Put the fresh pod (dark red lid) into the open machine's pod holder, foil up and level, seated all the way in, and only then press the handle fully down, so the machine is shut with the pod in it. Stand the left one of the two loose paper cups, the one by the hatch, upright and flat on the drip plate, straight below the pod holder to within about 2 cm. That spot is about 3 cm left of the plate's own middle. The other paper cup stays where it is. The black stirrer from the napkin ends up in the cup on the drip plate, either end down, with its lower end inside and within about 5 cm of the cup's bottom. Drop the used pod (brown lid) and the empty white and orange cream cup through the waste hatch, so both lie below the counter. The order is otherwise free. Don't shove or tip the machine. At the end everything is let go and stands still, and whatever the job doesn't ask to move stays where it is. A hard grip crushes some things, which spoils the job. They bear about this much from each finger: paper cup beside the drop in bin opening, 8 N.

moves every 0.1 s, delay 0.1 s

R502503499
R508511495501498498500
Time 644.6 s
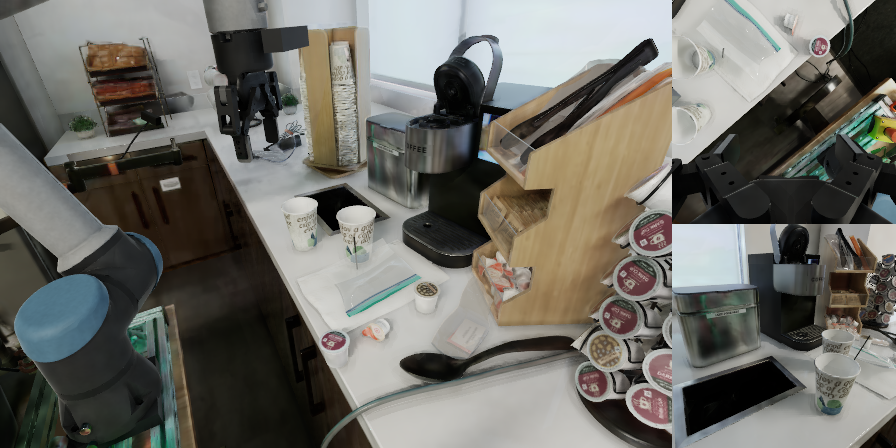C530 R468543386500600499473499404085

R515524490502496496500
R521537484503494494500
R524547478503493492500
R526554473503492491500
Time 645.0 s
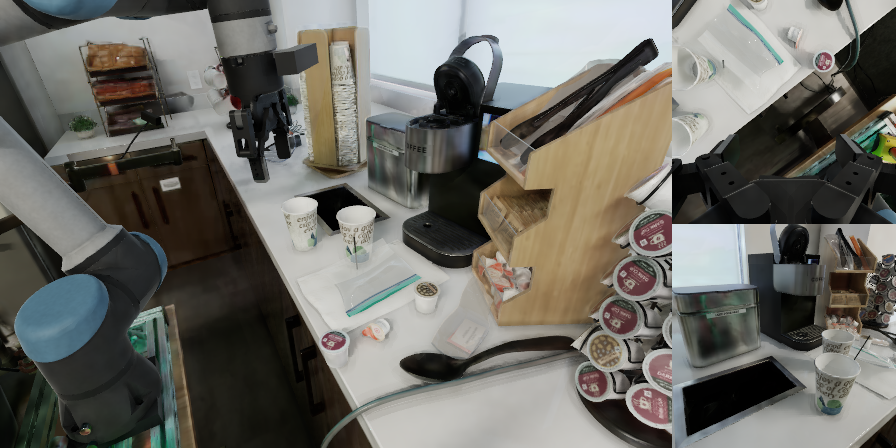C530 R474551382506600501478502402085

R524559469502490489500
R520561467501490488500
R514561466499489487500
R509559467498490488500
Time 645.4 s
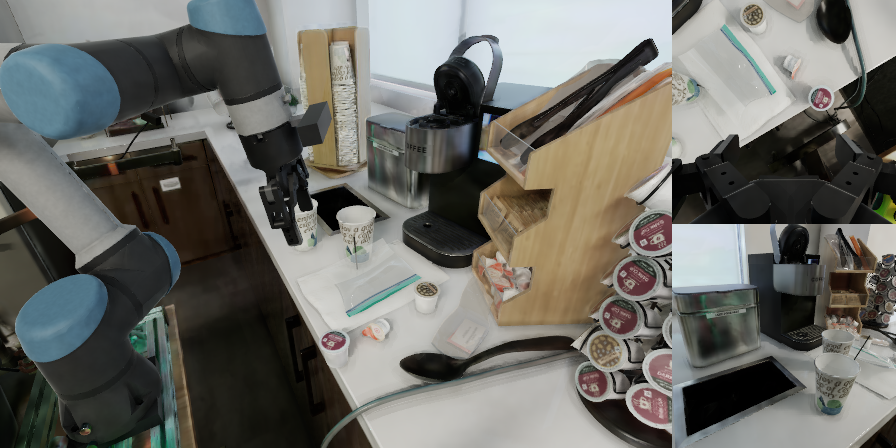C530 R483571371520598505491507401085

R504554470497490489500
R500548474496492490500
R497540479496493491500
R496531485496495494500
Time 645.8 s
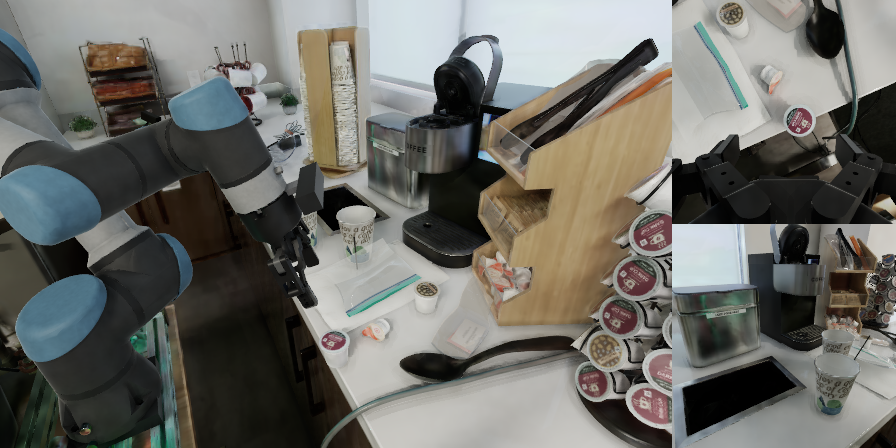C530 R485589360533594504503503400085

R496519491498496496500
R497510497
R498505500
R498503501
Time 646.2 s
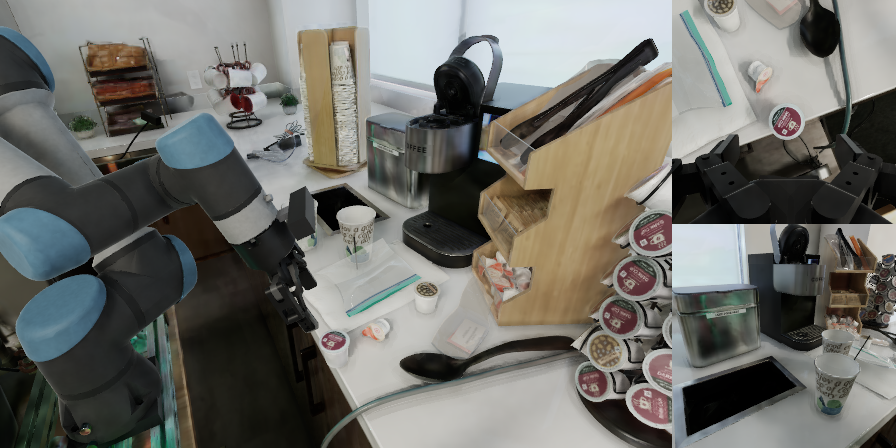C530 R485595357538592503508500400085

R498503501
R498503501
R498503501
R499502501
R499502501
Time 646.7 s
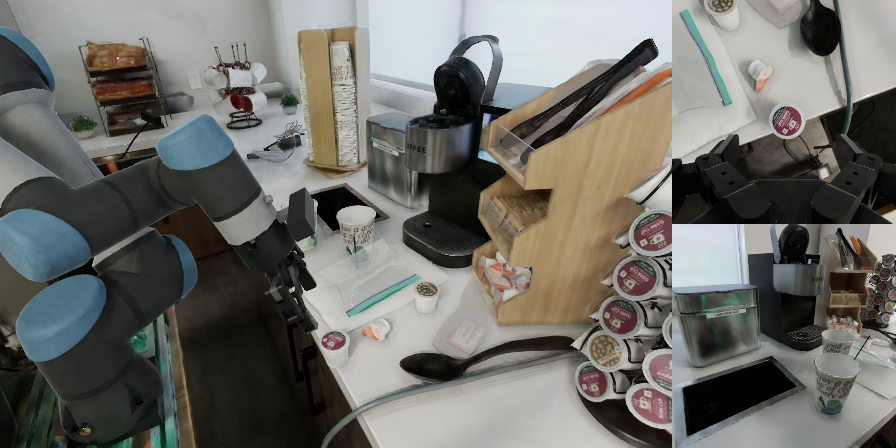C530 R485596357538592503508500400085

hold
hold
hold
hold
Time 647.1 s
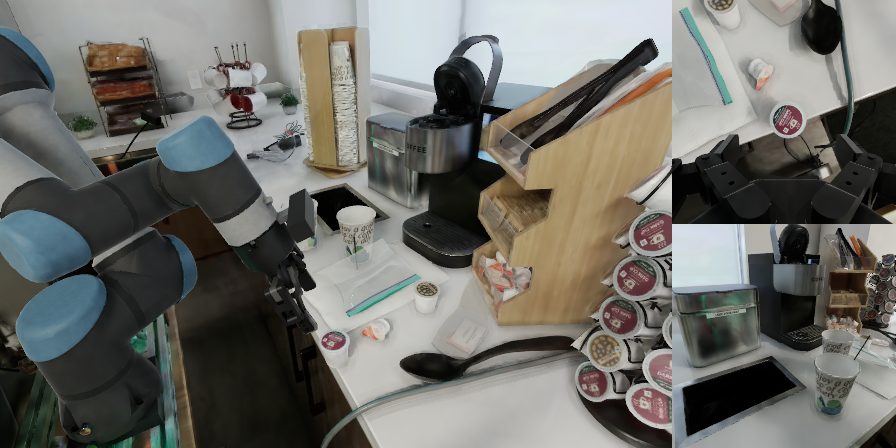C530 R484596357538593503508500400085

R502504499
R508514499
R515528498
R518539500
R516543501
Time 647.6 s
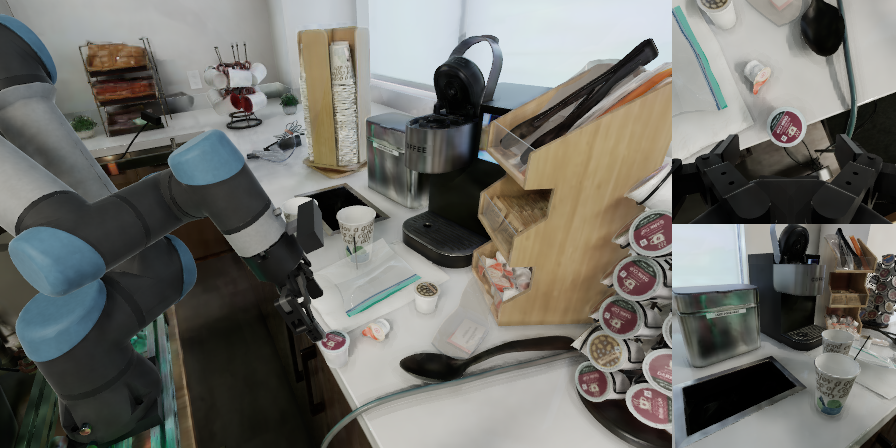C530 R488602357538592503508500400085

R511539503
R506527502
R502513501
R500504500
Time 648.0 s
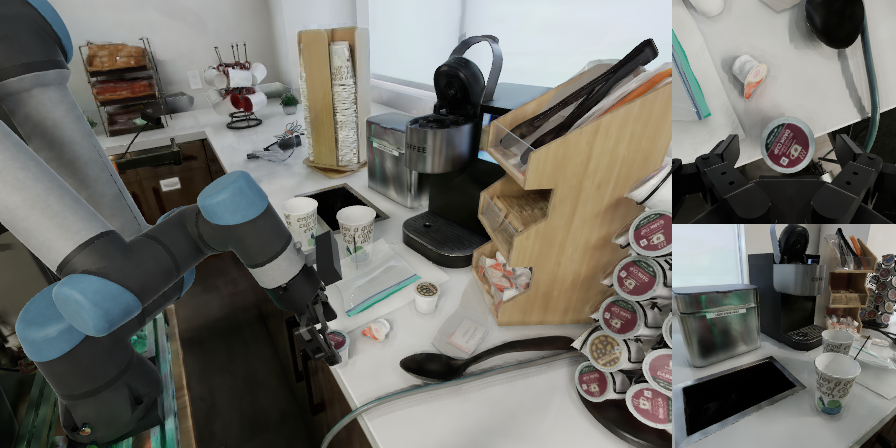C530 R492614358538593503508500400085

hold
hold
hold
R500500500500500501460
R500500500500500501460
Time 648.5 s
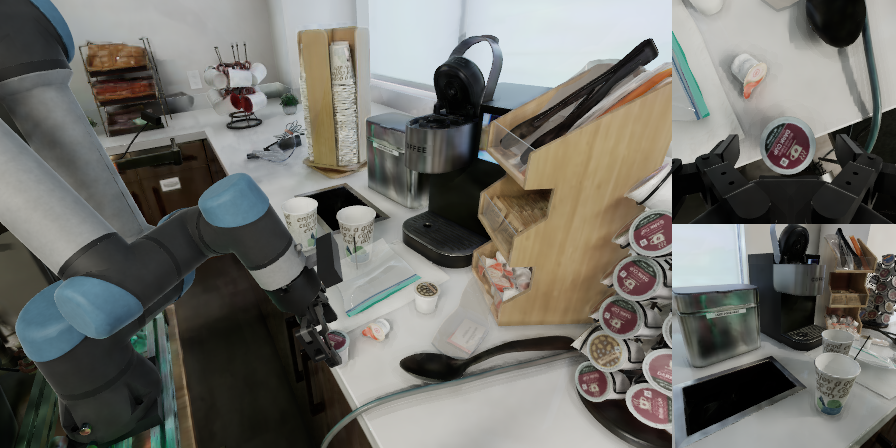C530 R492615358538593503508500400085

R500500500500500500460
R500500500500500499460
R500499500500500500460
R500499500500501500460
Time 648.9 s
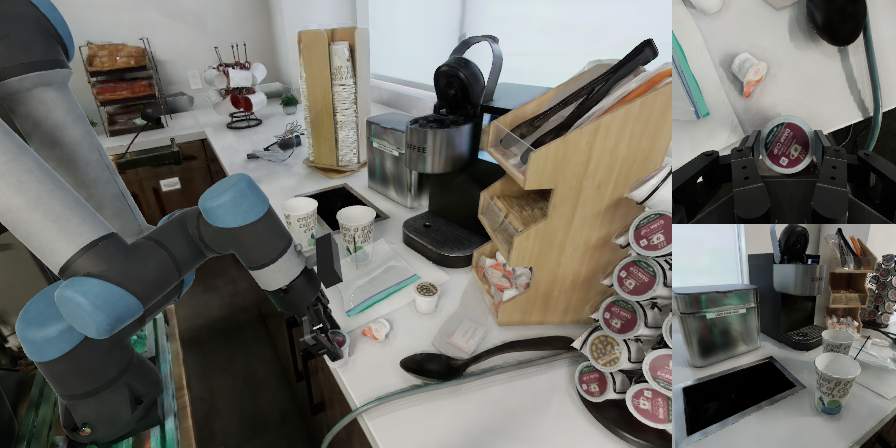C530 R492615358538593503508500400046

R500500500500501500460
R501500500500500500460
hold
R504496501
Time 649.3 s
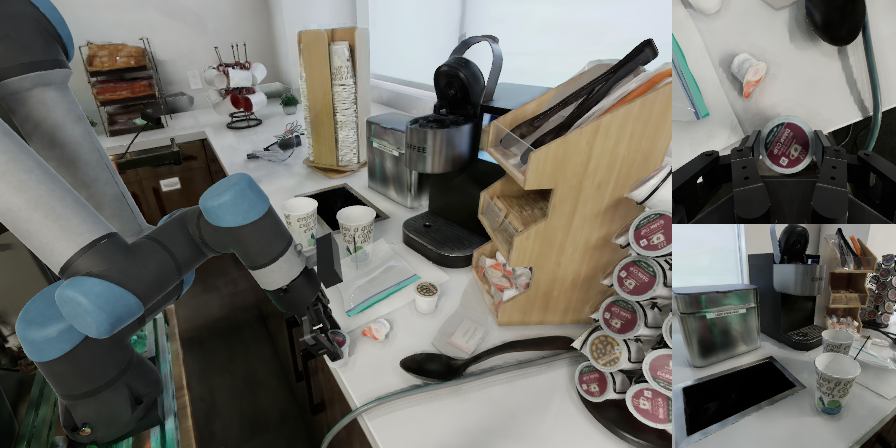C530 R492615358537593503507500400046

R513488505499498499490
R528474512499495498490
R543461521499492498490
R554448531499490498490
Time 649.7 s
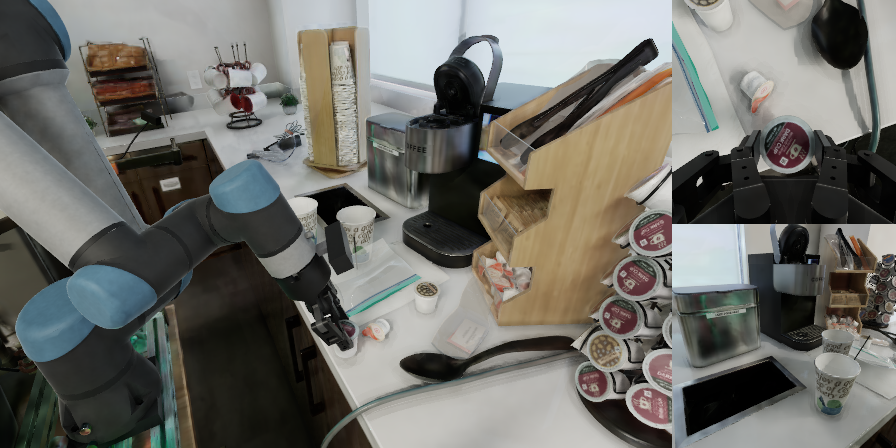C530 R498609360538592504511499401046

R560437544499488497490
R561428557499487496490
R558422570499486496490
R551418581499486496490
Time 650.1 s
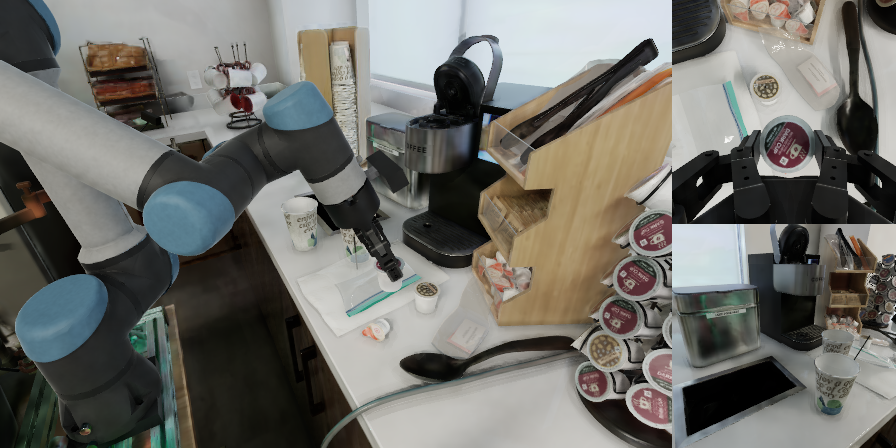C530 R518586377541591509526498403046

R541417589500486496490
R529419592500487496490
R518425590500487496490
R508433583500488497490
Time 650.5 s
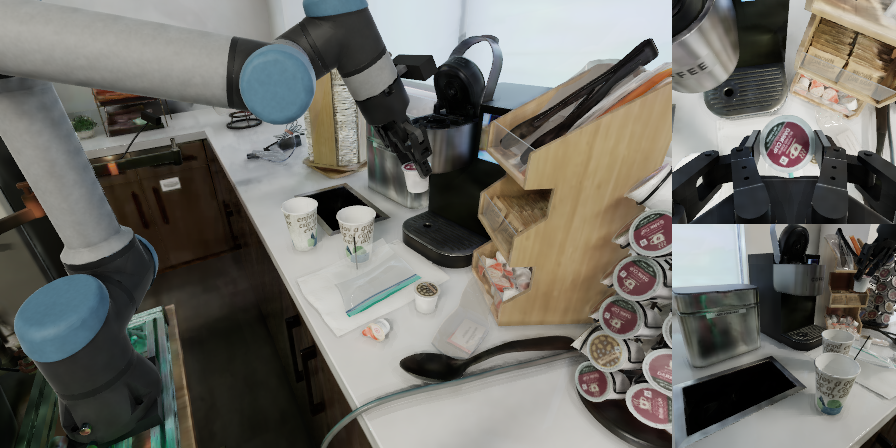C530 R531560404543589515540496408046

R501443571501490497490
R497457554501493498490
R497474534501496499490
R499489515
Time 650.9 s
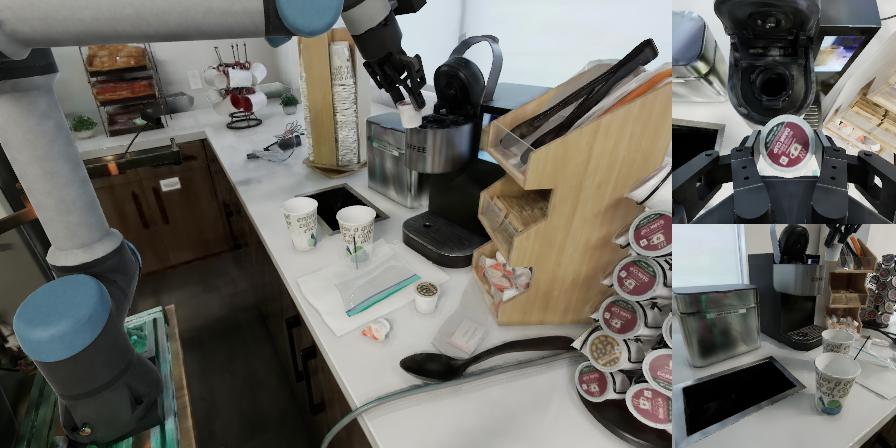C530 R532537432544587522552495415046

R500497504
hold
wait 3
R505501504
R510502507
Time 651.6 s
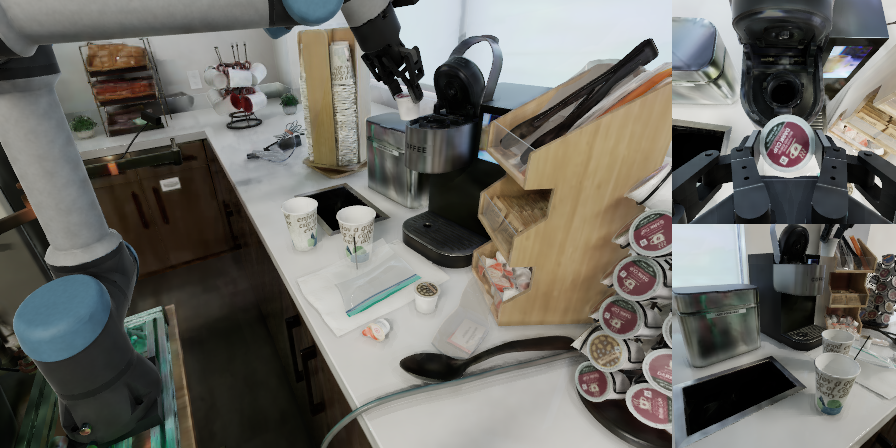C530 R532536435544587522553495415046

R514502509
R514502509
R514502509
R514503510
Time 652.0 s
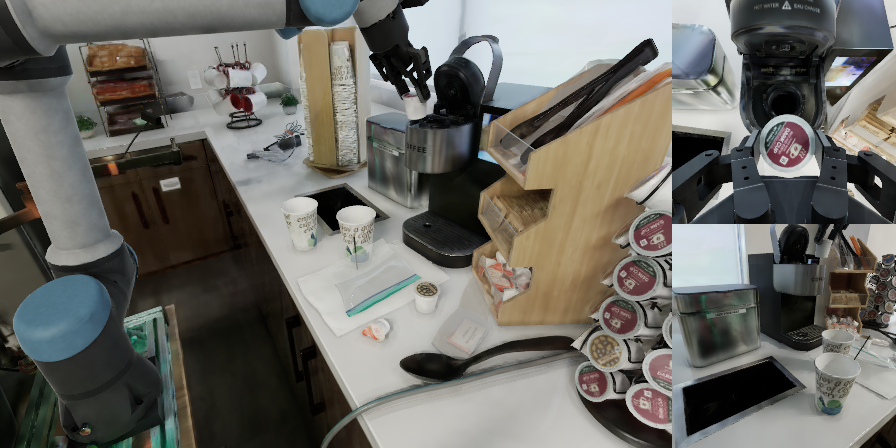C530 R535536437544587522553495415046

R514502509
R513502509
R512504508
R512506508
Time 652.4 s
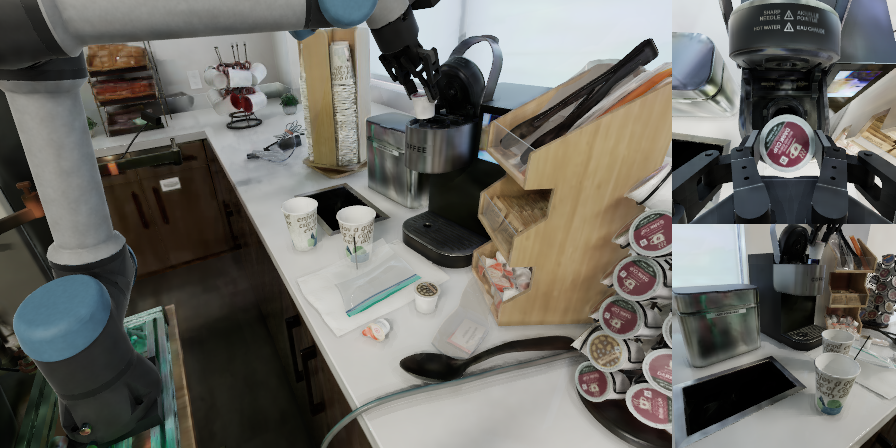C530 R541537441544587522553495415046

R513507508
R513507508
R513508508
R511507507
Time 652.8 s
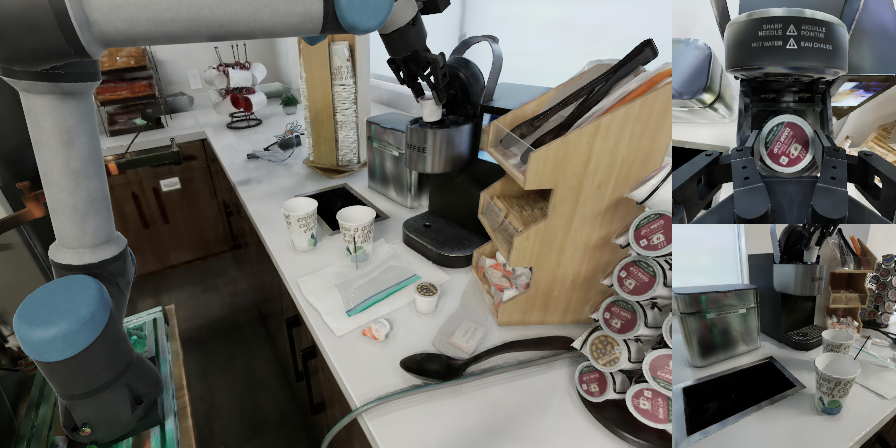C530 R545540444544587522553495415046

R508509504
R504510502
R502511500
R502511500
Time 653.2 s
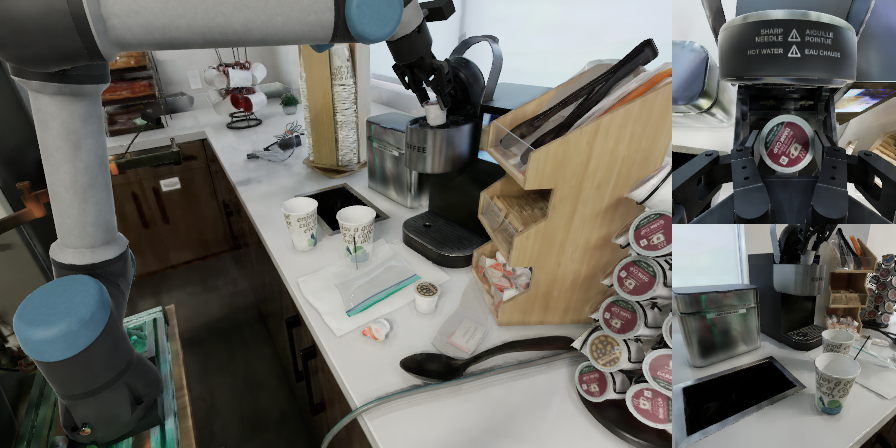C530 R547543445544587522553495415046

R502511500
R502510500
R501509500
R501509499
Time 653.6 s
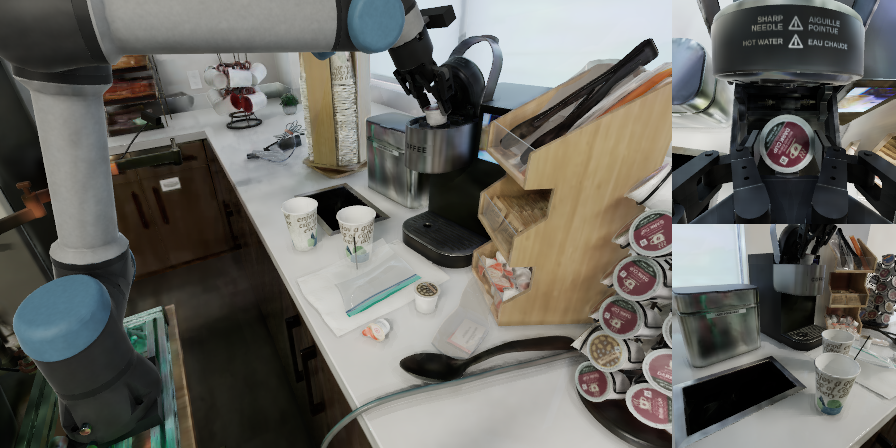C530 R548545445544587523553495415046

R501508499
R501507499
R501507499
R500506499500499500514
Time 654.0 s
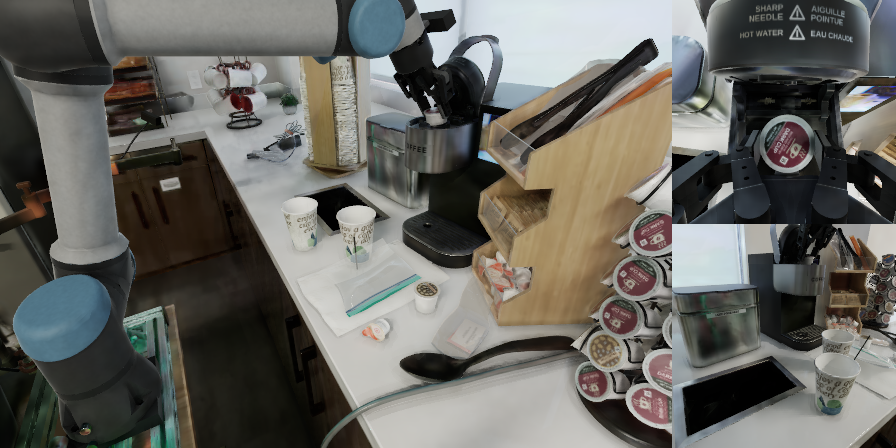C530 R548547446544587523553495415046

R500504499500499500512
R500503499500500500512
R501502499500500500508
R502496499
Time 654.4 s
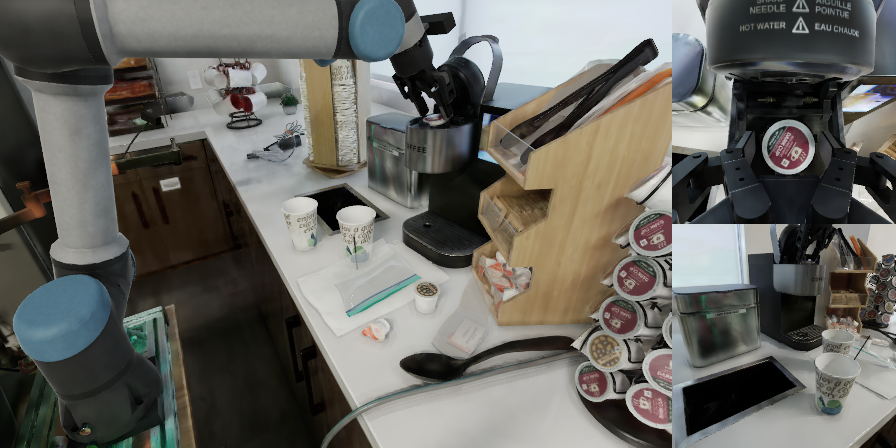C530 R548548446544587523553495416058

R502489501
R503484501
R502490501
R501496501
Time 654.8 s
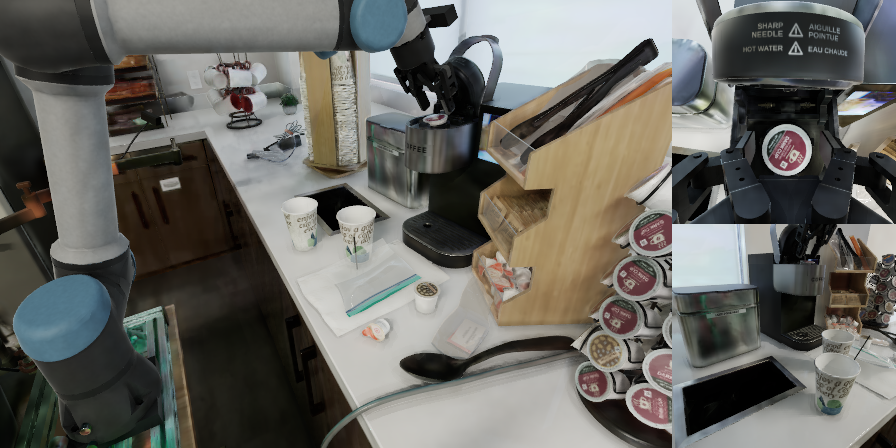C530 R549544446544587523554495416058

hold
hold
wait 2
R500500500500500500470
R500501500500500500470
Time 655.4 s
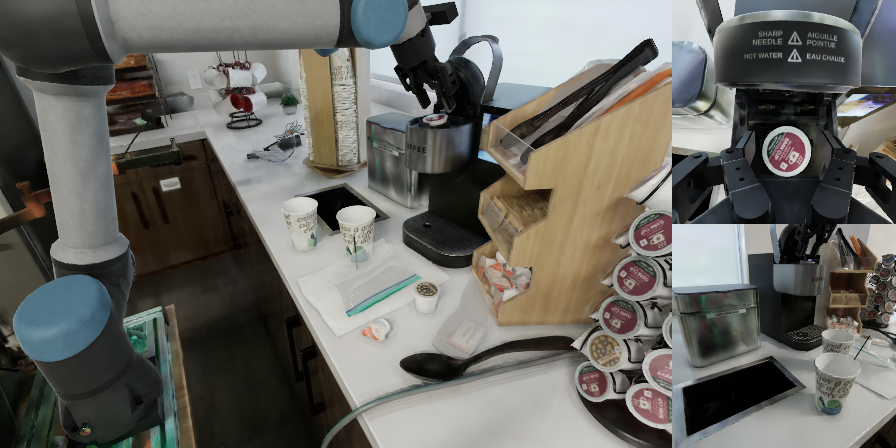C530 R549544446544587523553495416058

R500503500500500500471
R501504500500500500485
R500504500
R500505500
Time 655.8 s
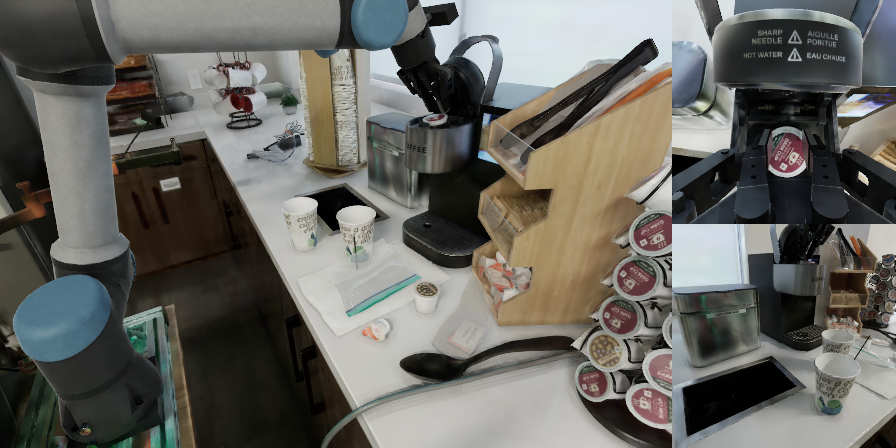C530 R549544446544587523553495416028

R500505500
R500506500
R500505500
R500505499
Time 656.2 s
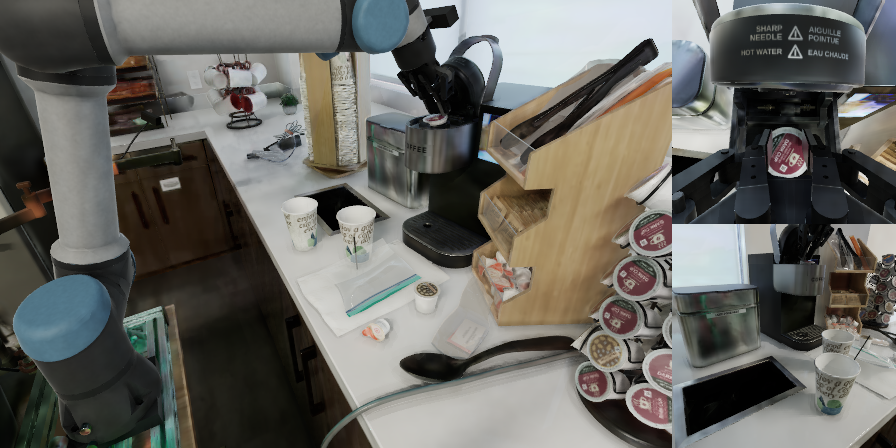C530 R549545446544587523553495416028

R500504500
R500505500
R500505499
R500505499
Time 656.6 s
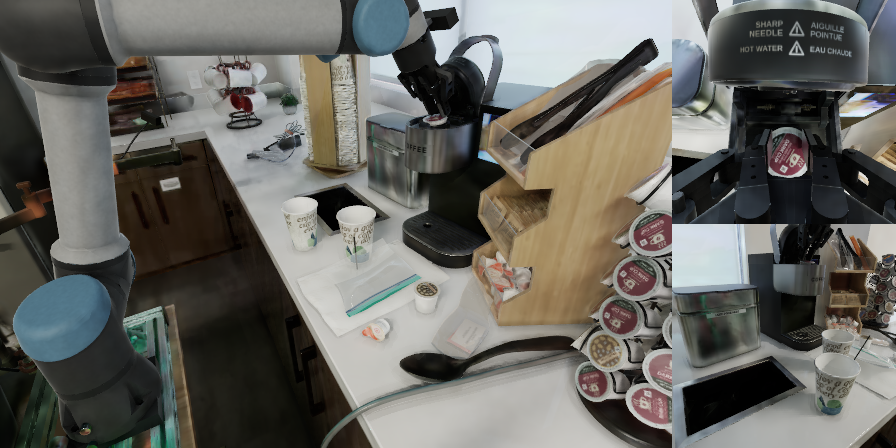C530 R549546446544587523553495416028

R500506499
R500506499
R500507499
R499508499
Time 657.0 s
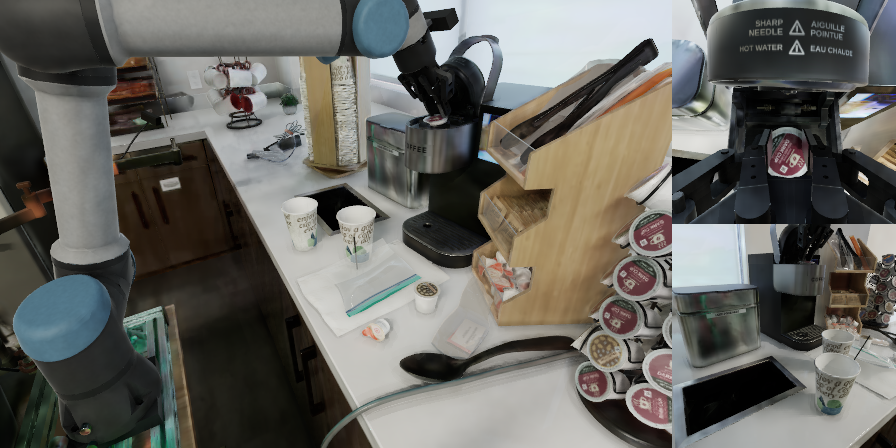C530 R550546446545586523553495416028

R499508499
R499509499
R500509499
R500509499
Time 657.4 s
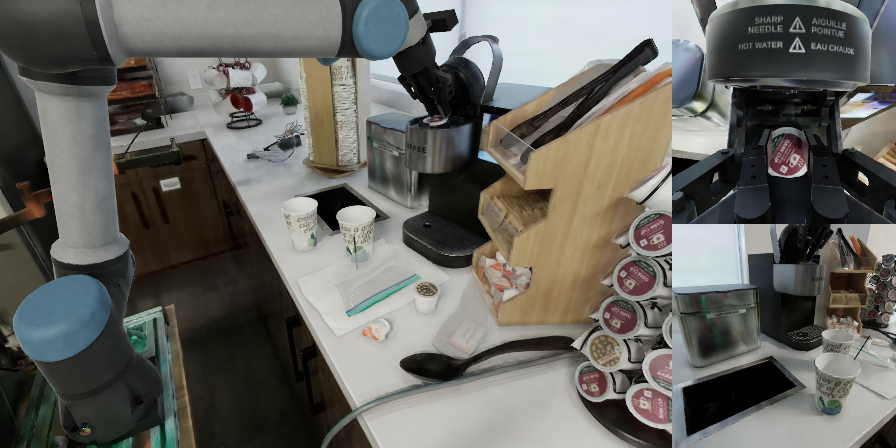C530 R550547446545586523553495416028

R499508499
R499507499
R499507499
R499507499
R499507499
R499507499
R499507499
R499507499
R499507499
R499507499
R499507499
R499507499
R499507499
R491487495
R471443485501500499500
R450404476502500498500
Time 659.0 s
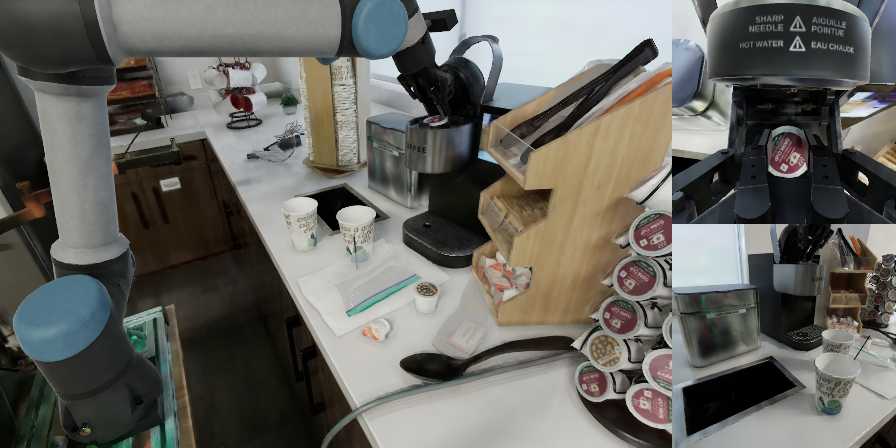C530 R548544446545586523553495416028

R449406476502500497500
R470447486
R491484495
R500498498
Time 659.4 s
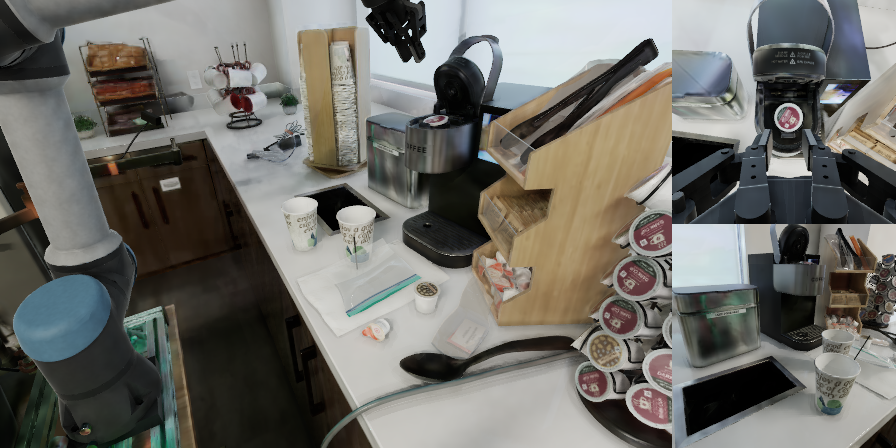C530 R534518439546585525553495416028

R500498498
R500498498
R500498498
R500498499
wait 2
R506497503501500499500
R522490511502500497500
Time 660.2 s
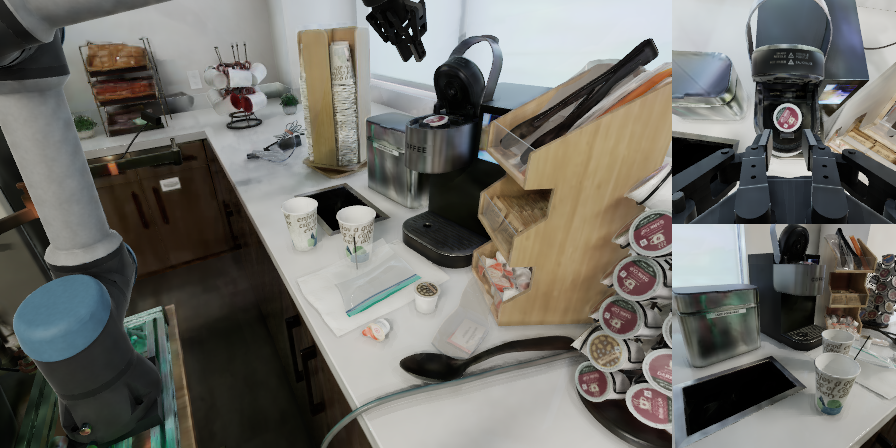C530 R534518439547585525553495416028

R546482523504500495500
R566478535506500494500
R578479543507500493500
R581484547508500492500
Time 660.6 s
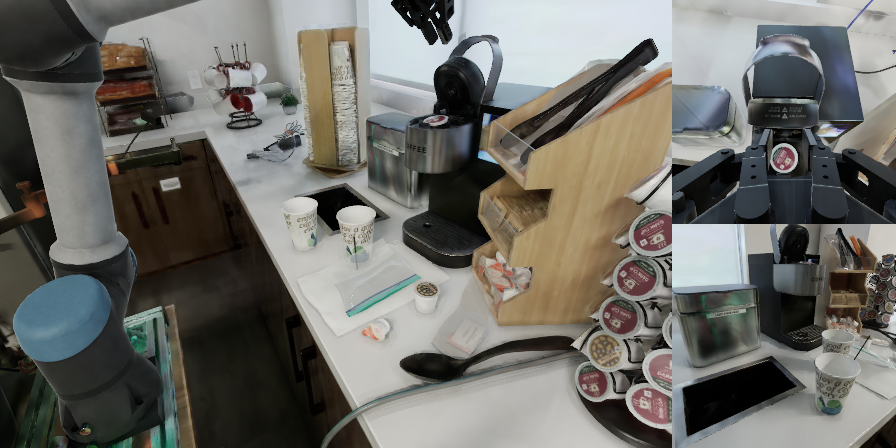C530 R551511447552580529553497415028

R577490547508499492500
R566496543507499493500
R551501535505499494500
R532504524503500496500
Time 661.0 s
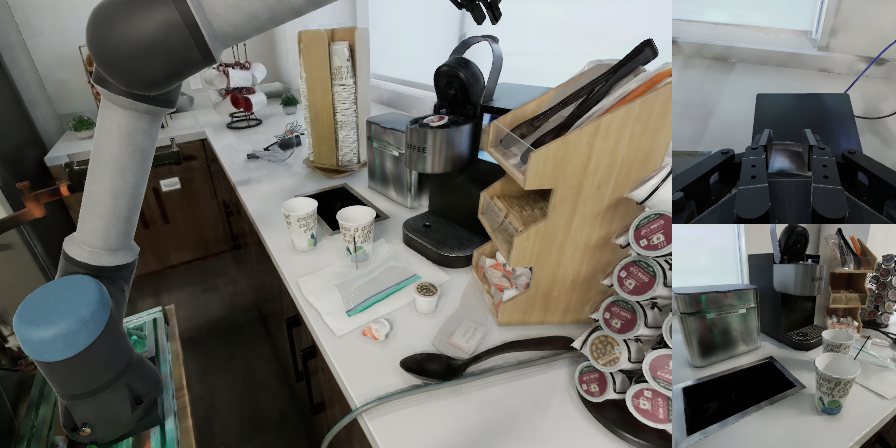C530 R577506462559572537553499415028

R515505513
R504504506
R500504503
R500504503
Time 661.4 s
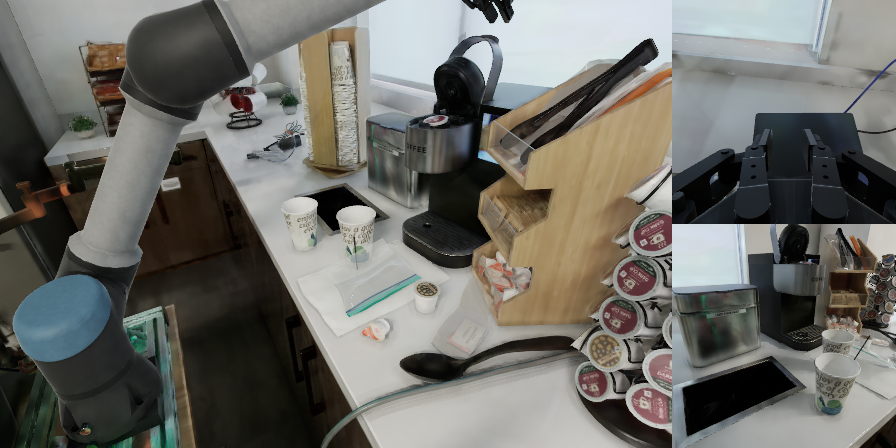C530 R582506466561569538553499415028

R500504503
R500502502
R500502501
hold
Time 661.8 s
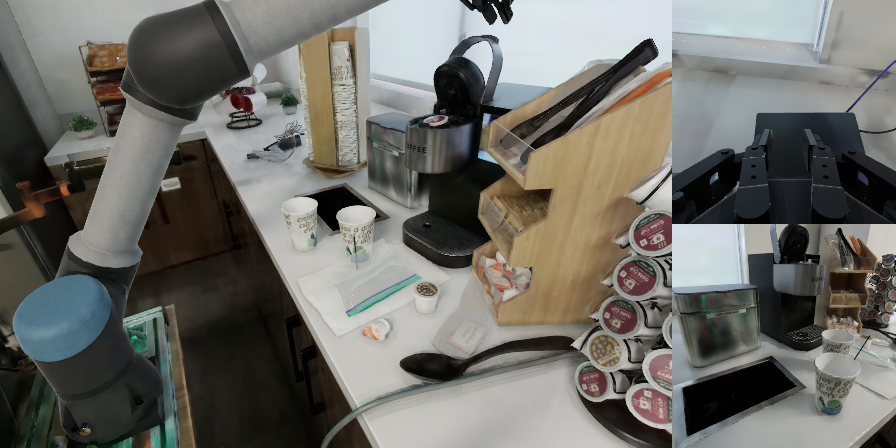C530 R582507467561569538553500415028

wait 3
R500507500
R500513500
R499517499
R498514499
R497506499
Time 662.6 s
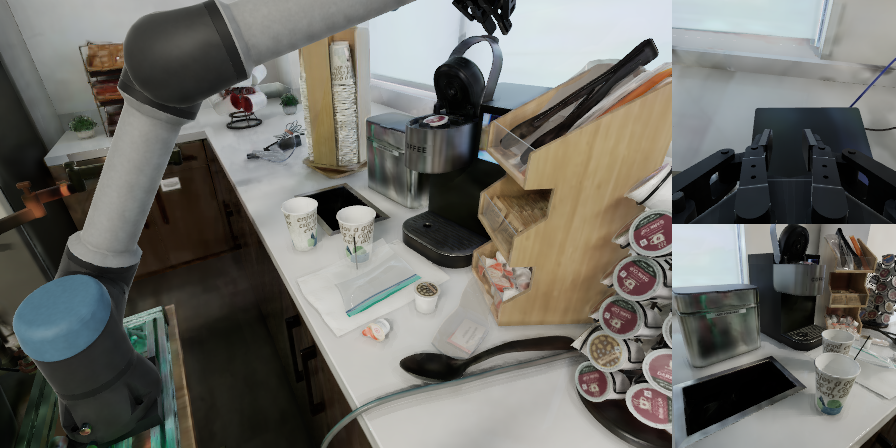C530 R583512467561570538553500415028

R493499496
R488494492500500500500
R484494490
R484493489500500501500
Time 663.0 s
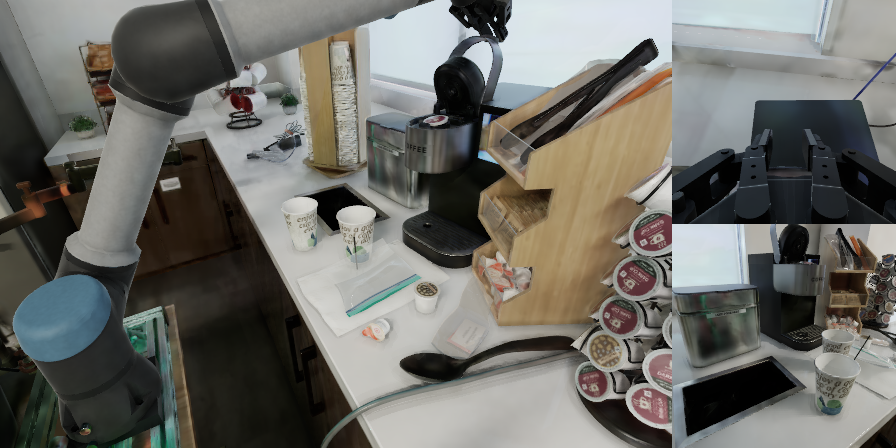C530 R580515466560570538553500415028

R484494489
R488496491
R489497491
R488498491499500501500
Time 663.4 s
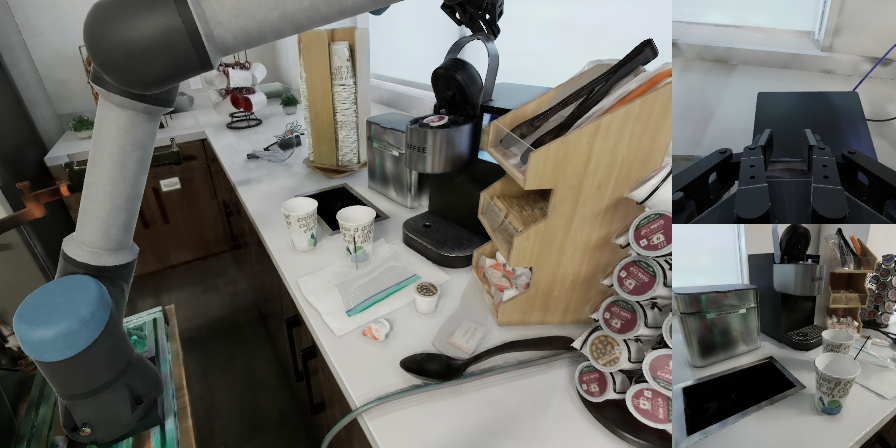C530 R576513463560570538553500415028

R485498489498500502500
R485499489
R485499489499500502500
R485499488
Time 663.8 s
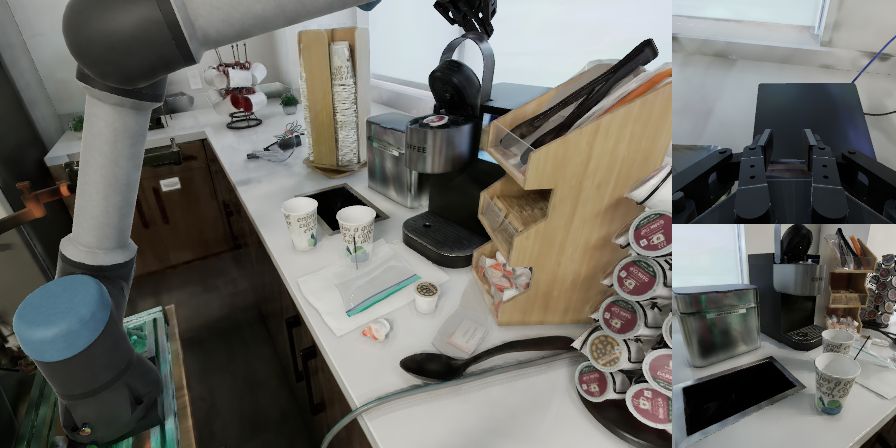C530 R571513461559572537553500415028

R485498488499500502500
R488498490
R488498490499500502500
R488499490
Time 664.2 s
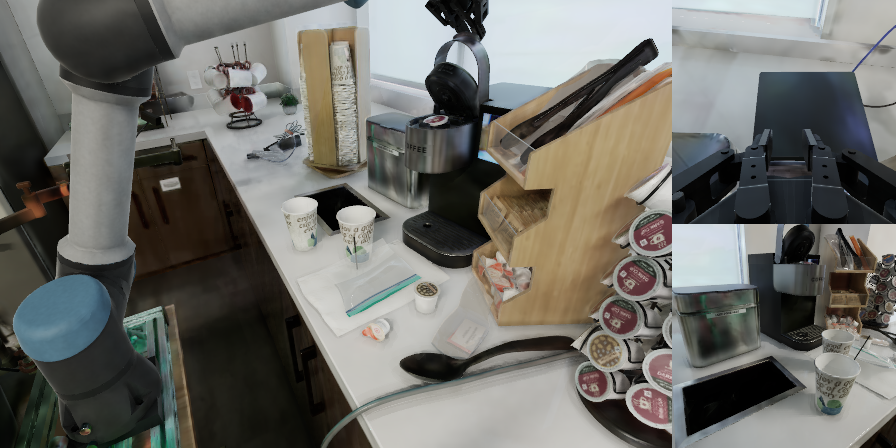C530 R566513458557573536554500416028

R485499488499500502500
R485499488
R485499488498500502500
R485499488
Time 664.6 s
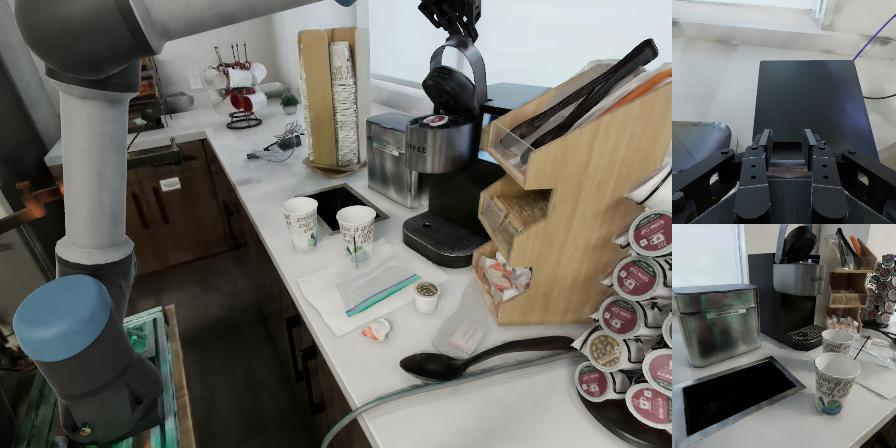C530 R562514455555575535554500416028

R485498488499500502500
R488498491
R489499491499500501500
R489502491
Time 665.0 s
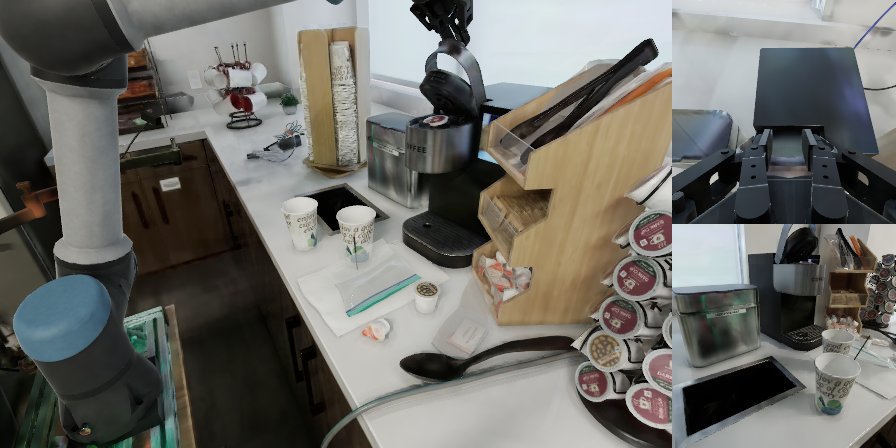C530 R558515452554577535554500416028

R486504489499500501500
R487504490499500502500
R487504489
R487504489499500502500
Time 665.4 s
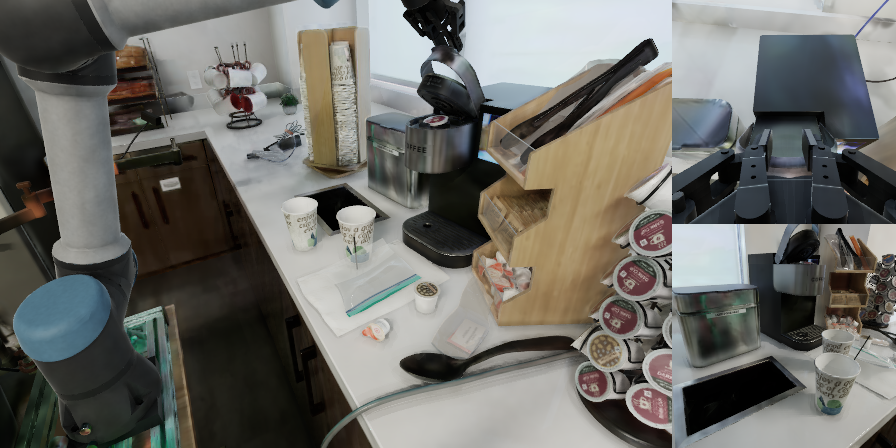C530 R553518449552579533554500416028

R486505489499501501500
R490502492
R490503492499500501500
R490505493
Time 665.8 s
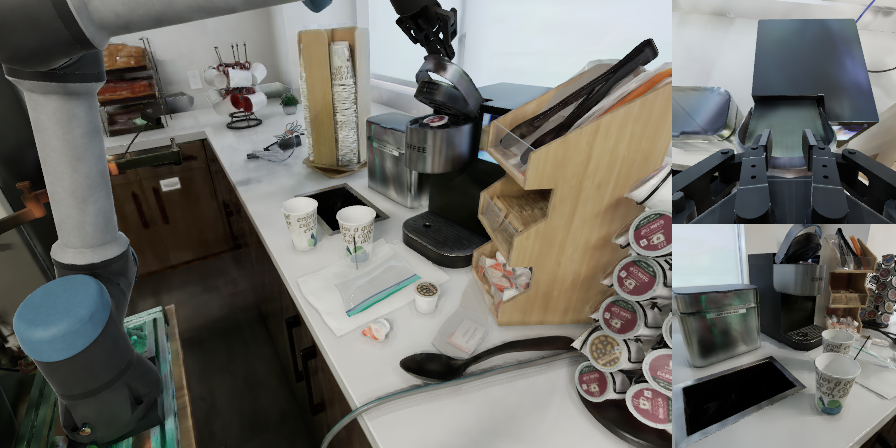C530 R549520447551580532553500415028

R488508491499500502500
R489508491
R489507491499500501500
R489508491499500501500
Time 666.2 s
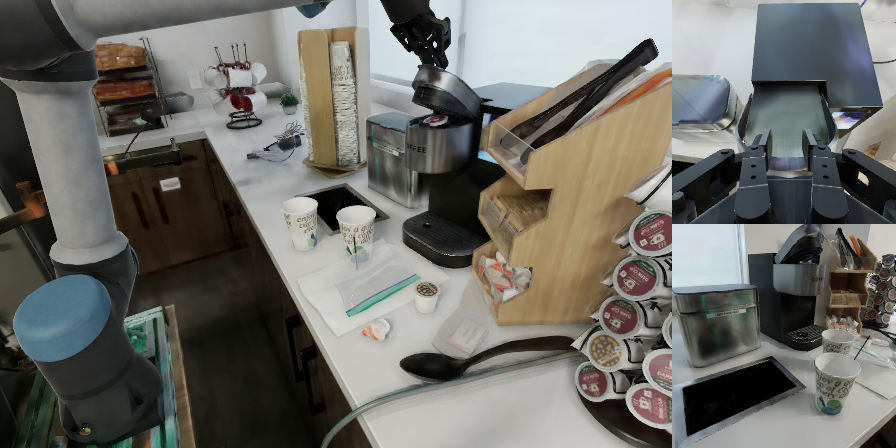C530 R546524444549582531554500416028

R489508491
R492505492499501501500
R493506493
R493507494499500501500
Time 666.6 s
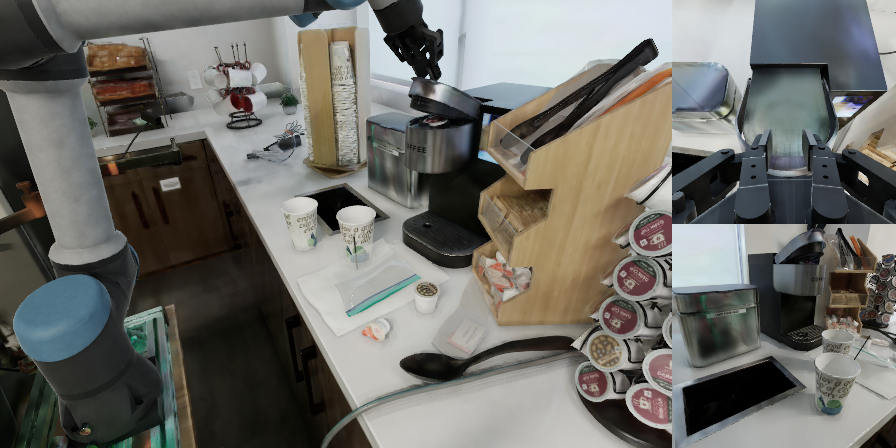C530 R543528442547583530553500416028

R492510494499500501500
R493508494
R494508494499500501500
R494506495
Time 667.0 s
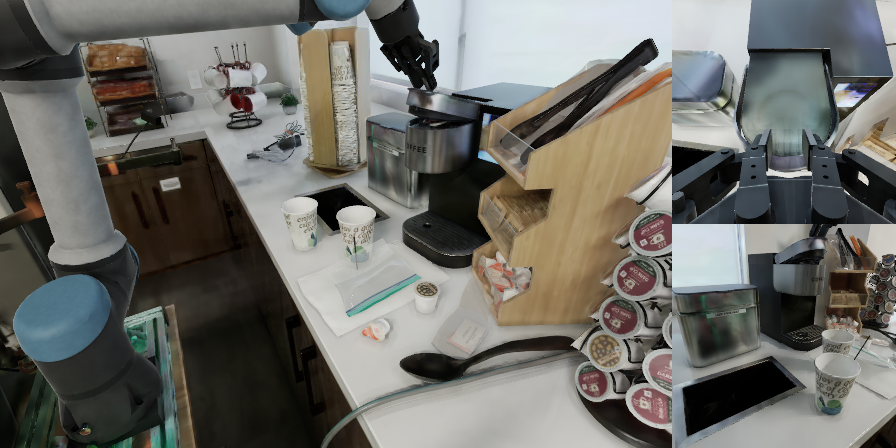C530 R540532441546584529554500416028

R495506495499500501500
R495505495
R496504495
R496503495500500501500
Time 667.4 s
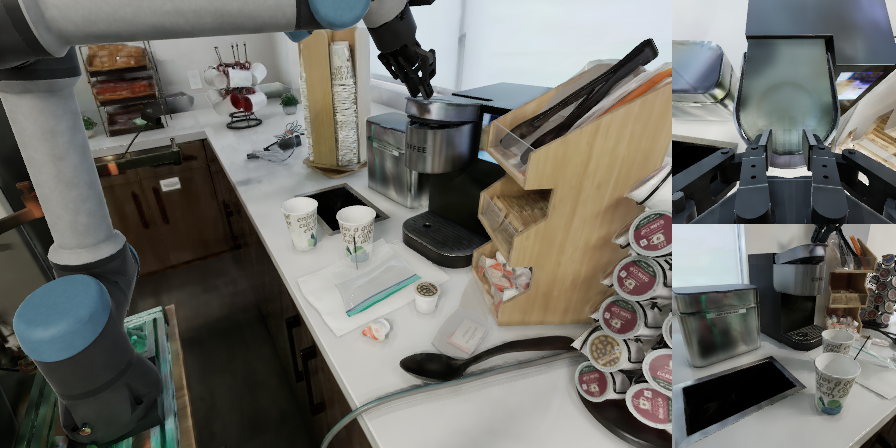C530 R539536440544585528554500416028

R497502496
R497501496
R498501497
R498501496
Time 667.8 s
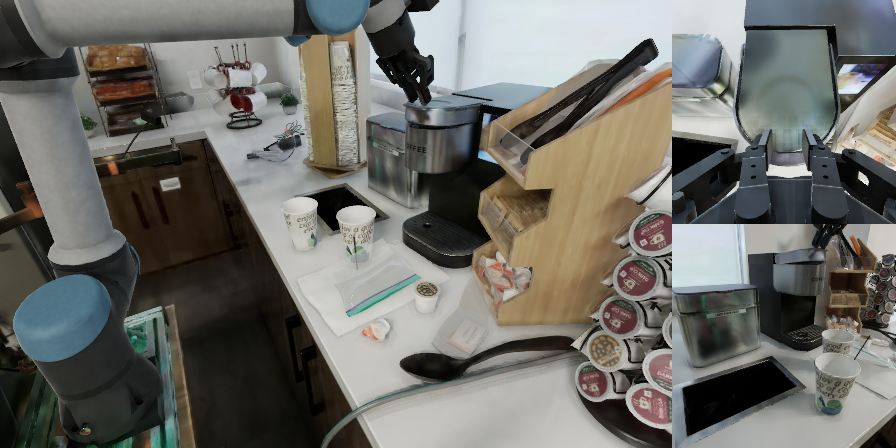C530 R538538439543586528554501416028

R498501497499500500500
R498500497
R498500497
R499500498
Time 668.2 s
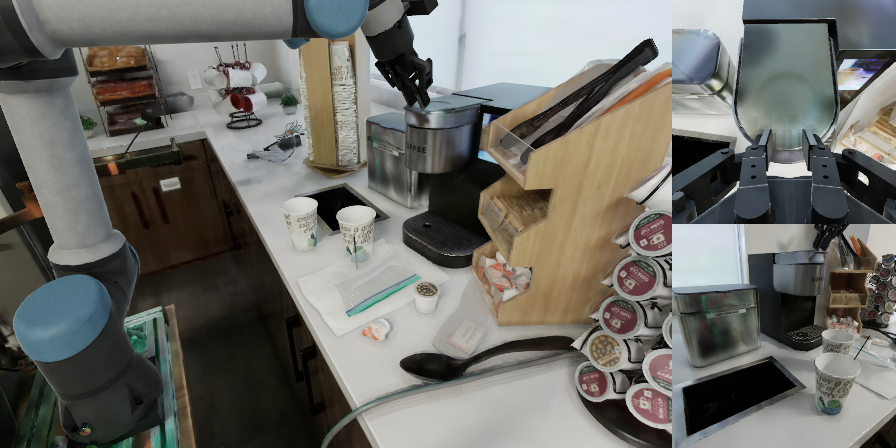C530 R537539439543586527554500416028

R499500498
R499499498
R498500498
R498501498
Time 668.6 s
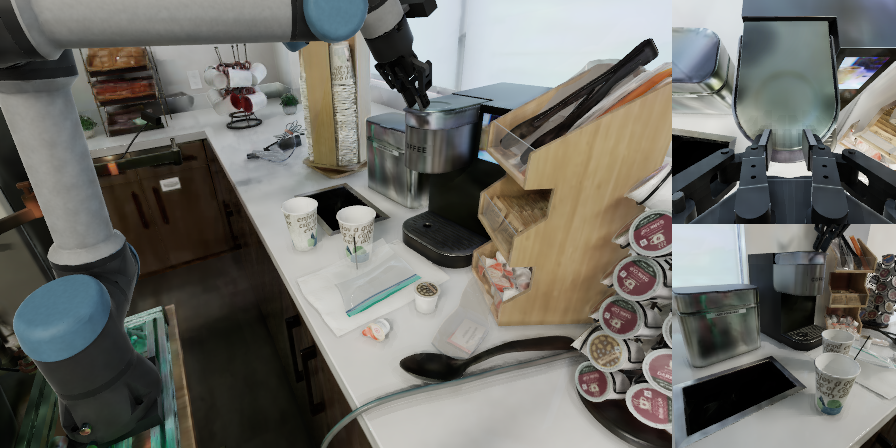C530 R537540439543586527554500416028

R498501497
R498502497500500501500
R498503497
R499503498
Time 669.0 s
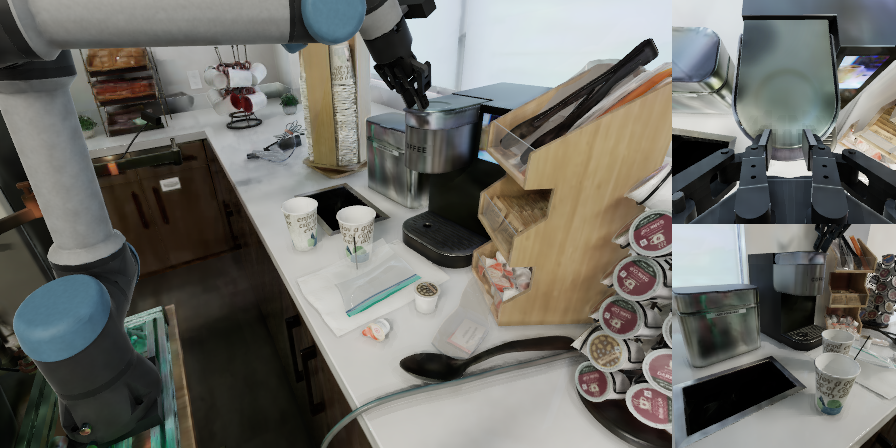C530 R537540438543586527554500416028

R499504498
R498505497
R498505497
R499504498
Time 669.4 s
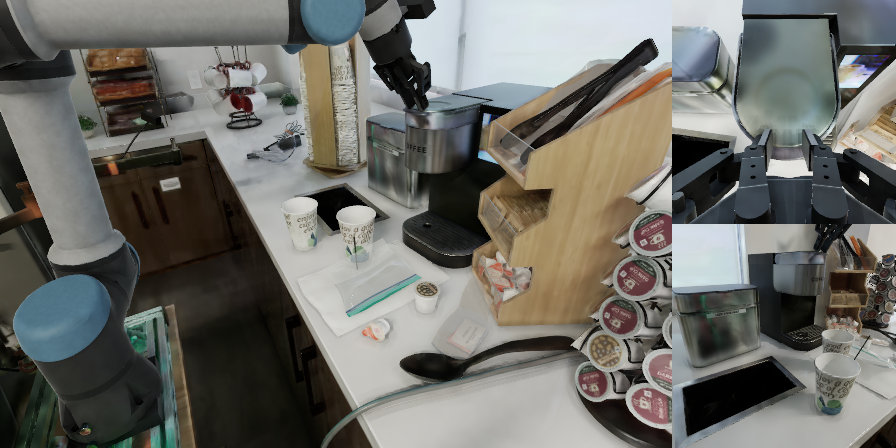C530 R536540438543586528554500416028

R499504498
R499504498
R499504498
R499504498
R499504498
R499504498
R499504498
R499504498
R499504498
R499504498
R499504498
R499504498
R497499497
R495493496
R494488495
R494485495
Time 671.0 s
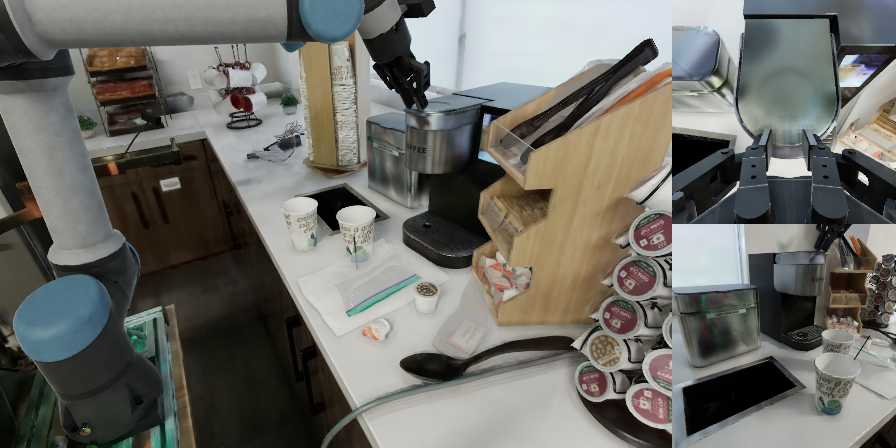C530 R536540438543586528554500416028

R492485494499500500520
R490485492499500500520
R488484491500501500520
R489484491501500500508
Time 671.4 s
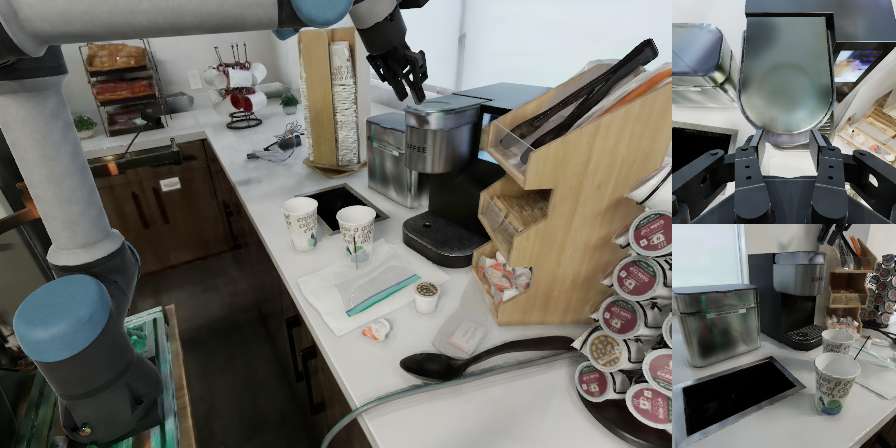C530 R533536436542587526554500416040

R489484492
R492489494
R492489494
R491489493
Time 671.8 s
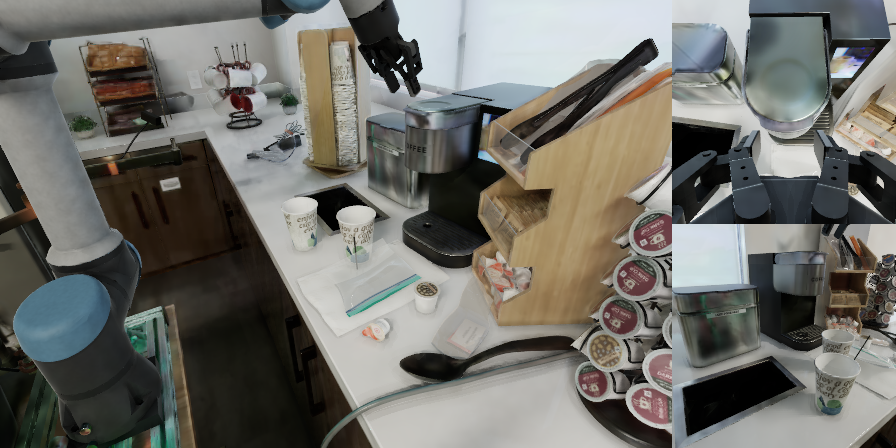C530 R530532434541587527554501416048

R493491494
R496494496
R499497498
R499497498
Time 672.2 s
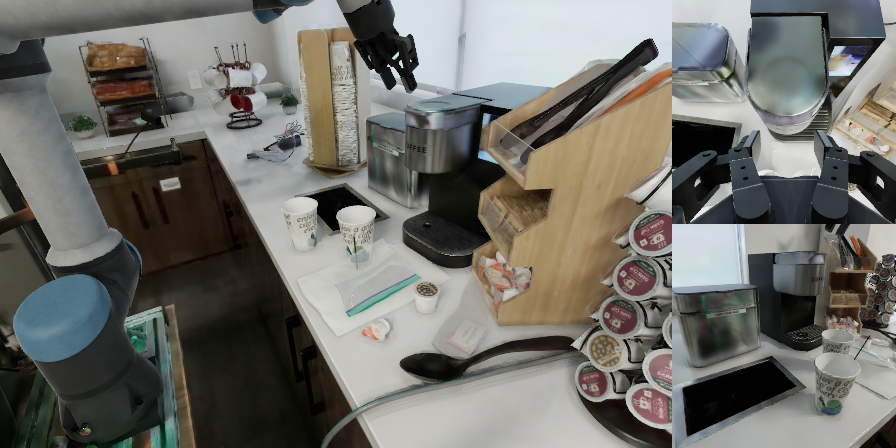C530 R528530433542587527554501416048

R499497498
R499497498
R500498498
hold
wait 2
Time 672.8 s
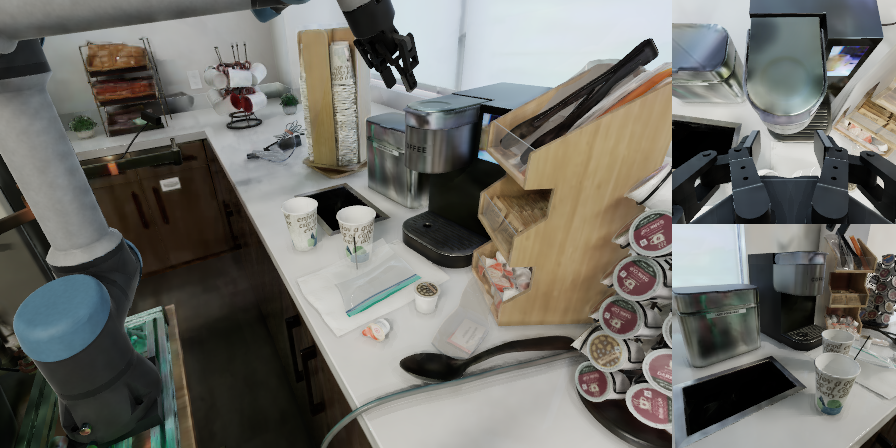C530 R528530432542587527554501416048

hold
R501505496500503500500
R503520484500509503500
R504542467500518507500
R504563449501527510500
R499579436501534512500
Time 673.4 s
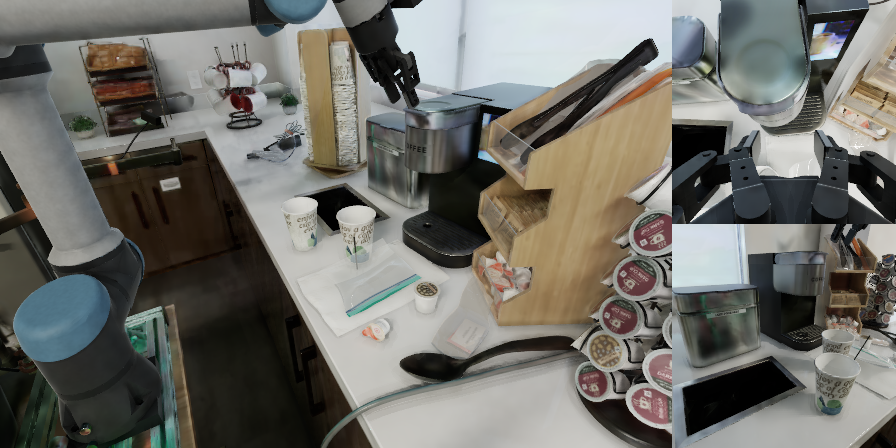C530 R529539425540589522542503409048

R492589426501539512500
R482593422500542513500
R472592422499543512500
R464586427499541511500
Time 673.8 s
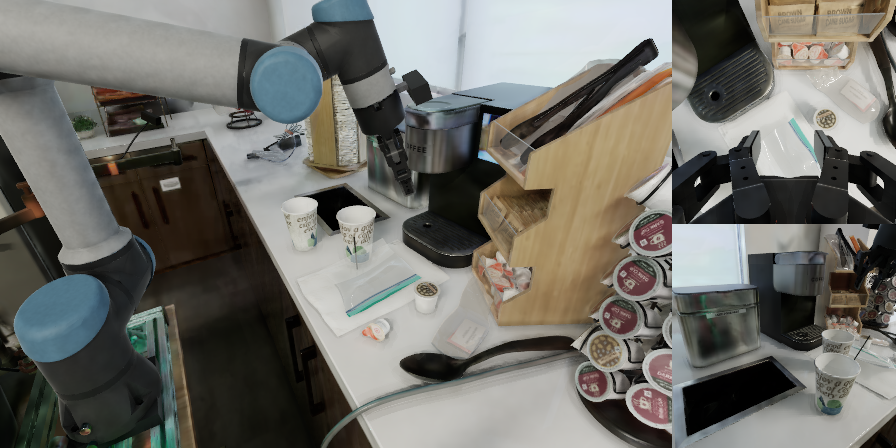C530 R525571399532595504494507400048

R460577435499538509500
R460564446498533507500
R466548460498526505500
R477529475498516503500
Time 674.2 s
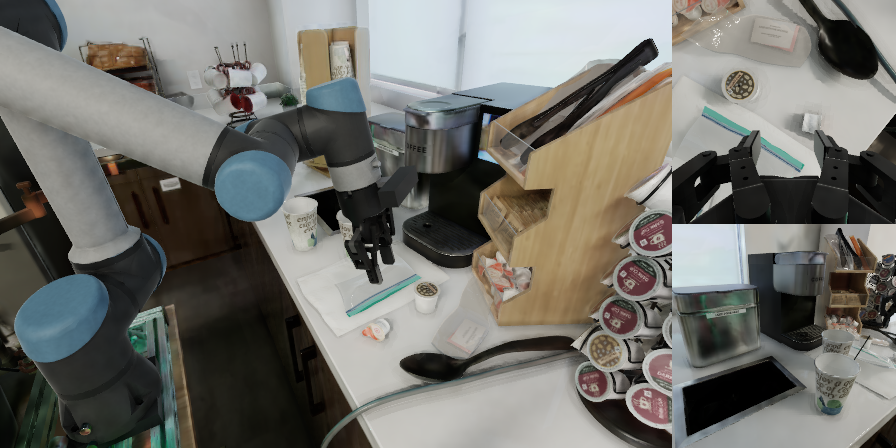C530 R511598377520598491450502413048

R490512489500507501500
R498502497
hold
hold
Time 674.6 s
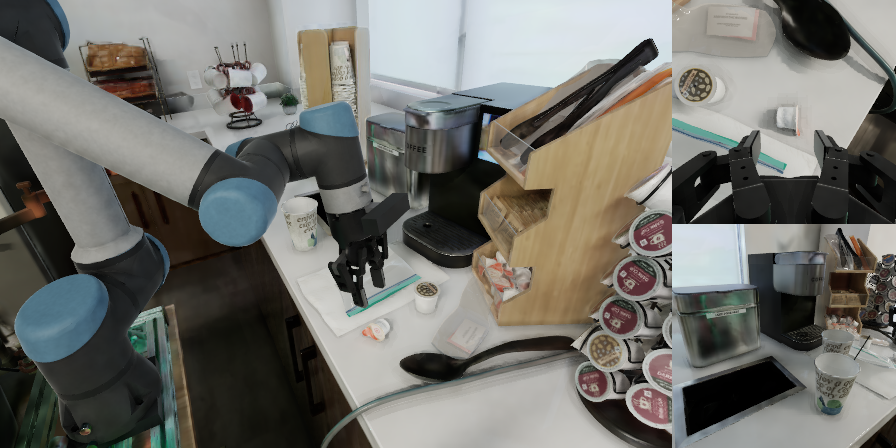C530 R507603373517598488442500419048

hold
R503512498499501500500
R508537494499502500500
R510560491500504500500
R507557492500503501500
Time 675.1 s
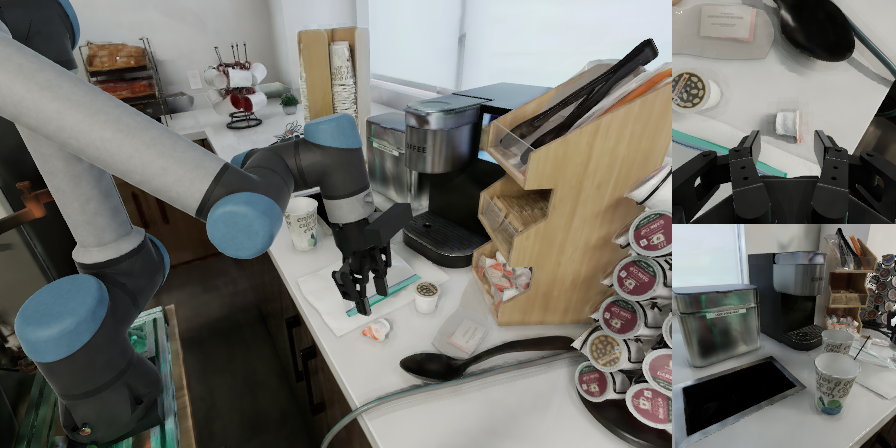C530 R509610371517598487441500420048

R503533496
R500511499
R499502501
hold
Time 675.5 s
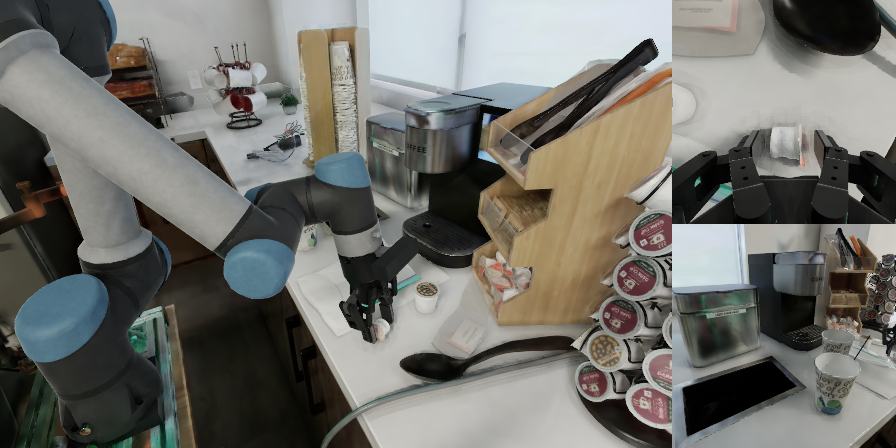C530 R510621370516598487439500421048

hold
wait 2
R500501500500500500460
R500500500500500500460
R500500500500500500460
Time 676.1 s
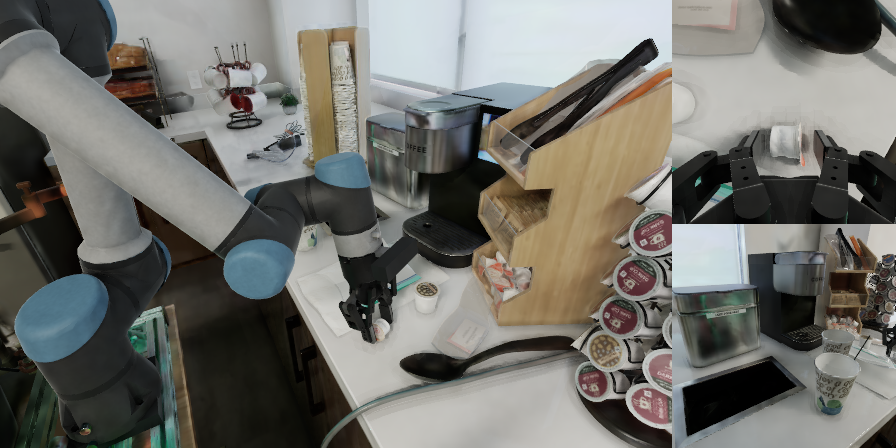C530 R510621370516598487439500421048

R500500500500500500467
R500500500500500500479
R500500500500500500478
R500500500500500500478
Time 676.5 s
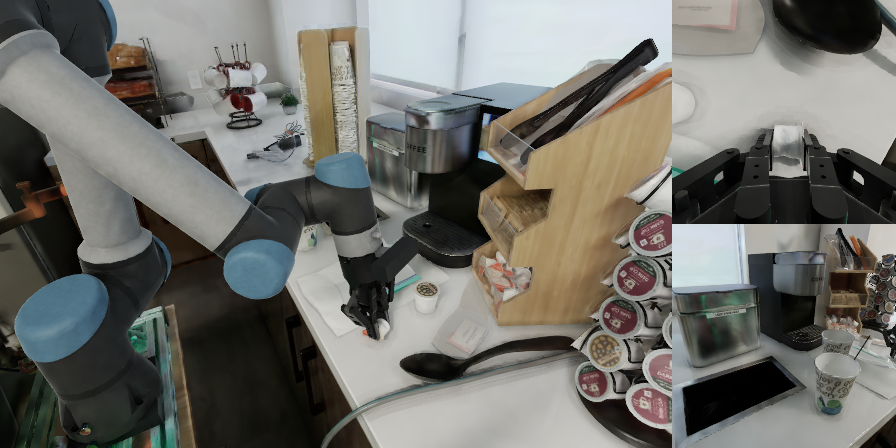C530 R510621370516598487439500421022

hold
R509492511500495498490
R528471542500484495490
R546444583500470492490
R549424614500461489490
R536423618500461489490
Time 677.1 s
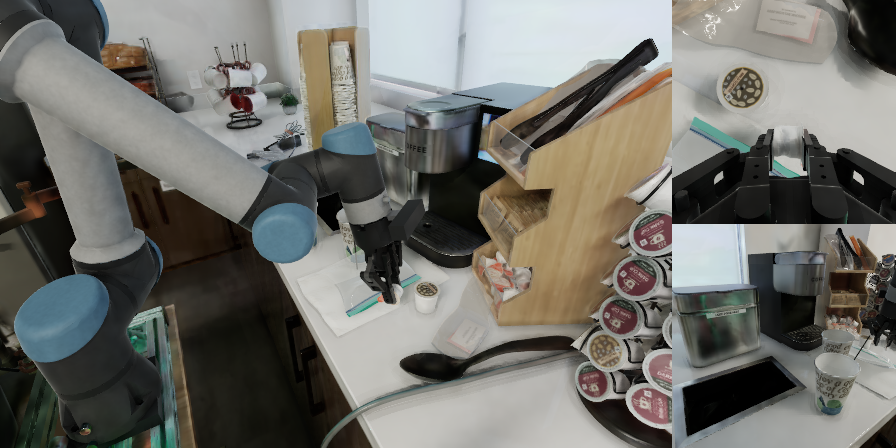C530 R520609388525596492459503409022

R519442589500471492490
R507471545500486497490
R502492512500496499490
hold
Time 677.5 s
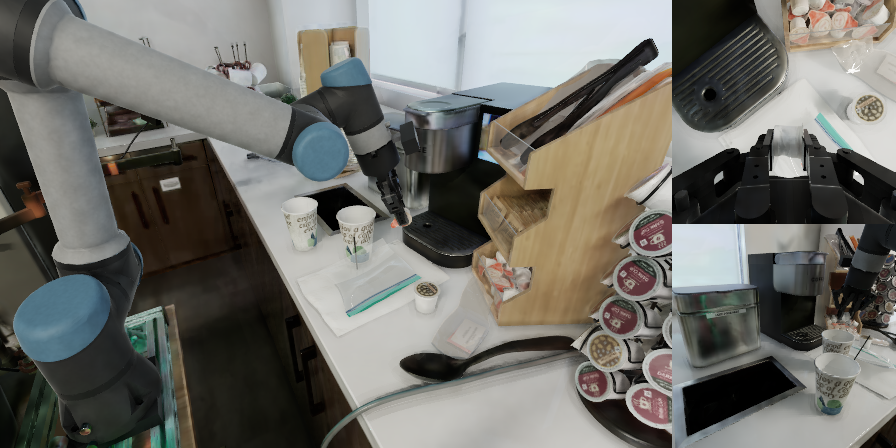C530 R527591416534594501489505401022

hold
hold
hold
R500502510500497499490
R498508537500488497490
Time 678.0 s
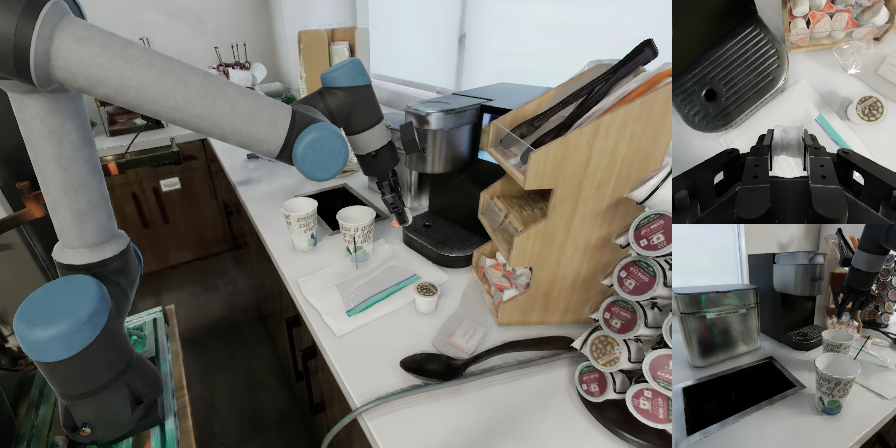C530 R527591416535594501490505401022

R492516574501476493490
R481523607501465490490
R466527625501460487490
R451529628501458486490
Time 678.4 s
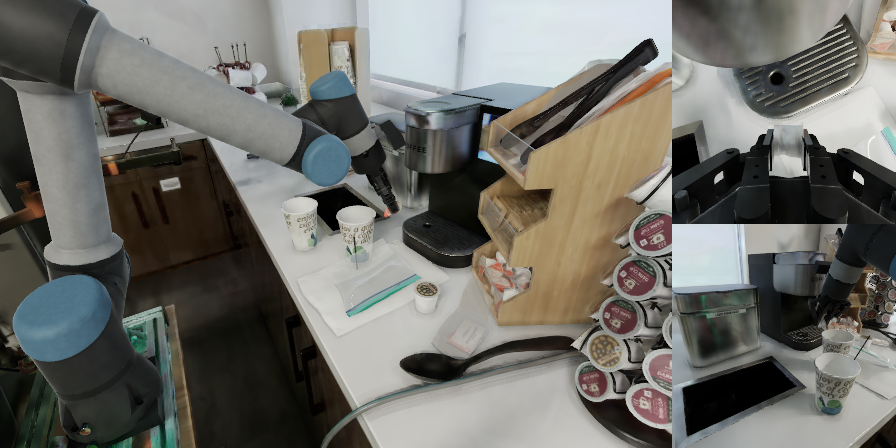C530 R524595437540591511514506401022

R442527617502461486490
R443522594502468489490
R457515561501479493490
R479508527500490497490
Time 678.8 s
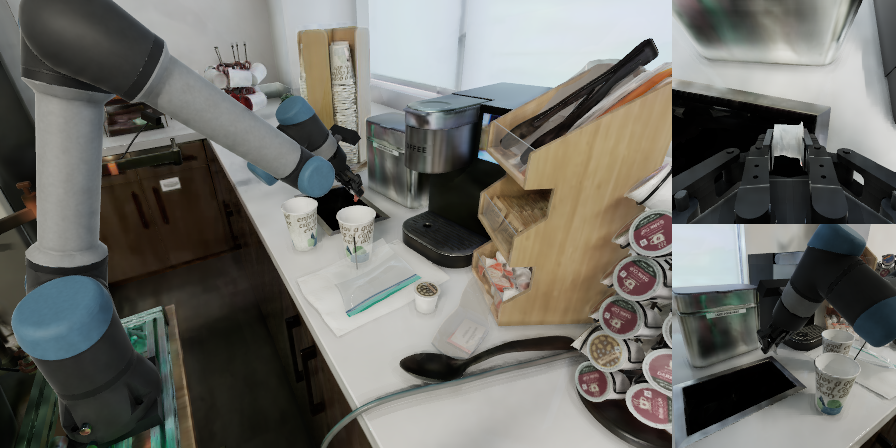C530 R504605482544583535562501421022

R494503507
hold
hold
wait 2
R500500500500500500540
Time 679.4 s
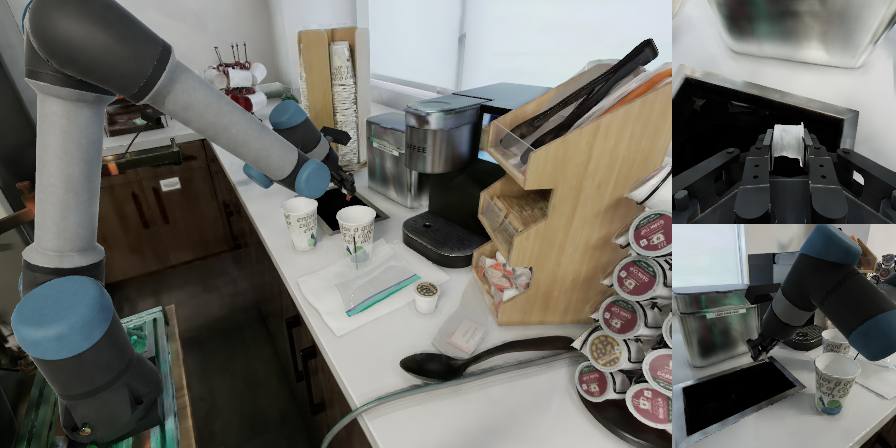C530 R500606486543582538566500425022

R500500500500500500540
R500500500500500500540
R500500500500500500539
R500500500500500500528
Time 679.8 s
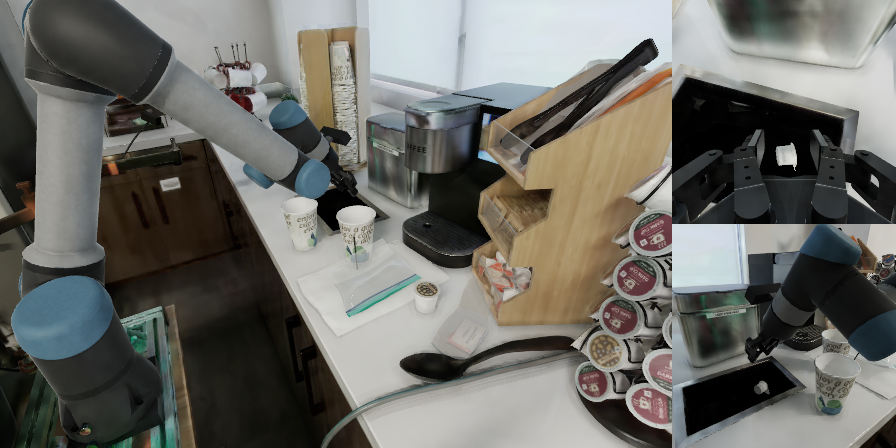C530 R500606486543582538566500425048

R500500500500500500516
R500500500500500500505
hold
hold
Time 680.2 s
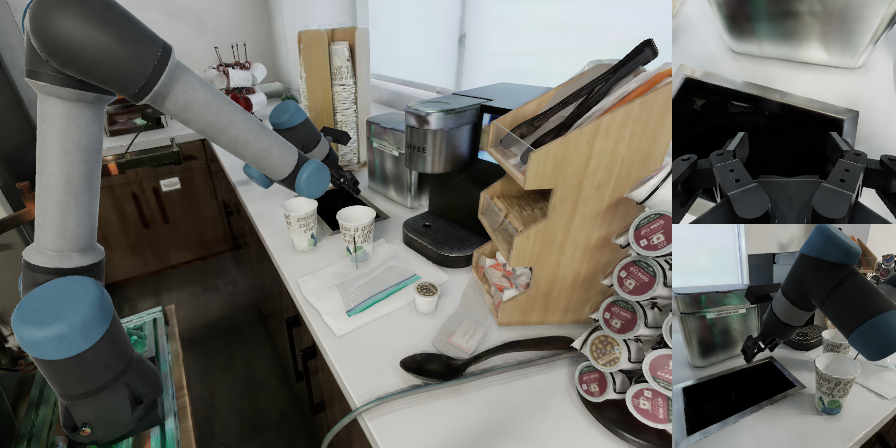C530 R500606486543582538566500425070

hold
hold
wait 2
R506498492500502500500
R521492469500506500500
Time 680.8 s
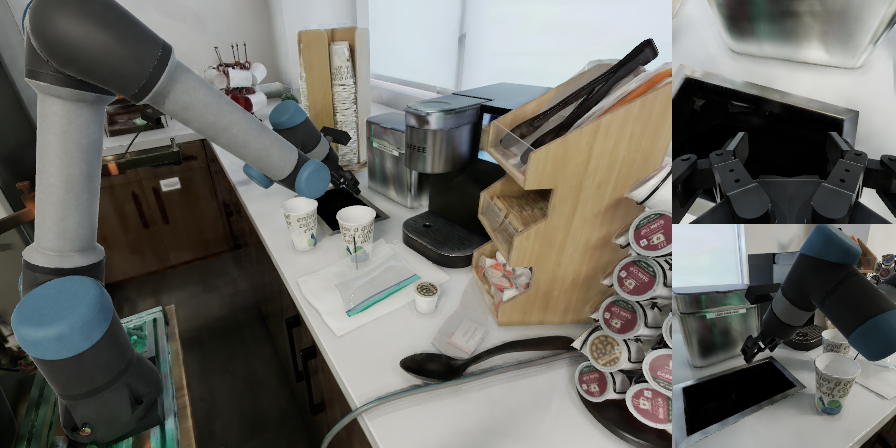C530 R500606486543582538566500425070

R540484436500512500500
R554476402500517500500
R557471376500521500500
R551470358500524501500
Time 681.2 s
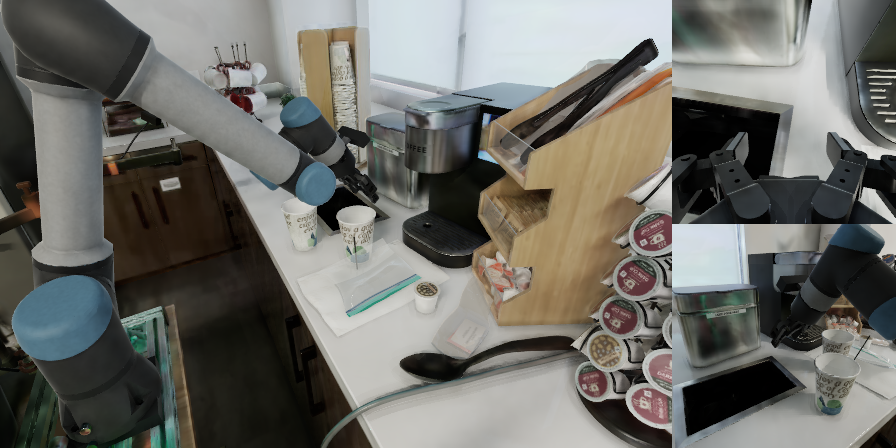C530 R514601462548582530554500416070

R530479405500516500500
R520481403500516500500
R512483397500518500500
R509479364500524500500
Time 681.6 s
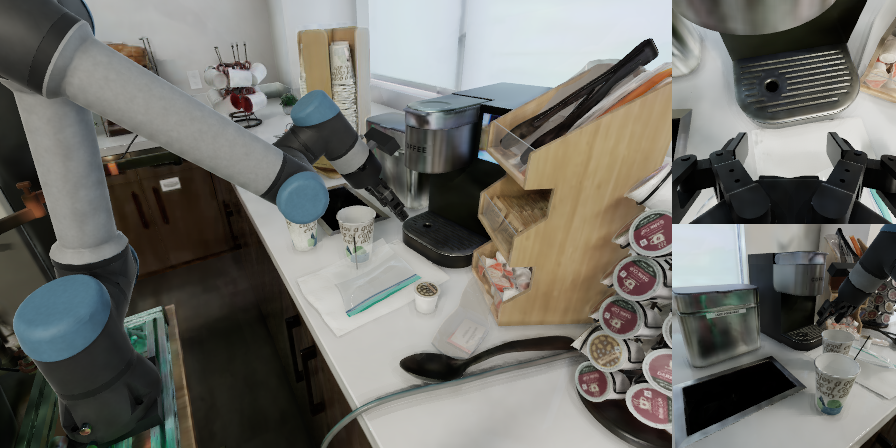C530 R525595431552583521537500407070

R499484385500521500500
R493488412500516500500
R493493445500510500500
R495496475500504500500
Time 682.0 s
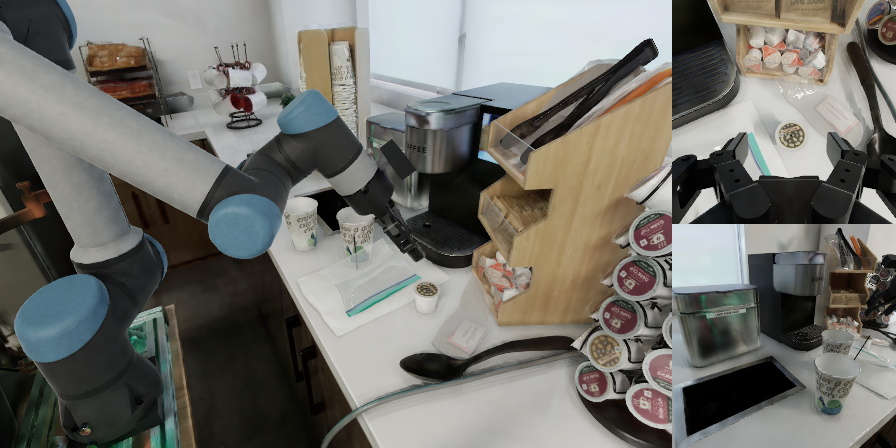C530 R528589387556583506511500401070

R498498493
R499498499
R500498499
R500498499
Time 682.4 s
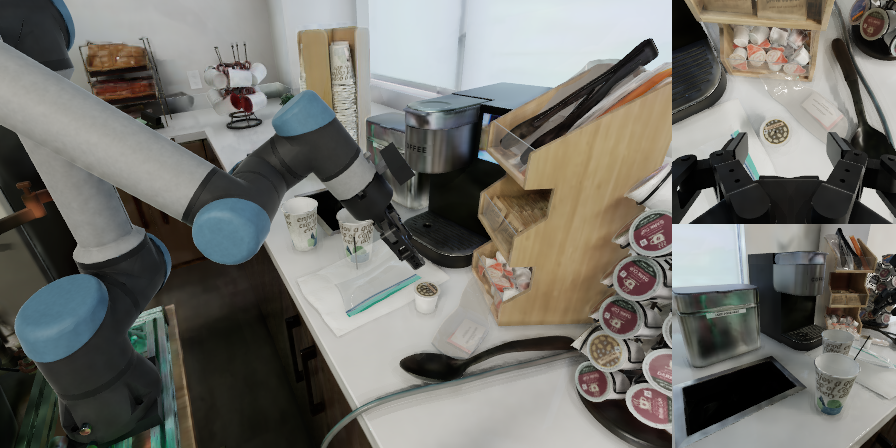C530 R527589381555583505508500400070

R500498499
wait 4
R504507501
R513526504
R522550509
R524568513
R519569514
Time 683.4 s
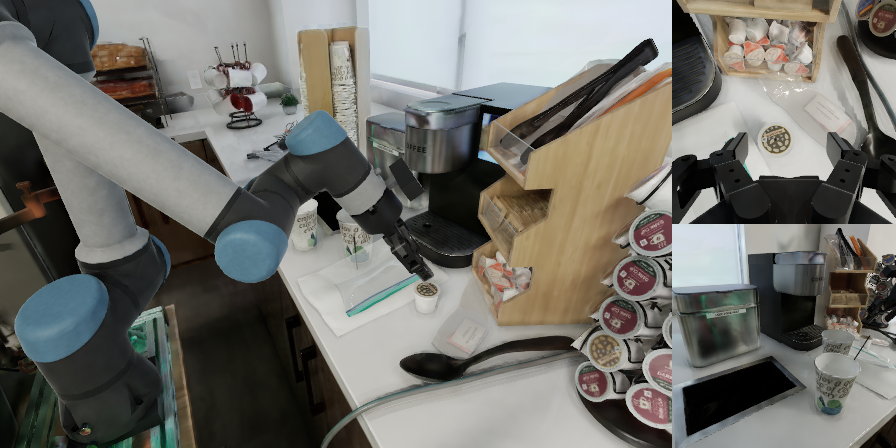C530 R532599383556583504508500400070

R510552511
R503527506
R499509503
R499503501
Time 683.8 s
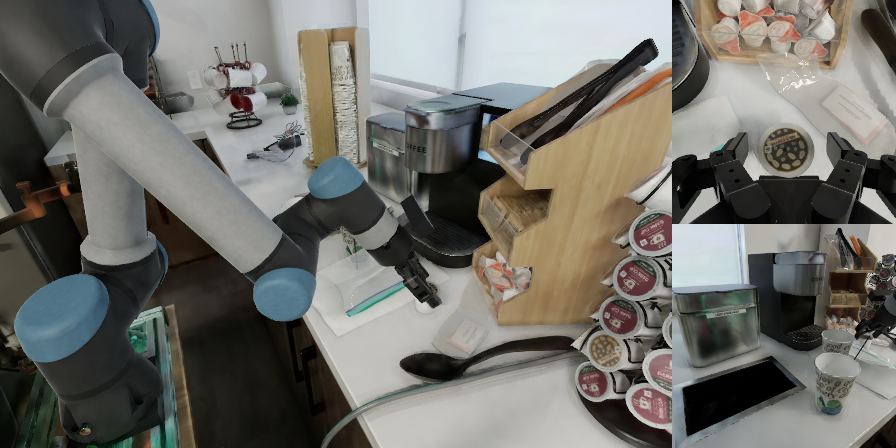C530 R536614386556583504508500400070

R499503501
R499502501
hold
hold
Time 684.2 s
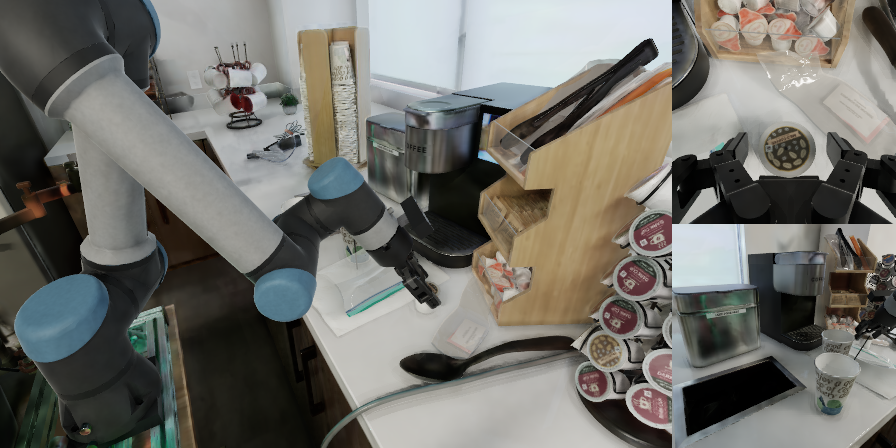C530 R536615386556583504508500400070

hold
hold
R500500500500500500460
R500500500500500500460
R500500500500500500460
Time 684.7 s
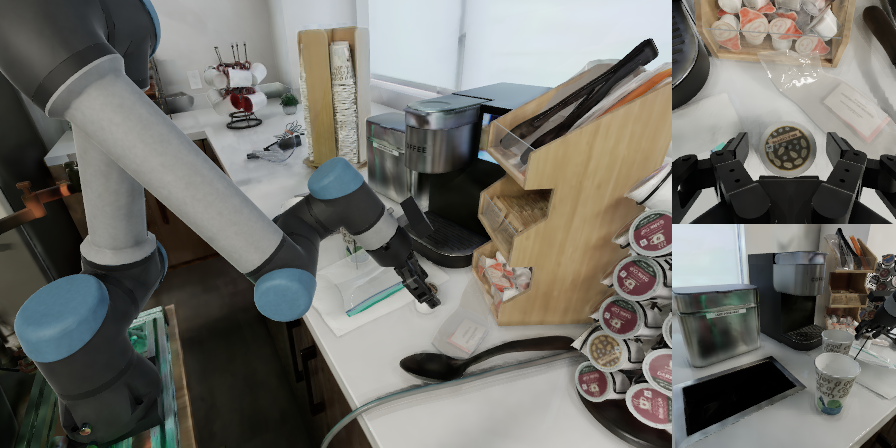C530 R536615386556583504508500400062

R500500500500500500460
R500494500500500500460
R500488500500500500460
R500488500500500500460
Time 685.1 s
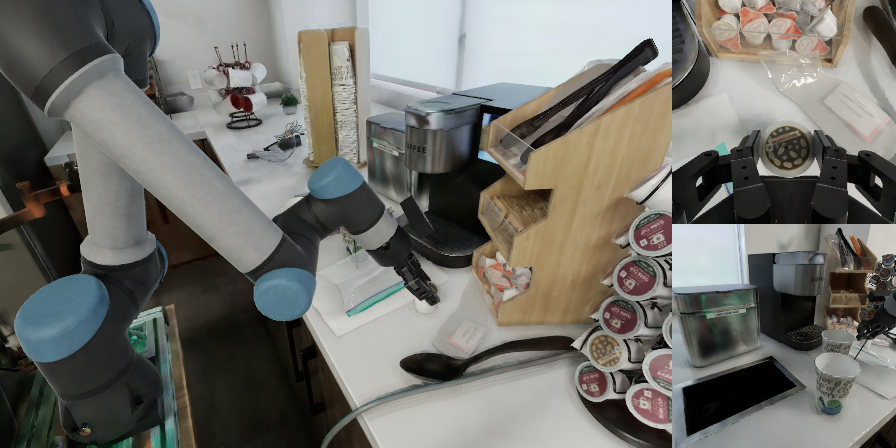C530 R535614386555583504508500400046

R501486500
R502484500
R502479500
R502478500
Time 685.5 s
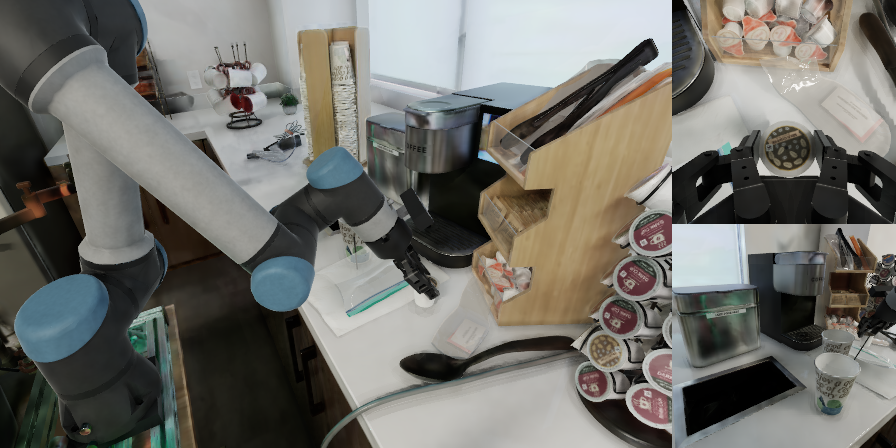C530 R535610386555583504508500400046

R502478500
R502478500
R502483500
R502482500
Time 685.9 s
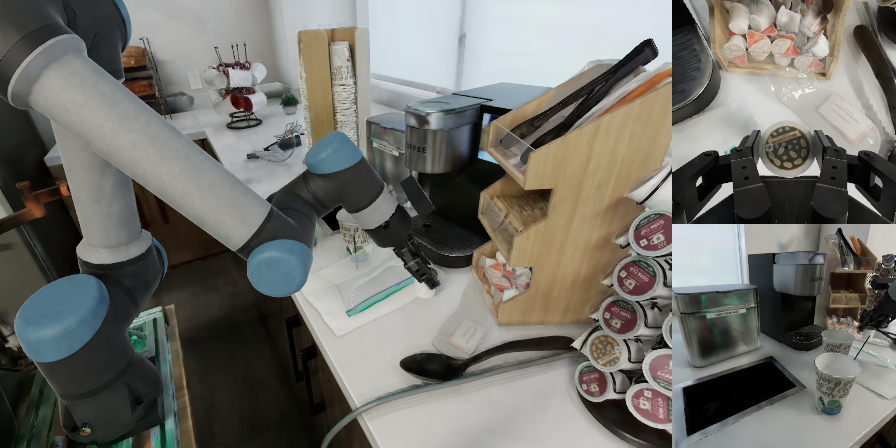C530 R535604386555584504508500400046

R502481500
R502478500
R502483500
R502489500
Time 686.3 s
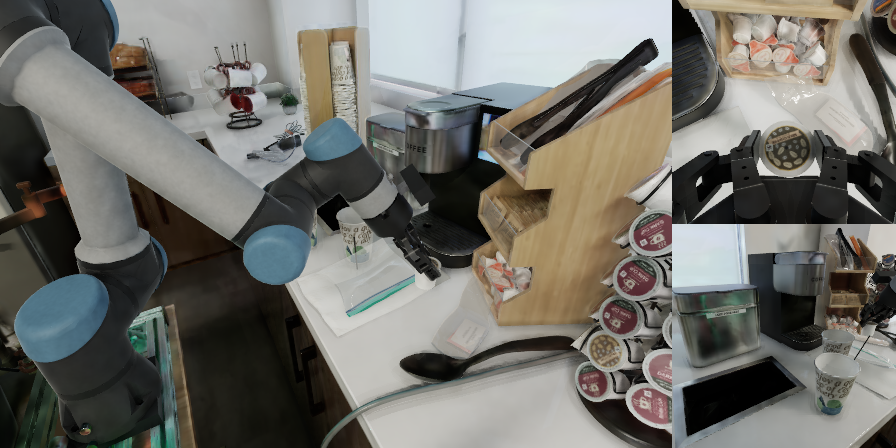C530 R535599386555584504508500400046

R502494500
R502495500
R502495500
R502496500
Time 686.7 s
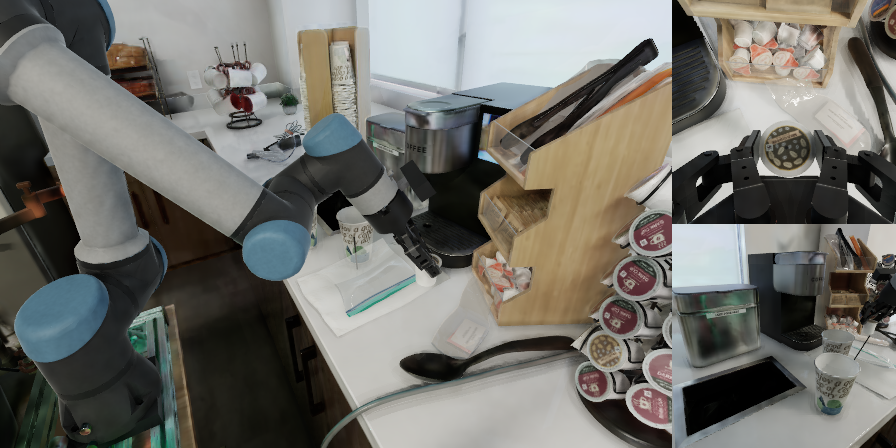C530 R535598386555583504508500400046

R501497500
hold
hold
hold
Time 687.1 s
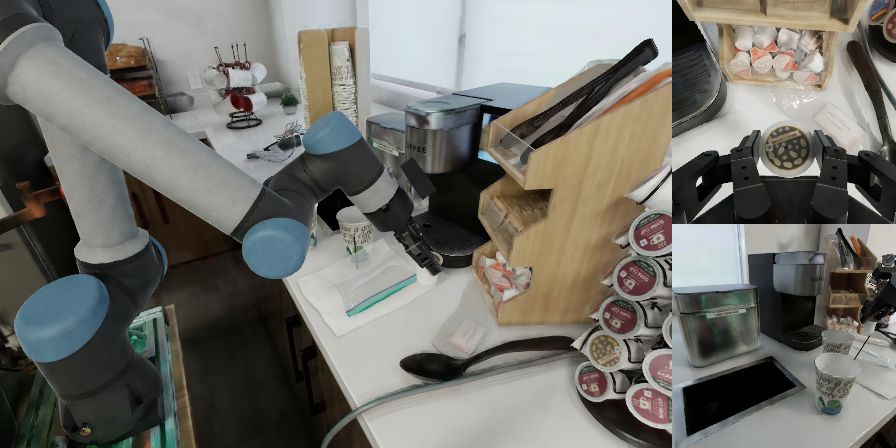C530 R536597386556583504508500400046

hold
R501500511500498500490
R500499542500490500490
R496499586500478500490
R486499628500467500490
R471500655500461500490
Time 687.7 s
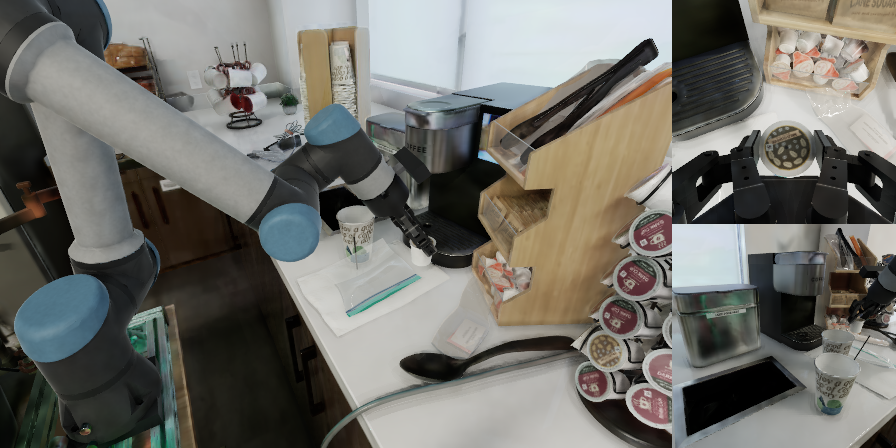C530 R535596405555583513524500403046

R475501606500474500490
R462502608500473500490
R448502614500470500490
R453502602500473500490
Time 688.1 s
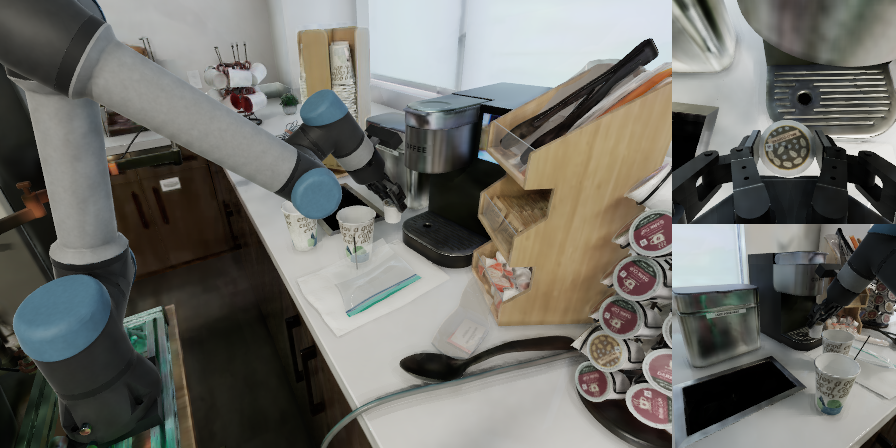C530 R523595448546582533558500418046

R450503585500477500490
R452504570501481500490
R449504573501480500490
R475504532500491501490
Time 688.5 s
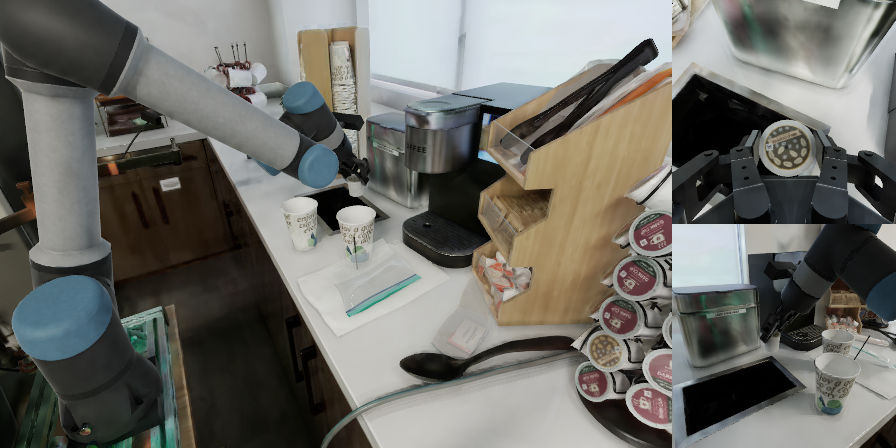C530 R504595481535582546580500440046

R493503508
R499503500
R500502500
R500502500
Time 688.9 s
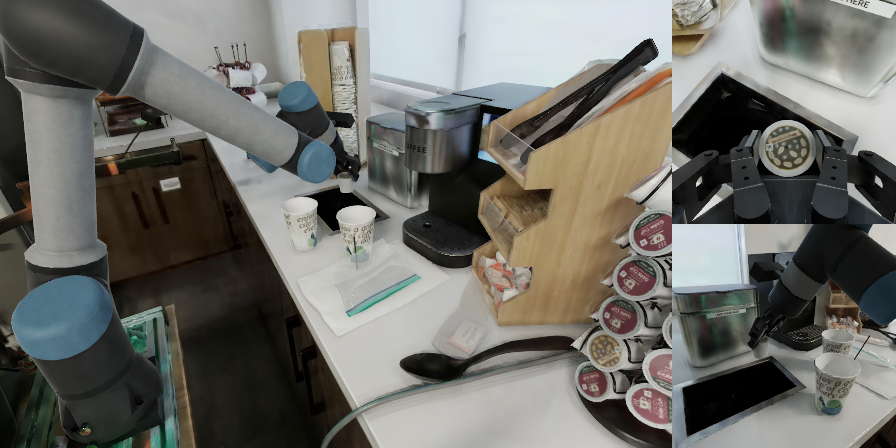C530 R500596486532582547583500444046

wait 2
R500501500500500500515
R500501500500500500515
R500500500500500500515
R500501500500500500511
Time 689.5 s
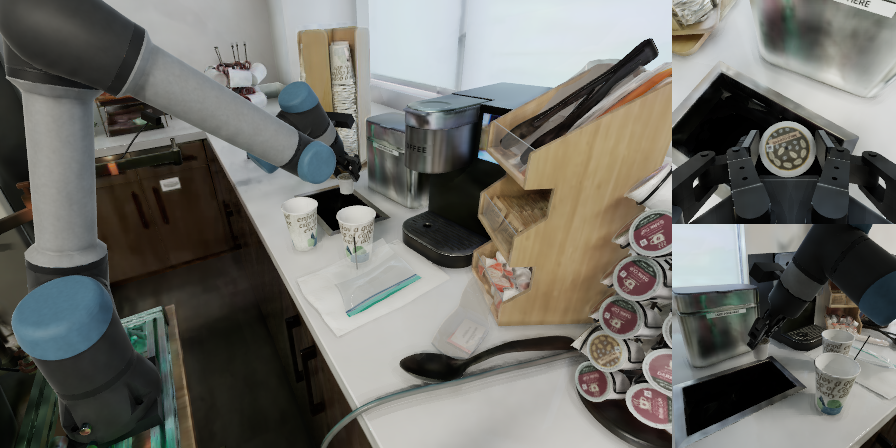C530 R500596486532582547583500444056

hold
hold
hold
hold
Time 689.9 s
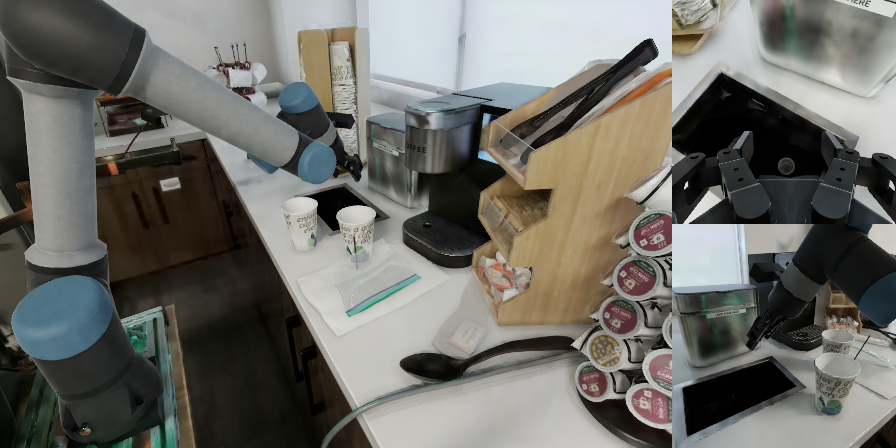C530 R500596486532582547583500444061

R502500495
R508498482497499501500
R517495462495498502500
R523492442492498504500
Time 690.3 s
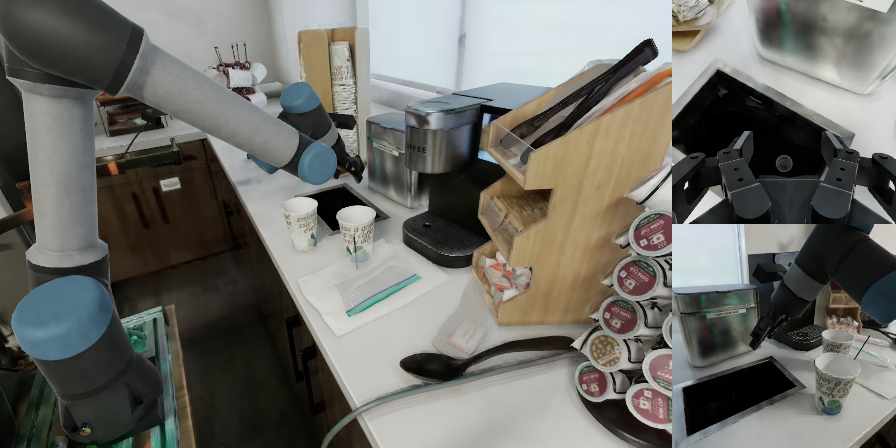C530 R501596483531583546583500445061

R526489425492498505500
R522487413491497506500
R516485404492496508500
R507484402493496509500
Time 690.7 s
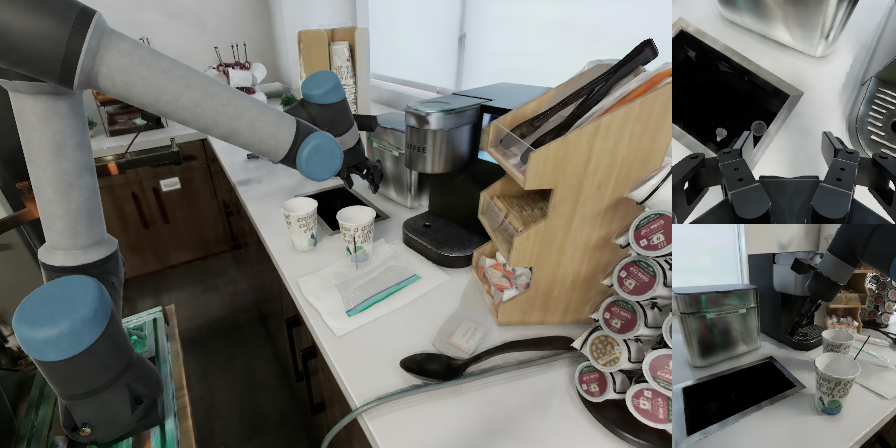C530 R510593457523590538585500448061

R498483404496497510500
R489483410498497509500
R483484419500497509500
R479485432501497507500
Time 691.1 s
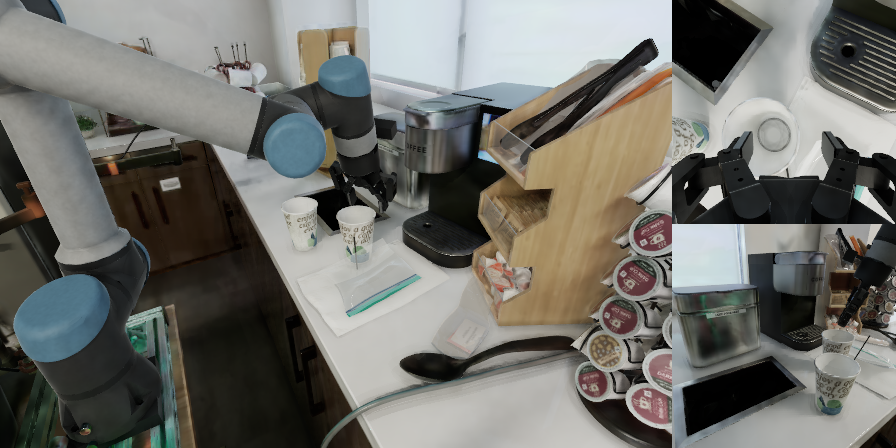C530 R510589427512593534587507451061

R479487446502497506500
R481489461502498504500
R488493476502499503500
R494497490
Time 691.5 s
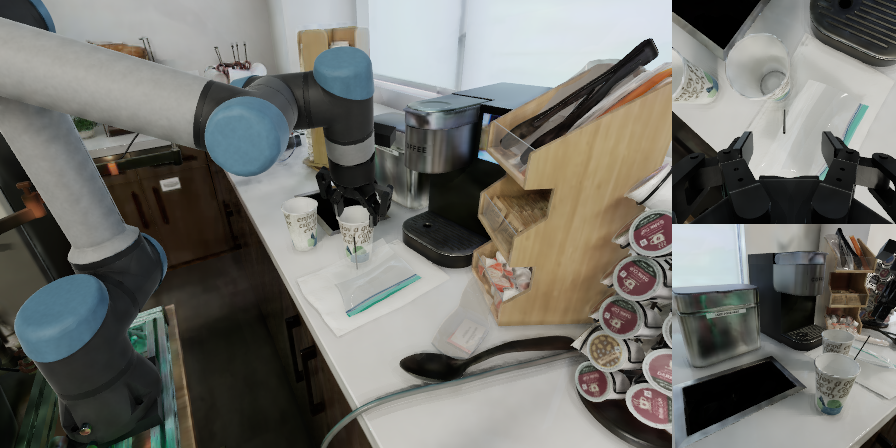C530 R503584406503593535588515455061

R498499497
hold
hold
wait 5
R501511504
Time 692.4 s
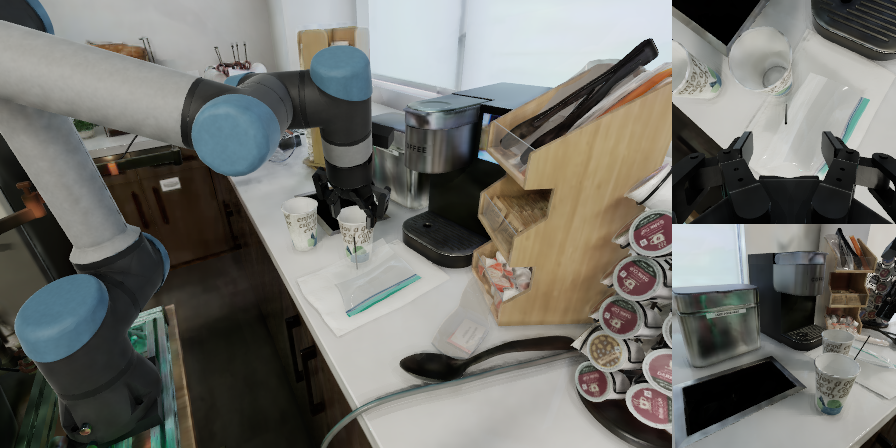C530 R502583403502593536588516455061

R503536513500500499500
R501558522
R498555522
R497531513
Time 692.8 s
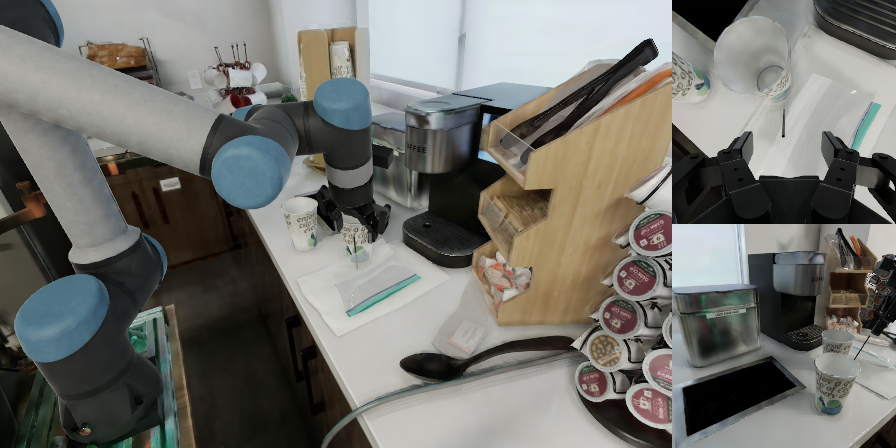C530 R502596408503593536588515455061

R499510505
hold
hold
hold
R500501501500500500460
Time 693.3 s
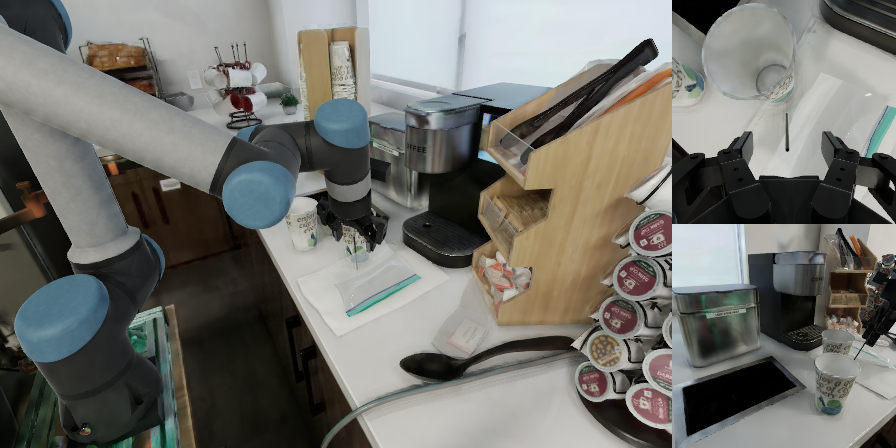C530 R502601410503593537588515455061

R500500501500500500460
R500500500500500499460
R500500500500500500460
R500500500500500500468
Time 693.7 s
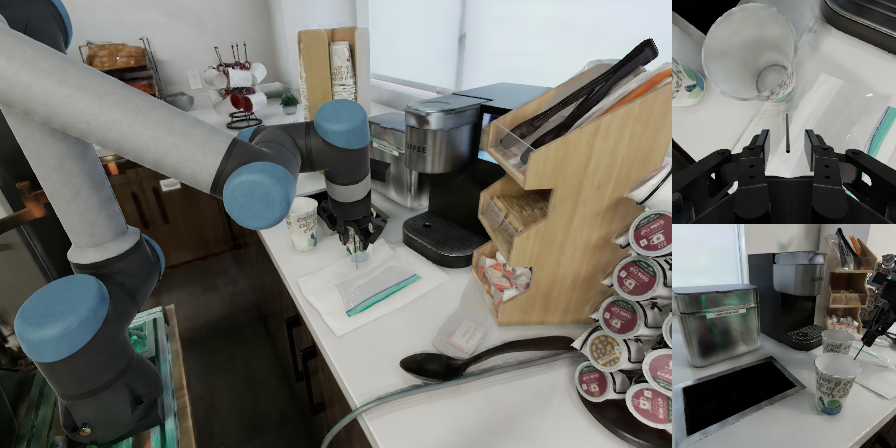C530 R502601410503593537588515455026

R500499500500500500480
R501499500500500499493
hold
R500494498
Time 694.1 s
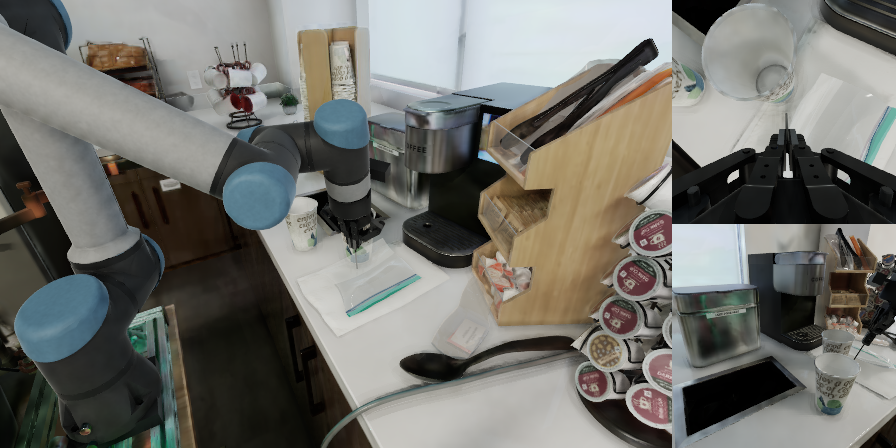C530 R502601410503593537588515455003

R499489495
R500489496
R501488495
R501487495
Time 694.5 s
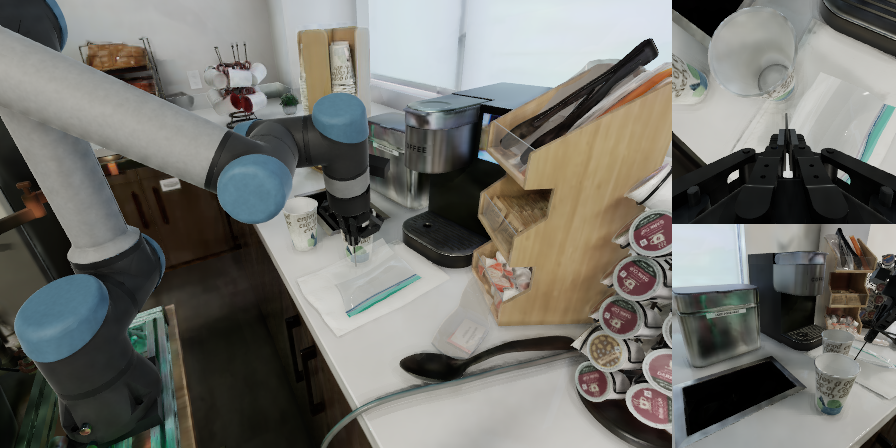C530 R501598409503593536588515455003

R501488495
R501493498
R502497499
R502497499
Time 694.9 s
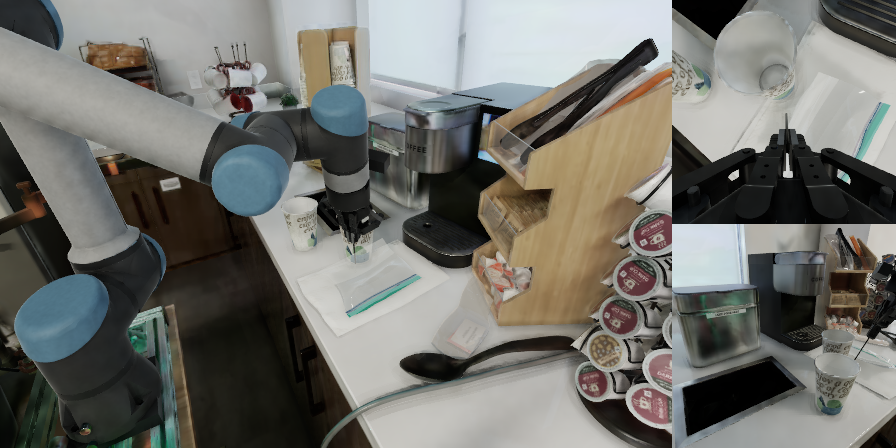C530 R501596408503593536588515455003

R502497499
R501498499
hold
hold
hold
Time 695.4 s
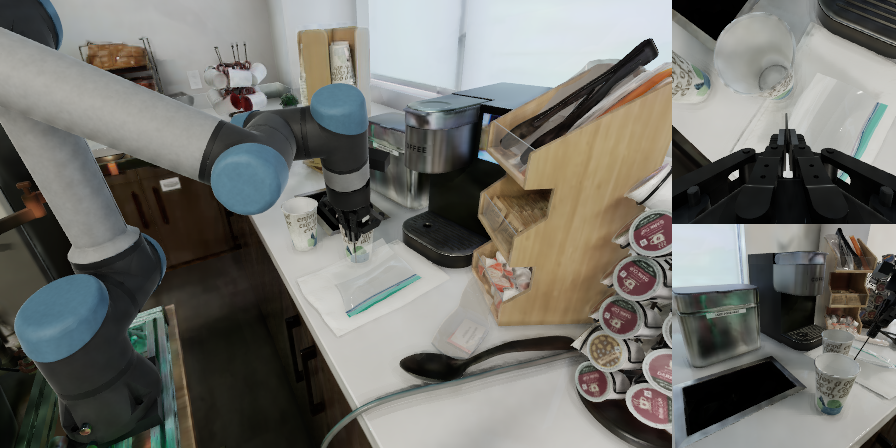C530 R501595408503593536588515455003

hold
R498497502499501500497
R492491508498503501497
R482482516496506502497
R472473523494509502497
R464466528493511502497
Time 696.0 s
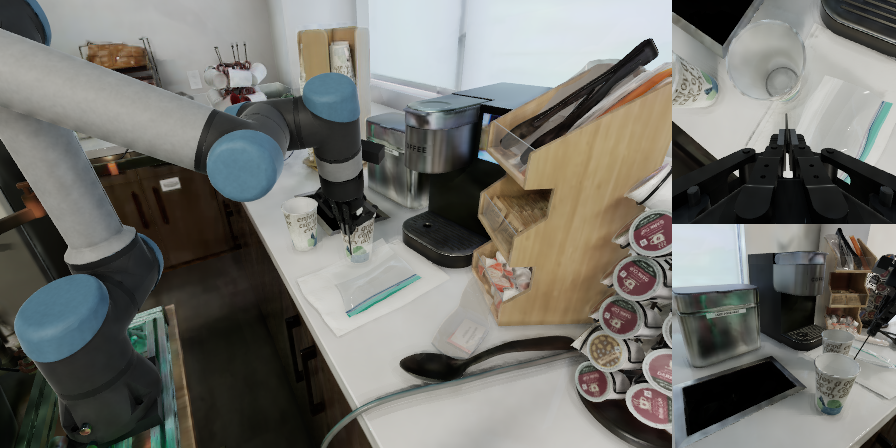C530 R498591411504594534585515450003

R458461529492512501497
R453459527493513500497
R451459523493514499497
R453462519495514498497
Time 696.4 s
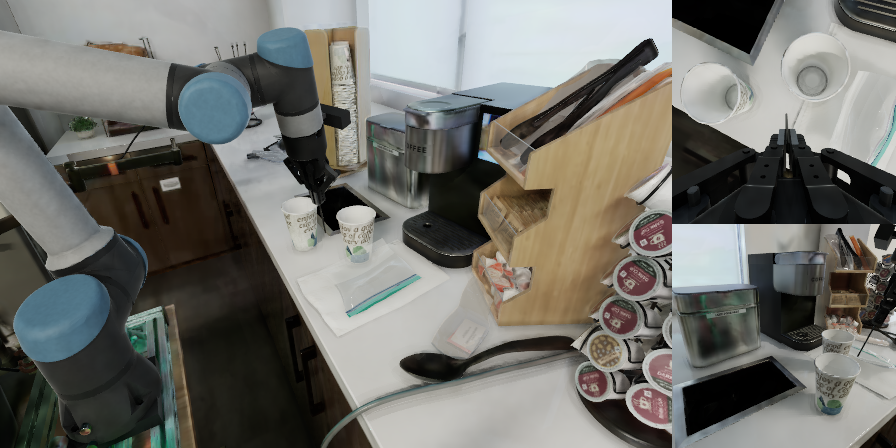C530 R483578420507597524576510436003

R459467515496512497497
R467474510497509497497
R478483505498506498497
R489492502
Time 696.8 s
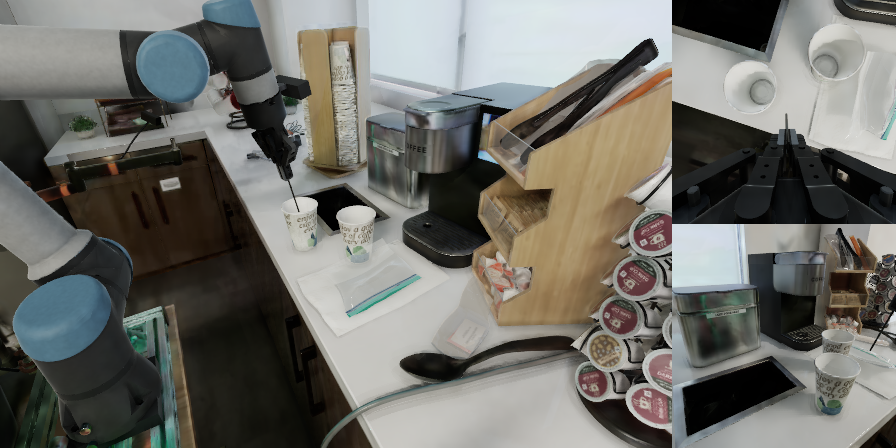C530 R470567425513597519568505426003

R497498501
hold
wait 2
R499501503
R499502509499504499497
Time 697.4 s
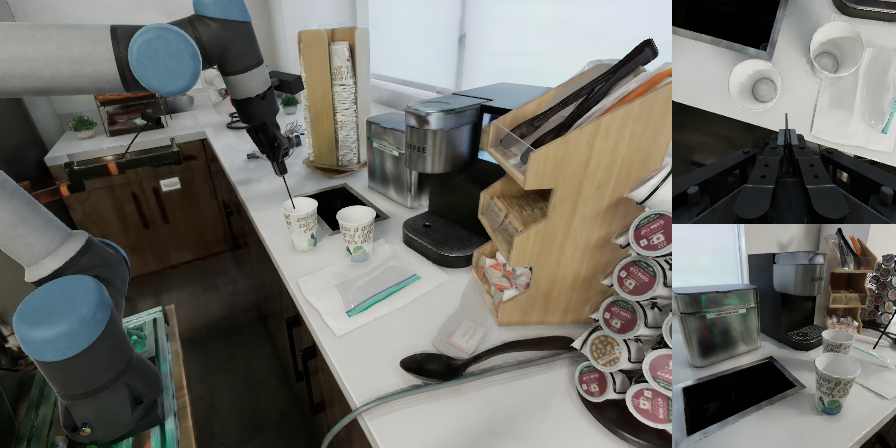C530 R467565425514597518566504425003

R499503517499508498497
R498504526499512496497
R496504531500513495497
R494504534501513494497
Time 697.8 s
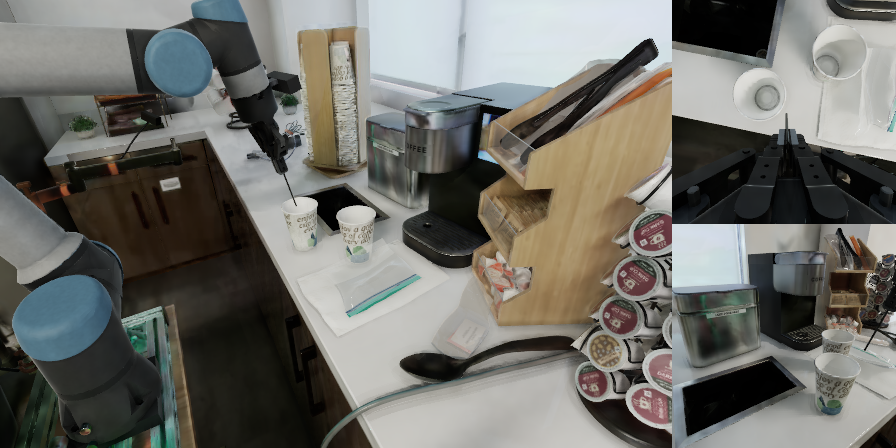C530 R466566432519597515558501418003

R493503532502513495497
R493502528502511496497
R495502519501507497497
R498501509500503498497
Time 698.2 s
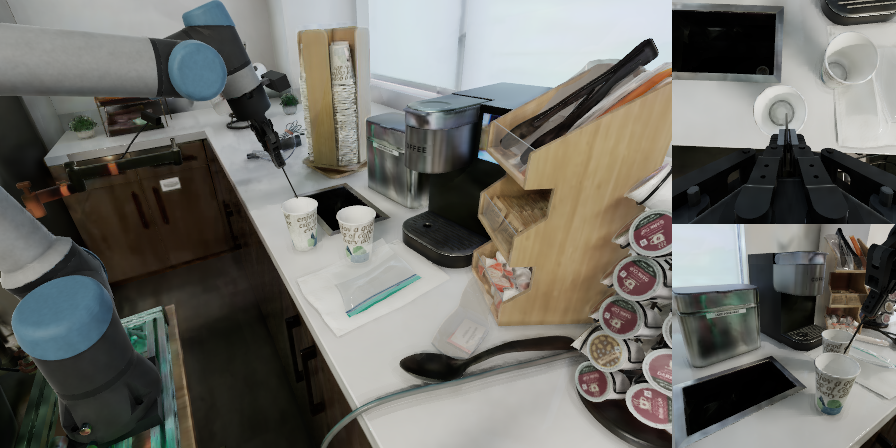C530 R464567442527595514545500411003

R500501502
hold
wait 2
R502510502
R506532505
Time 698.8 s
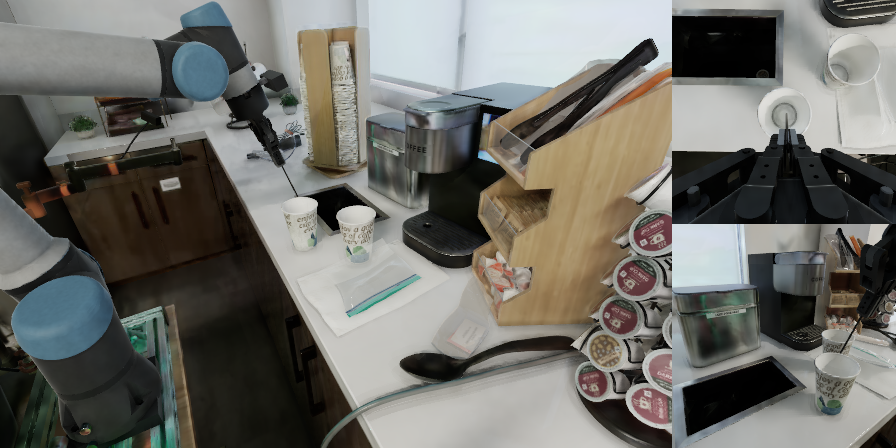C530 R464567444528595513543500410003

R510558507
R509575506
R505572502
R501553499
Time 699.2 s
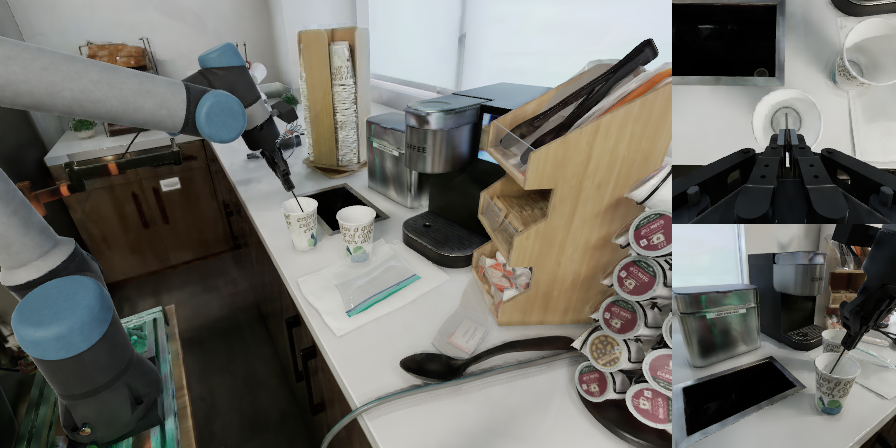C530 R466586446529595513543500410003

R500526498
R500508499
R500502499
R500502499
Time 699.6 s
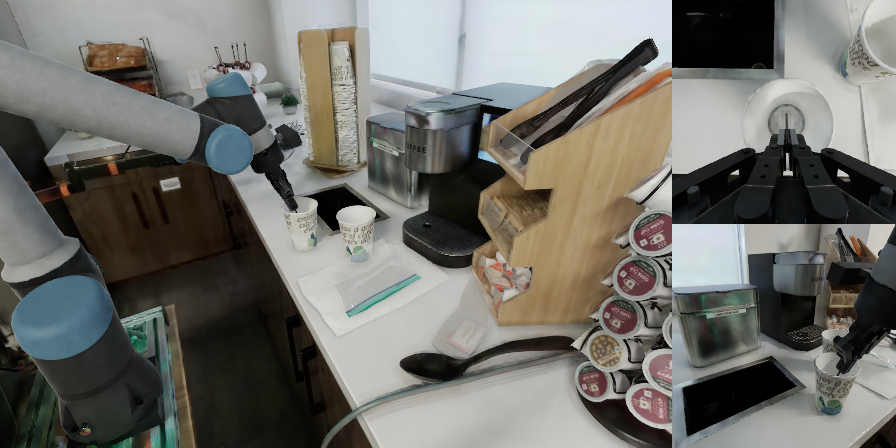C530 R467596446528595513543500410003

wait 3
R500501499500500501514
R500500499500500501514
R500500499500500500514
hold
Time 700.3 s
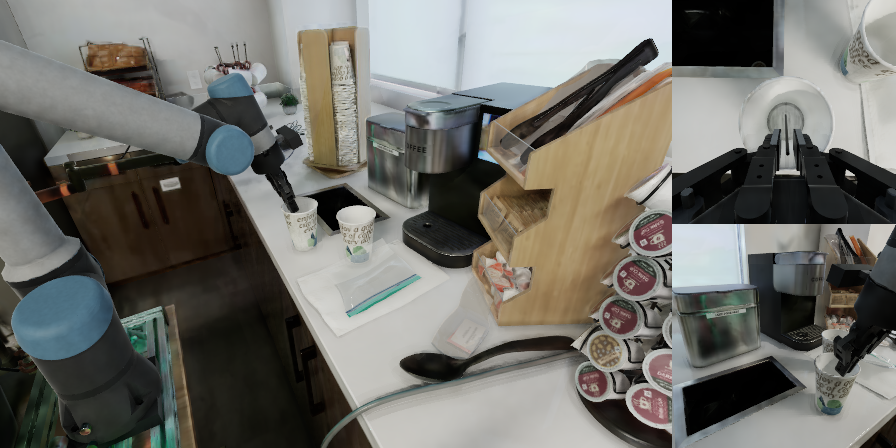C530 R467596446527595513543500410013

R498494500502500495512
R496489499504500492512
R492489497507500486540
R490492495508500483540
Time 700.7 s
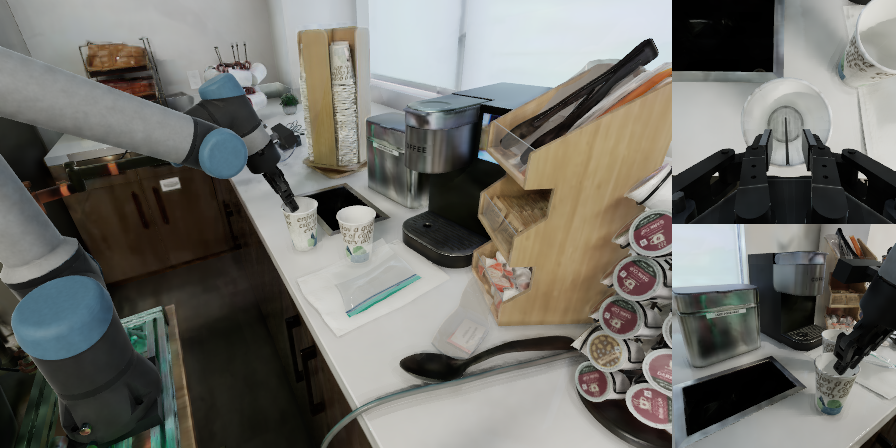C530 R466594445534593516543500410028

R486497494509500481540
R487499495509500482540
R491501497506500488533
R493502497505500489522
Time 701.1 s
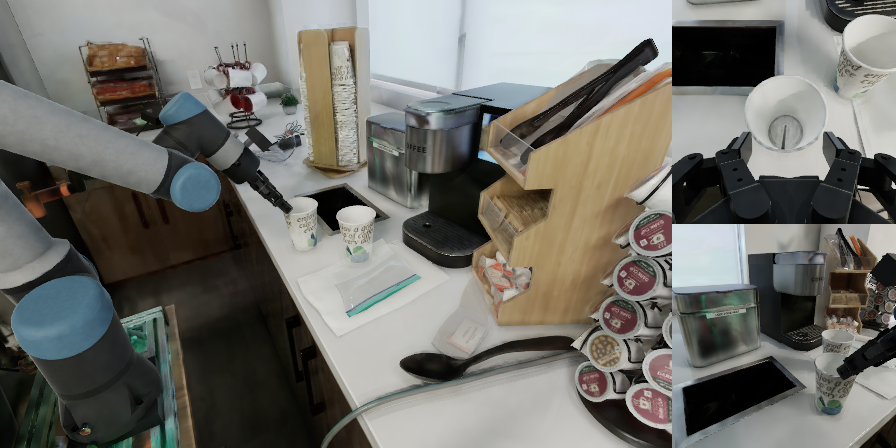C530 R462593443553581525543500410069

R493504497505500489510
R492506496505500488500
R494506498505500490500
R495506498504500491500
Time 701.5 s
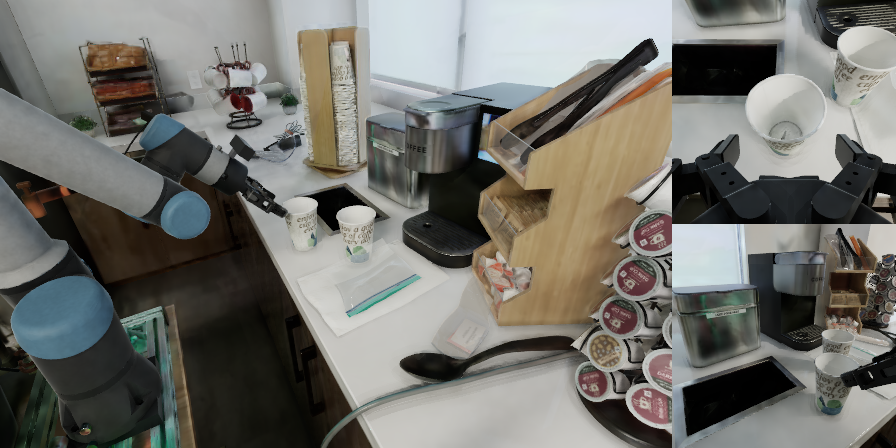C530 R460594442562572530543500410085

R495507498504499491500
R495507498503500492500
R496506499502500494500
R497505499502500495500
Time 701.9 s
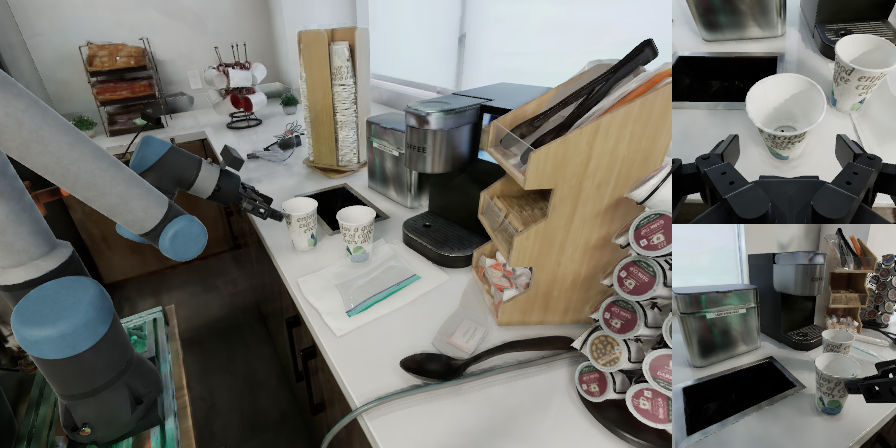C530 R459596442570562534543500410085

R497505499502499496500
R497505499502500496500
R497505499502500496500
R498504500502500496500
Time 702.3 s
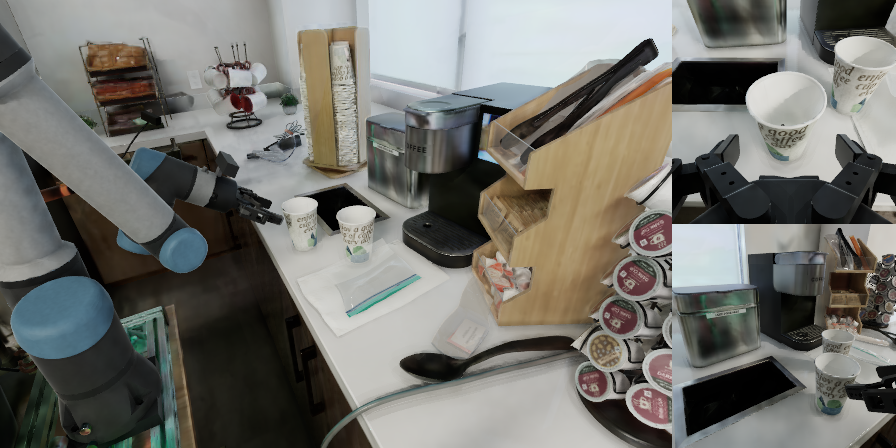C530 R458598442574557536543500410085

R498505499501500496500
R498504500501500497500
R498504499501500497500
R498503499
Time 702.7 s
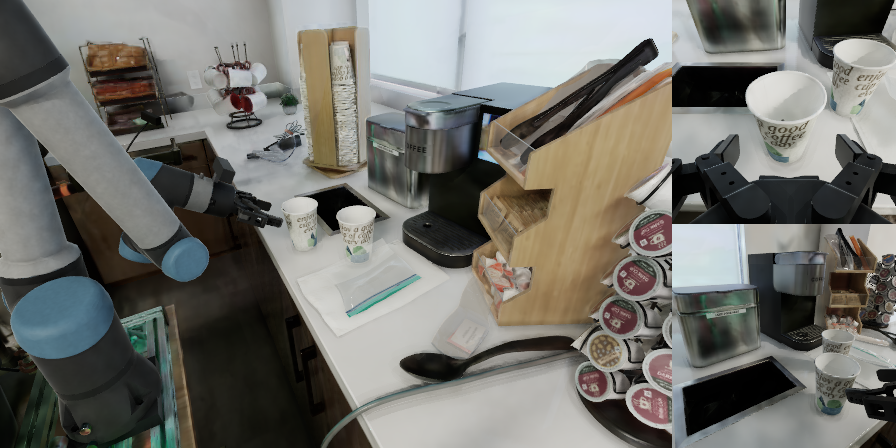C530 R458599441576553537543500410085

R498503499501500498500
R498502500500500498500
R498503500501500497500
R498503500
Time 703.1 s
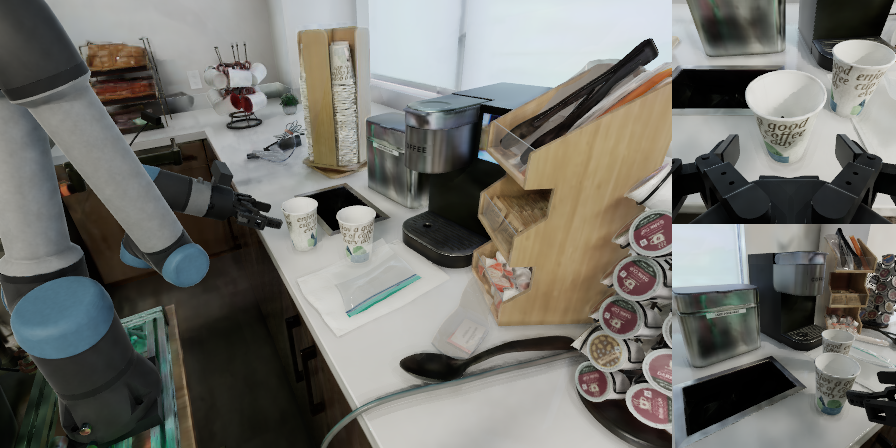C530 R457599441578551537543500410085

R498503500501499498500
R498502500501499498500
R498503499501500497500
R499503499501500497500
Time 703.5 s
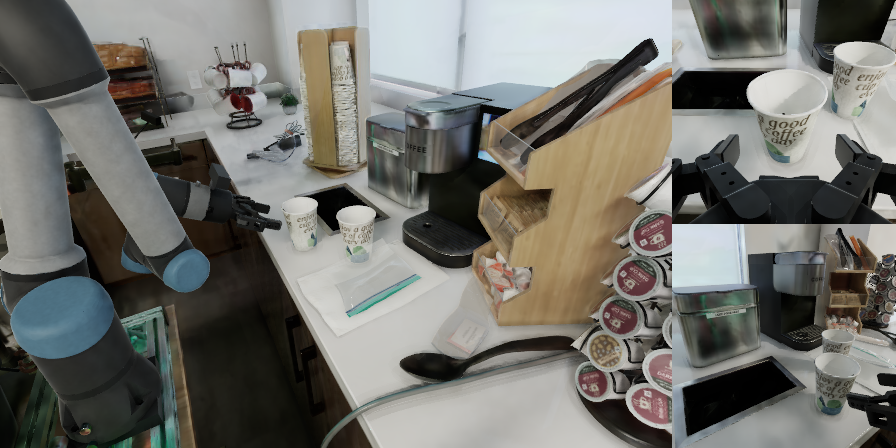C530 R457600441579548538544500410085

R499503499
R499502500
hold
hold
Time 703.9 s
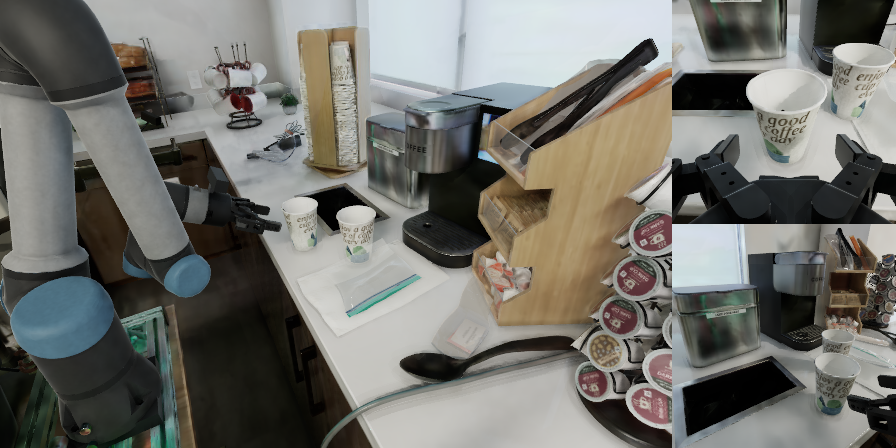C530 R457601441580546539544500410085

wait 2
R509507506
R530524516
R548541523
R546542519
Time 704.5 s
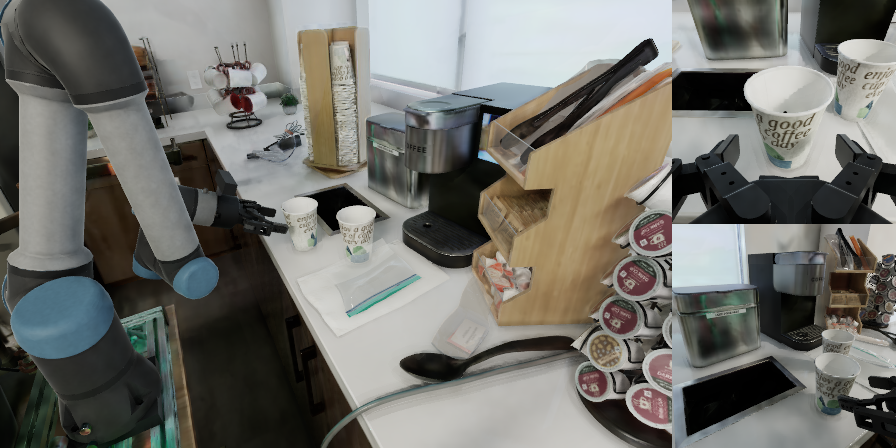C530 R463606444580546539544500410085

R525524510
R508507503
hold
hold
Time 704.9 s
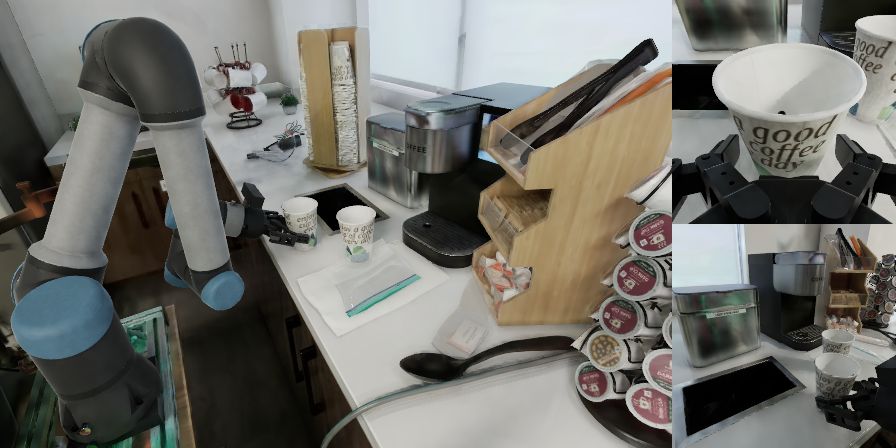C530 R471614448580546539544500410085

hold
R501499500501500499493
R501499500500500499493
R500499500500500500493
hold
R500493500
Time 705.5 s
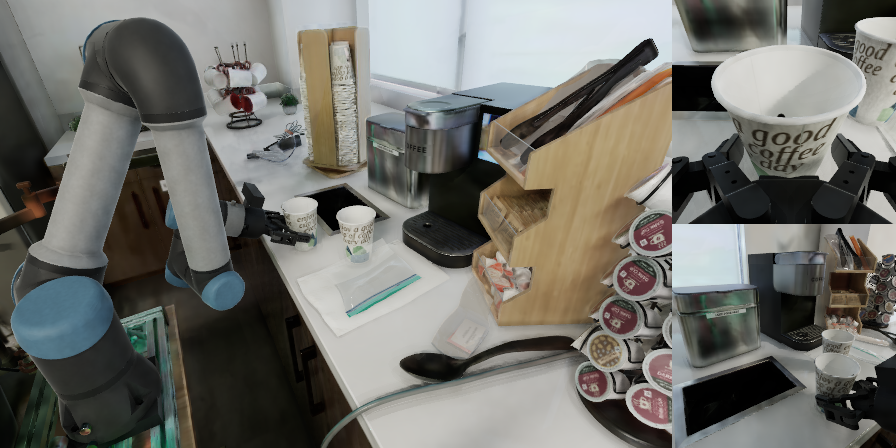C530 R471614448580546539544500410078

R500488500
R500488500
R499488500
R499487499
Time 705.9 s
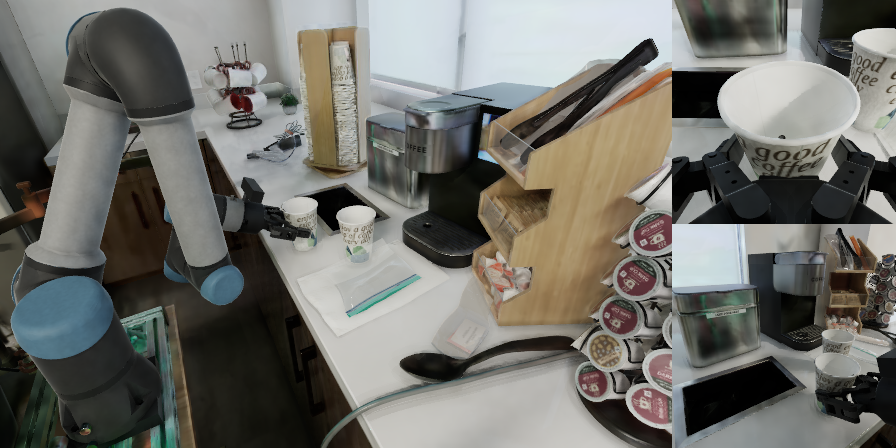C530 R472611448580546539544500410078

R499482499
R499483499
R499483500
R499483499
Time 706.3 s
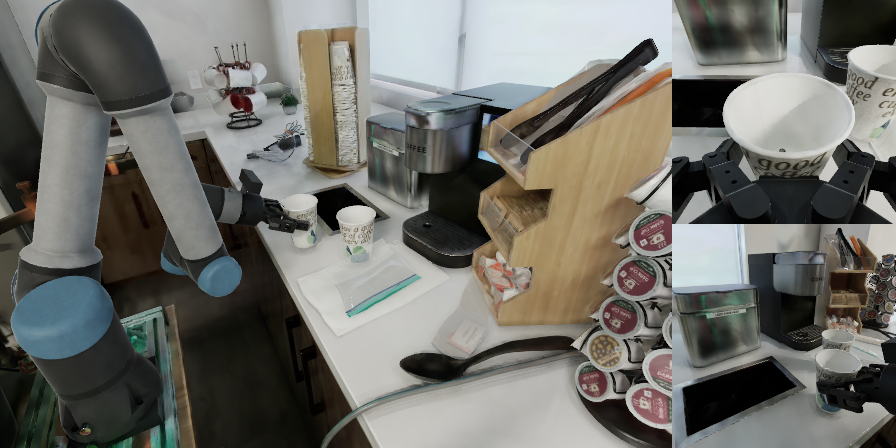C530 R472605448580546539544500410078

R499486499
R499486499
R499486500
R499483500
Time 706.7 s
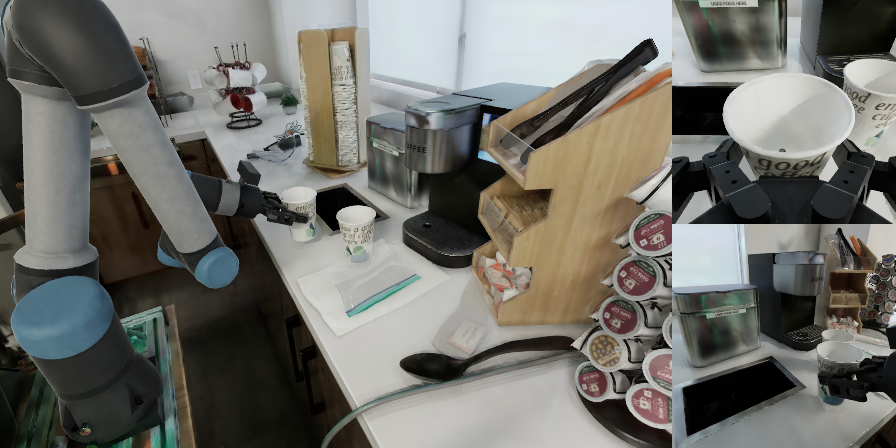C530 R472601448580546539544500410078

R499483500
R499482500
R500482500
R500482500
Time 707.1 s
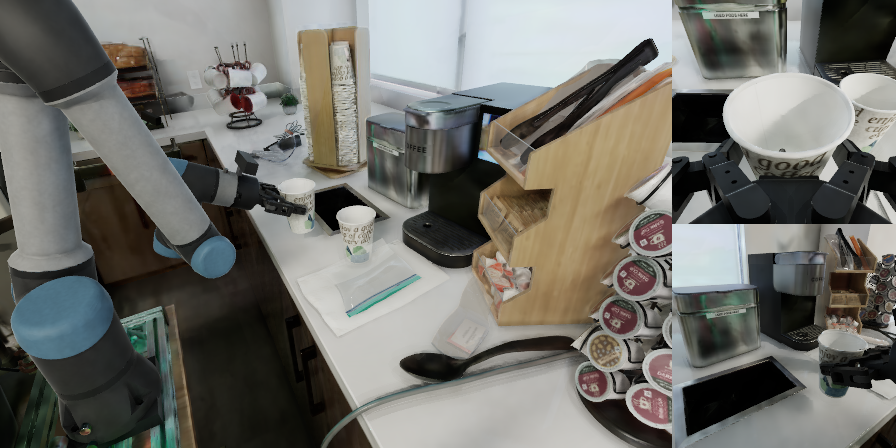C530 R471595448580546539544500410078

R500487501
R500486501
R500485501
R499481500
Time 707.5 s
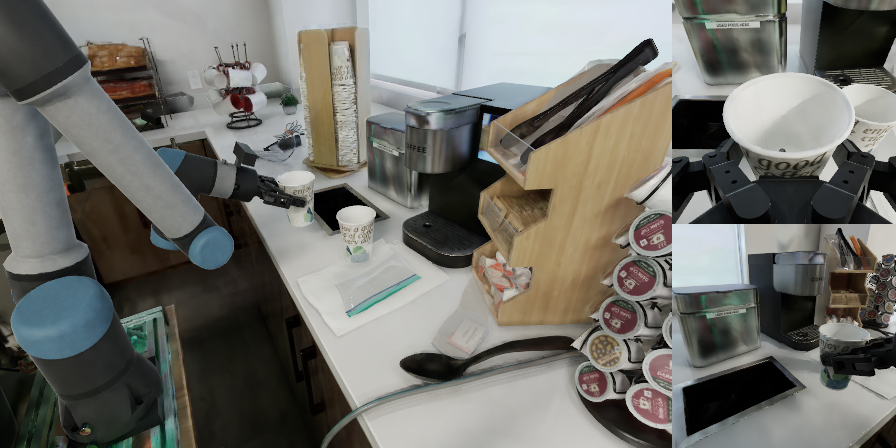C530 R472591448580546539544500410078

R499486500
R500492500
R500497501
hold
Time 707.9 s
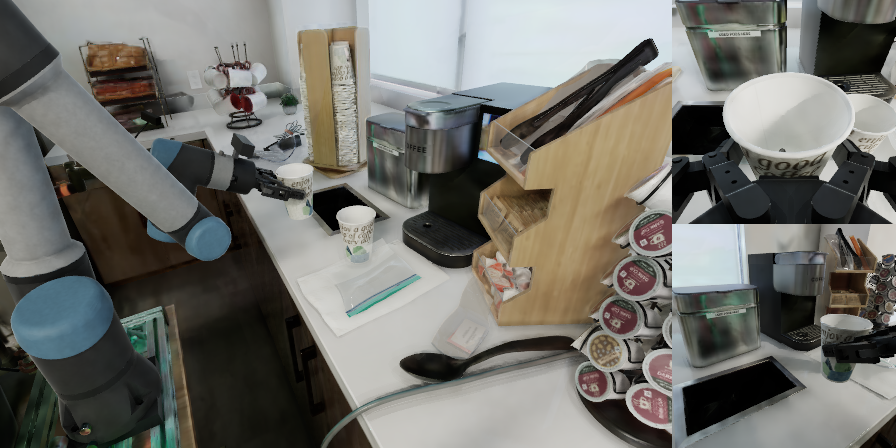C530 R471586448580546539544500410078

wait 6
R503501501
R513503506499498501500
R528506513498495502500
R545509518497492503500
R558512518497490503500
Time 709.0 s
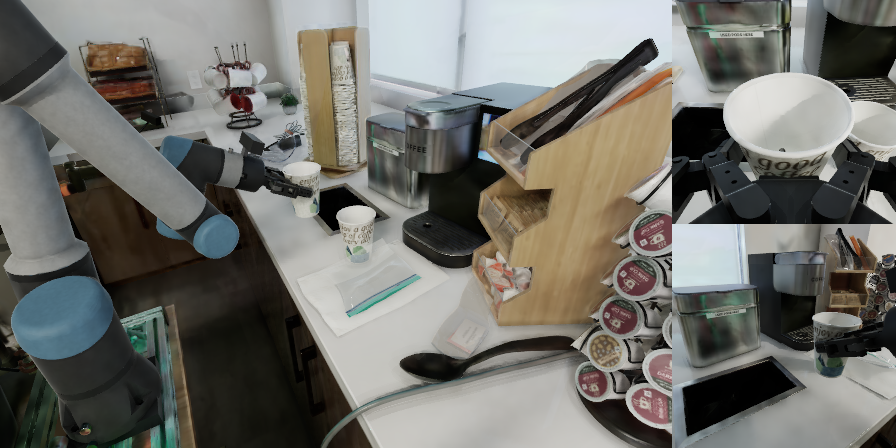C530 R477586451578547541547499412078

R569513515497488503500
R577513510498487503500
R583511502499486502500
R584510493500487501500
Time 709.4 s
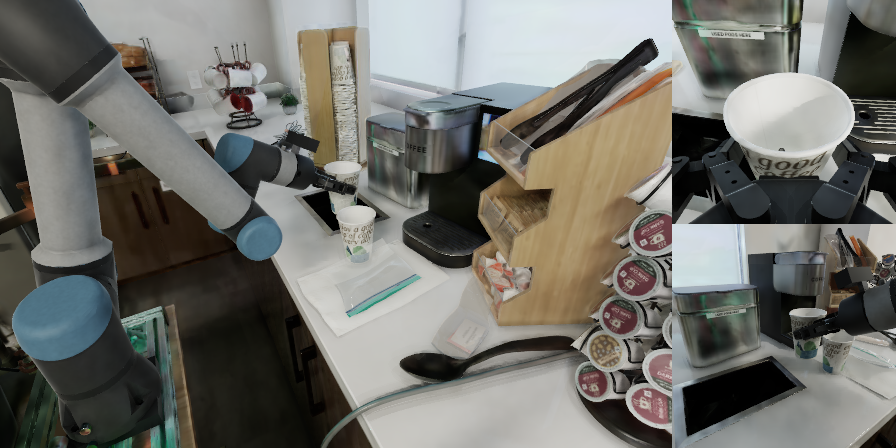C530 R502590457569551551560499420078

R582508483501487500500
R575506476503488499500
R567504471503489498500
R555503471503491498500
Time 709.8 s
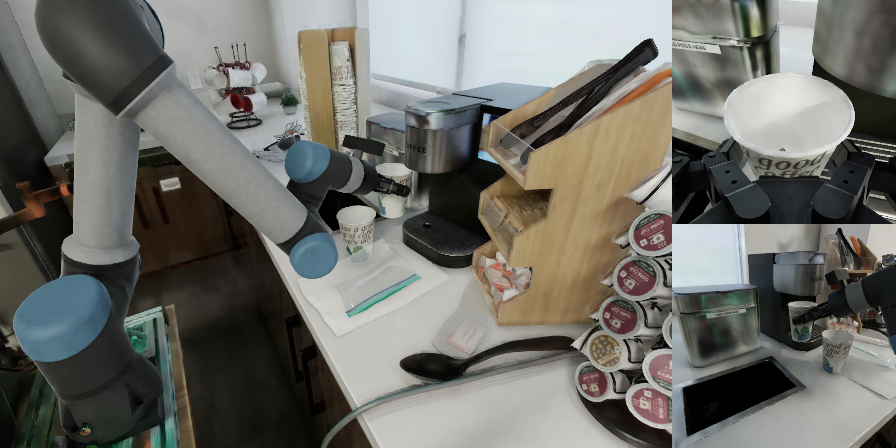C530 R530591452561549562572500430078

R541503475503494498500
R525503482502496499500
R512503491
R504503496
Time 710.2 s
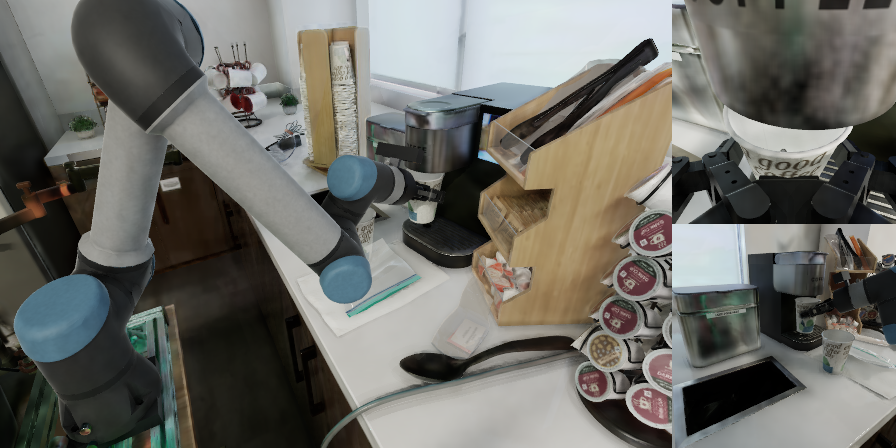C530 R544591444557545569577500436078

R501503498
R500503498
R500503499
R500503499
R500503499
R500502499
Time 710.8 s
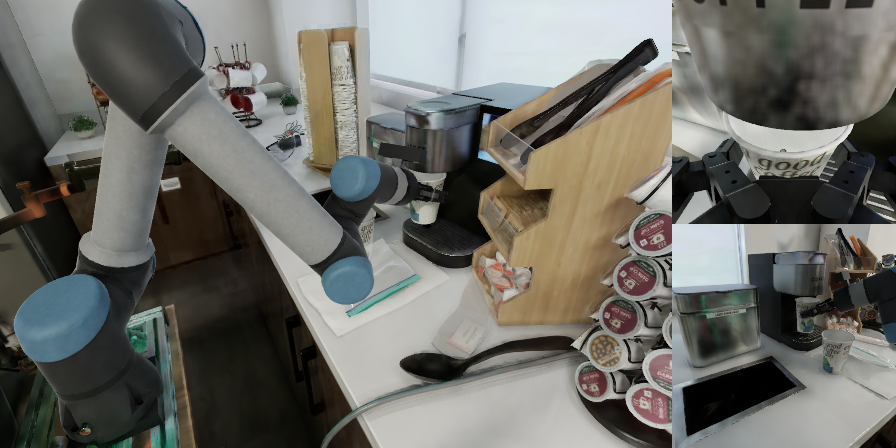C530 R544591444557546569577500436078

hold
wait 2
R504505502
R509508503
R512511505
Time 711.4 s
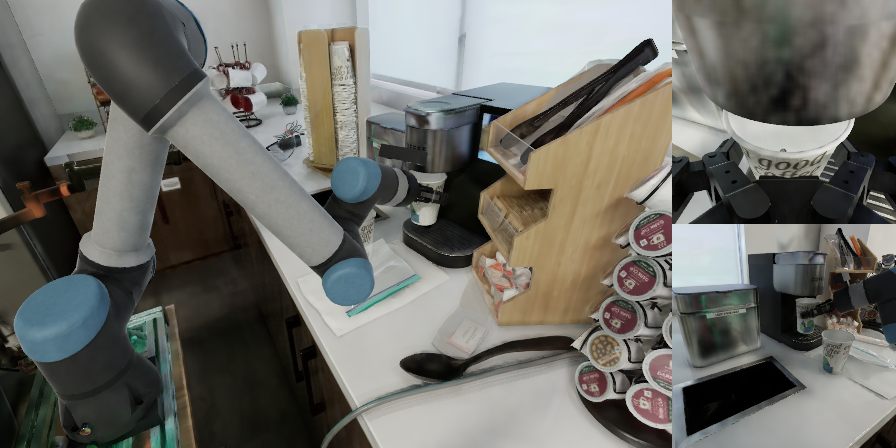C530 R545593444557546569577500436078

R510508504
R506507504
R502506502
R501507502
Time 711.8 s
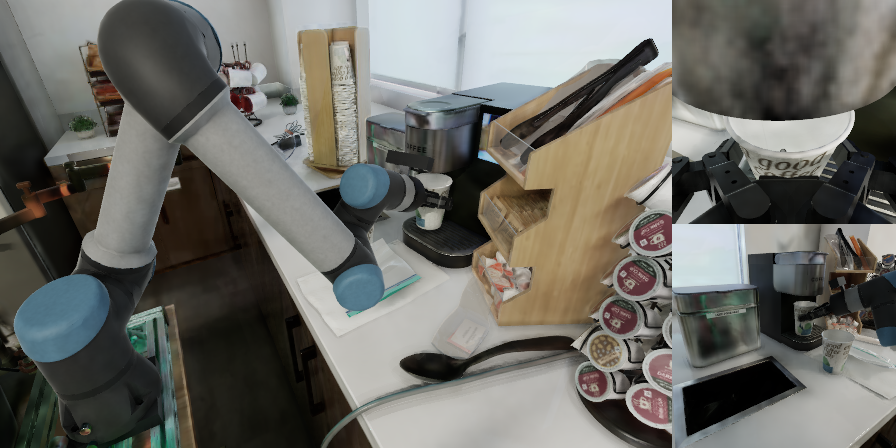C530 R548596445556546569577500436078

R500507501
R501505501
R500504501
R500501501500500500507
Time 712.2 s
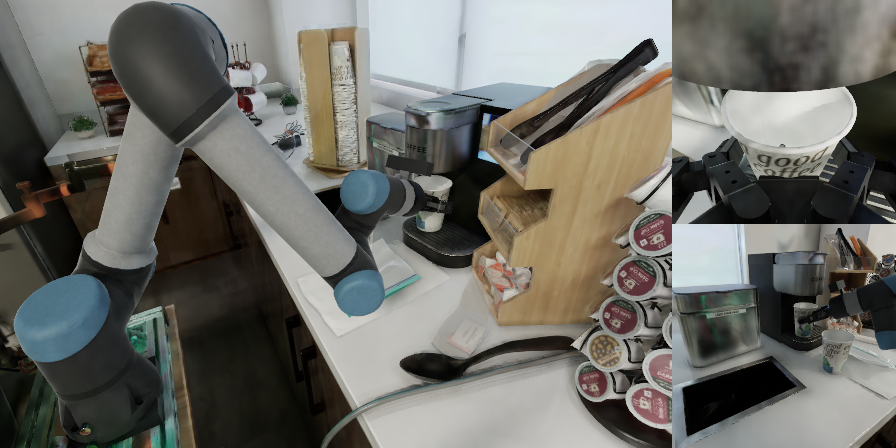C530 R548598445557546569577500436078

R500500501500500500507
R500499501500500500507
hold
R497495497
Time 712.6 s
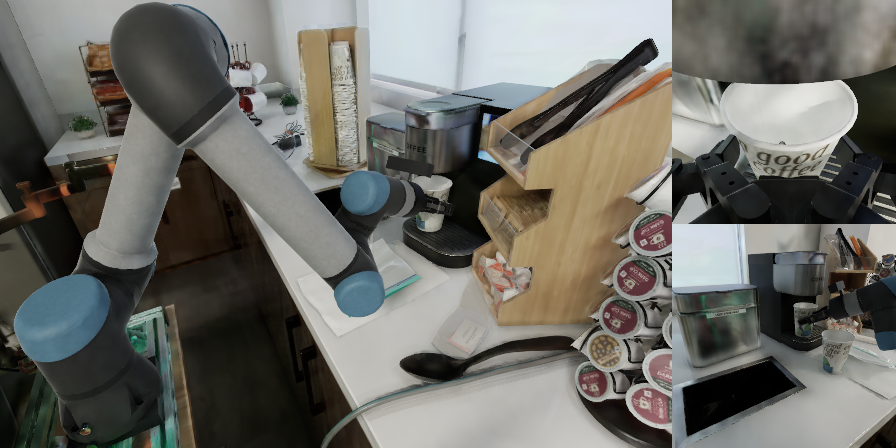C530 R548599445556546569577500436085

R494492494
R494492493
R493491492
R493490491
R491488489
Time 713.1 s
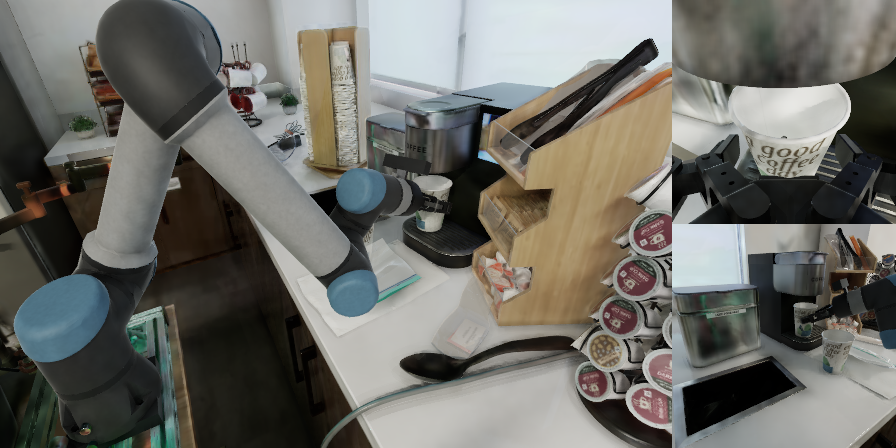C530 R546596443556546569577500436085

R491489489
R491489488
R491488489
R492490491
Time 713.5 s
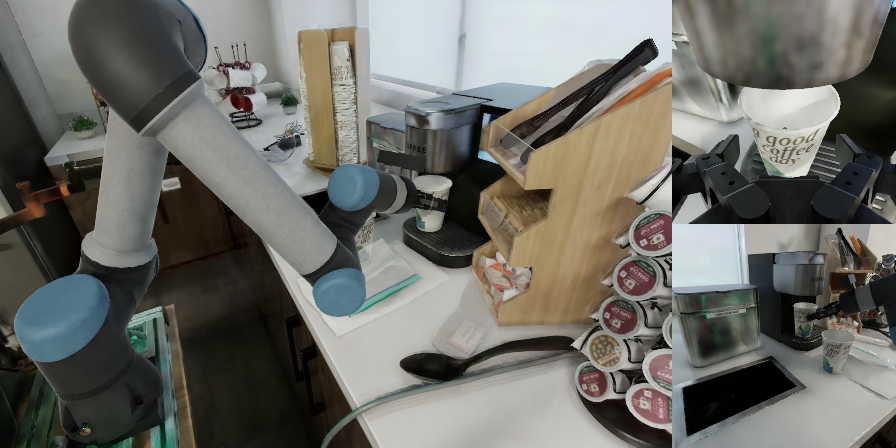C530 R543593439556546569577500436085

R492490491
R492490489
R491488488
R492490490
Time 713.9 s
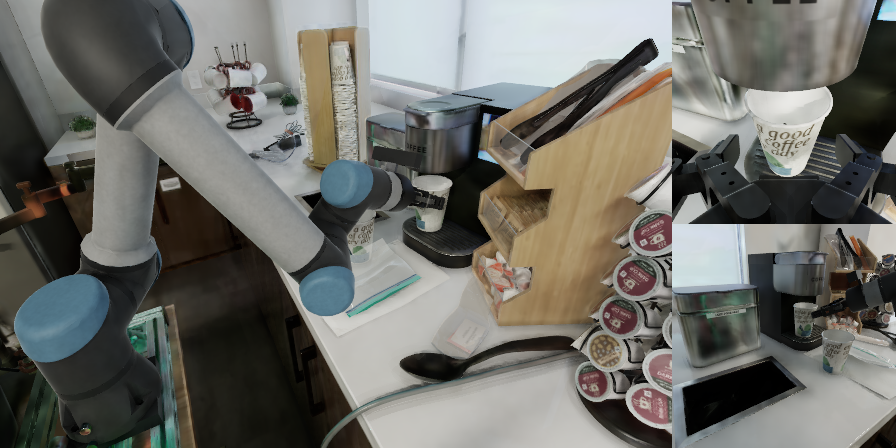C530 R540590435556546569577500436085

R496494495
R499497498
hold
hold
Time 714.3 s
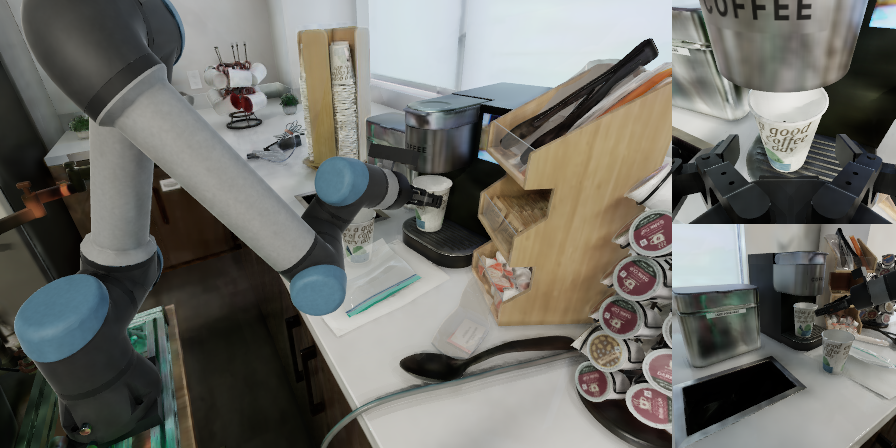C530 R539588434557546569577500436085

hold
hold
hold
hold
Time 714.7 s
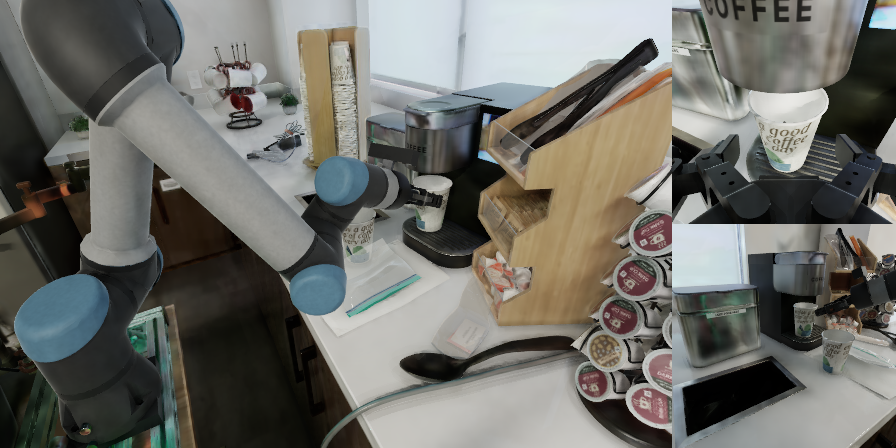C530 R539588434557546569577500436085

hold
hold
hold
hold
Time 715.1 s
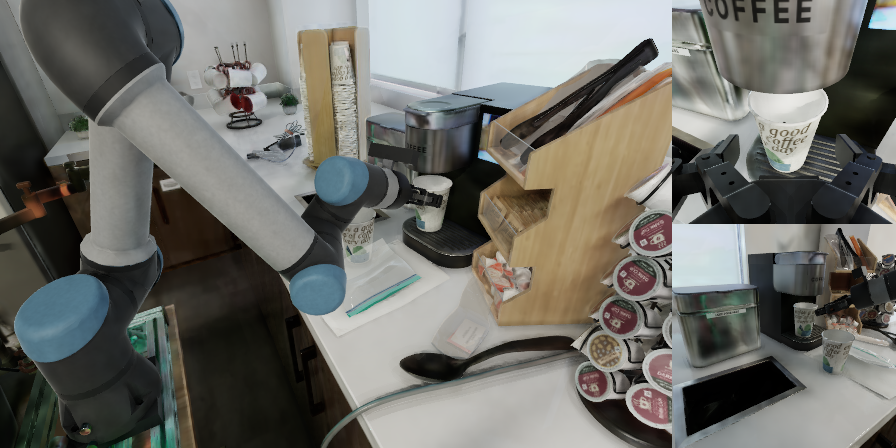C530 R539588434557546569577500436085

hold
hold
hold
hold
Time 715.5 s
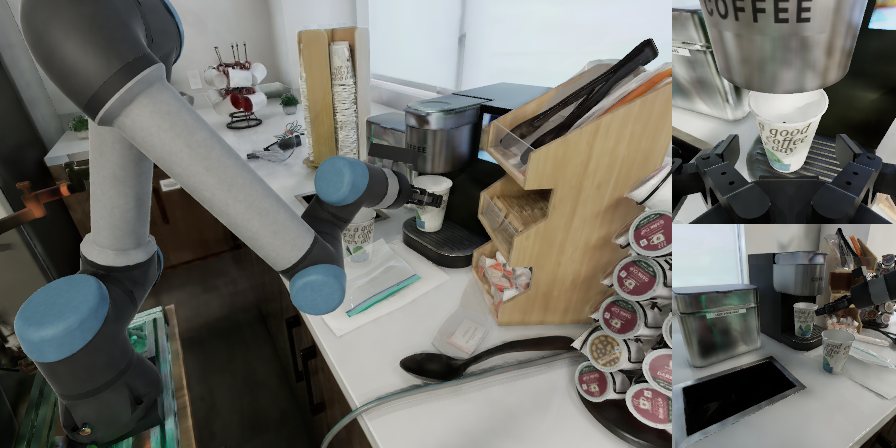C530 R539588434557546569577500436085

done
